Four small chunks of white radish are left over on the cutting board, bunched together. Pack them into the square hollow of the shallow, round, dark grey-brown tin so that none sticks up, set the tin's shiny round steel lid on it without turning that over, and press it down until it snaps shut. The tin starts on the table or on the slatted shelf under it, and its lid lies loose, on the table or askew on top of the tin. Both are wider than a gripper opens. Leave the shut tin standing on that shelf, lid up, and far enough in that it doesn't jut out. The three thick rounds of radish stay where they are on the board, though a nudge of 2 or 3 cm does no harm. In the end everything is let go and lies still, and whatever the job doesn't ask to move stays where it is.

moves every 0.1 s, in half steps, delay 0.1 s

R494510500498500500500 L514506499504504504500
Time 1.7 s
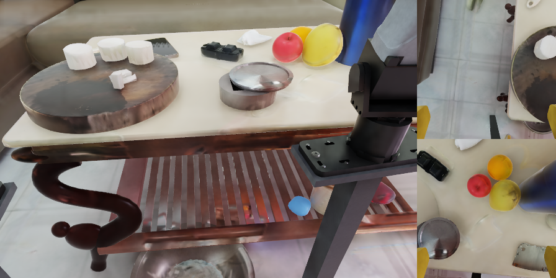C537 R558492404493589545599499517093 L383490374493587549599500515093

R490518500496502500500 L530512495506508508500
R476540501490504500495 L546516492511514515500
R464554504488508499495 L558504493519516519500
R458566506486512499493 L562500493527518523492
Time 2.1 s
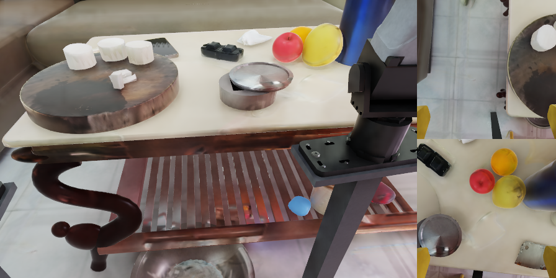C537 R554498403492592539598500518089 L390496373495588548600503506093

R460570508484516499495 L566502495531518525492
R467560510488516497500 L554502499529514523500
R467562512488518497495 L554502503529512523500
R465566512486518497495 L554502507531510525500
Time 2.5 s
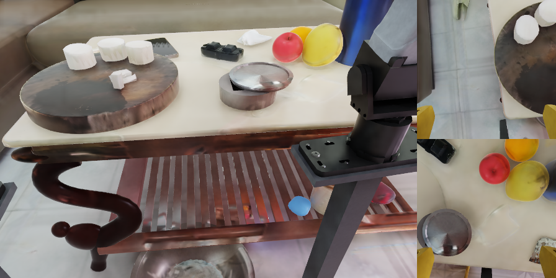C537 R547509402494595530599501515083 L403501370493582556599514491086

R467564510486518497500 L552502506529508523500
R465568510486518497495 L552502504531508521492
R464570508486518497495 L550498504535506522492
R464564508486516497500 L550498504533506520500
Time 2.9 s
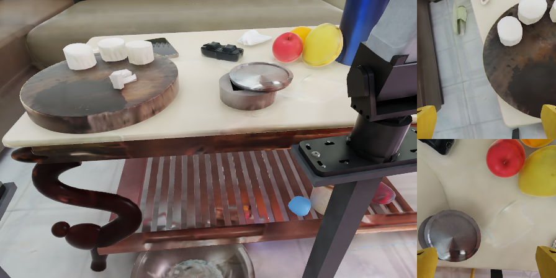C537 R541520403496598522599502510076 L415506369492577564593528478078

R462568508484516497495 L552496504533506518500
R462570506484516497495 L552496506535506518500
R466566502484516497500 L550496504533506516500
R464570502484516497495 L554498505533508516492
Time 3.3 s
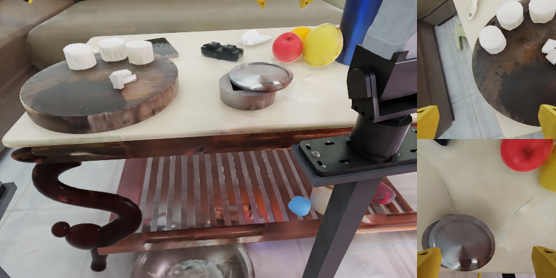C537 R534531404498599513600502506071 L427511367493569572586541469078

R460572502482516497495 L558498507533508516492
R460570500482514497500 L558502507529508515500
R464570498484512497500 L562508507529508515500
R468568497484512499500 L564506505531510515500
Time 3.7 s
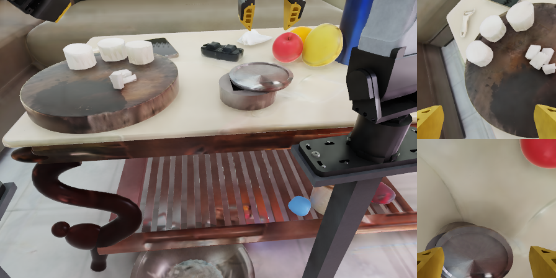C537 R529542405500600506600500502067 L438515366495561579577553464071

R472562495486512499500 L562504505529510513500
R480560493490510500500 L566504503529512515492
R486558489492506500500 L570504503531514517492
R492552490494506502500 L566504501529514517500
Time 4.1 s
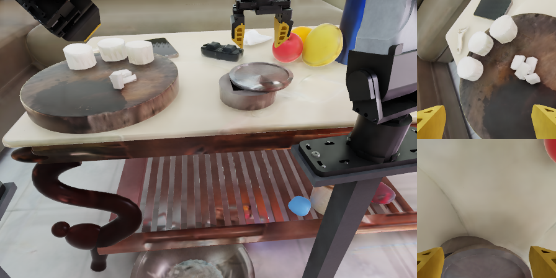C537 R526551405501600502600499498067 L449519365498553585567564461063

R492542492496504502500 L568506501529516517500
R492536494 L572504501529518517500
R492528492 L570502501527518517500
R492522492494502502500 L574504499527518517492
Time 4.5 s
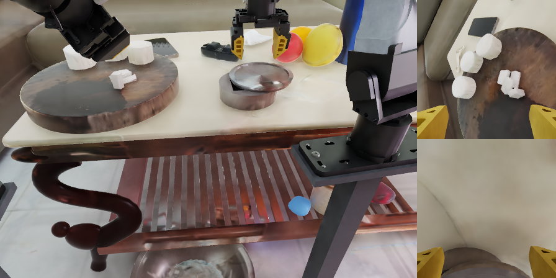C537 R526555406501600503600499498067 L460524364504546589554574460063

R495516488492502500500 L578504498529520517492
R495512486492502500500 L572504497527518517500
R497510486492502500500 L576506496527520517500
R497510486492502500500 L580504496527520517500
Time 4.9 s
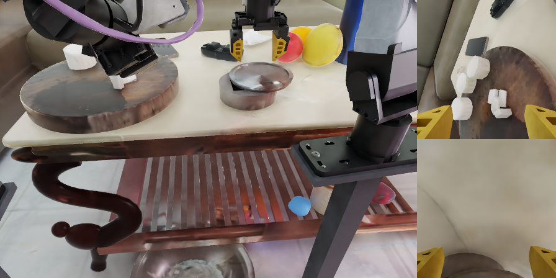C537 R526556406501600503600500498067 L472529363511538592540583461055

R497510484492502500500 L576502494527518515500
R497508486492502500500 L578504492527520517492
R499506488494502500500 L580504492527520517492
R500502490 L574504493525518515495
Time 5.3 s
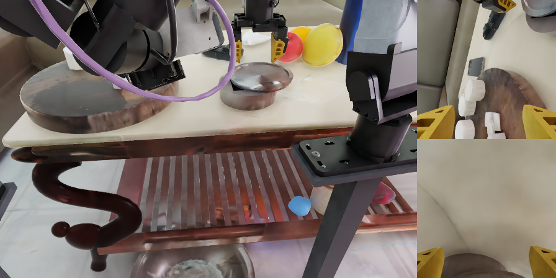C537 R525557405500600502600500497067 L484534361519531593525590464048

R502500490 L578504492523520515495
R502500492 L585500490525522515500
R504500492 L585496490524520511500
R504500494 L595494488524524511500
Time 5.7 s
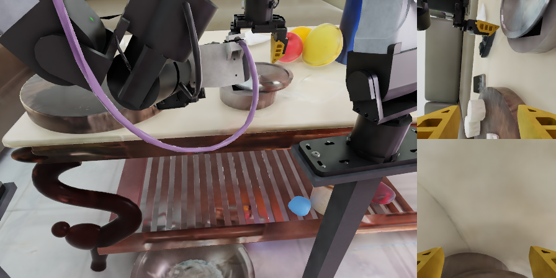C537 R525557405500600501600500496067 L494540360526526593507595471043

R502500496 L603490489522526509500
L599490487520526507500
L599502489518526509493
L596512492518526509493
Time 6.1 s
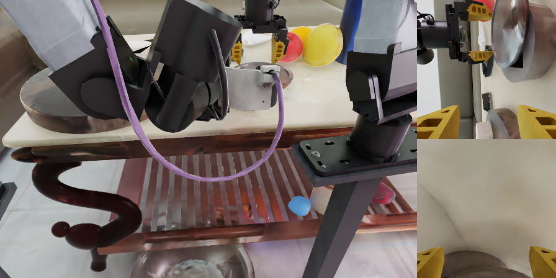C537 R525558404501600500600499496067 L505543360533521592495598479040

L584510496514522505500
L568514503510516500500
L556512509506512496500
L545508512504508492500
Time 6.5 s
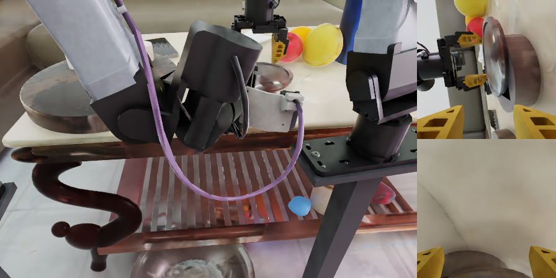C537 R525558404501600500600499496067 L514549360540519590487598484037

L539512512504506492500
L531510517502504492500
L527508519502502490500
L523504521500502490500
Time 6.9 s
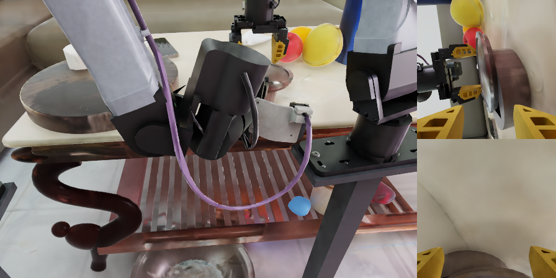C537 R525558404501600500600499496067 L517553361541519589486598486037

L523502517500502490500
L523502515500502490500
L523502515500502490500
L521506515500502492500
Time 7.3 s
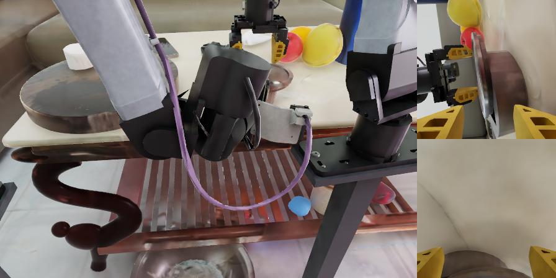C537 R525558404501600500600499496067 L518555362541519589487598486037

L519502515502502492500
L517498513502502492500
L518494511502502492500
L516494509500502492500
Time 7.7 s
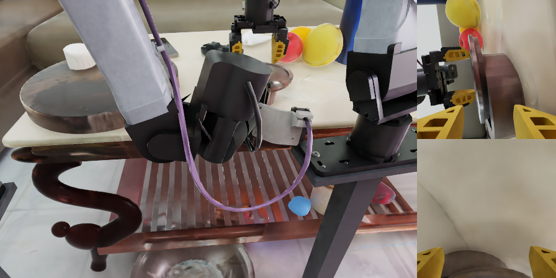C537 R525558404501600500600499496067 L519556363541518589487598486036

L516494509500500492500
L514494509500500492500
L512494507500500494500
L506496504
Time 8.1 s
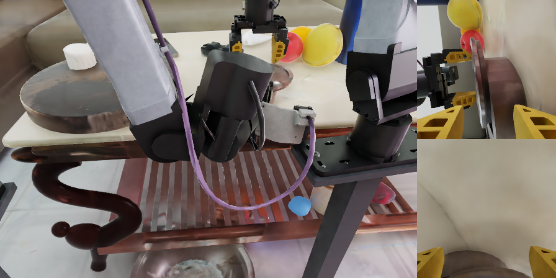C537 R525558404501600500600499496067 L520556364542517589489598486036

L504498502
hold
hold
hold
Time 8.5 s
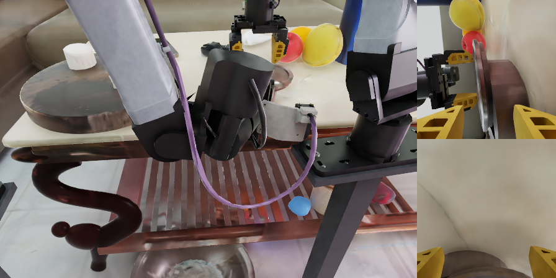C537 R525558404501600500600499496067 L521555364542517589490599486036

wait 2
R500500492
R499500484
R499500472
R500498464
R498490464
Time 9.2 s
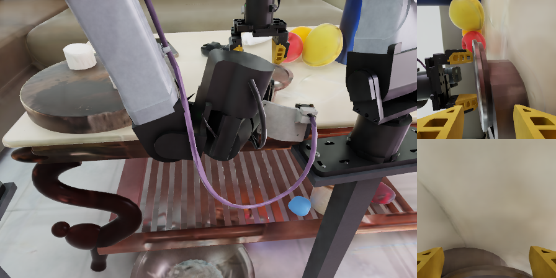C537 R525559400502600497600498498067 L521555364542517589490599486036

R495486468506504504500
R497488478506504502500
R499492476
R501496474
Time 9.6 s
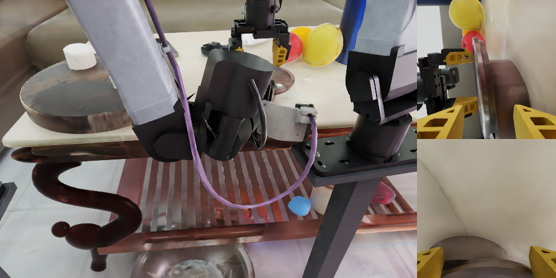C537 R525558397501600500600499497067 L521555364542517589490599486036

R501496470
R503498468
R503498470
R503498470
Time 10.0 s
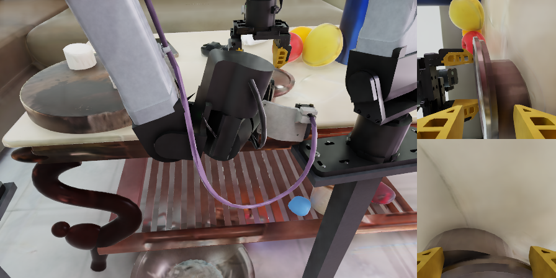C537 R524558394501600500600499498067 L521555364542517589490599486036

R503498474
R503498480
R505498484
R505498488
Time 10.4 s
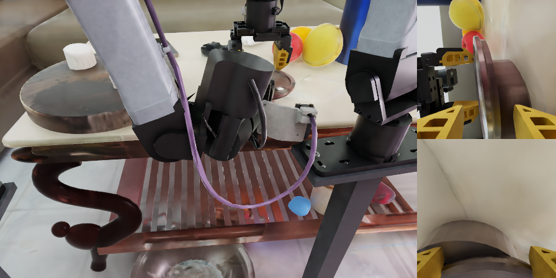C537 R524558392501600500600499497067 L521555364542517589490599486036

R505498488
R505498488
R505498488
R502498490
R502498494
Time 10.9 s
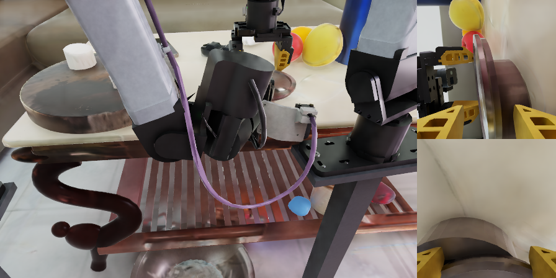C537 R525558391501600500600499497067 L521555364542517589490599486036

hold
hold
hold
hold
L500500498500500500464
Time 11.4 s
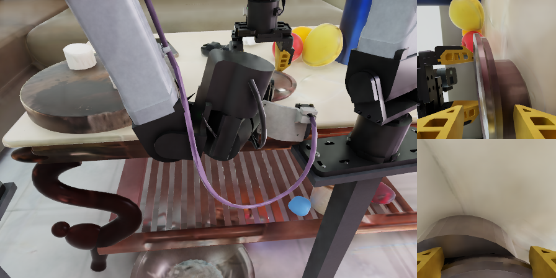C537 R525558391501600500600499496067 L521555364542517589490599486036

L500500498500500500464
L500500500500500500486
L496508498500500504488
L496508498500500504488
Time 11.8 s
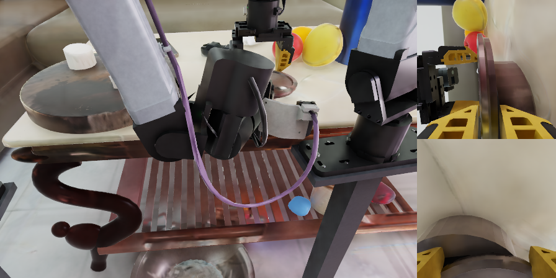C537 R525557391501600500600499496067 L521554364543516589492599487013

L496508498500500504488
R500492504 L498508498
R498484510 L498508498
R497460524 L498498498
R496438540 L496490496502502502490
R468424549502496502495 L496464494506502500490
R444426547502492502495 L496438492510502498490
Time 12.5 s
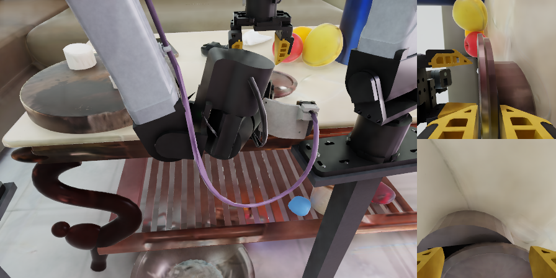C537 R523549395500600502600500496065 L521554364543516589491599487013

R425460523496488500495 L485424485510500496490
R414490498494486498500 L475414481512500495490
R411510484494490498500 L467410478512500493490
R436512493 L479412481513500489490
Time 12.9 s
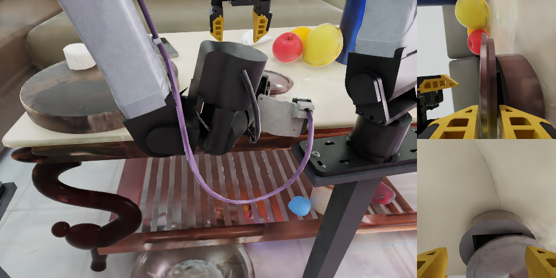C537 R511543395500600500600500505061 L518552363543516589486598489012

R432508505500498500500 L465418472511498482490
R424506508502498502500 L448424464509498478490
R408506504502494502500 L426428456509496476490
R426508505 L445426467509494474490
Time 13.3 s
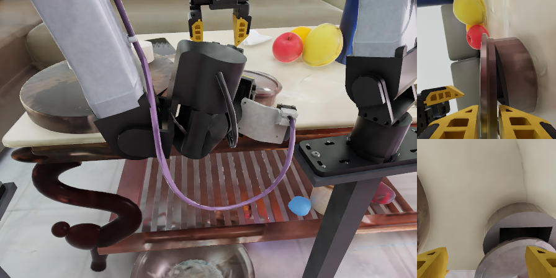C537 R500543393500600500600500509061 L510551359544517588482598491012

R428508503502496502495 L445428469507494472490
R424508504502496500495 L439432469507494472490
R406510502502494500500 L422434462507494472490
R424512502 L443434471507492472490
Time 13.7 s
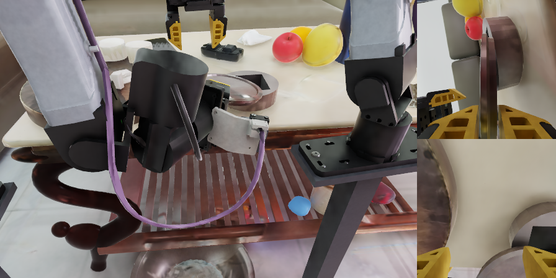C537 R488543391499600500599501514056 L500551354545516588481598492012

R428514501502496500500 L451440474505492470490
R426512501502496500500 L451448476505492470490
R408512502502494502500 L439456471505492470490
R424514500 L453454480503492472490
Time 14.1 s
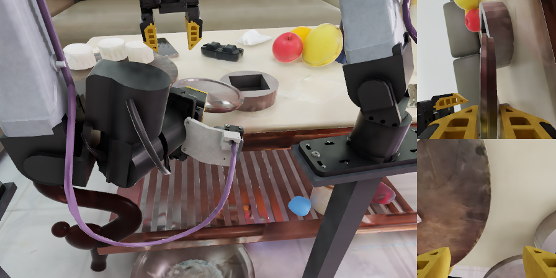C537 R477543389498600501598502518056 L492552349545515588482598493012

R428516497502496500495 L470464489503492472490
R430516499502496498495 L486472495503492470490
R420516498502494500500 L488482495503492472490
R430518497 L486490493501494478490
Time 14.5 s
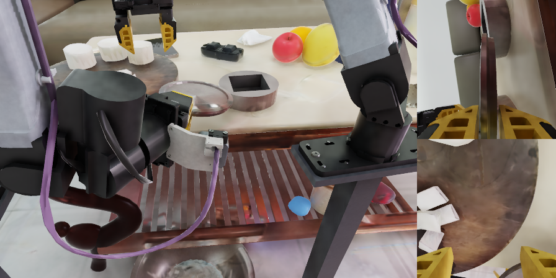C537 R466543387497600502597503523052 L489553348544513589484599494012

R446520497500496498500 L490484494501494478490
R456520502 L492476496501494476490
R458520504500498498500 L494478496503494478490
R460522504 L494480496503494480490
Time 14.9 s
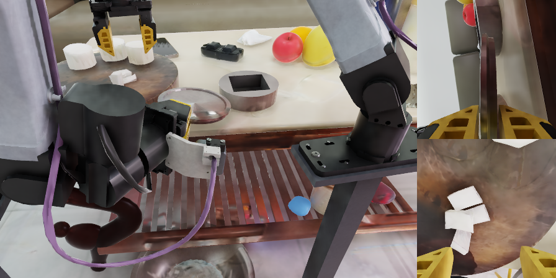C537 R459543386497600501597503525052 L488556348544513589485599493012

R466522502 L494478496503494480490
R474522505 L496474496503494478490
R476522505500498498500 L496472498503494478490
R474522505 L498470498503496478490
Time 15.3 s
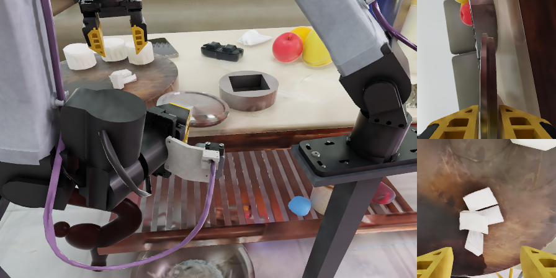C537 R456543385497600501597502526052 L488557348544514589484599493012

R470524505 L498470496505496478490
R470524505 L498470496505496478490
R476524505 L498470498505496480490
R482524505 L498472498505496480490
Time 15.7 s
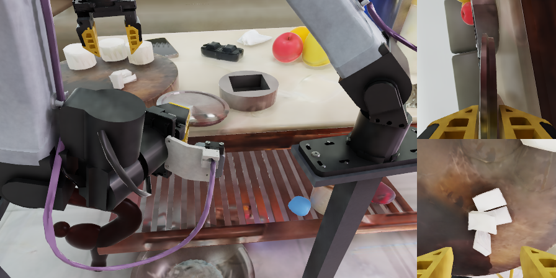C537 R453543385497600501596503527052 L488556348544512589487599493012

R488524507 L498478500503496484490
R488524507 L498482500503498486490
R486524509 L500484498503500488490
R486524509 L502484500503502488490
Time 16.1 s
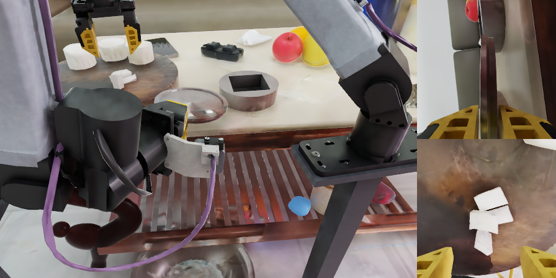C537 R453543385497600501596502527052 L487555348542511590489599493012

R488522507 L502486500502502490490
R490514506 L502486500502502490490
R490504506 L502486500502502490490
R490498506 L502486500502502490490
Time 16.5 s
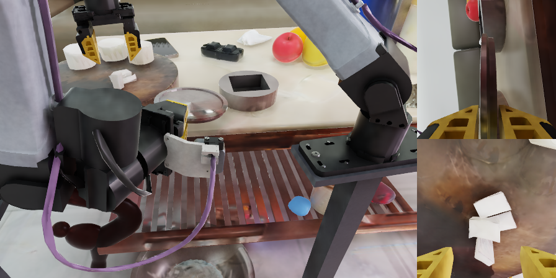C537 R452546385499600500596501526052 L487555348542511590490599493012

R492498504 L502486500502502490490
R494500502 L502486500502502490490
R496500502 L504486500502502490490
L504486500502502490490
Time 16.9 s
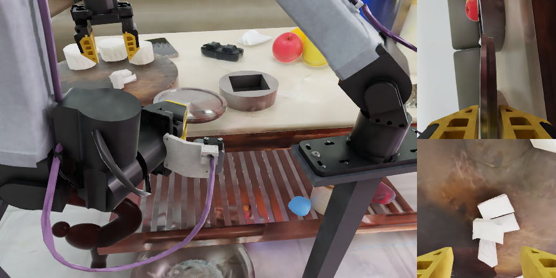C537 R451546385498600501596502527052 L487555348542511590489599493012

L504486500502502490490
L504486500502502490490
L504486500502502490490
L504488500502502490490
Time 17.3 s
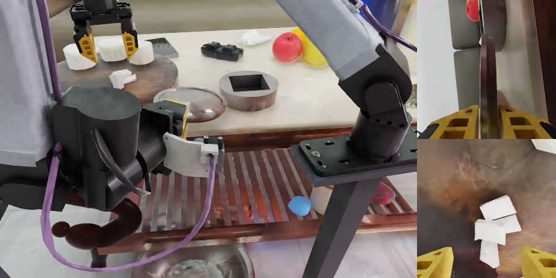C537 R451546385497600501596502527052 L487554348542511590490599493012

L504490500502502492490
L504492500502502492490
L504490500502502492490
L504492500502502492490
L504492500502502492490
L504490500502502492490
L504490500502500492490
L502490500502500492490
L502490500502500492490
R504500496 L502490500500500492490
R506500492500502496500 L502490500500500492490
R509500488 L502490500500500492490
R507496486500504496500 L502490500500500492490
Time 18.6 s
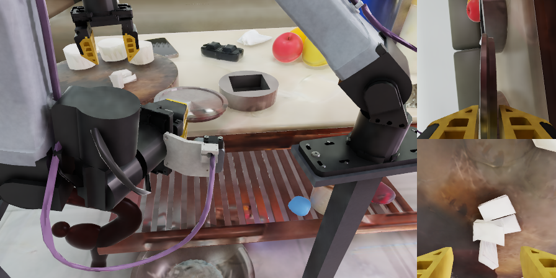C537 R451546385498600501597502526052 L487554347542511590490599493012

R509504488 L502490500500500492490
R506506494 L502490500500500492490
R506524498 L502490500500500492490
R500532502 L502490500500500492490
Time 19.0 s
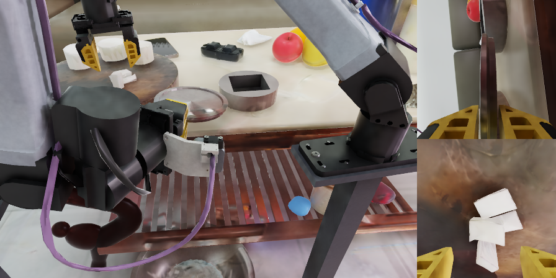C537 R453551383502600499597498525052 L487554347542511590490599493012

R496524504504502506500 L502490500500500492490
R492512506506502508500 L502490500500500492490
R488492507506500510500 L502490500500500492490
R490488508506500508500 L502490500500500492490
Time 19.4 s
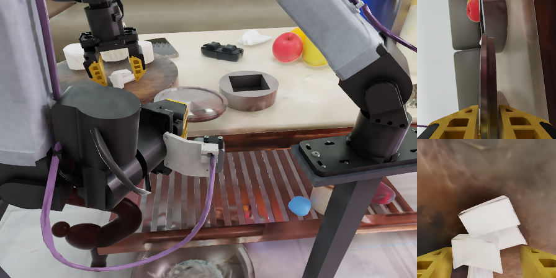C537 R454556382503600498597497525052 L487554347542511590490599493012

R490488508506500508500 L502490500500500492490
R492488506506500506500 L502490500500500492490
R492488506506500506495 L502490500500500492490
R494486506504500506495 L502490500500500492490
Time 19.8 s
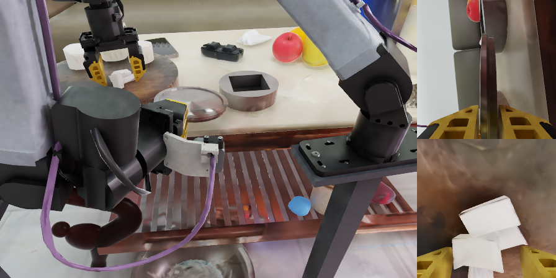C537 R454557382502600498597498525050 L487554347542511590490599493012

R496488506504500506492 L502490500500500492490
R498486506504500504492 L502490500500500494490
R500486504504500502492 L502490500500500494490
R502486504502500500492 L502490500500500492490
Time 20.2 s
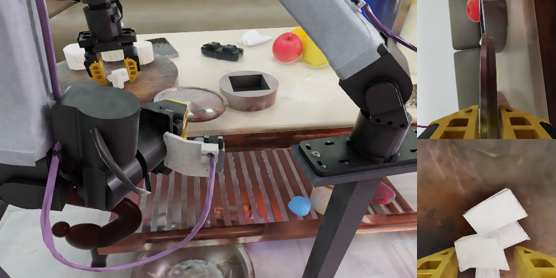C537 R452557383500600500597500525039 L488554347543510590490599493012

R504488502502500500492 L502492500500500494490
R504488502502500500492 L502492500500500494490
R504488502502500500492 L502492500500500494490
R502490502502500500495 L502492500500500494490
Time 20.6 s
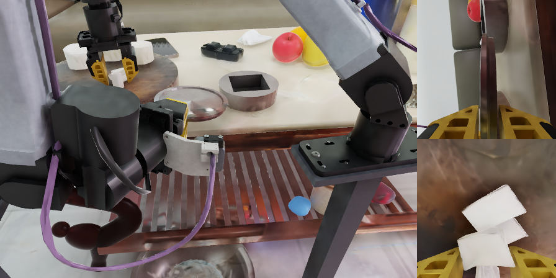C537 R452556383499600500597500525033 L488554347543510590490599493012

R504492500500500500495 L502492500500500494490
R504488500500500500506 L502492500500500494490
R504480500 L502492500500500494490
R506454498 L502492500500500494490
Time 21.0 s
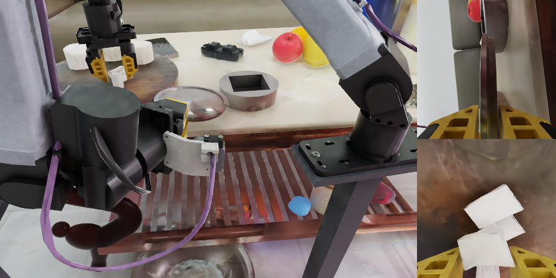C537 R452555383499600501597501525033 L488554347543510590490599493012

R508430498 L502492500500500494490
R534434498500504500500 L502492500500500494490
R568458495498506498500 L502492500500500494490
R591482490496506494500 L502492500500500494490
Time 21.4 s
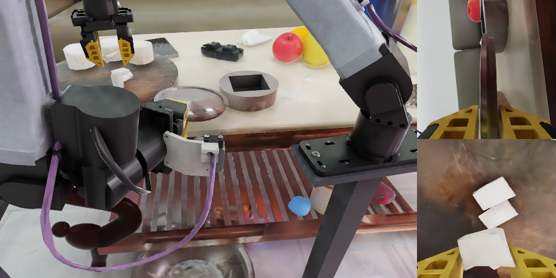C537 R456545382498600501597501525033 L488554347543510590490599493012

R590502500498508496500 L502492500500500494490
R578516510500508502500 L502492500500500494490
R576524510500506502500 L502492500500500492490
R548518510502504504500 L502492500500500492490
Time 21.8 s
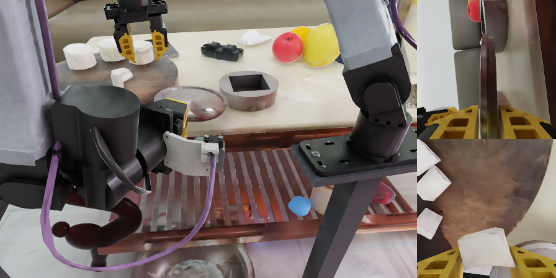C537 R473545380503600499598497519033 L488554347543510590490599493012

R543514512504502506500 L502492500500500492490
R552516510504502506500 L502492500500500492490
R572520505 L502492500500500492490
R552514510 L502492500500500492490
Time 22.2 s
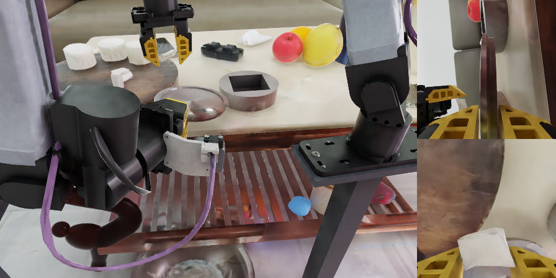C537 R484547379502600499599498516033 L488554347543510590490599493012

R550514510502500506500 L502492500500500492490
R556518509502500504500 L502492500500500492490
R576524504500502502500 L502492500500500492490
R554516507 L502492500500500492490
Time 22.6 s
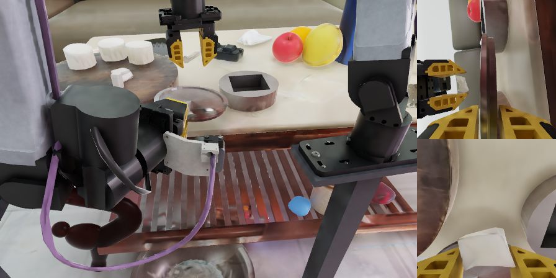C537 R495548379502600499599498512033 L488554347543510590490599493012

R552516506502500504500 L502492500500500492490
R554518507 L502492500500500492490
R566522503500500502500 L502492500500500492490
R552516504 L502492500500500492490
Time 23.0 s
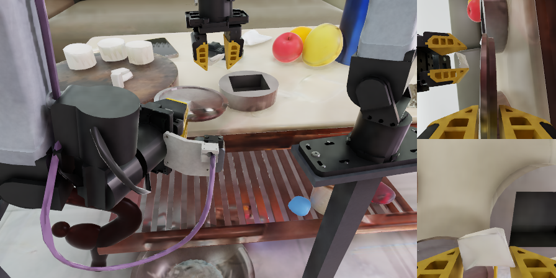C537 R506549378501600500600499509033 L488554347543510590490599493012

R540514506500498502500 L502492500500500492490
R532514505 L502492500500500492490
R532516503 L502492500500500492490
R528514503 L502492500500500492490
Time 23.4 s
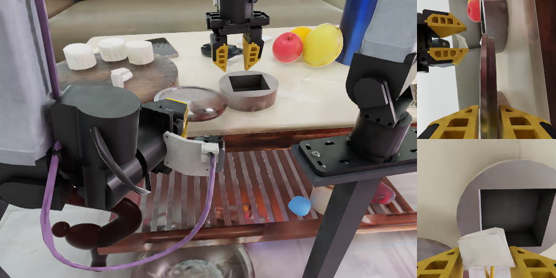C537 R512550378501600500600499508033 L488554347543510590490599493012

R522514503500496500500 L502492500500500492490
R514512505 L502492500500500492490
R514512505 L502492500500500492490
R516512505498498500500 L502492500500500494490
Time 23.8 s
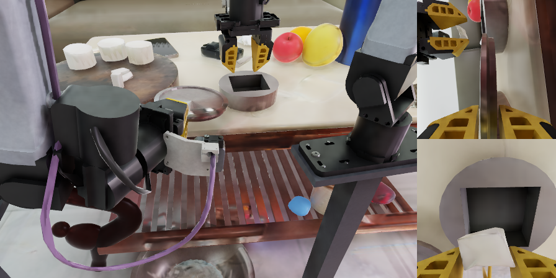C537 R515550378500600500600500508033 L488554347543510590490599493012

R518512505 L500492500500500494490
R516512505 L500492500500500494490
R510512502 L500492500500500494490
R506510502 L500492500500500494490
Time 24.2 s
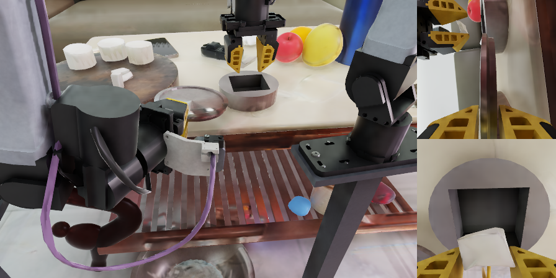C537 R518551378501600500600499507033 L488554347543510590490599493012

R502510502 L500492500500500494490
R502510504 L500492500500500494490
R502510504 L500492500500500494490
R502510504 L502492500500500494490
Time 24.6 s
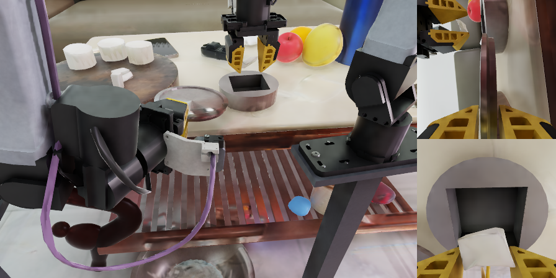C537 R518551378500600500600499508033 L488554347543510590490599493012

R500510502 L500492500500500494490
R500508500 L500492500500500494490
R498506500 L500492500500500494490
R500506498 L502492500500500494490
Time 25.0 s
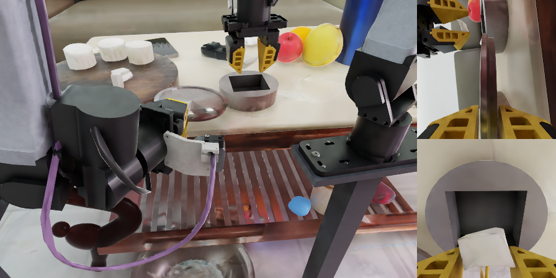C537 R518551379500600501600500509033 L488554347543510590490599493012

R500506498 L502492500500500494490
R500506498 L502492500500500494490
R500504498 L500492500500500494490
R500504498 L500492500500500494490
L500492500500500494490
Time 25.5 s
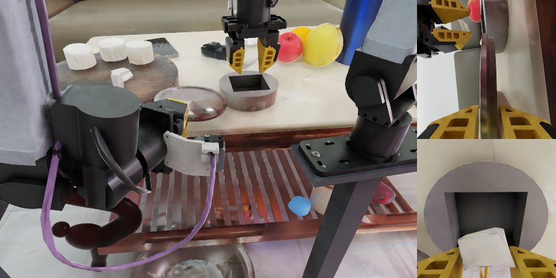C537 R518552379501600500600499509033 L488554347543510590490599493012

L502492500500500494490
L500492500500500494490
L502492500500500494490
L502492500500500494490
L502492500500500494490
L502492500500500494490
L502492500500500494490
L502492500500500494490
L502492500500500494490
L502492500500500494490
R500508498 L502492500500500494490
R500516496 L502492500500500494490
R500532492 L502492500500500494490
R500542492500502500500 L502492500500500494490
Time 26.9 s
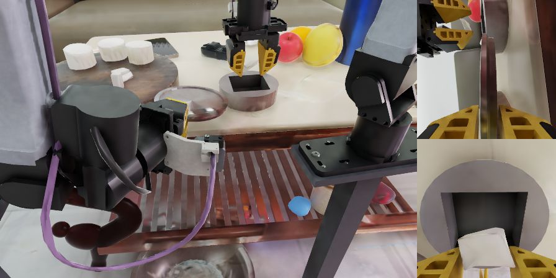C537 R519554378501600499600499509033 L488554347543510590490599493012

R496540490 L502492500500500492490
R490530490 L502492500500500492490
R488520489506502504500 L500492500500500492490
R484516489506502504500 L502492500500500492490
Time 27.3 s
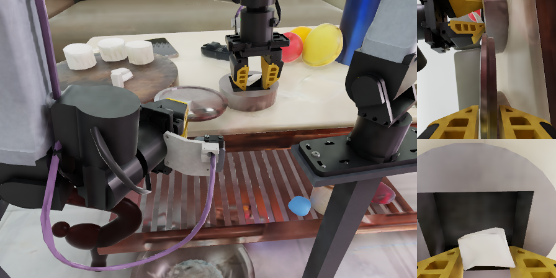C537 R520560376502600498600498509033 L488554347543510590490599493012

R486510491504502504500 L502490500500500492490
R488504495504504504500 L502490500500500492490
R492500498 L502490500500500492490
R494498496 L502490500500500492490
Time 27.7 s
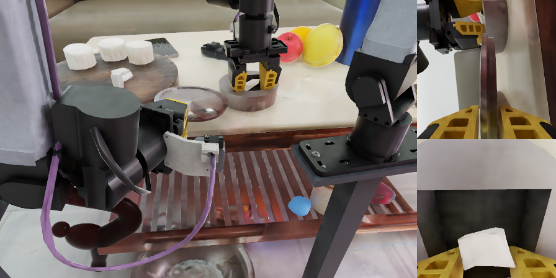C537 R519561375501600499600499509033 L488554347543510590490599493012

R494498496502502502514 L502490500500500492490
R494498496502502502507 L502490500500500492490
R498498496 L502490500500500492490
R500502496 L502490500500500492490
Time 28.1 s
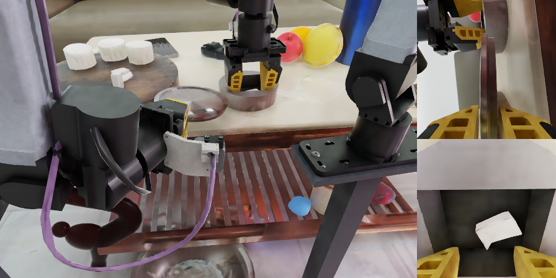C537 R518561375500600500600500508040 L488554347543510590490599493012

R500500496 L502490500500500492490
R500500496 L502490500500500492490
R500500496 L502490500500500492490
R500492496 L502490500500500492490
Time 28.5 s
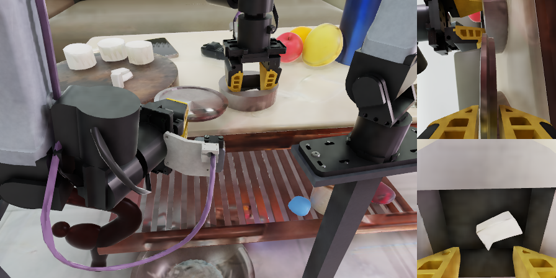C537 R518561375500600500600500507040 L488554347543510590490599493012

R500484496 L502490500500500492490
R500460496 L502490500500500492490
R500436498 L502490500500500492490
R478412507502494500500 L502490500500500492490
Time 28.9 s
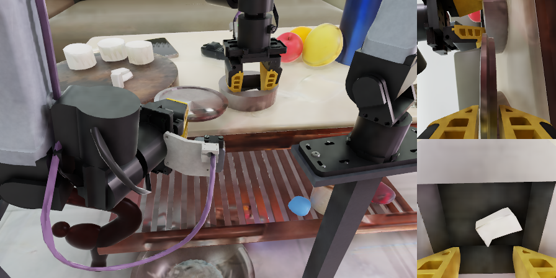C537 R519559374501600499600499507040 L488554347543510590490599493012

R453398516502488502500 L502490500500500492490
R431422519502484500500 L502490500500500492490
R427454517500482498500 L502490500500500492490
R429486513496482494500 L502490500500500492490
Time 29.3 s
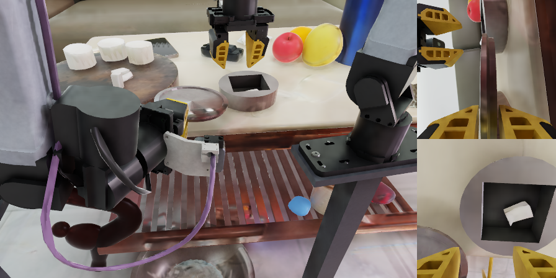C537 R508547377497600503599503516040 L488554347543510590490599493012

R427494517496484494500 L502490500500500492490
R419488526500484496500 L502490500500500492490
R415484530502482500500 L502490500500500492490
R415486528502480500505 L502490500500500492490
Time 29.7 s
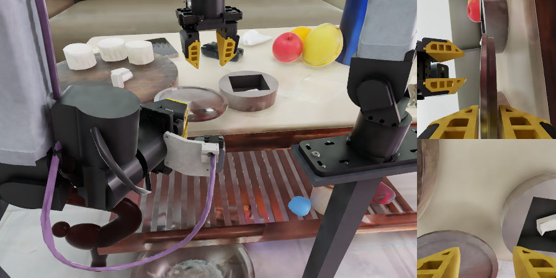C537 R495547379498600501597502525040 L488554347543510590490599493012

R419488526502480498505 L502490500500500492490
R419488526502478496500 L502490500500500492490
R419490526502476496500 L502490500500500492490
R421490526502474496500 L502490500500500492490
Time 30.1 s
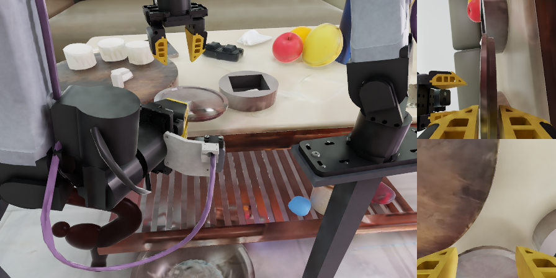C537 R480546383497600502594503533044 L488554347543510590490599493012

R425492525502474496500 L502490500500500492490
R425494525502474494500 L502490500500500492490
R431494523502476494500 L502490500500500492490
R441496521502478494500 L502490500500500492490
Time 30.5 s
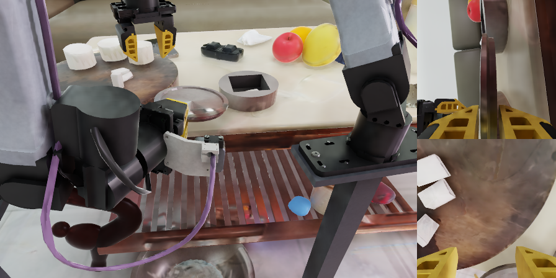C537 R465545386495600503590504543044 L488554347543510590490599493012

R463498516500482492500 L502490500500500492490
R473500515500484492505 L502490500500500492490
R477500513500484492505 L502490500500500492490
R479502513502486492500 L502490500500500492490
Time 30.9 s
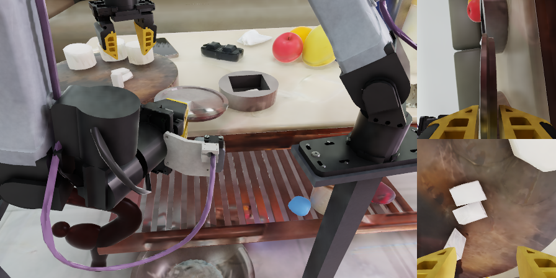C537 R458544388494600503588504548048 L488554347543510590490599493012

R481502511502486492500 L502490500500500492490
R487504511502488492500 L502490500500500492490
R493504512502490492500 L502490500500500492490
R495504512502490494500 L502490500500500492490
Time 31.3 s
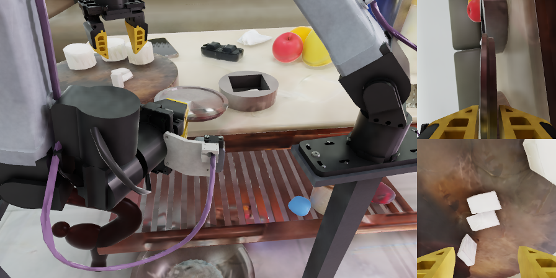C537 R454544388495600503586503551048 L488554347543510590490599493012

R493504512502490494500 L502490500500500492490
R489504514502490494500 L502490500500500492490
R489506514502490494500 L502490500500500492490
R498508510502492494500 L502490500500500492490
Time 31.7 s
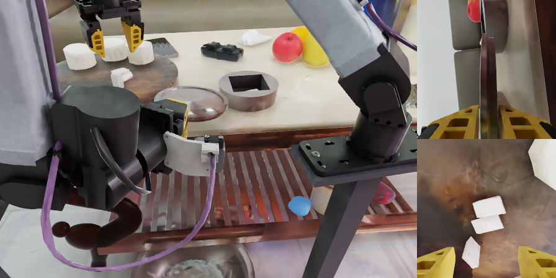C537 R452544389494600503585503553048 L488554347543510590490599493012

R504508508502492492500 L502490500500500492490
R506506508502494494500 L502490500500500494490
R504506508502494494500 L502490500500500492490
R504506510502494494500 L502490500500500492490
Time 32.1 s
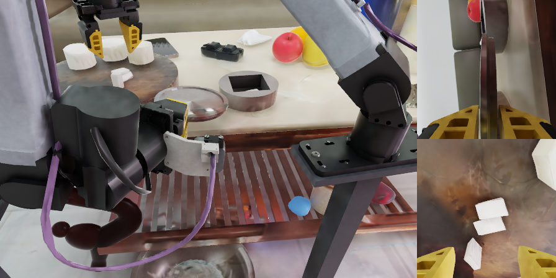C537 R452544389495600502585503553048 L488554347543510590490599493012

R504506510502494494500 L502490500500500492490
R504506510502494496500 L502490500500500494490
R506506506 L502490500500500494490
R504502506 L502490500500500494490
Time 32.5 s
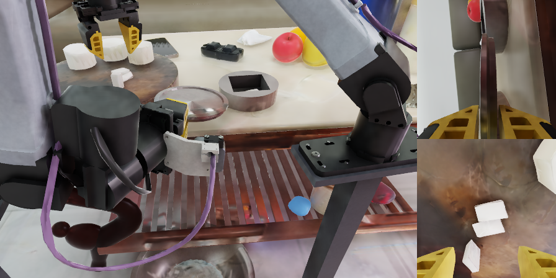C537 R452545389496600503583502555048 L488554347543510590490599493012

R504502504 L502490500500500494490
R502502504 L502490500500500494490
L502490500500500494490
L502490500500500494490
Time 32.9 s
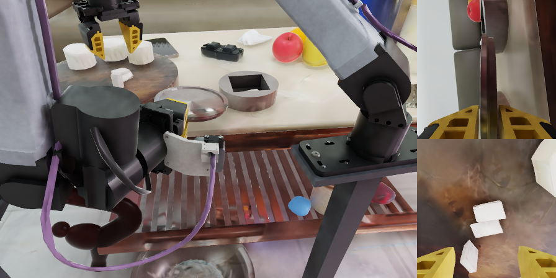C537 R452545390497600503583501556048 L488554347543510590490599493012

L502492500500500494490
L502490500500500494490
L502490500500500494490
L502492500500500494490
L502492500500500494490
L502492500500500494490
L502492500500500494490
L502492500500500494490
L502490500500500494490
L502492500500500494490
L502492500500500494490
L502492500500500494490
R500500502500494500500 L502492500500500494490
R498500506502486500500 L502492500500500494490
R496498510502472502500 L502492500500500494490
R495496514504460502500 L502492500500500494490
R493494516504460504500 L502492500500500494490
R493492518504462504500 L502490500500500494490
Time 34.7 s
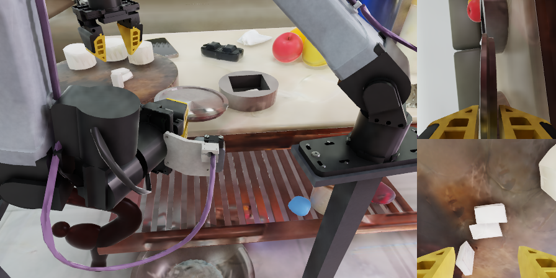C537 R452546390497600503574500568048 L488554347543510590490599493012

R495500518502474504500 L502492500500500494490
R495508514502484504500 L502492500500500494490
R498524510502492504500 L502492500500500494490
R496540508 L502490500500500494490
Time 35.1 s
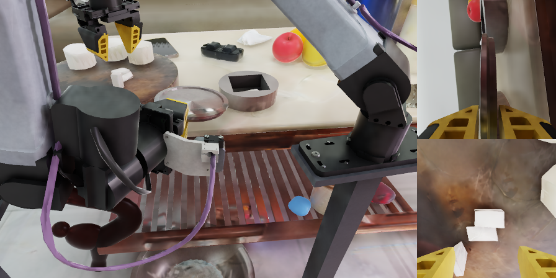C537 R452547391497600503567500574048 L488554347543510590490599493012

R496548508 L502492500500500494490
R489538512504498508500 L502492500500500492490
R485522513505498512500 L502492500500500492490
R485510513505498512500 L500492500500500492490
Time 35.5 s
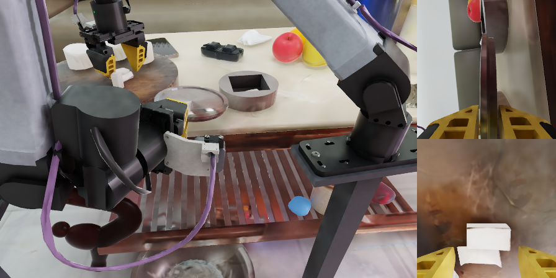C537 R453557390500600501566499575048 L488554347543510590490599493012

R489502512504498510500 L500492500500500494490
R489502512504500508500 L500492500500500494490
R489502512504500508500 L500492500500500494490
R491502512504500508500 L500492500500500494490
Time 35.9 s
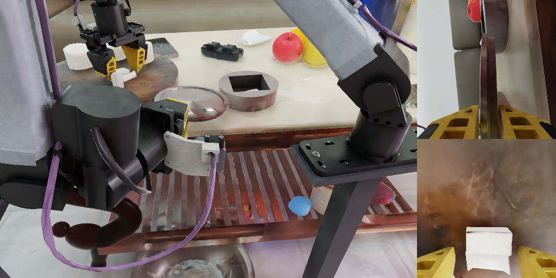C537 R453557390499600502566499575048 L488554347543510590490599493012

R491502512504500508500 L500492500500500494490
R491502512504500508500 L500492500500500494490
R490502510504500508495 L500492500500500492490
R490502510504500508495 L500492500500500494490
R491502512504500508492 L500492500500500494490
R493502512504500506492 L500492500500500494490
R493502512504500506492 L500492500500500492490
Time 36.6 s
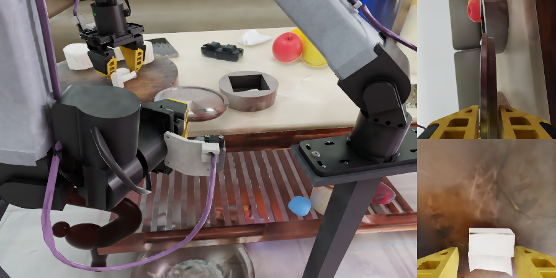C537 R452557390498600502566500575039 L488554347543510590490599493012

R496502510504500506492 L500492500500500492490
R498502510502500504492 L500492500500500492490
R498502508502500504492 L500492500500500494490
R498502508502500504492 L500492500500500492490
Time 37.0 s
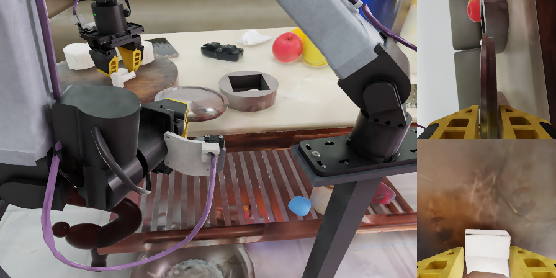C537 R452557390497600502566500575033 L488554347543510590490599493012

R498502508502500504495 L500492500500500492490
R498502508502500504506 L500492500500500492490
R498492508 L500492500500500492490
R498482508 L500492500500500492490
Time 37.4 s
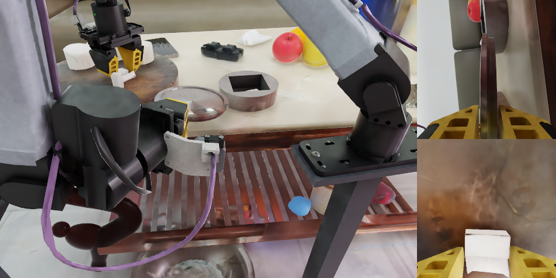C537 R452557390497600502566500575033 L488554347543510590490599493012

R498452508 L500492500500500492490
R498422508 L500492500500500492490
R526420505502510504500 L500492500500500492490
R564440495498520498500 L502490500500500492490
R593464484494524492500 L502490500500500492490
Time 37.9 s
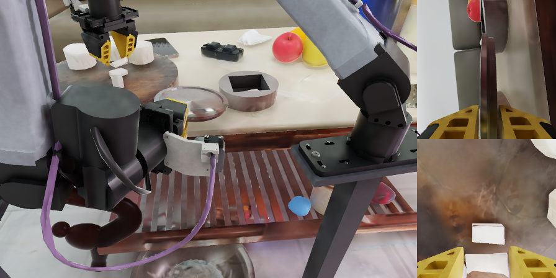C537 R453551391496600503567500574033 L488554347542510590490599493012

R591458488500532500500 L502490500500500492490
R580452496506534510500 L502490500500500492490
R576458498509536512500 L502490500500500492490
R550464504509530514500 L502490500500500492490
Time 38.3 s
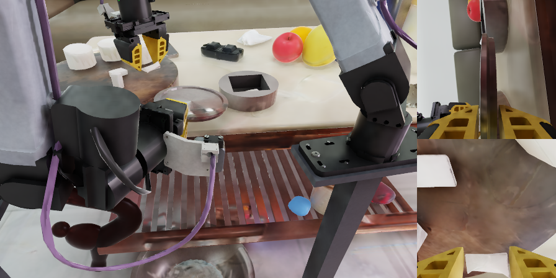C537 R471550387503600499577498564033 L488554347542510590490599493012

R548472506509532514500 L502490500500500492490
R556478503509532512500 L502490500500500492490
R574480497508536510500 L502490500500500492490
R554472503510530510500 L502490500500500492490
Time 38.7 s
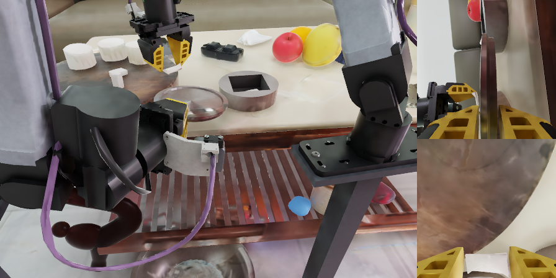C537 R482552386503600499585498553033 L487554347542510590490599493012

R552472504509532512500 L502490500500500492490
R558478503510532510500 L502490500500500492490
R578484496508536508500 L502490500500500492490
R560480501508530508500 L502490500500500492490
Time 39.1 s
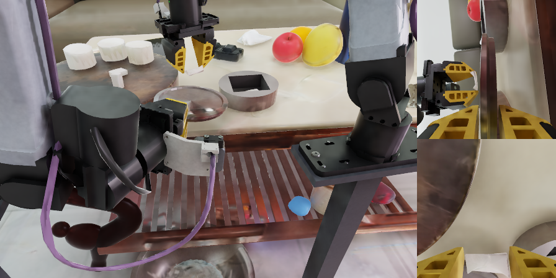C537 R493552384502600500591498540033 L487554348542510590490599493012

R556480501510530508500 L502490500500500494490
R560484501510530508500 L504490500500500494490
R578490496508534506500 L504490500500500494490
R558486501508528506500 L502490500500500494490
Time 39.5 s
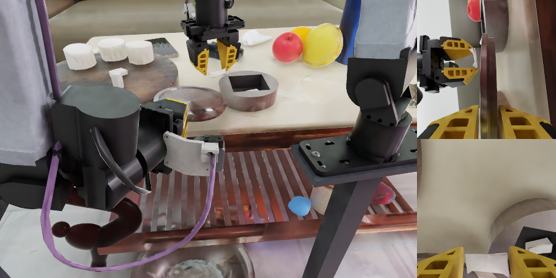C537 R505553383502600500596498527033 L487554348542510590490599493012

R554486501508528506500 L502492500500500494490
R556488499508528506500 L502490500500500494490
R548488496506524504500 L502490500500500494490
R538484500508520504500 L502490500500500494490
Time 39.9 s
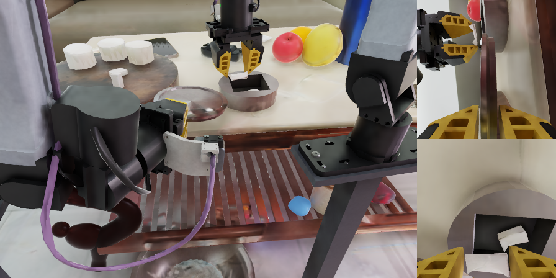C537 R515554382502600500599498515033 L487554348542510590490599493012

R526484501508516506500 L502492500500500494490
R522496499506512504500 L502492500500500494490
R514502501506510504500 L504492500500500494490
R502512504506506504500 L502492500500500494490
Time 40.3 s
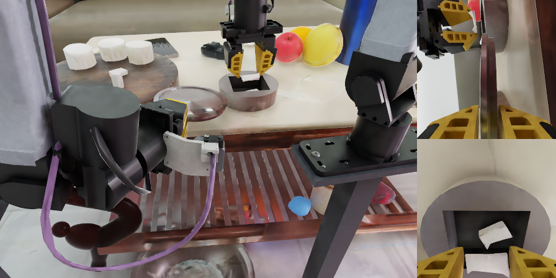C537 R518555381502600500599498511033 L487554348542510590490599493012

R500518506506506504500 L502492500500500494490
R498518506506506504500 L502492500500500494490
R500514506506506504500 L502492500500500494490
R498512510504506502500 L502492500500500494490
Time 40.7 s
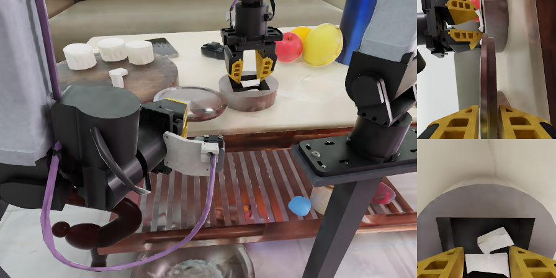C537 R518558382501600502599499510033 L487554348542510590490599493012

R497512512 L502492500500500494490
R497512514 L502492500500500494490
R499506512 L504492500500500494490
R499504516 L502492500500500494490
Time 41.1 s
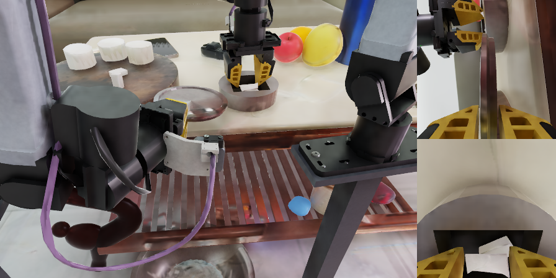C537 R518560383501600502599499510033 L487554348542510590490599493012

R499504518 L502492500500500494490
R499504516 L502492500500500494490
R497498514 L502492500500500494490
R497494512 L502492500500500494490
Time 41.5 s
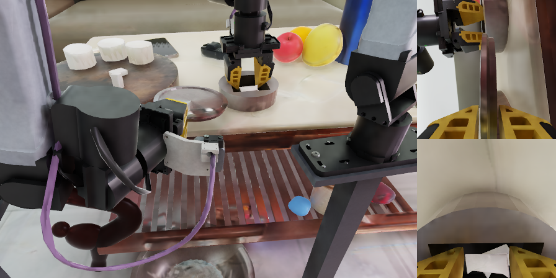C537 R518562383501600501600499509033 L487554348542510590490599493012

R497494512 L504490500500500494490
R495494512 L502490500500500494490
R498494510 L504492500500500494490
R496494510 L502492500500500494490
R498494510 L502492500500500494490
R496494508 L502492500500500492490
R498496506 L502492500500500492490
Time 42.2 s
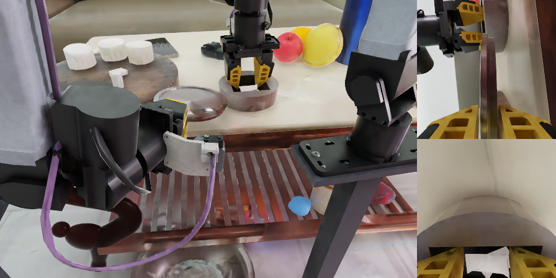C537 R518561384501600502600499508033 L487554348542510590490599493012

R498496502 L502492500500500492490
L504492500500500492490
L504492500500500492490
L504492500500500492490
L502492500500500494490
L502492498500500494490
L502492500500500494490
L502492500500500494490
L502492498500500494490
L502492498500500494490
L502492498500502494490
L502492498500502494490
L502492498500502494490
L502492498500502494490
L502492498500502494490
L502492498500502494490
R500500502506498500500 L502492498500502494490
R500500502512498501500 L502492498500502494490
R500500506524500503500 L502492500500502492490
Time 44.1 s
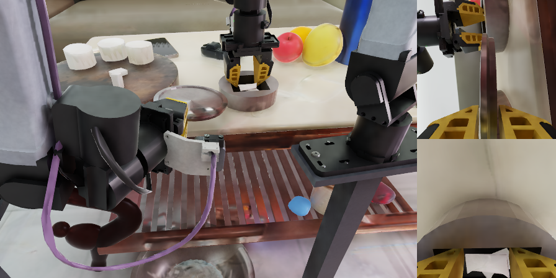C537 R518561385501600504600499508033 L487554348542510590490599494012

R500500508534500504500 L502492500500502492490
R500500506534500504500 L502492500500500492490
R497500512532500505500 L502492500500500492490
R497502512522500503500 L502492500500500492490
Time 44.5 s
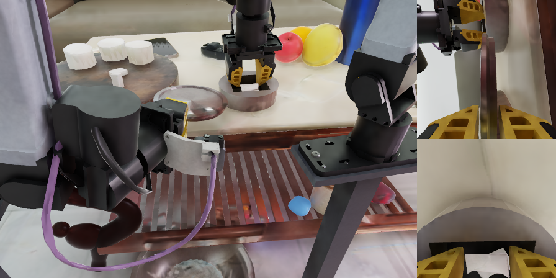C537 R518561385500599517600498508033 L487554348542510590490599494012

R498502510516500503500 L502492500500502492490
R498504508510500502500 L502492500500500492490
R498504502506500502500 L502492500500500492490
R500506500504500502514 L502492500500500492490
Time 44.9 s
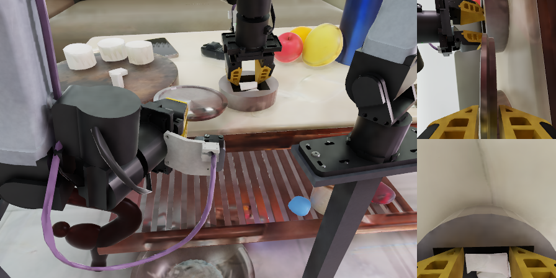C537 R518560387500598521600499507033 L487554348542510590490599494012

R500506498504498502507 L502492500500500492490
R500504498 L502492500500500492490
R502510496 L502492500500500492490
R502508494 L502492500500500492490
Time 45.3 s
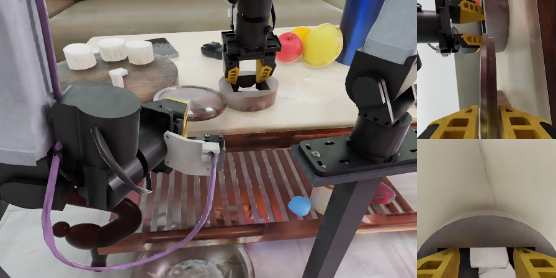C537 R518560387498597524600500507040 L487554348542510590490599494012

R502508494 L502492500500500492490
R504508494 L502492500500502492490
R502498494 L502492500500500492490
R502490494 L502492500500500492490
R504462492 L502492500500500492490
R502432490 L502492500500500492490
R469412489494508500500 L502492500500500492490
R434404489492518502500 L502492500500500492490
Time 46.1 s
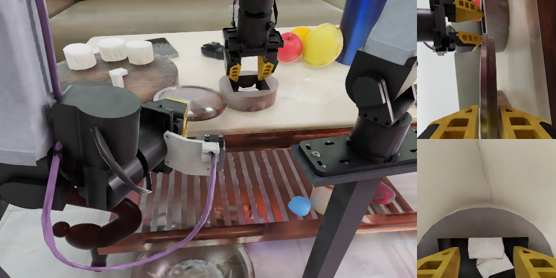C537 R517554386498597524600500507040 L487554348542510590490599493012

R417434484486528501500 L502492500500500494490
R423474476478534497500 L502492500500502494490
R433502471474538495500 L502492500500500494490
R455504476478532495500 L502492500500500494490
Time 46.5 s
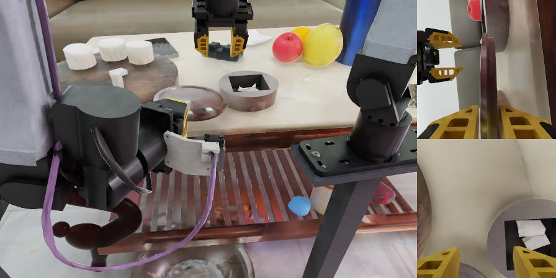C537 R501546386498598521600503497040 L487554348542510590490599493012

R447496480480532499500 L502492500500500494490
R437494479480534501500 L502492500500500494490
R417494476478534503500 L502492500500500494490
R437500475480526501500 L502492500500500494490
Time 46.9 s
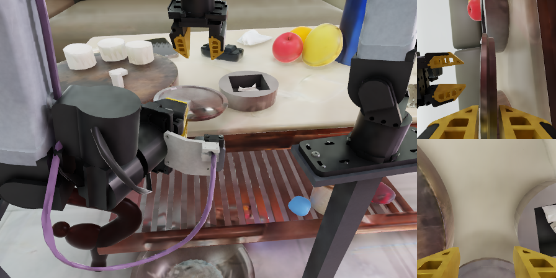C537 R491545385499599517598504482040 L487554348542510590490599493012

R441500473478528501500 L502492500500500494490
R437498473476532499500 L502492500500500494490
R419498474474534501500 L502492500500500494490
R439502473476526499500 L502492500500500494490
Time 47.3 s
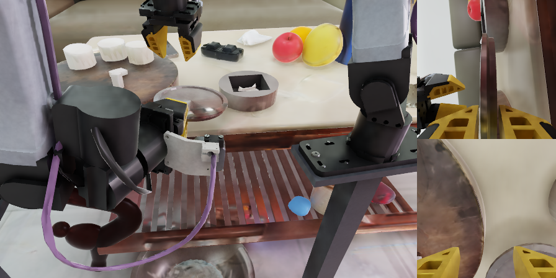C537 R478545384498599513595506470040 L487554348542510590490599493012

R445504469474526497500 L502490500500500492490
R447502470474528497500 L502490500500500492490
R435500471474528497500 L502490500500500492490
R449504468476524497500 L502490500500500492490
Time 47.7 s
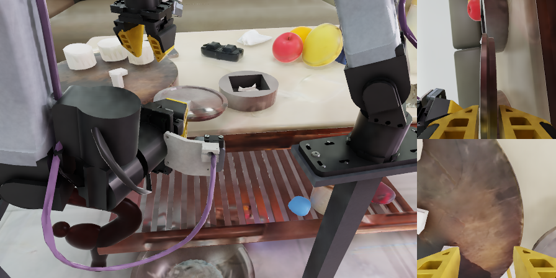C537 R467544383496600507591507458040 L487554348542510590490599493012

R463506468476522495500 L502490500500500492490
R475508469478520493500 L502490500500500492490
R475506475480518493500 L502490500500500492490
R479508475480514493500 L502490500500500492490
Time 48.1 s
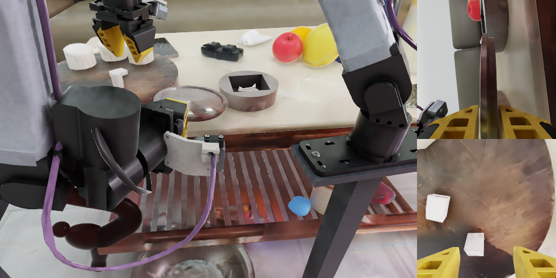C537 R460544382495600504586507449040 L487554348542510590490599493012

R485508475480512493500 L502490500500500492490
R491510476482508491500 L502490500500500492490
R493510476482508491500 L502490500500500492490
R491510476482506493500 L502490500500500492490
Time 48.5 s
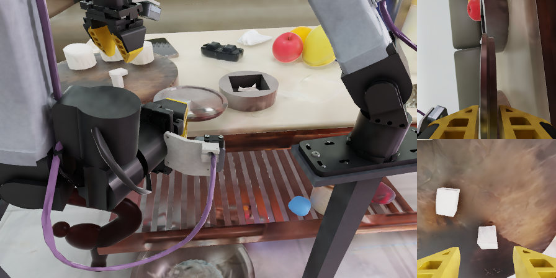C537 R456543381495600502583506445040 L487554348542510590490599493012

R491512476482506493500 L502490500500500492490
R493512476484506493500 L502490500500500492490
R499512478484504493500 L502490500500500492490
R503512478484502491500 L502490500500500492490
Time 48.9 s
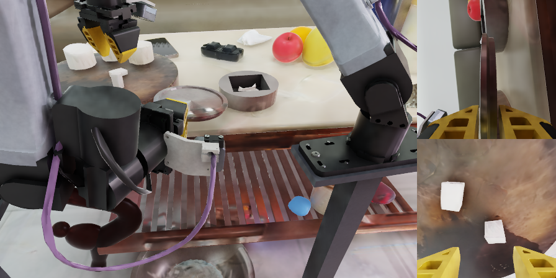C537 R454544381494600501582505443040 L487554348542510590490599493012

R505510480486502491500 L502490500500500492490
R505512480486502493500 L502490500500500492490
R509512480486500493500 L502490500500500492490
R509512480486500493500 L502490500500500492490
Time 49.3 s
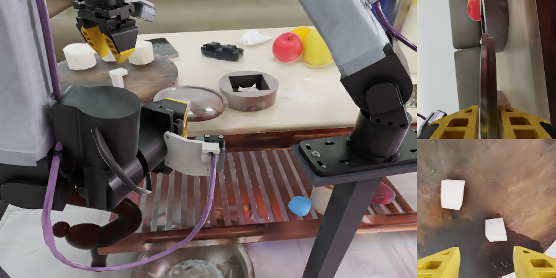C537 R454543380494600500582504442040 L487554348542510590490599493012

R507512482488500493500 L502490500500500492490
R505510488492500494500 L502490500500500492490
R502502494 L502490500500500492490
R500496498 L502490500500500494490
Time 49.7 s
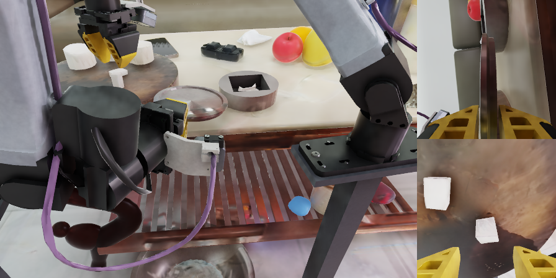C537 R455545378498600495582499442040 L487554348542510590490599493012

R500496500 L502490500500500492490
L502490500500500492490
L502490500500500492490
L502490500500502492490
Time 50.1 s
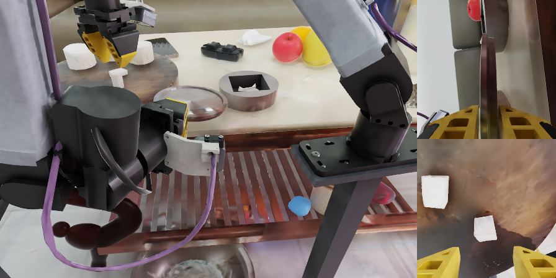C537 R455545378498600494582498442040 L487554348542510590490599493012

L502490500500500492490
L502490500500500494490
L502490500500500494490
L502490500500500494490
L502490500500500494490
L502490500500500494490
L502492500500500494490
L502492500500500494490
L502490500500500494490
L502490500500500494490
L502492500500500494490
R498506500500498502500 L502492500500500494490
R498512498500494502500 L502492500500500494490
R496530498500488502500 L502492500500500494490
R494544496500482500500 L502492500500500494490
R492542498500480502500 L502492500500500494490
R490536500502480502500 L502492500500500494490
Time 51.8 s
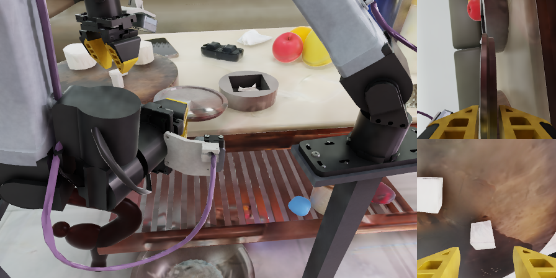C537 R455548377499600494584498445040 L487554348542510590490599493012

R494532502502486502500 L502492500500500494490
R496526502500488500500 L502490500500500494490
R498522500500492500500 L502492500500500494490
R498518500500492500500 L502492500500500494490
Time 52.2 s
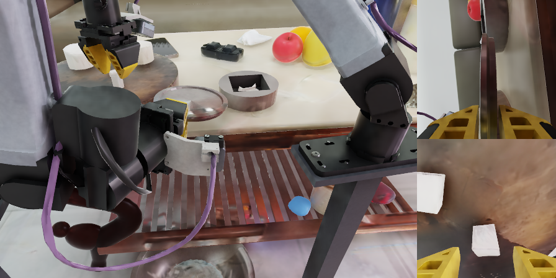C537 R454550377498600494585499448040 L487554348542510590490599493012

R498516502500494500495 L502492500500500494490
R500516500500494500495 L502492500500500494490
R500514500500494500492 L502492500500500494490
R502512500500496500492 L502492500500500494490
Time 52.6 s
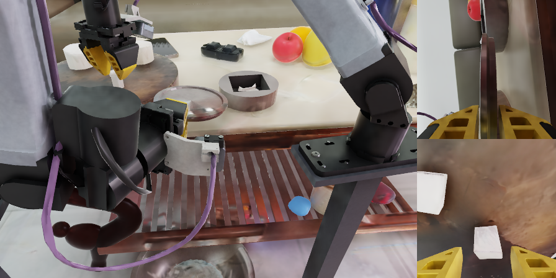C537 R454552377498600494586499450034 L487554348542510590490599493012

R500504500500498500492 L502492500500500494490
R500502502500500500492 L502492500500500494490
R500500502500500500492 L502492500500500494490
R500498500500500500492 L502492500500500494490
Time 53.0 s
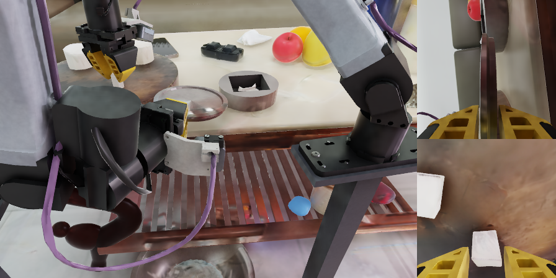C537 R454553377498600494587499451022 L487554348542510590490599493012

R500498500500500500492 L502492500500500494490
R500498500500500500492 L502492500500500492490
R500498500500500500495 L502492500500500492490
R500498500500500500506 L502490500500500492490
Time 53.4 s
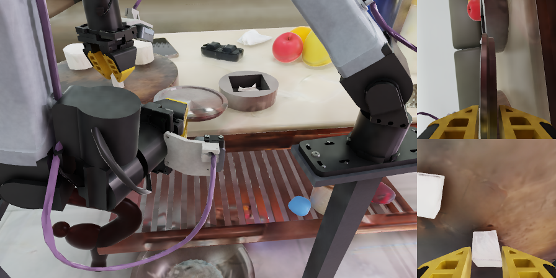C537 R454553377498600494587499451021 L487554348542510590490599493012

R500490500 L502492500500500492490
R500480500 L502492500500500492490
R504458500502496502500 L502492500500500492490
R508438500504492502500 L502492500500500494490
R526440499510480504500 L502492500500500494490
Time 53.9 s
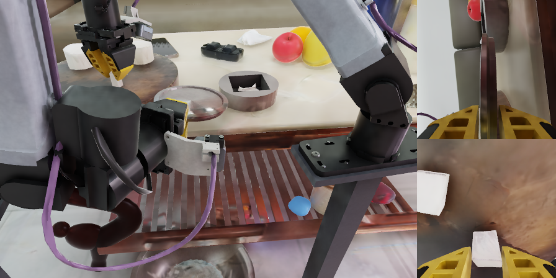C537 R453551378497600495588500452021 L488554348542510590490599493012

R542444498514468509500 L502492500500500494490
R554452499519460513500 L502492500500500494490
R548448508527456521500 L500492500500500494490
R535450520533454528500 L500492500500500494490
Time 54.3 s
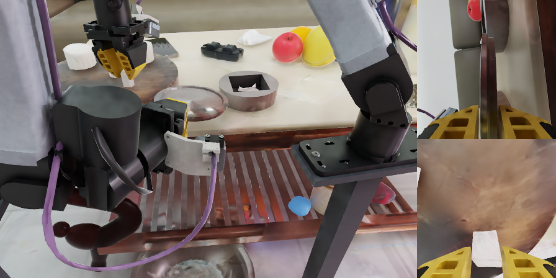C537 R462550374499600495595499468021 L488554348542510590490599493012

R529458525535452530500 L500492500500500494490
R527464529537450530500 L500492500500500494490
R529466531537452530500 L500492500500500494490
R528464535537452530500 L500492500500500494490
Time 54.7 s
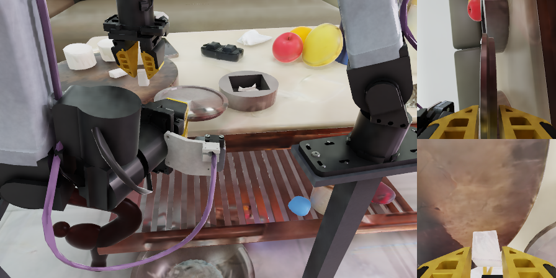C537 R470550372491600502599510493021 L488554348542510590490599493012

R526460537537454530500 L500492500500500494490
R524460535537452530500 L500492500500500494490
R526462533537452530500 L500492500500500494490
R527464531537452530500 L500492500500500492490
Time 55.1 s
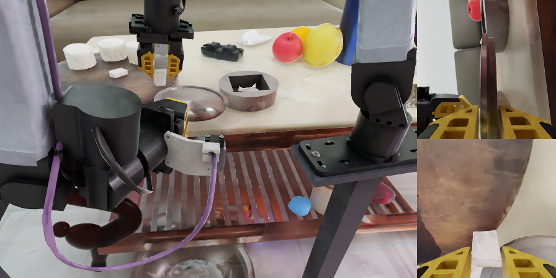C537 R478550373481598508597517517021 L488554348542510590490599493012

R527464529537452530500 L500492500500500492490
R523464527535452532500 L500492500500500492490
R521464523535450532500 L500492500500500492490
R519464521532450534500 L500492500500500492490
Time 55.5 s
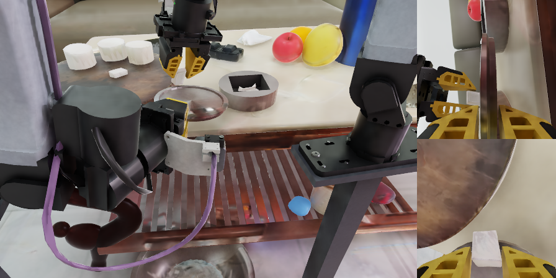C537 R486550375472595513589521541021 L488554348542510590490599494012

R517462519532448534500 L500492500500500492490
R517462517532448534500 L500492500500500492490
R517462517532446534500 L502492500500500492490
R519464513535446532500 L502492500500500492490
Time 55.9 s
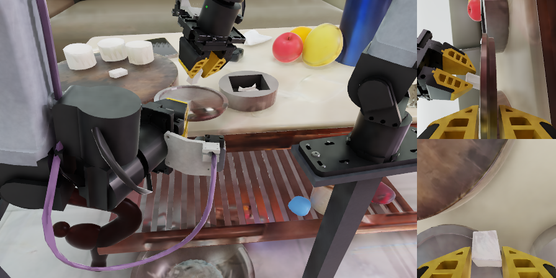C537 R493550375460591514575524562021 L488554348542510590490599494012

R519464513535444532500 L502492500500500492490
R520464509535444532500 L500492500500500492490
R520464509534444534500 L502492500500500492490
R520466507534442534500 L502492500500500492490
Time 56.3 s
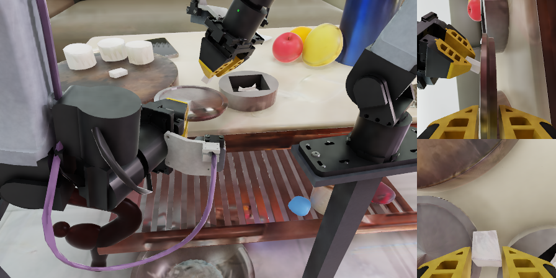C537 R500550375450586511557523579021 L488554348542510590490599494012

R522468505535442532500 L502492500500500492490
R522468503537440532500 L502492500500500492490
R524468499537440532500 L500492500500500494490
R526470493535440530500 L502492500500500494490
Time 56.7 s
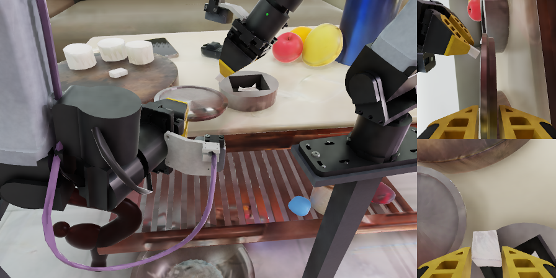C537 R507550377439579507535518592021 L488554348542510590490599493012

R529474487533440528500 L502492500500500494490
R527478483529442525500 L502492500500500494490
R525482481525446523500 L502492500500500494490
R519482483521454523500 L500492500500500494490
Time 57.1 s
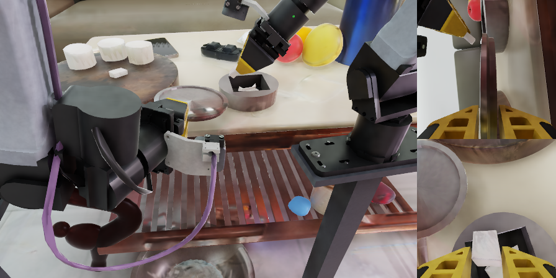C537 R513550377432574501511509599021 L488554348542510590490599493012

R515474489521460521500 L502492500500500494490
R504476496517470519500 L502492500500500494490
R496482500515480517500 L502492500500500494490
R492496502509490514500 L502490500500500494490
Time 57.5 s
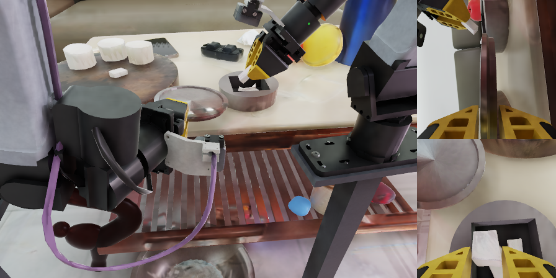C537 R516551375430571493494504600021 L488554348542510590490599493012

R492502504507496514500 L502490500500500494490
R492508504505498512500 L502490500500500494490
R492510504505500512500 L500490500500500494490
R490506506505500512500 L502490500500500494490
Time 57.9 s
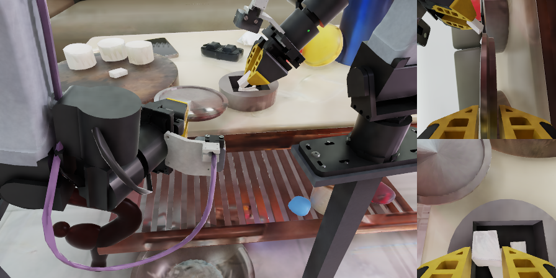C537 R516554375429570492492503600021 L488554348542510590490599493012

R490504508505502512500 L502490500500500494490
R488498505505502512500 L502490500500500494490
R486498505506502510500 L502490500500500494490
R484498505504502510500 L502492500500500494490
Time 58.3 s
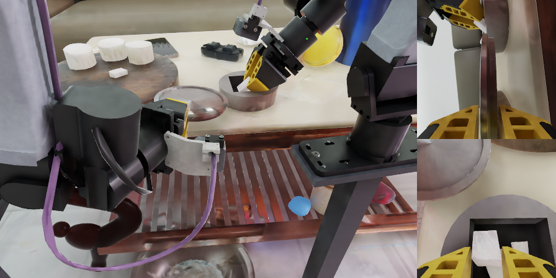C537 R515556375429570493492502600021 L488554348542510590490599493012

R486496503504502510500 L502492500500500494490
R488494501502502510500 L502490500500500494490
R490494498500502508500 L502492500500500494490
R492494496498502508500 L500492500500500494490
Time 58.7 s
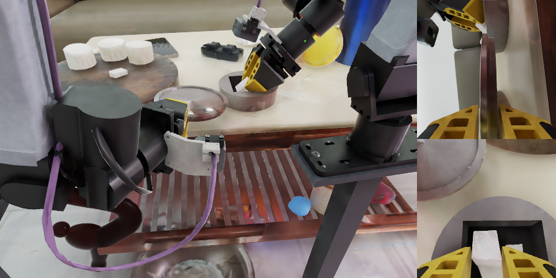C537 R515557376428569495492499600021 L488554348542510590490599493012

R492492494498502508500 L502492500500500494490
R492492494498502508500 L502492500500500494490
R494492494498502506500 L500492500500500494490
R494494494 L500492500500500494490
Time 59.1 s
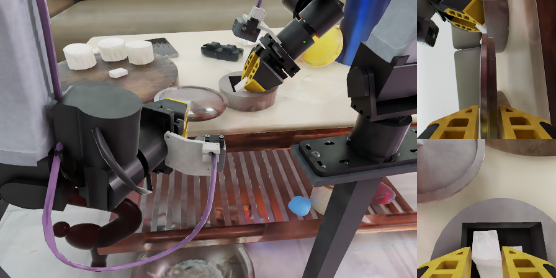C537 R514557376427568495492500600021 L488554348542510590490599493012

R496494496 L502492500500500494490
R498494498 L502492500500500494490
R500494498 L502492500500500494490
R500496500 L502492500500500494490
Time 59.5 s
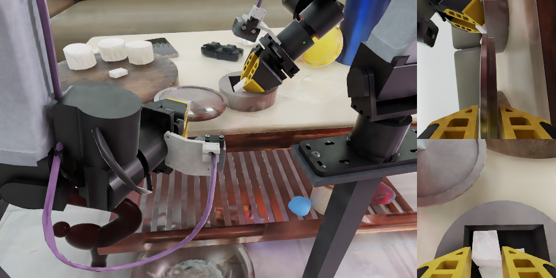C537 R514556376426567495493500600021 L488554348542510590490599493012

R500496500 L502492500500500494490
L502490500500500492490
L502490500500500492490
L502490500500500492490
L502490500500500492490
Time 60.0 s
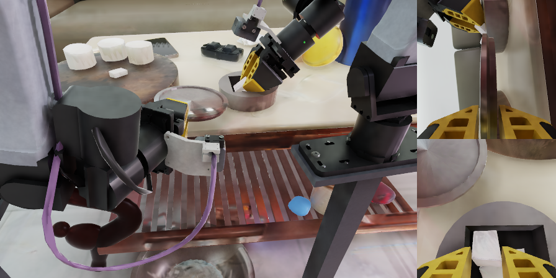C537 R514556375426567495493500600021 L488554348542510590490599493012

L502490500500500492490
L502490500500502492490
L502492500500500492490
L502492500500500492490
L502490500500500492490
L502490500500500492490
L502492500500500492490
L502492500500500492490
R500498502500500502514 L502492500500500492490
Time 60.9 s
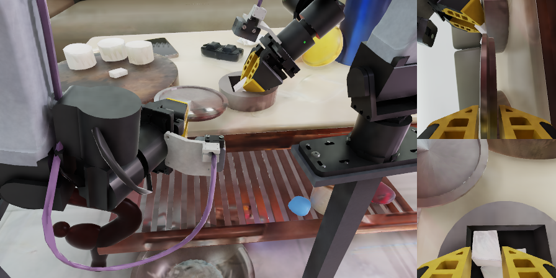C537 R514556375426567494493500600021 L488554348542510590490599493012

R500498502500500502507 L502490500500500492490
L502492500500502492490
L502492500500500492490
L500490500500500492490
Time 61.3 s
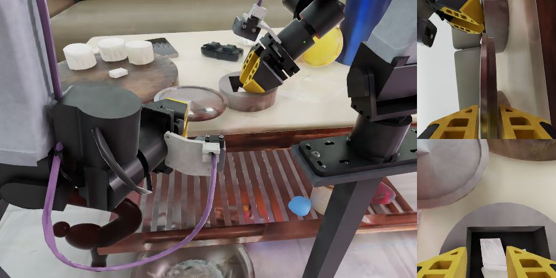C537 R514556375426567494493501600028 L488554348542510590490599493012

L502492500500500492490
L502492500500500492490
R500490502 L502490500500500492490
R500480502 L502492500500500492490
R496454506500500498500 L502490500500500492490
R492430508502502498500 L502490500500500492490
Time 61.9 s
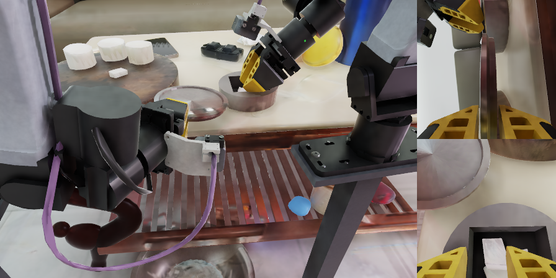C537 R514554375426567493493502600028 L488554348542510590490599493012

R463438512497514488500 L502492500500500494490
R440462509489526479500 L502490500500500492490
R448490508483528477500 L502490500500500492490
R449504530485542473505 L502492500500500492490
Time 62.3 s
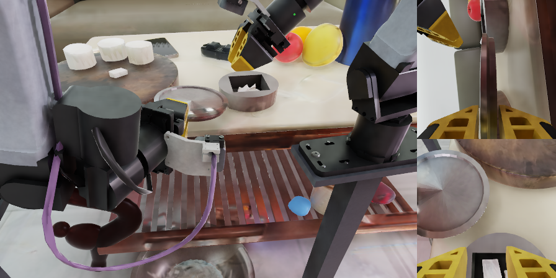C537 R505545372429570491492505600028 L488554348542510590490599493012

R440504551491550470505 L502490500500500492490
R441502553497542474500 L502490500500502494490
R437506559497546474500 L502490500500500494490
R435508563497552472500 L500492500500500494490
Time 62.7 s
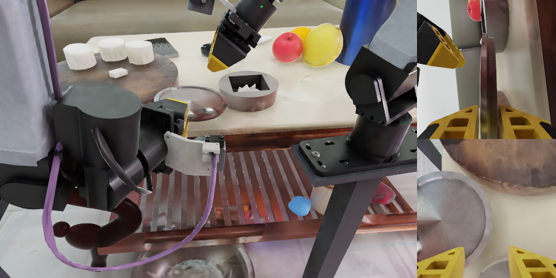C537 R497545375437578495508513599032 L488554348542510590490599493012

R441506555501546476500 L502492500500500494490
R433504555503546476506 L502492500500500494490
R431504559501550474506 L502492500500500494490
R439506553501544476500 L502490500500500492490
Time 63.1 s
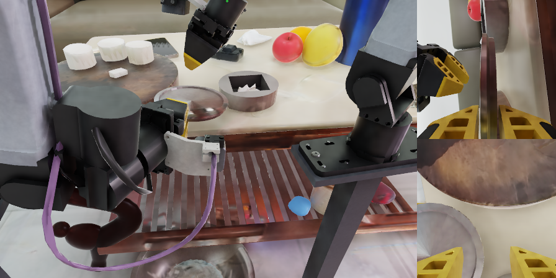C537 R485546379447585500524515596037 L488554348542510590490599493012

R440508549499546474500 L500492500500500494490
R442512543497548470500 L502492500500500494490
R450514538499542472500 L502492500500500494490
R446516538497544472506 L502492500500500494490
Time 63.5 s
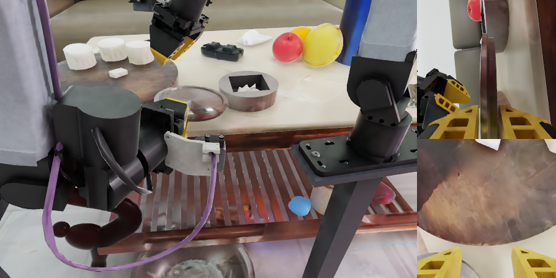C537 R473545383456590504539515591038 L488554348542510590490599493012

R448518538495546468506 L502490500500500494490
R454516536499542472500 L502490500500500494490
R452518532499540470500 L502492500500500494490
R461520528497540468500 L502492500500500494490
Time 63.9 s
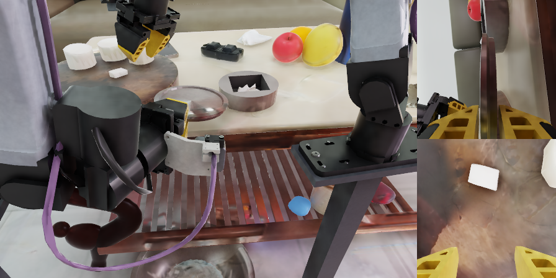C537 R463545386466594505553515583043 L488554348542510590490599493012

R459520530497540468500 L500492500500500494490
R467524526499536470506 L502490500500500494490
R483524519499532470506 L502490500500500494490
R489524518501528472500 L502492500500500494490
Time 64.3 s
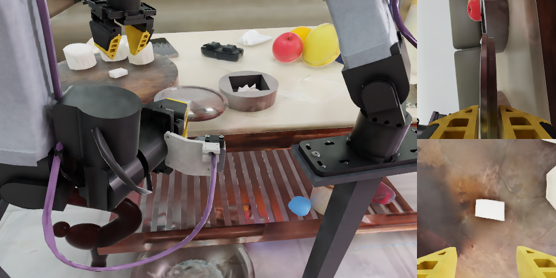C537 R453545389475597504565513575048 L488554348542510590490599493012

R493524518503524474500 L502492500500500494490
R497526516503520476500 L502492500500500494490
R501526514505516480500 L502490500500500494490
R501526514505514480500 L502492500500500494490
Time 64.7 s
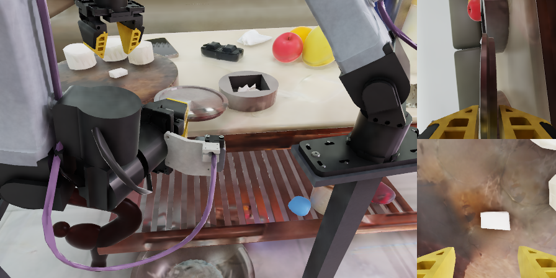C537 R450545390481598503571512569048 L488554348542510590490599493012

R499526514507514480500 L502492500500502494490
R493526516507514482500 L502492500500500494490
R495528514507514482500 L502492500500500494490
R503528512507512482500 L502492500500500494490
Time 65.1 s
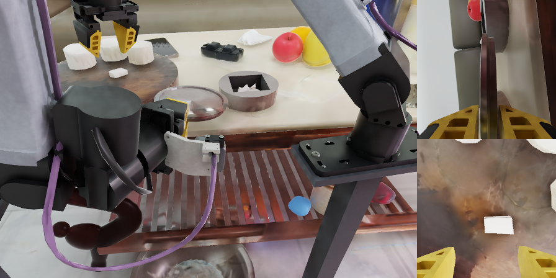C537 R447545391484599502574511567048 L488554348542510590490599493012

R507528512509510484500 L502492500500500492490
R511528513509508484500 L502492500500500494490
R509526514511506486500 L500492500500500494490
R507526514511506488500 L502492500500500492490
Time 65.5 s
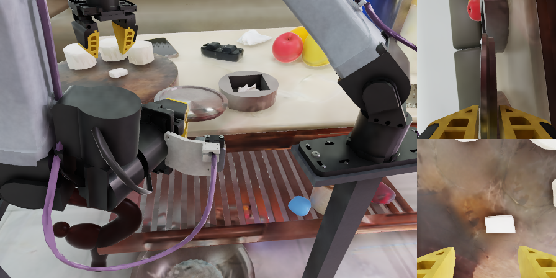C537 R448545390486599501575510565048 L488554348542510590490599493012

R505526516511506488500 L502492500500500494490
R503524514510504490500 L500492500500500494490
R501518512508502492500 L502490500500500492490
R502506510506502496500 L502492500500500492490
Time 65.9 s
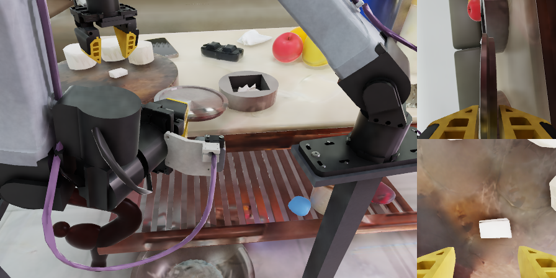C537 R449548391491599504577504564048 L488554348542510590490599493012

R500496508 L502492500500500492490
R498494504 L502492500500500492490
R498496502 L502492500500500492490
L502492500500500492490
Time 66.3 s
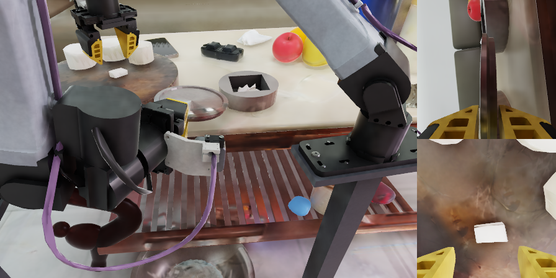C537 R449548392491599507577502564048 L488554348542510590490599493012

L502492500500500492490
L500490500500500492490
L502490500500500492490
L502492500500500492490
L500492500500500492490
L502492500500500492490
L502492500500500492490
L502490500500500492490
L502492500500500492490
L502492500500500492490
L502490500500500492490
L502490500500500492490
R502510498500496500500 L502490500500500492490
R502518500500492500500 L502490500500500492490
R504536500500486498500 L502490500500500494490
R504550500500478498500 L502490500500500494490
R500548502500478500500 L502490500500500494490
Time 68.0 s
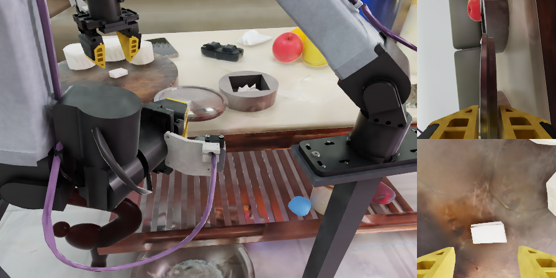C537 R450552392494600505575501566048 L488554348542510590490599493012

R498538506502480502500 L502492500500500494490
R492522506502484506500 L502492500500500494490
R494514506502488504500 L502492500500502494490
R494508504502492504500 L502492500500500494490
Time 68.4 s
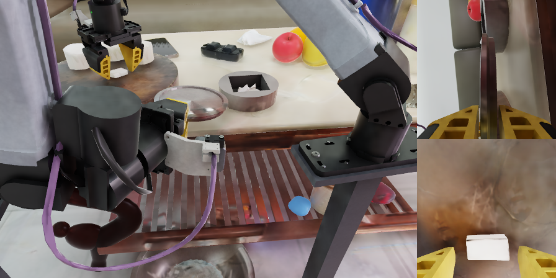C537 R450556392494600505570500571048 L488554348542510590490599493012

R496506504502494504500 L502492500500500494490
R496506504 L502492500500500494490
R498506502 L502490500500502494490
R500504502500498502495 L500492500500500494490
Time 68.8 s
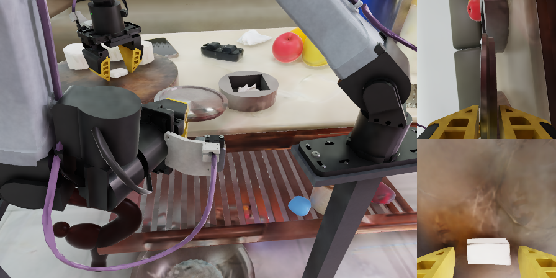C537 R450557392494600505569500572048 L488554348542510590490599493012

R500502502500498502495 L502490500500500494490
R500502502500498502492 L500492500500500494490
R500502500500500502492 L502492500500500494490
R500502500500500502492 L502490500500500492490
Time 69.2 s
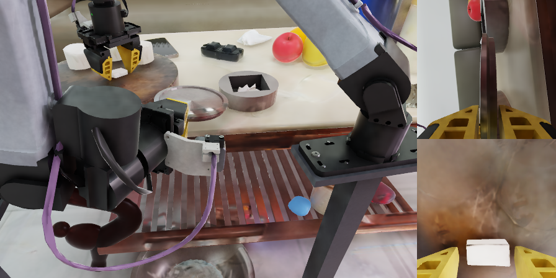C537 R450557392494600506568500573039 L488554348542510590490599493012

R502504500500500502492 L502492500500500494490
R502502498498500500492 L502492500500500494490
R502502498498500500492 L500492500500500494490
R500502496498500500492 L502492500500500494490
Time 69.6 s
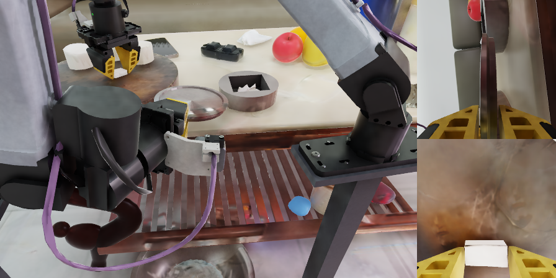C537 R450557392493600506568500573031 L488554348542510590490599493012

R500502496498500500495 L502492500500500494490
R500502496498500500495 L502492500500500494490
R500492496498500500506 L502492500500500494490
R500482498 L502492500500500494490
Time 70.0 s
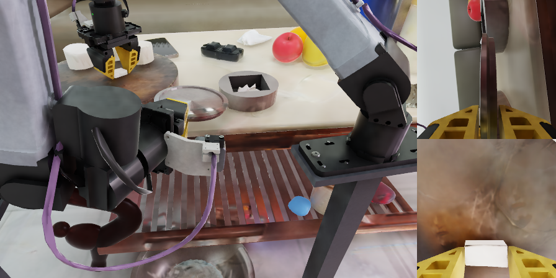C537 R450557392493600506568500573031 L488554348542510590490599493012

R512460495498496500500 L500492500500500494490
R522436493498492500500 L502490500500502494490
R551440488498482500500 L502492500500500494490
R579442484500476498500 L500492500500500494490
R595446482502470502500 L502492500500500492490
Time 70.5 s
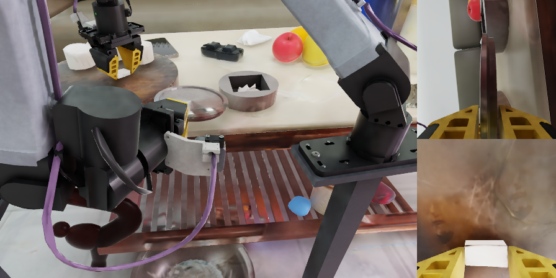C537 R457556389497600502563500577031 L488554348542510590490599493012

R554446499508476508500 L500492500500500494490
R542452504509474512500 L502492500500500494490
R546462502507470512500 L502490500500500492490
R570470493506466508500 L502490500500500492490
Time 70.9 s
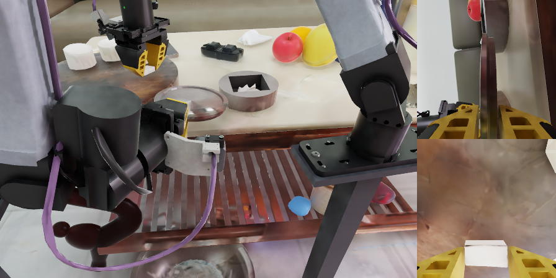C537 R469555387498600500553501585031 L488554348542510590490599493012

R552462500508474510500 L500492500500500492490
R546460504509472512500 L502490500500500492490
R548464500509470512500 L502490498500500492490
R568470495508466508500 L502492500500500492490
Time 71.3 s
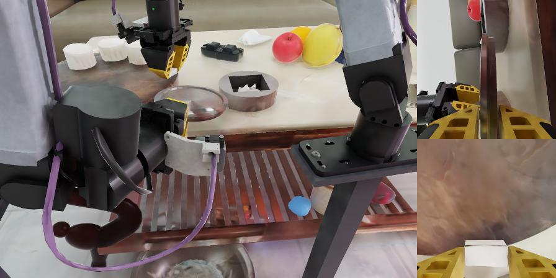C537 R480555385498600499541502591031 L488554348542510590490599493012

R552468498508472508500 L502492500500500492490
R550468500508470508500 L502492500500500492490
R554470499508468508500 L502492500500500492490
R570474493506466506500 L502490500500500492490
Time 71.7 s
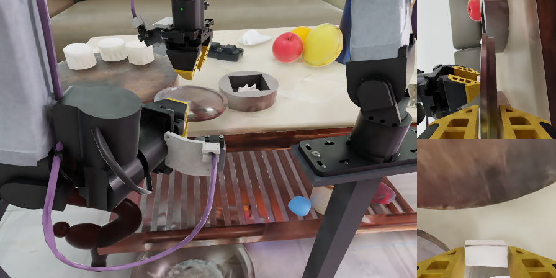C537 R492555382498600498528502596031 L488554348542510590490599493012

R554472497506472506500 L502490500500500492490
R552474498508470508500 L502492500500500492490
R558478495506468506500 L502492500500500492490
R575480489506466504500 L502490500500500492490
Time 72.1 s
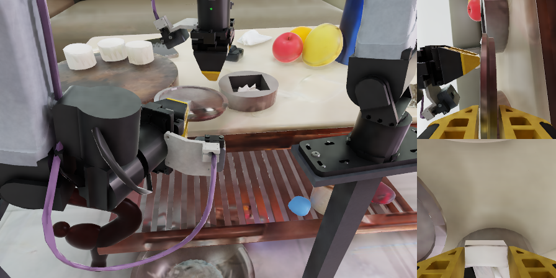C537 R503555380498600498515503599031 L488554348542510590490599493012

R552476496506472504500 L502490500500500492490
R548478496506470506500 L502490500500500492490
R550480496506470504500 L500492500500500494490
R546484494504476502500 L502492500500500494490
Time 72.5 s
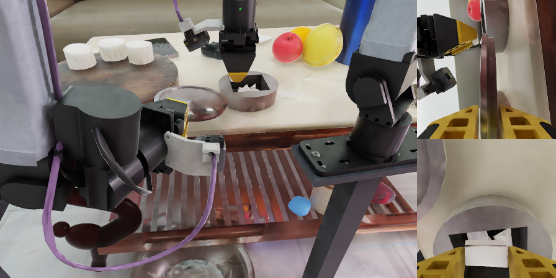C537 R514555378498600497503503600031 L488554348542510590490599493012

R536480498506480504500 L502492500500500492490
R528480499504482504500 L502492500500500492490
R520490499504486502500 L502492500500500494490
R508498500504490502500 L502490500500500494490
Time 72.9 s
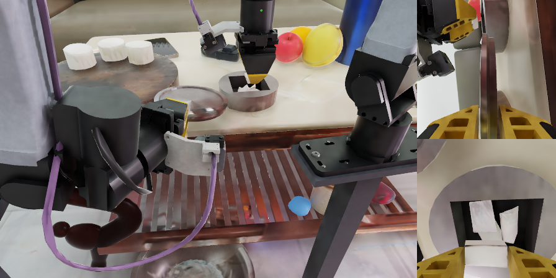C537 R520555378498600497495503600031 L488554348542510590490599493012

R500504502504494502500 L502492500500500492490
R498506504506498504500 L502492500500500494490
R496506508506498504500 L500490500500500492490
R496506508 L502490500500500492490
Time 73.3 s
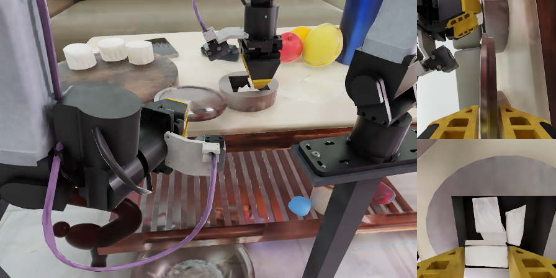C537 R520558376498600497492503600031 L488554348542510590490599493012

R494504510 L502490500500500492490
R500500508 L502490500500500494490
R508498508 L502490500500500492490
R510496506 L502492500500500494490
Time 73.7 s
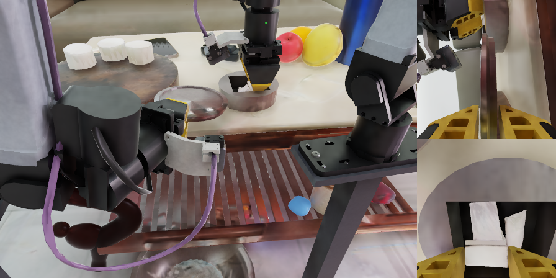C537 R520559377497600499492501600031 L488554348542510590490599493012

R508494504 L502490500500500492490
R504492502 L502490500500500492490
R502492500 L500492500500500494490
R502492500 L502492500500502494490
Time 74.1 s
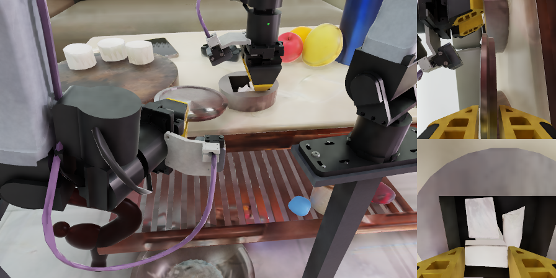C537 R521560378497600499492501600031 L488554348542510590490599493012

R502492500 L502492500500500494490
R502492500 L502492500500500494490
R500492500 L502492500500500494490
R500492500 L502492500500500494490
R500492500 L502492500500500492490
R500492500 L502492500500500492490
R498494502 L500492500500500494490
R498496502 L502490500500500492490
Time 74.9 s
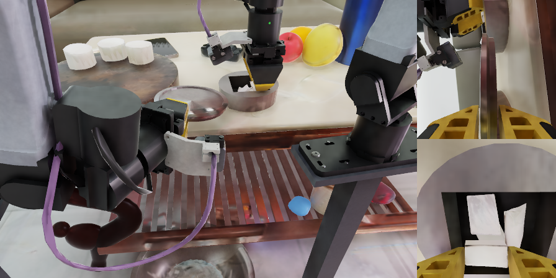C537 R522559377497600499492501600031 L488554348542510590490599493012

R498496504 L502490500500500492490
R496496504 L502492500500500492490
R496496504 L502492500500500494490
R496498504 L502492500500500494490
R498498504 L502490500500500492490
L502492500500500494490
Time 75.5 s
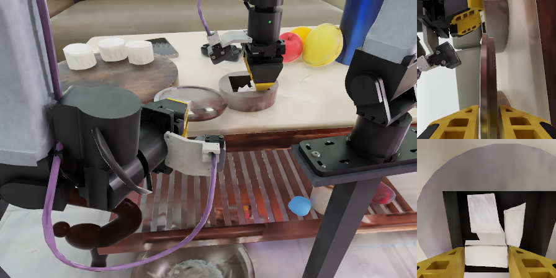C537 R521559378497600499492501600031 L488554348542510590490599493012

L500492500500500494490
L502490500500500492490
L502490500500500492490
L502492500500500494490
L502492500500500494490
L502490500500500492490
L502492500500500492490
R498500502500500500514 L500492500500500494490
R498500502500500500506 L502490500500500492490
L502490500500500492490
R502502498 L502490500500500492490
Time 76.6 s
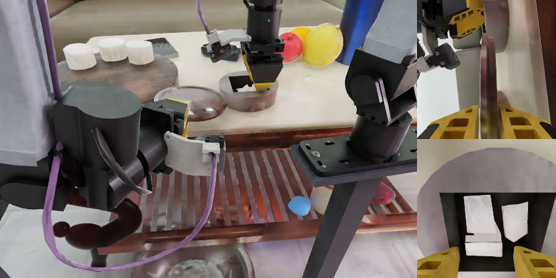C537 R521558378496600499492500600038 L488554348542510590490599493012

R502504498 L502492500500500494490
R502502498 L502492500500500494490
R502504498 L502492500500502494490
R502494498 L502490500500500494490
R502484498 L502492500500500494490
R502458498 L502492500500500494490
R502434498500502500500 L502492500500500494490
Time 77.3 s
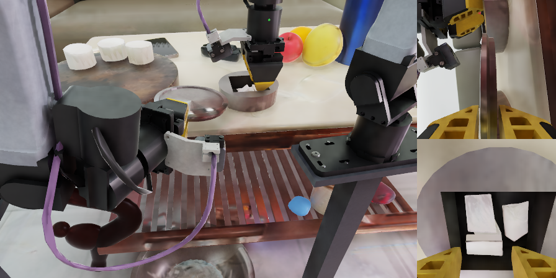C537 R521557378497600499492501600038 L488554348542510590490599493012

R506420494502512508495 L502492500500500492490
R517422485501522514495 L502492500500500494490
R523440475499534520492 L502490500500500492490
R523452471499540526492 L502490500500500492490
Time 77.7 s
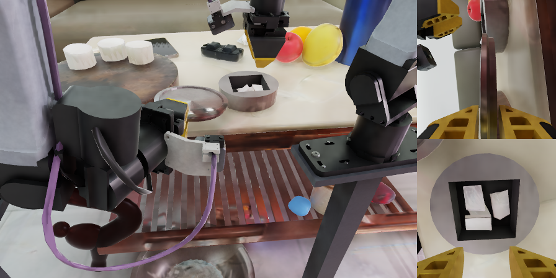C537 R522544379489599505499495600031 L488554348542510590490599493012

R519464473499542530492 L502492500500502494490
R519474471497544530492 L502492500500500494490
R518482467495544530492 L500490500500500492490
R513482469495544532492 L502490500500500492490
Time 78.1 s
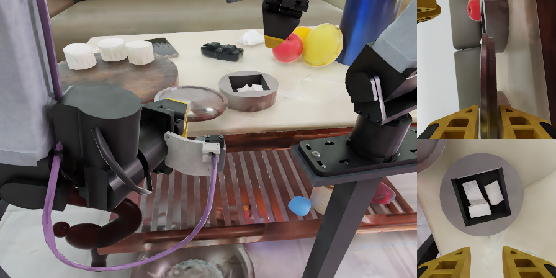C537 R526537377476596513521492598019 L488554348542510590490599493012

R513480473496544534492 L502492500500500494490
R511480474496544534493 L502490500500500492490
R507486478495538530494 L502492500500500494490
R505492480495532526495 L500492500500500494490
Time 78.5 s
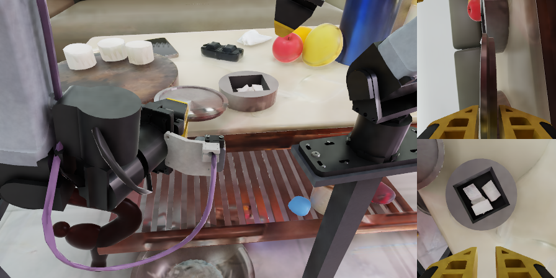C537 R529531374465591522542494591007 L488554348542510590490599493012

R499500486493520518495 L502492500500500494490
R496508490491512512500 L502492500500500494490
R494512494492506508500 L502492500500500494490
R496512496494504506500 L502492500500500492490
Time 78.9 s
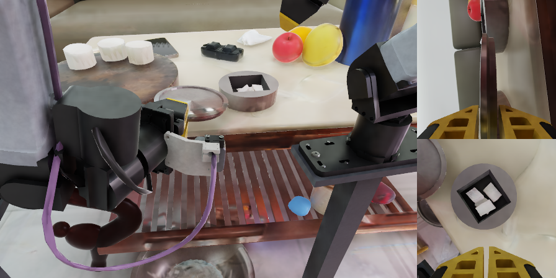C537 R530530373461589525549497587000 L488554348542510590490599493012

R496514496494504504500 L502490500500500492490
R496514496494504504500 L502490500500500494490
R496510498496504502500 L502492500500500492490
R496504502 L502492500500500492490
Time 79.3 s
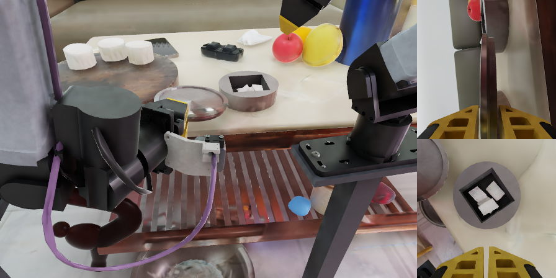C537 R530531372460589523550500587000 L488554348542510590490599493012

R496500504 L502490500500500492490
R498500504 L502490500500500492490
R498500506 L502492500500500494490
R498500506 L502492500500500494490
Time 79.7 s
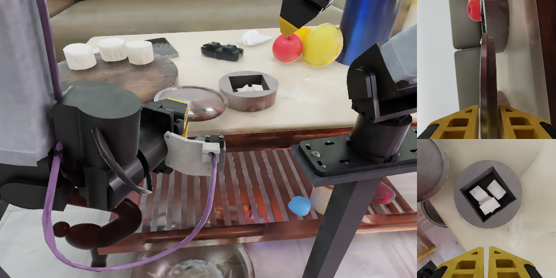C537 R530531372461589523551501586000 L488554348542510590490599493012

R498498504 L502490500500500492490
L502492500500500494490
L502490500500500494490
L502492500500500494490
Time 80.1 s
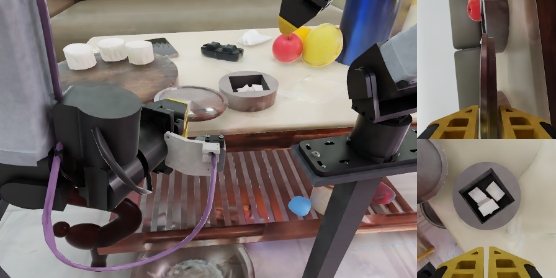C537 R529531373460589523551500586000 L488554348542510590490599493012

L502492500500500494490
L502492500500500492490
L502490500500500492490
L502490500500500492490
L502492500500500494490
L500492500500500494490
L502492500500500494490
L502492500500500492490
L502492500500500494490
L502482500500500494490
L502474500500500494490
L502452500500500494490
L502428500500500494490
L519424517
L534448534497498512490
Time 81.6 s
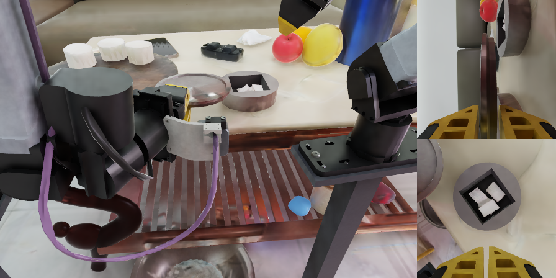C537 R529531373460589523551500586000 L489542348543503590505600494012

L538492534497498530490
L550526544496498542490
L560544547494500546490
L570550551492500544490
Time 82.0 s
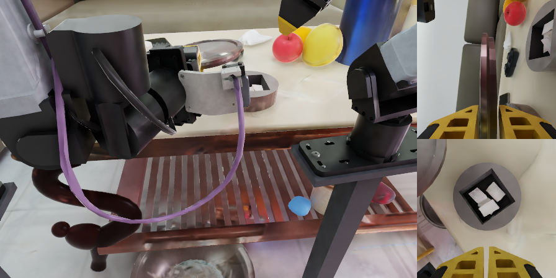C537 R529531373460589523551500586000 L496534354538500592513599494012

L575560556490500546490
L573576555488502551490
L566582549488502551490
L560580547488502551490
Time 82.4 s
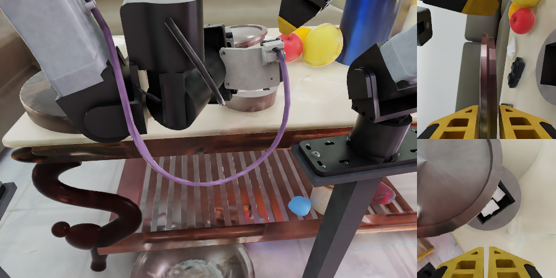C537 R529531373460589523551500586000 L508532363535501594513599494012

L556578543488502549490
L541574532488504547490
L531568523488506543490
L523564519488506541490
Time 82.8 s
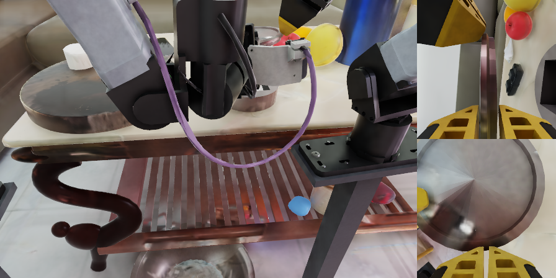C537 R530531373461589524551500586000 L514534368534503594509599493012

L517570515488504539490
L512574511488504539490
L506584506488504539490
L502590504488504539490
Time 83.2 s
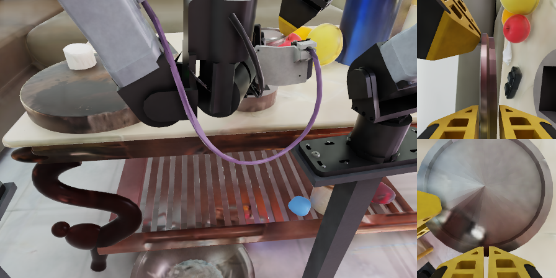C537 R530531373461589524551500586000 L516535369534504594508599493012

L502584504490504538490
L500578504490504536490
L500572502490504534490
L500570502491504532490
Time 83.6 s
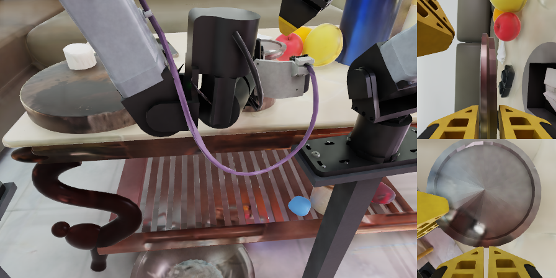C537 R530531373461589524551500586000 L516540369534506594505600492012

L500570502491504532490
L500572502491504532490
L498572500491504532490
L498566500493504530490
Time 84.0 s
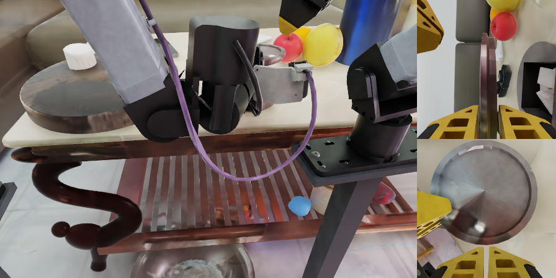C537 R530531373461589524551500586000 L516542369534506594505599491012

L498562500493504530490
L498558502493504532490
L498558500490504534490
L498558500490504534490
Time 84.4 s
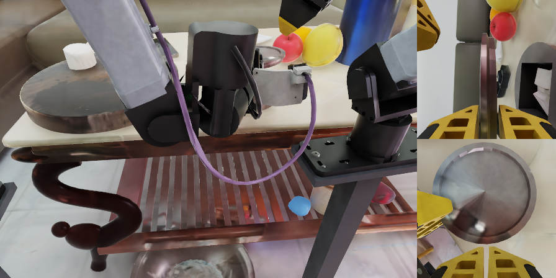C537 R530531373461589524551500586000 L516543369534505594507599492012

L498558500490504534490
L498558500490504534490
L496558502492502534490
L494554502493502532490
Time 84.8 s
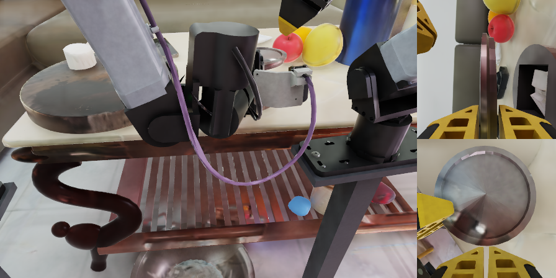C537 R529531373460589524551500586000 L517545368535507593505599491012

L494544502495500530490
L494534504495500526490
L494526504495498520490
L494520502497498516490
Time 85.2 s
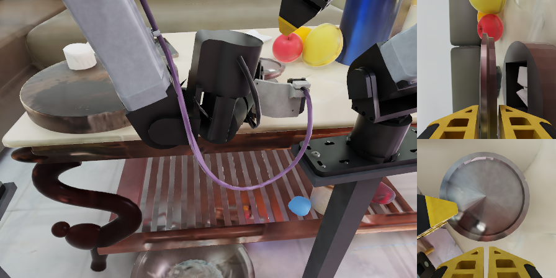C537 R529531373460589524551500586000 L516549368535512593496599489012

L496512500498498510490
L500504500500500506490
hold
L502496500
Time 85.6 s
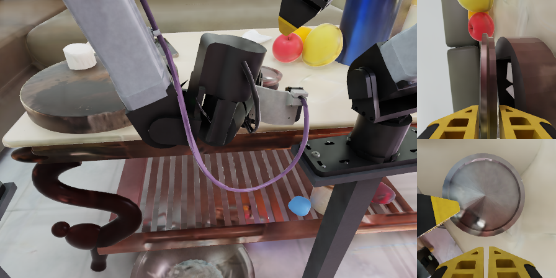C537 R529531373460589524551500586000 L516551368535515593491599487012

L502494500
L500494500
L500496500
L500496500
hold
L500496500
L500496500
hold
L500500502
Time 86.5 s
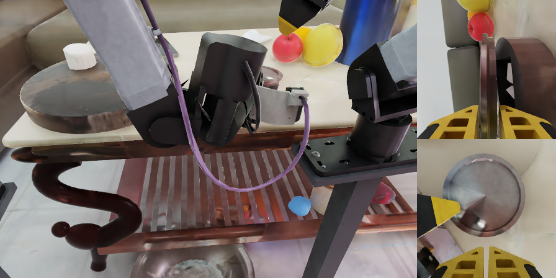C537 R529531373460589524551500586000 L516551369535515593491599488012

L500502502
L500506504
L500508506
L500508506500500498514
L500508504500500498508
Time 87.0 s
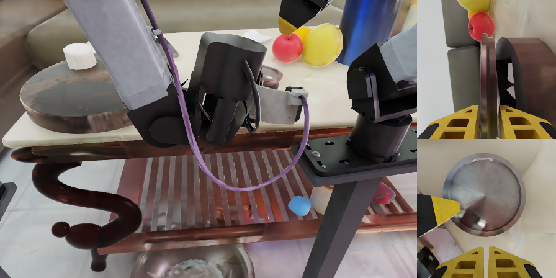C537 R529531373460589524551500586000 L516551369535515593491599488013

L500508502500500498506
L500512500
L500514500
L500512500
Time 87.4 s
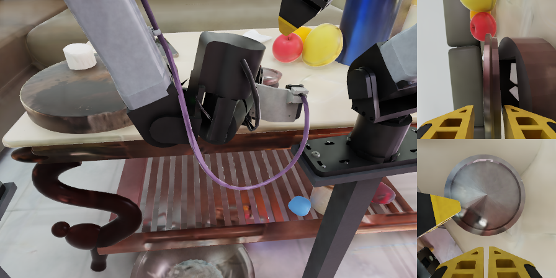C537 R529531373460589524551500586000 L516551369535514593492599488019

L498510500
R496506504496506496500 L496512494
R490510508492512494500 L495514488
R483518515487522485500 L491518480
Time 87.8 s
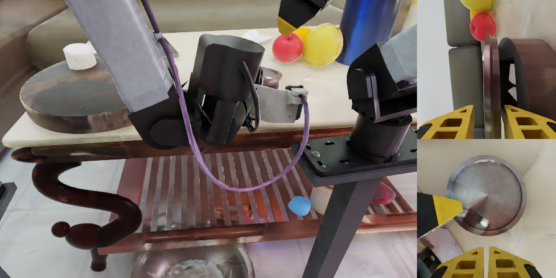C537 R528531372460589522550502586000 L516550369535513593494599488019

R483524525483534477500 L487522471
R482524537485544473500 L480524461
R484520545489550471500 L474524449
R486520549491552472500 L467520432
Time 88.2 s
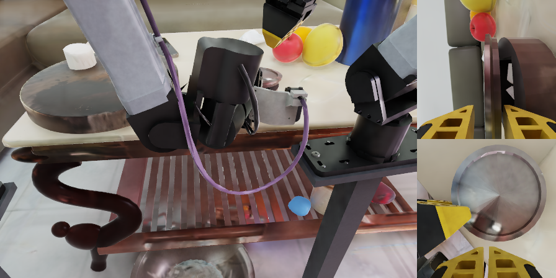C537 R524538372474596510560508580000 L515552367536513592493599488019

R486516547491552472500 L463510428
R492510542499542478500 L466502448
R494516536497542480500 L470490465500492498500
R495518532497540480500 L473480477500492496500
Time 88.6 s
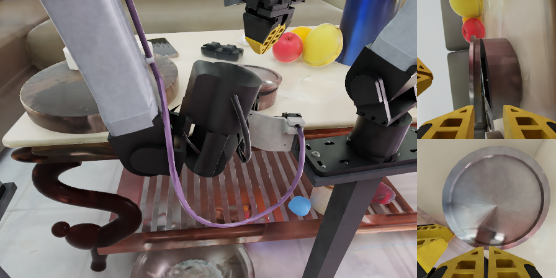C537 R520541375485599506574507567000 L513555358537515592490599488019

R497516530497534482500 L475480479500492496500
R499518526497530482500 L479480481500494498500
R501516522499528486500 L483478483
R499518524501526486500 L483478487
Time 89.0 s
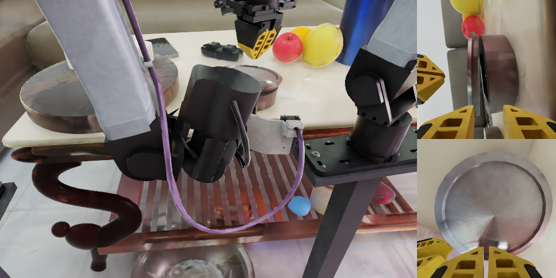C537 R518544377492600502583506556000 L512556357536515592491599488019

R501518520501524486500 L483478487
R501512522503520488500 L483478487
R501512522502518490500 L486480489
R501512522502518490500 L490488494
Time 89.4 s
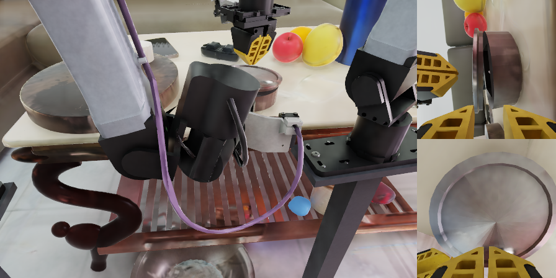C537 R517547378495600498587505548000 L511553356535514593493599488019

R501516520502516490500 L494500498
R503510520504512490500 L494508500
R503504518506508492500 L498508500
R505500518506506492500 L500504500
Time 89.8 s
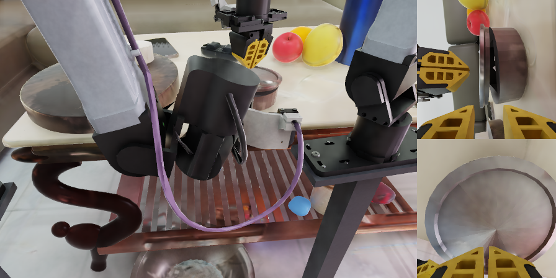C537 R517549378497600496590504544000 L510552356534514593492599488019

R505500518506504492500
R505500516506504492500
R507502514506504492500
R507502512506504492500
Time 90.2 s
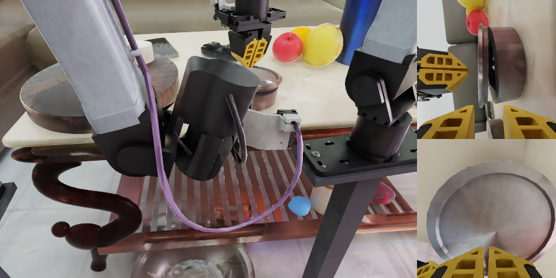C537 R517549379498600498591503542000 L510553356534514593492599488019

R506502510504502494500
R504500506
hold
hold
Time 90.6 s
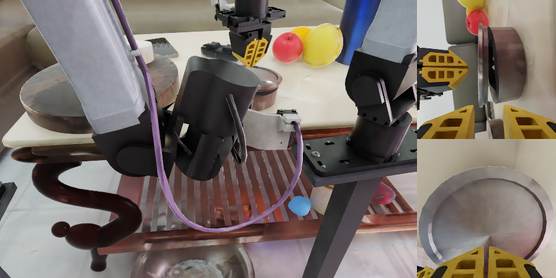C537 R517549381501600499591500542000 L510553356534514593492599488019

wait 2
R500506500
R500510500
R500518498
R502526496
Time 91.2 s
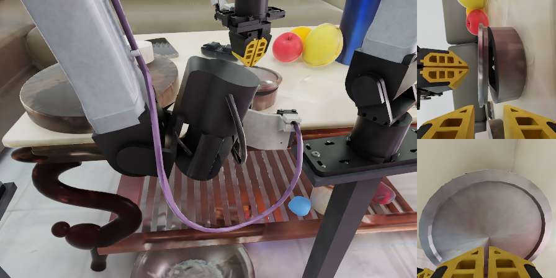C537 R517549381500600501591500542000 L510553356534514593492599488019

R504530492
R509538488
R511540486
R509540486
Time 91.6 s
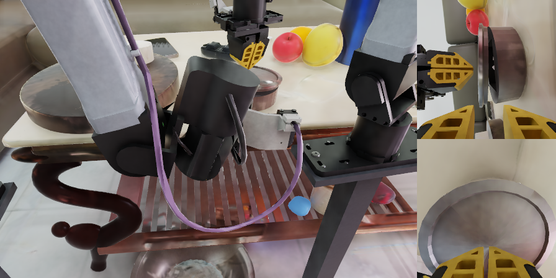C537 R516552382499600501591500542000 L510553356534514593492599488019

R509538488
R509538488
R511540486
R513548483494500496500
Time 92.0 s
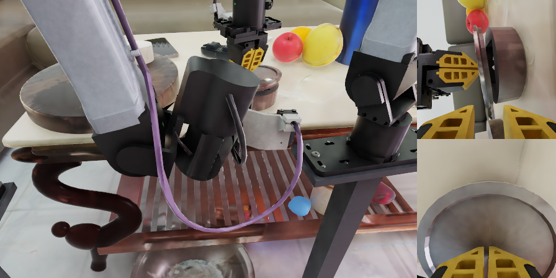C537 R516553382499600502591500542000 L510553356534514593492599488019

R513554483492500496500
R513558483492500496500
R515560481492500496500
R515566481492500496500
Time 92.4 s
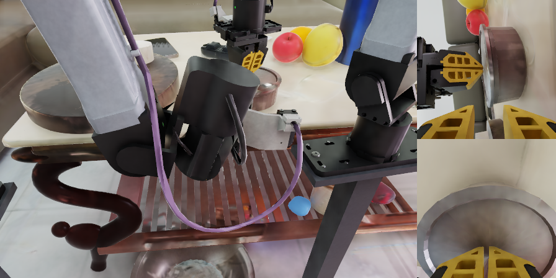C537 R516555382498600502591500542000 L510553356534514593492599488019

R515572481492500496500
R511578484494500496500
R511584484494500496500
R511586486494500496500
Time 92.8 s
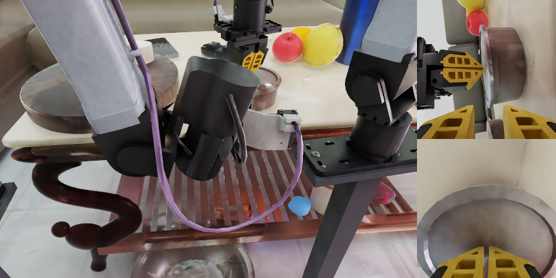C537 R516555382498600503591501542000 L510553356534514593492599488019

R511594486494500496500
R511600484494500496500
R511608484494500496500
R500500500500500500500
hold
R504506496
R504512494
R504506494
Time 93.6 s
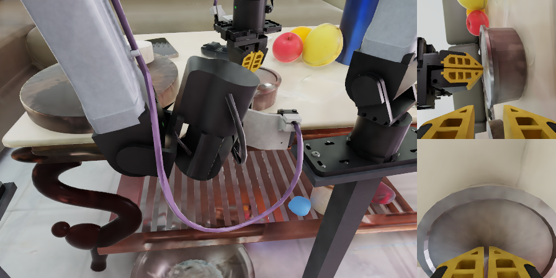C537 R516554382498600503591501542000 L510552356534514593492599488019

R504500494
R504484496
R502468498
R504466496
R509470488
R513482483494500496500
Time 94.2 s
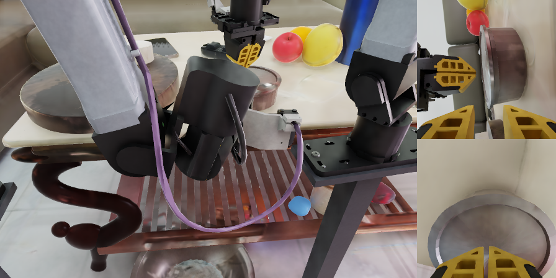C537 R514551384497600504591501542000 L510552356534514593492599488019

R513488483494500496500
R511490486
R511490488
R509490488
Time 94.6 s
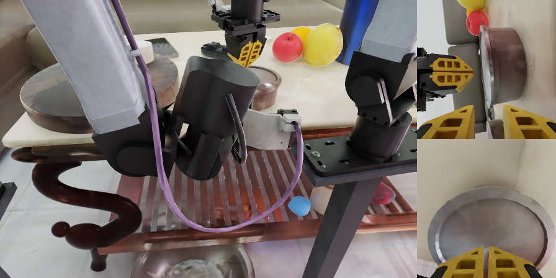C537 R515550383498600503591501542000 L510552356534514593492599488019

R509490488
R506492492
R504492494
R502492498
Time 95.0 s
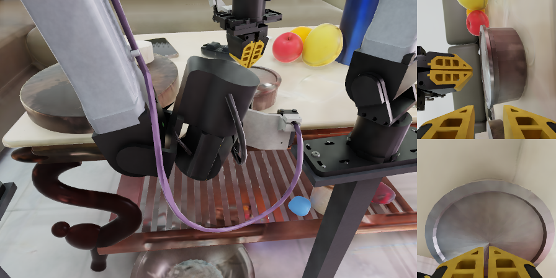C537 R516550382499600502591500542000 L510552356534514593492599488019

R500496500
hold
hold
hold
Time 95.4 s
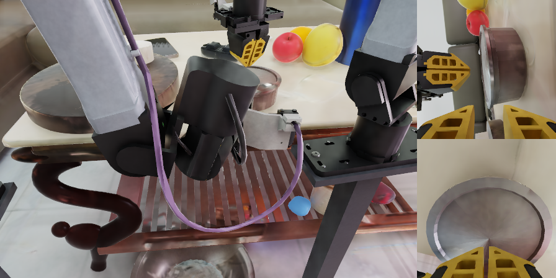C537 R516549382499600502591500542000 L510552356534514593492599488019

R504500504500510500507 L496504496500500500505
R508500508500518500507 L492506490500498500505
R515500515500532500509 L479514477500494500517
R521500521500544500507 L468522462500490500514
R529502525498554500510 L448532448500484500529
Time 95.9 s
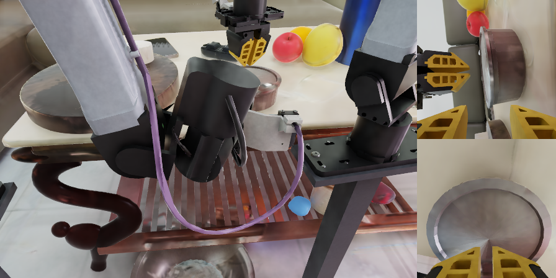C537 R517549383499600502595500532008 L510553353535514593493599488037

R529502525498558500507 L435540441500478502522
R521504517498542500500 L442534461502478504511
R521506515496542500507 L439530469502476506514
R523506515496546500507 L437528475504476506514
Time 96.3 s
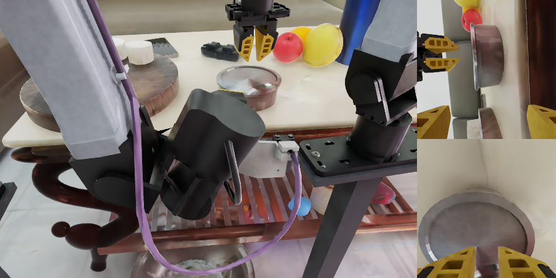C537 R520548386499600503599501510018 L506557345531515594495599486065

R527506521496554500511 L441524477504478506513
R527508521494556500508 L453512478506482504506
R527510521494558498510 L466498490506486502500
R527512519492558498507 L476490499508488500500
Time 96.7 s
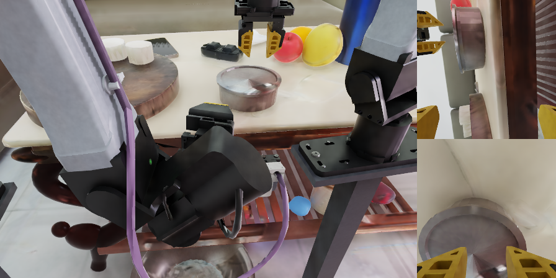C537 R524547390498600504599502485031 L500562341525517595493598484078

R529516519492560498510 L482484501508490500500
R531516519490560498507 L486482501508490500500
R531516519490560498510 L488482501508492500500
R529516519490558500507 L490480502508492500500
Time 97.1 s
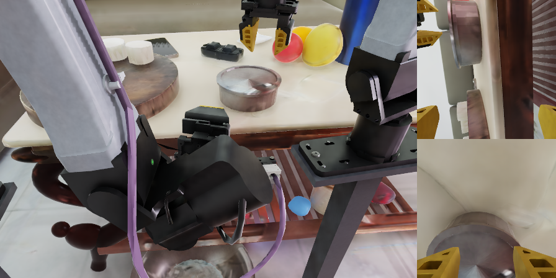C537 R528547394499600504591503458043 L499563341523517596493598484078

R525516513492552500508 L490482500508494500500
R522518509490546500505 L494484500506496500500
R512526503490530498500 L498486498
R506536500492520498500 L502488500
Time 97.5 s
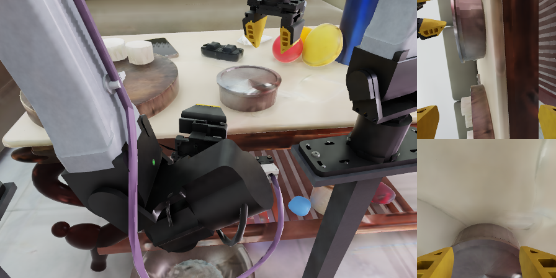C537 R531547396499600504579503439051 L497562341521514597492599487078

R502554494492512498500 L504490500
R500572492494508500500 L504492500
R500578490492506500500 L504492500
R500574492492504500500 L504494500
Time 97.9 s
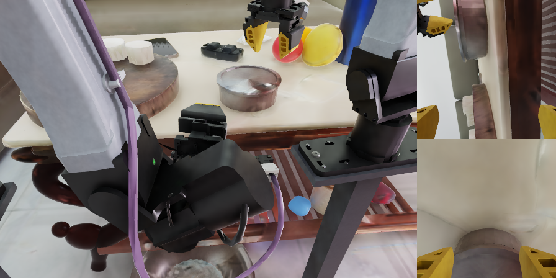C537 R532552395500600502577501436051 L497561341520514597493599488078

R492552494 L502496500
R489538487
R477532469
R466530452
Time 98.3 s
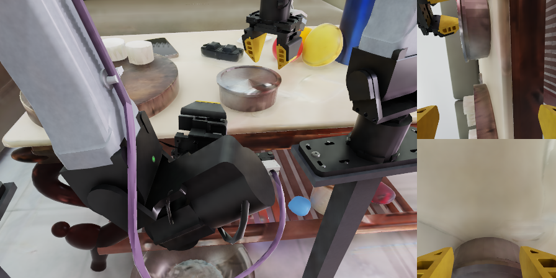C537 R530555395500600502577501436051 L497560341520513597493599488078

R457528438
R451522432
R447518425494506504500
R453518430494506504500
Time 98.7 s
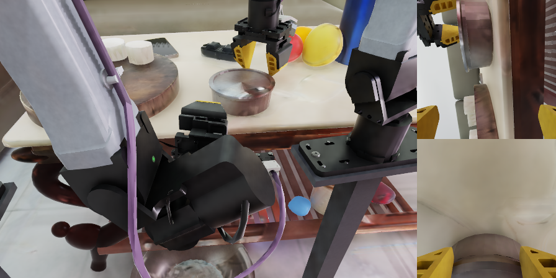C537 R523556387503600504578500438051 L498560341521513597493599488078

R463518438492508504500
R471520445490508504500
R476520451490508504500
R480520453490506504500
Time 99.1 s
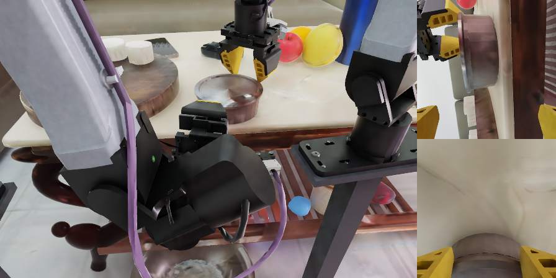C537 R518556382503600505577501437051 L498560341521513597494599488078

R484520455490506504500
R486520455488504503500
R490520461488504503500
R490520461488502503500
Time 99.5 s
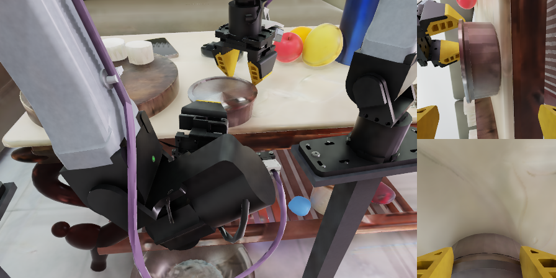C537 R516556380503600506577502436051 L498560341521513597494599488078

R488520459488502503500
R490520459488502503500
R492520464488502503500
R497520468488500503500
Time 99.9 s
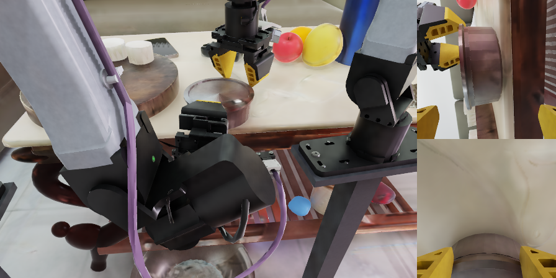C537 R514556378503600506576502435051 L498560341521513597494599488078

R499520470488500503500
R499520470488500503500
R499520470488500503500
R499518472488500503500
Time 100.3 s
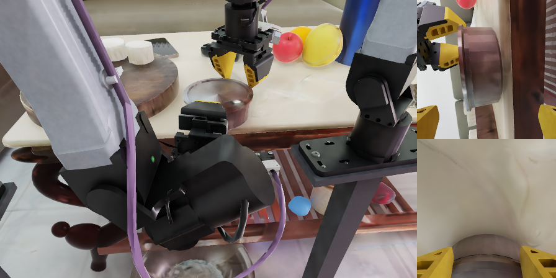C537 R514557378502600506575503434051 L498560341521513597493599488078

R499516474488498501500
R499514478490498500500
R501510480490498500500
R505508488494498498500
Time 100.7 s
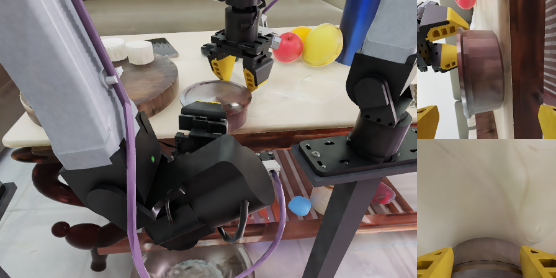C537 R513558375500600503576502435051 L498560341521514597493599488078

R506506492
R506506496
R506504498
R506504498
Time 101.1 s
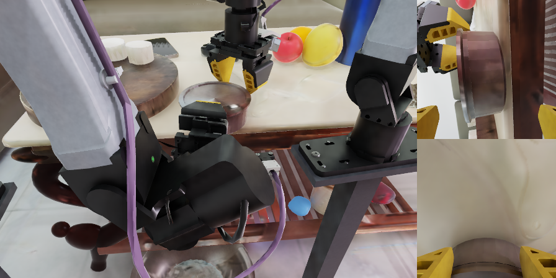C537 R513558375499600502576502435051 L498560341521514597493599487078

R506504498
R506504498
R506504498
R506502498
R506500500
R506500500
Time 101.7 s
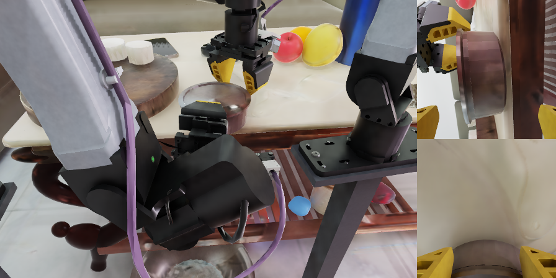C537 R513559374500600501576500435051 L498560341521514597493599487078

R506500500
R506500500
R504500500
R504500500
R504500500
R508492502 L502500506
R508482506 L503500512
R513458517 L505500526
R517432531 L508500540
R524412543504490506505 L510500553
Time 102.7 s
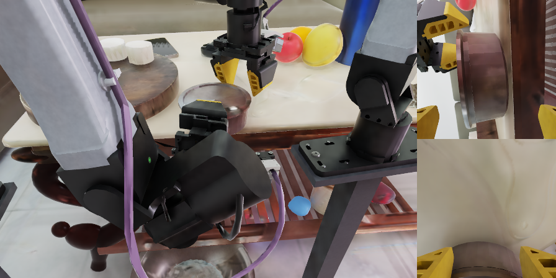C537 R517557372505600496577493436051 L498560343521514597493599487078

R528402551510480510505 L513502557
R532412546511464513509 L512508543
R532424536512454511507 L511516531
R532436534510448510511 L505524516500504506500
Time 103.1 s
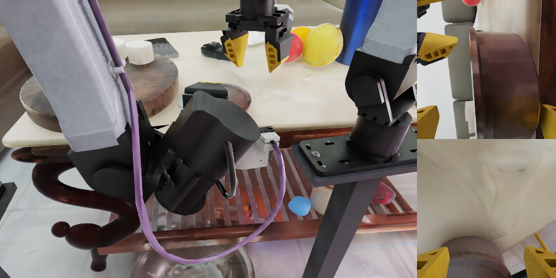C537 R523547377505600494584493447062 L499557351521513597496599487078

R532440536512444511508 L504526508500502506500
R532438540513442513511 L500526508
R532438540515442513507 L500526508
R532436542515442513510 L500526508500500504460
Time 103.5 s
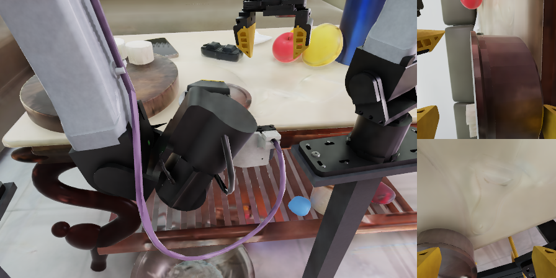C537 R530542378505600492595492471075 L500557351522513597495599487078

R532438542517442513507 L500526508500500504460
R534438542517440513511 L498510508500500504460
R534438540518440511508 L498494508498502504460
R530442539520448511508 L498468500496504506460
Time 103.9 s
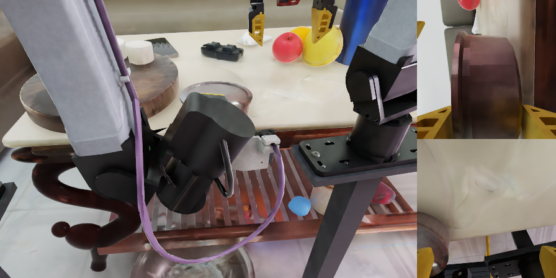C537 R536537380504599491600496498088 L500558351522513597495599487047

R524448537520456509500 L498444494492508506460
R514458535520472509500 L506444464490512506490
R504464534522484507500 L513448437490512500490
R498468534522494507500 L520458417492510496490
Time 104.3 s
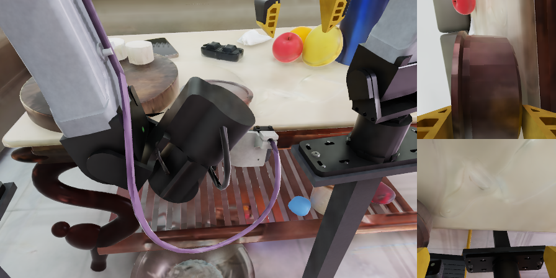C537 R539535380504599489599498517092 L499556349526520595488598483047

R498468536524498507500 L527462399494512494490
R496468536524502507500 L531458397494512492490
R496470538524502507500 L527460397494512492490
R496474534522504507500 L516462425496506494490
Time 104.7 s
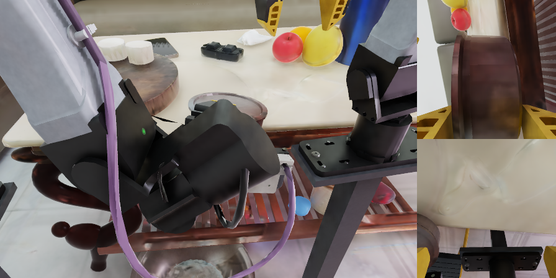C537 R539533381503600492598499519092 L504556335533524591485597480047

R499486526516502505500 L511482434496504494490
R497494520512502503500 L509506438496504496490
R497500516508502500500 L509516438496504496490
R497500512 L506538456
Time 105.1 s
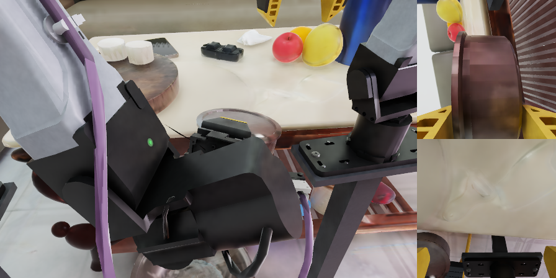C537 R539531384501600498598500518092 L506559325538530588484595474047

R500500508 L499550476506494494490
L496558494508490492490
L502530496510492490490
L506524496511492486490
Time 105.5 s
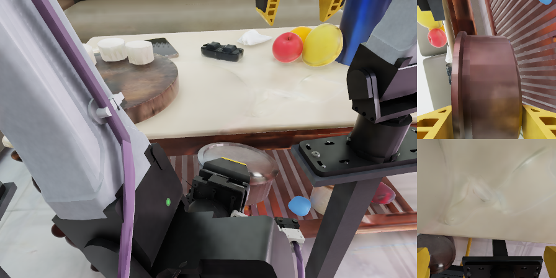C537 R539531385500600500598500518092 L504575323535535587478593472047

L512524495511492480490
L514538495511492480490
L510524496511492482490
L508526496511494484490
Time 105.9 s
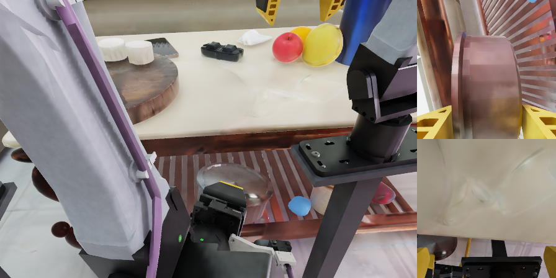C537 R539531385501600500598499518092 L504586323534536587478593470047

L514526497511492482490
L516542495511492482490
L512526497513494485490
L504530502513492487490
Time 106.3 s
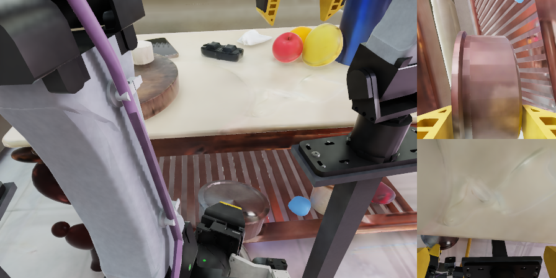C537 R539531385501600500599499517092 L504597323533536587480593469047

L506532506515492487490
L510544506515490485490
L506526504515492487490
L501526514517490489490
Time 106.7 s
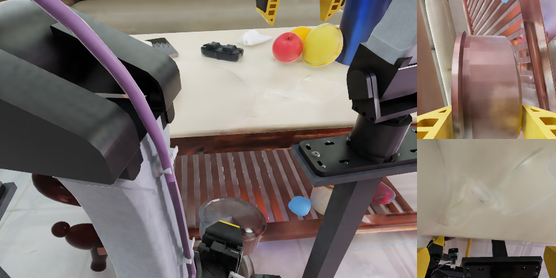C537 R539531385501600500599499517092 L503609323532537587481593468047

L501528522519486487490
L505542528519484485490
L499524528521486489490
L490522534522484491490
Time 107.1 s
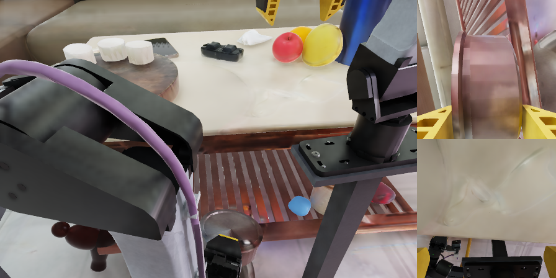C537 R539531385501600500599499517092 L503620325529537588484593466048

L492522538522484491490
L496534540525482489490
L490514536526484493490
L484504551528482497490
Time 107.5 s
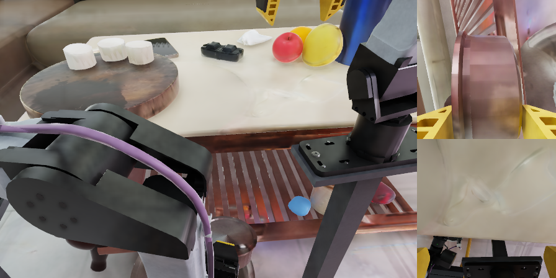C537 R539531385501600500599499517092 L503631330525537589489593464048

L485490567530482497490
L491484570530482497490
L488476582532480497490
L490468580532482499490
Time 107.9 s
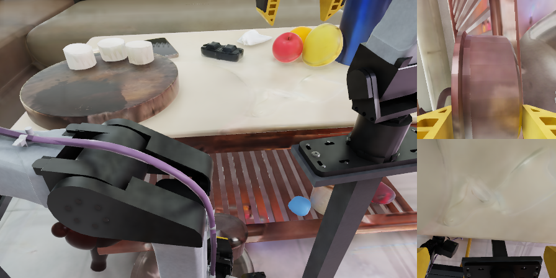C537 R539531385501600500599499517092 L500635339518535592491594466047

L493466570528484499490
L495472558528486499490
L500478542526488499490
L503478526526492497490
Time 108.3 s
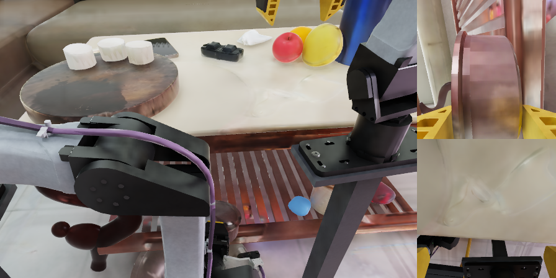C537 R539531385501600500599499517092 L499638349514533593492594468047

L501480516524492497490
L502482510524492499490
L502486508522490499490
L498490506520492501490
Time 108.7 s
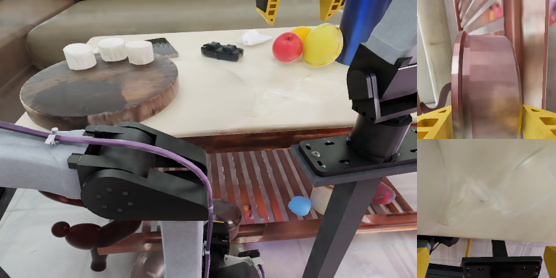C537 R539531385501600500599499517092 L500639350514529595494596471048

L494488504516492503490
L492492504516494505490
L490498502514494505490
L490502502514494505490
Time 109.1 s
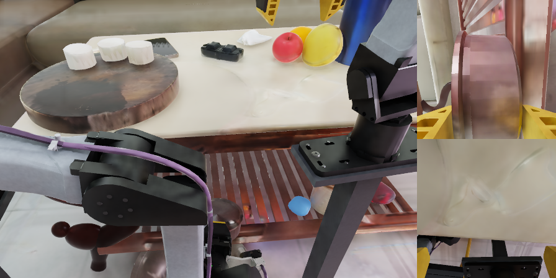C537 R539531385501600500599499517092 L500640350513527595496596473048

L488502501512494507490
L488500501510496508490
L486498499508496508490
L486498499508496508490
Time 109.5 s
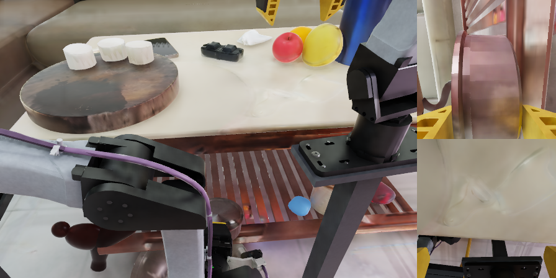C537 R539531385501600500599499517092 L501640351513525596497597475048

L486498499508496508490
L486498499508496508490
L486498499508498508490
L488498499508498508490
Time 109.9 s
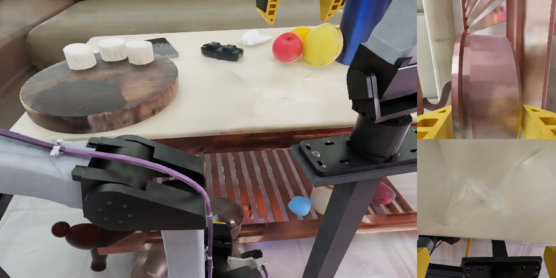C537 R539531385501600500599499517092 L501640351512525596498597475048

L488498499508498508490
L488498499506498506490
L490496500504498506490
L494496500
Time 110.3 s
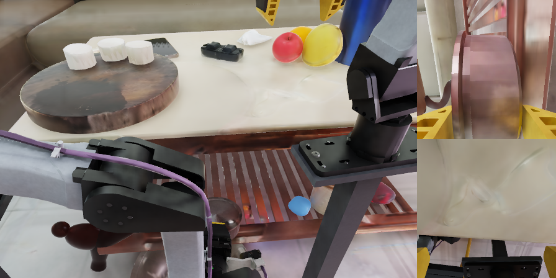C537 R539531385501600500599499517092 L500640351511523597496597477048

L494496500
hold
hold
hold
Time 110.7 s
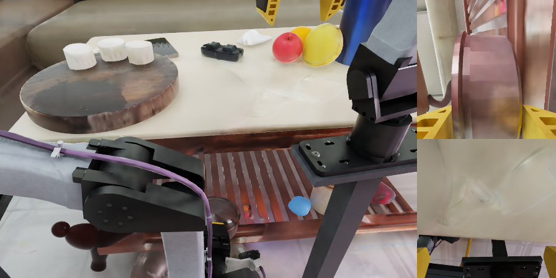C537 R539531385501600500599499517092 L499640351510523597494597478048

hold
hold
L506498498
L508498498
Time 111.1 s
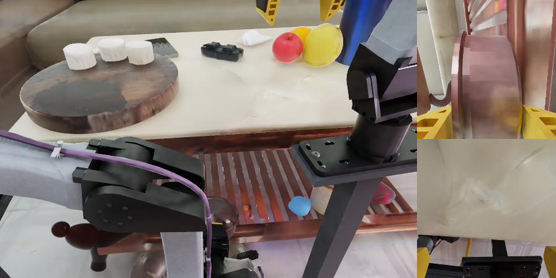C537 R539531385501600500599499517092 L498640351510522597494597478047

L508498498
L508498500
L508498500500502498535
L508498500500502498534
L506498498498502498529
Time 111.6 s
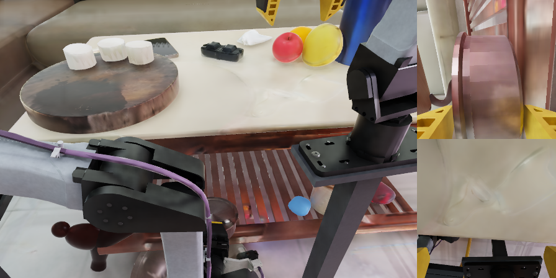C537 R539531385501600500599499517092 L498640351509521597492597479080

L508502498496502494500
L508502498496502494500
L510500498496500494500
L510500498496502494500
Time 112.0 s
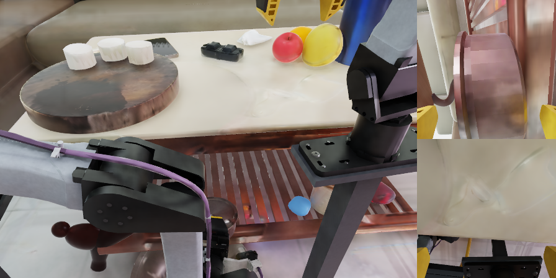C537 R539531385501600500599499517092 L497640351509521597491597479080

L510502498496500494500
L508502498
L508502498
L508502498
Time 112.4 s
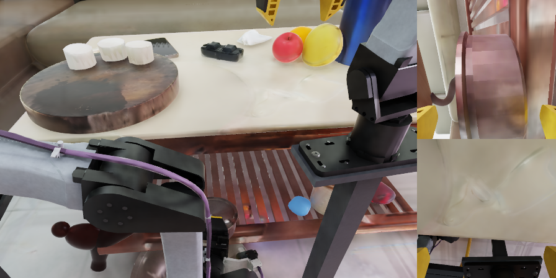C537 R539531385501600500599499517092 L497640351509521597494598479080

L508502498
L506500500
hold
hold
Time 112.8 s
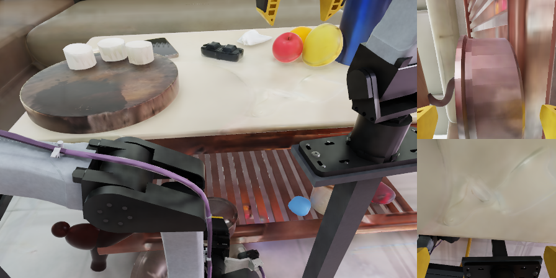C537 R539531385501600500599499517092 L498640351510523597495597478080

hold
hold
hold
L502498492
L501498484
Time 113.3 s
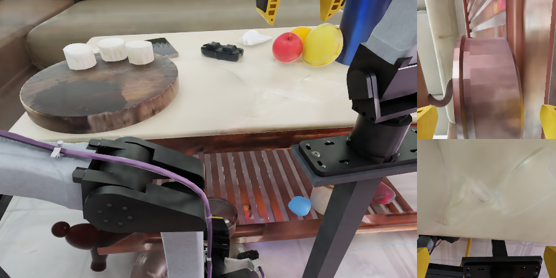C537 R539531385501600500599499517092 L498640351510523597494597478080

L500496466
L501494446
L501492434
L497488432
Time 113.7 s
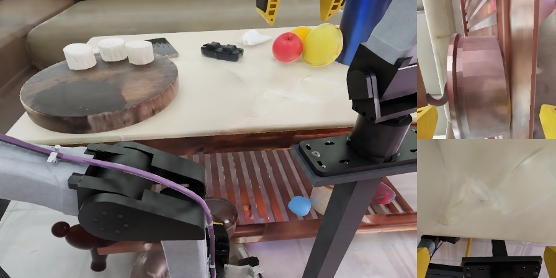C537 R539531385501600500599499517092 L499641345511525596495597476080

L488488449506498500500
L474492467508496504500
L463498488508496510500
L460504498509498512500
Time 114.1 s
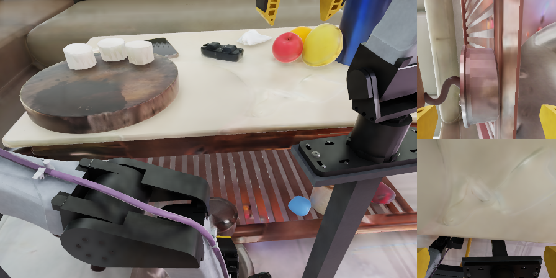C537 R539531385501600500599499517092 L503639337511525596500597474080

L460508502509500512460
L466508502510500510460
L470508503508502510460
L472510501508502510479
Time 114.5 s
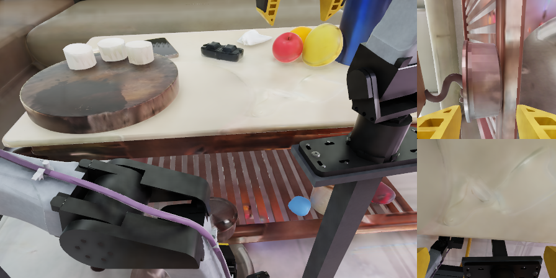C537 R539531385501600500599499517092 L501639337510525596499597475031

L474508501508502510489
L478508501508502508500
L478510501506502506500
L484508501504500504500
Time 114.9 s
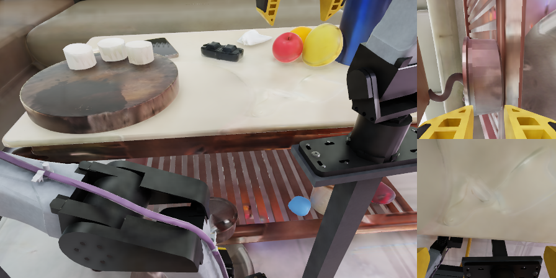C537 R539531385501600500599499517092 L499639337510523597496597478021

L491504512
L497502518498498500500
L500502538496496500495
L509500555492494496495
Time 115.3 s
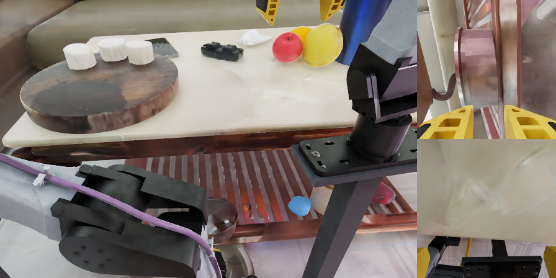C537 R539531385501600500599499517092 L495641338510522597491597479019

L521496571490492492493
L534490578487492487500
L551486574485494483495
L563482571483496479500
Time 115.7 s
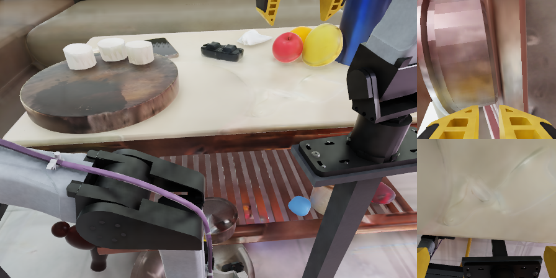C537 R539531385501600500599499517092 L487644349502523597485596477010

L571478571483496477500
L571476569483498477500
L569474557485498477500
L559480559485498479500
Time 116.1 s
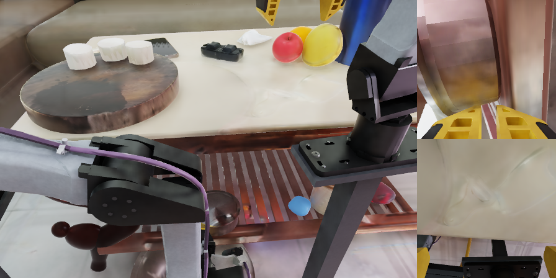C537 R539531385501600500599499517092 L489644356500525597486596475008

L551484560483498479500
L547486562483496479500
L543490564483496479500
L537492564483496481500
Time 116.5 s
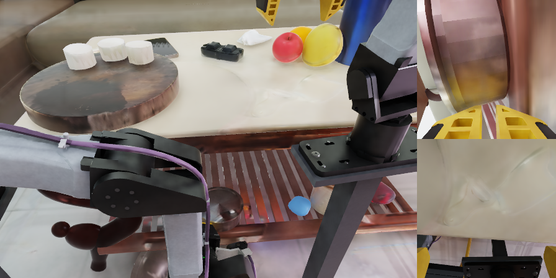C537 R539531385501600500599499517092 L492643358501526597488596474007

L533496560483496481500
L500500500500500500500
L500500500
hold
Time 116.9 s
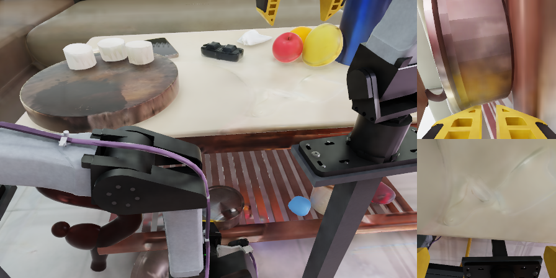C537 R539531385501600500599499517092 L492642359501526597487596475007

L498500506
L500502506
L500502506
L500502506
L500502506
L502500498498498498493
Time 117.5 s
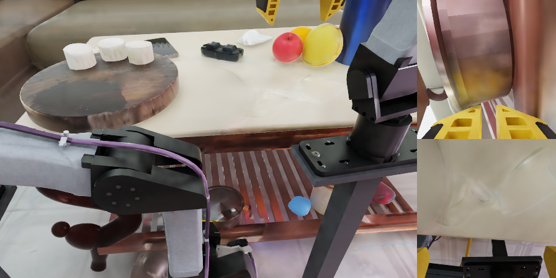C537 R539531385501600500599499517092 L491642359500525597487596475007

L502498490498500498493
L507492474
L512486465496500494500
L532484461488504489500
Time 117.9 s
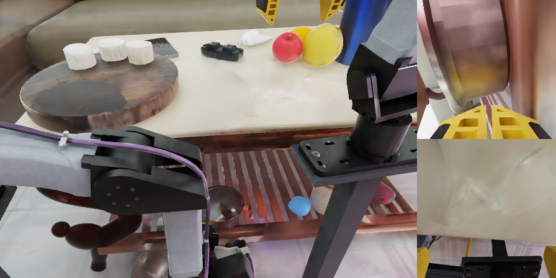C537 R539531385501600500599499517092 L489643357499526597485595474000

L550480468485504485500
L557476483483504483500
L566472491481504481500
L576470494479504479500
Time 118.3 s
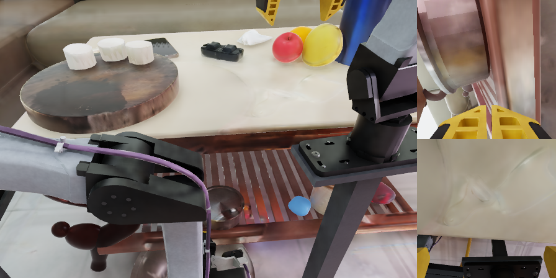C537 R539531385501600500599499517092 L489644353501530595484594470000

L578470496479506477500
L578472496479506477500
L572472497481506479500
L574472497483506479500
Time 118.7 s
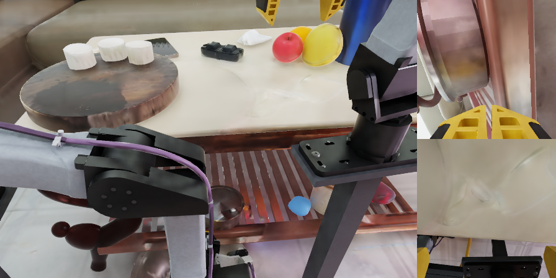C537 R539531385501600500599499517092 L492645352503536593485592464000

L578470500483506477500
L576468500485504477500
L572466501487504477500
L566464503489502479500
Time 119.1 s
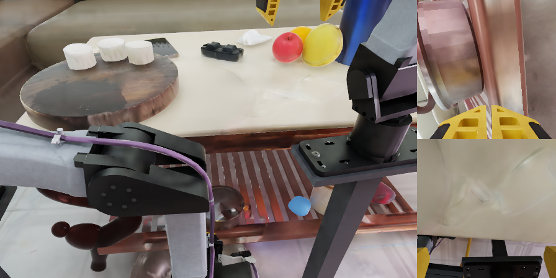C537 R539531385501600500599499517092 L494646352505540591485591461000

L564464503491502480500
L562464505493500482500
L560464505493500482500
L556464505495500482500
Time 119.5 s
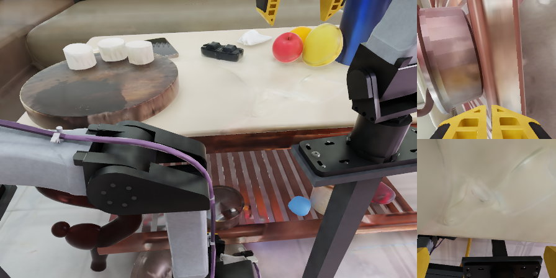C537 R539531385501600500599499517092 L496645352507542590487590459000

L542472504497500486500
L524486503498500492500
hold
L494508500
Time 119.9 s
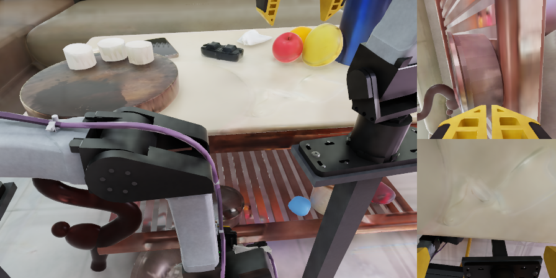C537 R539531385501600500599499517092 L503641352510543590493590457000

L494506500
L494506500
L494506500
L494506500
L494506500
L494506500
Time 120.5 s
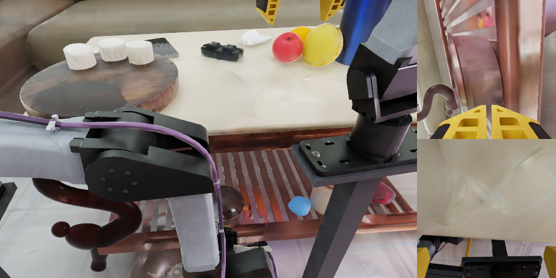C537 R539531385501600500599499517092 L503640352510543590494590457000

L492506500
L492506500
L490508500
L490508500
L490508500
L492506500
L492506500
L492506500
L492506500
L494504500
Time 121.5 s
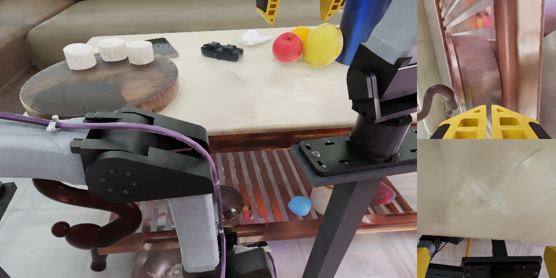C537 R539531385501600500599499517092 L502641352510543590493590457000

hold
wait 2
L500498508
L499500516
L499500526
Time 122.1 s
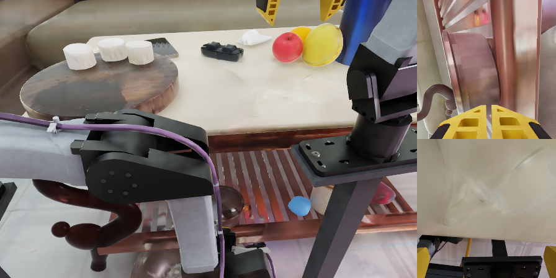C537 R539531385501600500599499517092 L502641353509543590492590457000

L498500534
L498502536
L498506534
L498508534
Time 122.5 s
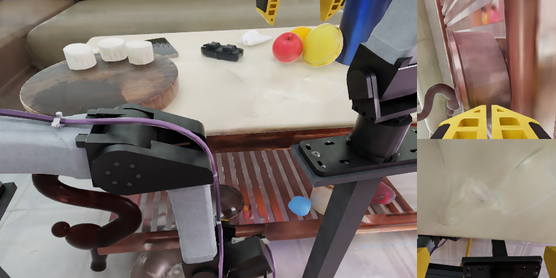C537 R539531385501600500599499517092 L502641358509543590493590458000

L496506536500504500500
L497504530
L499502526
L499502522
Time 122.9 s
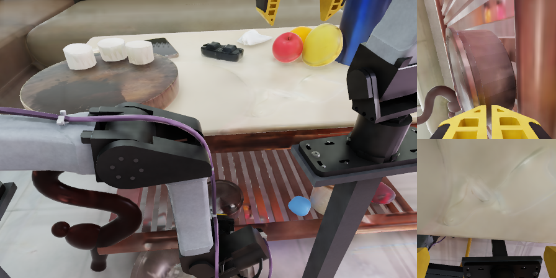C537 R539531385501600500599499517092 L502642362509542590491591458000

L499502522
L497504522
L497504522
L497504522
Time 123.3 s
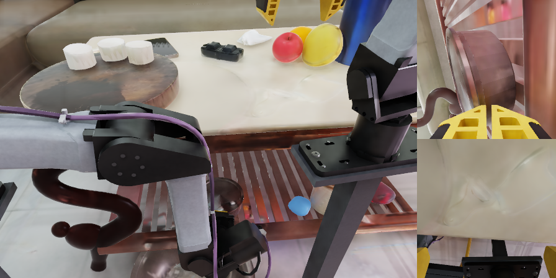C537 R539531385501600500599499517092 L502642364509542590491591459000

L497504522
L497504518
L497504514
L500504510
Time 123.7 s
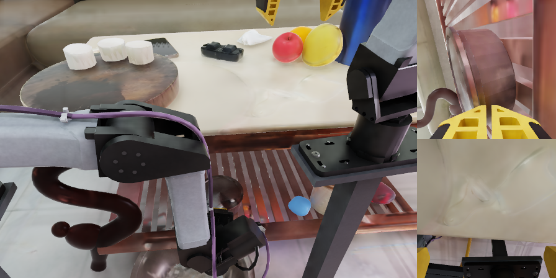C537 R539531385501600500599499517092 L502642366509542590491591459000

L500504508
L500504506
L500504506
L500504506
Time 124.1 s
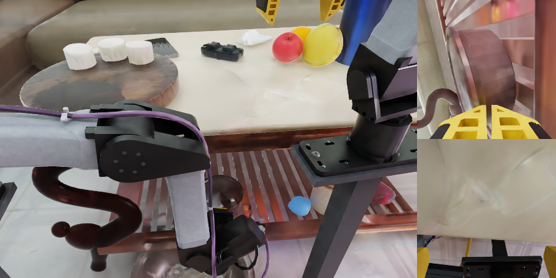C537 R539531385501600500599499517092 L502642366510542590491591459000

L498504504
L498504502
L496504500
L496504498
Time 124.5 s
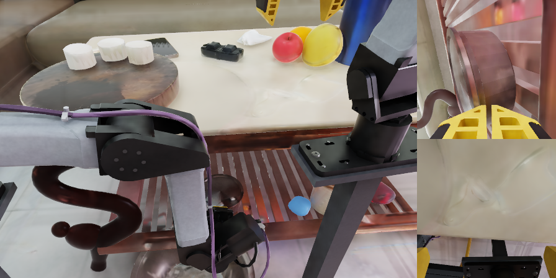C537 R539531385501600500599499517092 L502642367510542590493591458000

L496504498
L496502490
L497498482
L498488460
L499480438
L504466418500500504514
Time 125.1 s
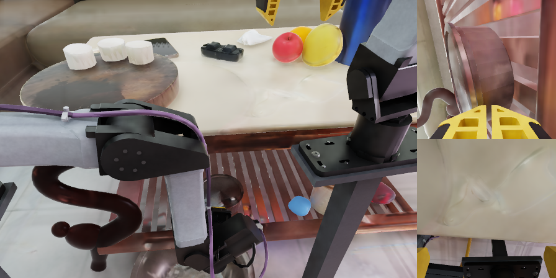C537 R539531385501600500599499517092 L498644365508544589491590457000

L531440403504502498511
L544428410506500494508
L536428408508500494540
L530424421514496495540
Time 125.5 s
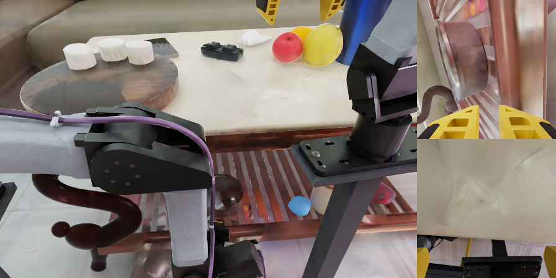C537 R539531385501600500599499517092 L499642352510546588489589455031

L529420431518494493525
L531420445518494493500
L538420452518496491530
L542418458517498489528
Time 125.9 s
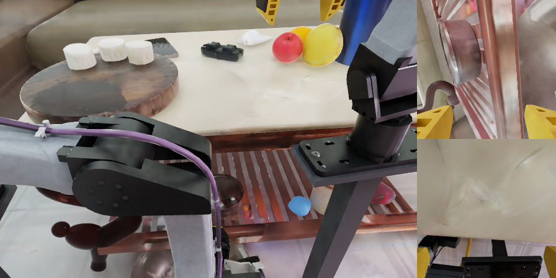C537 R539531385501600500599499517092 L497640344508544590488590457068

L546418460517498489515
L548420460517500489500
L550420462517502489500
L546424466517502489500
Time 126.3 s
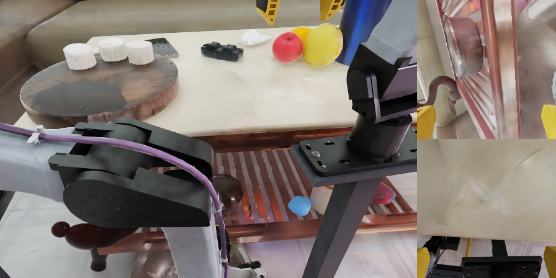C537 R539531385501600500599499517092 L497638340507542591490591459083

L544426468514502491510
L548424466514502491510
L550426466514504491505
L547428470514504491500
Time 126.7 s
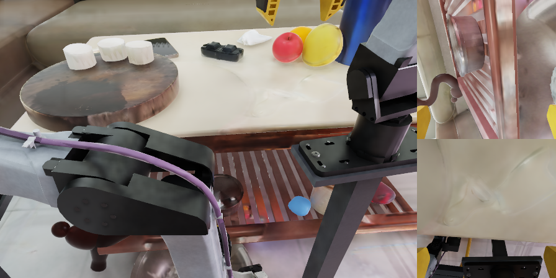C537 R539531385501600500599499517092 L497637338506541591491591460093

L545430476514506493500
L543432480514504493500
L545434480512504493500
L545434480512506493500
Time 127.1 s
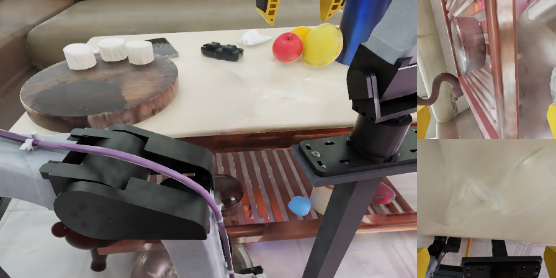C537 R539531385501600500599499517092 L497637337506540592491591461093

L545436480512506493500
L543440482510506492500
L533454488508504494500
L516474497506500496500
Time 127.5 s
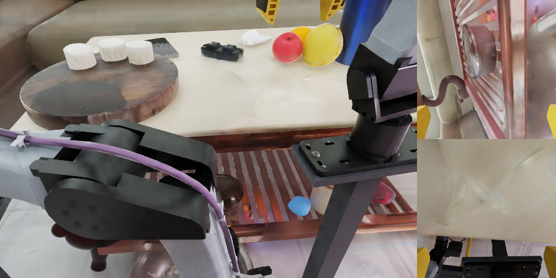C537 R539531385501600500599499517092 L503629335510536593493593465093

L500494502
L492506504
L490510504
L492510502
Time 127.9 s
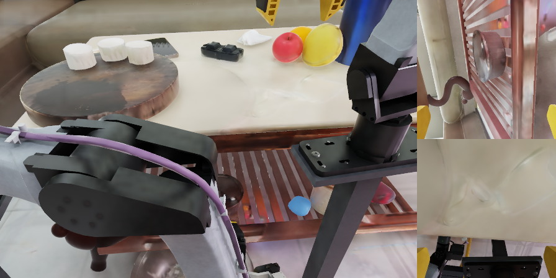C537 R539531385501600500599499517092 L504627335510534594494594467093

L494510502
L494510502
L494510502
L494510502
L494510502
L492510502
L492510502
L492510502
L492510502
L492510502
L494508502
L496506500
hold
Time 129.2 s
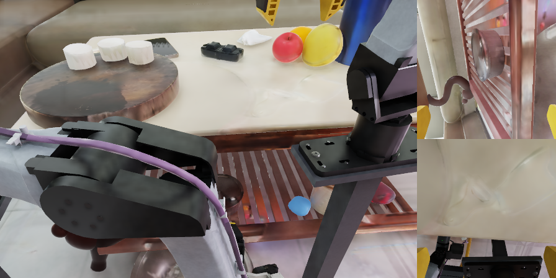C537 R539531385501600500599499517092 L503628335510534594493594467093

hold
hold
hold
hold
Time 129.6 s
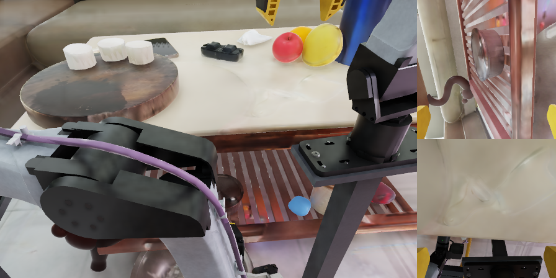C537 R539531385501600500599499517092 L503628335510534594493594467093

hold
hold
hold
hold
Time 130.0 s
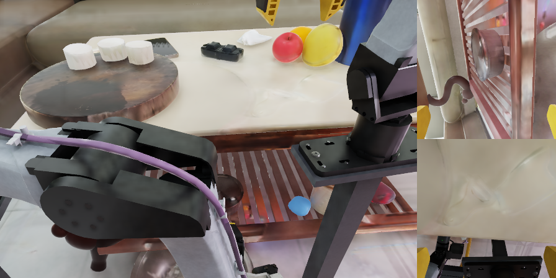C537 R539531385501600500599499517092 L503628335510534594493594467093

hold
hold
hold
hold
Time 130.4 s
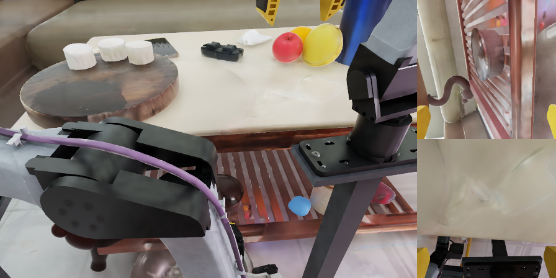C537 R539531385501600500599499517092 L503628335510534594493594467093

done
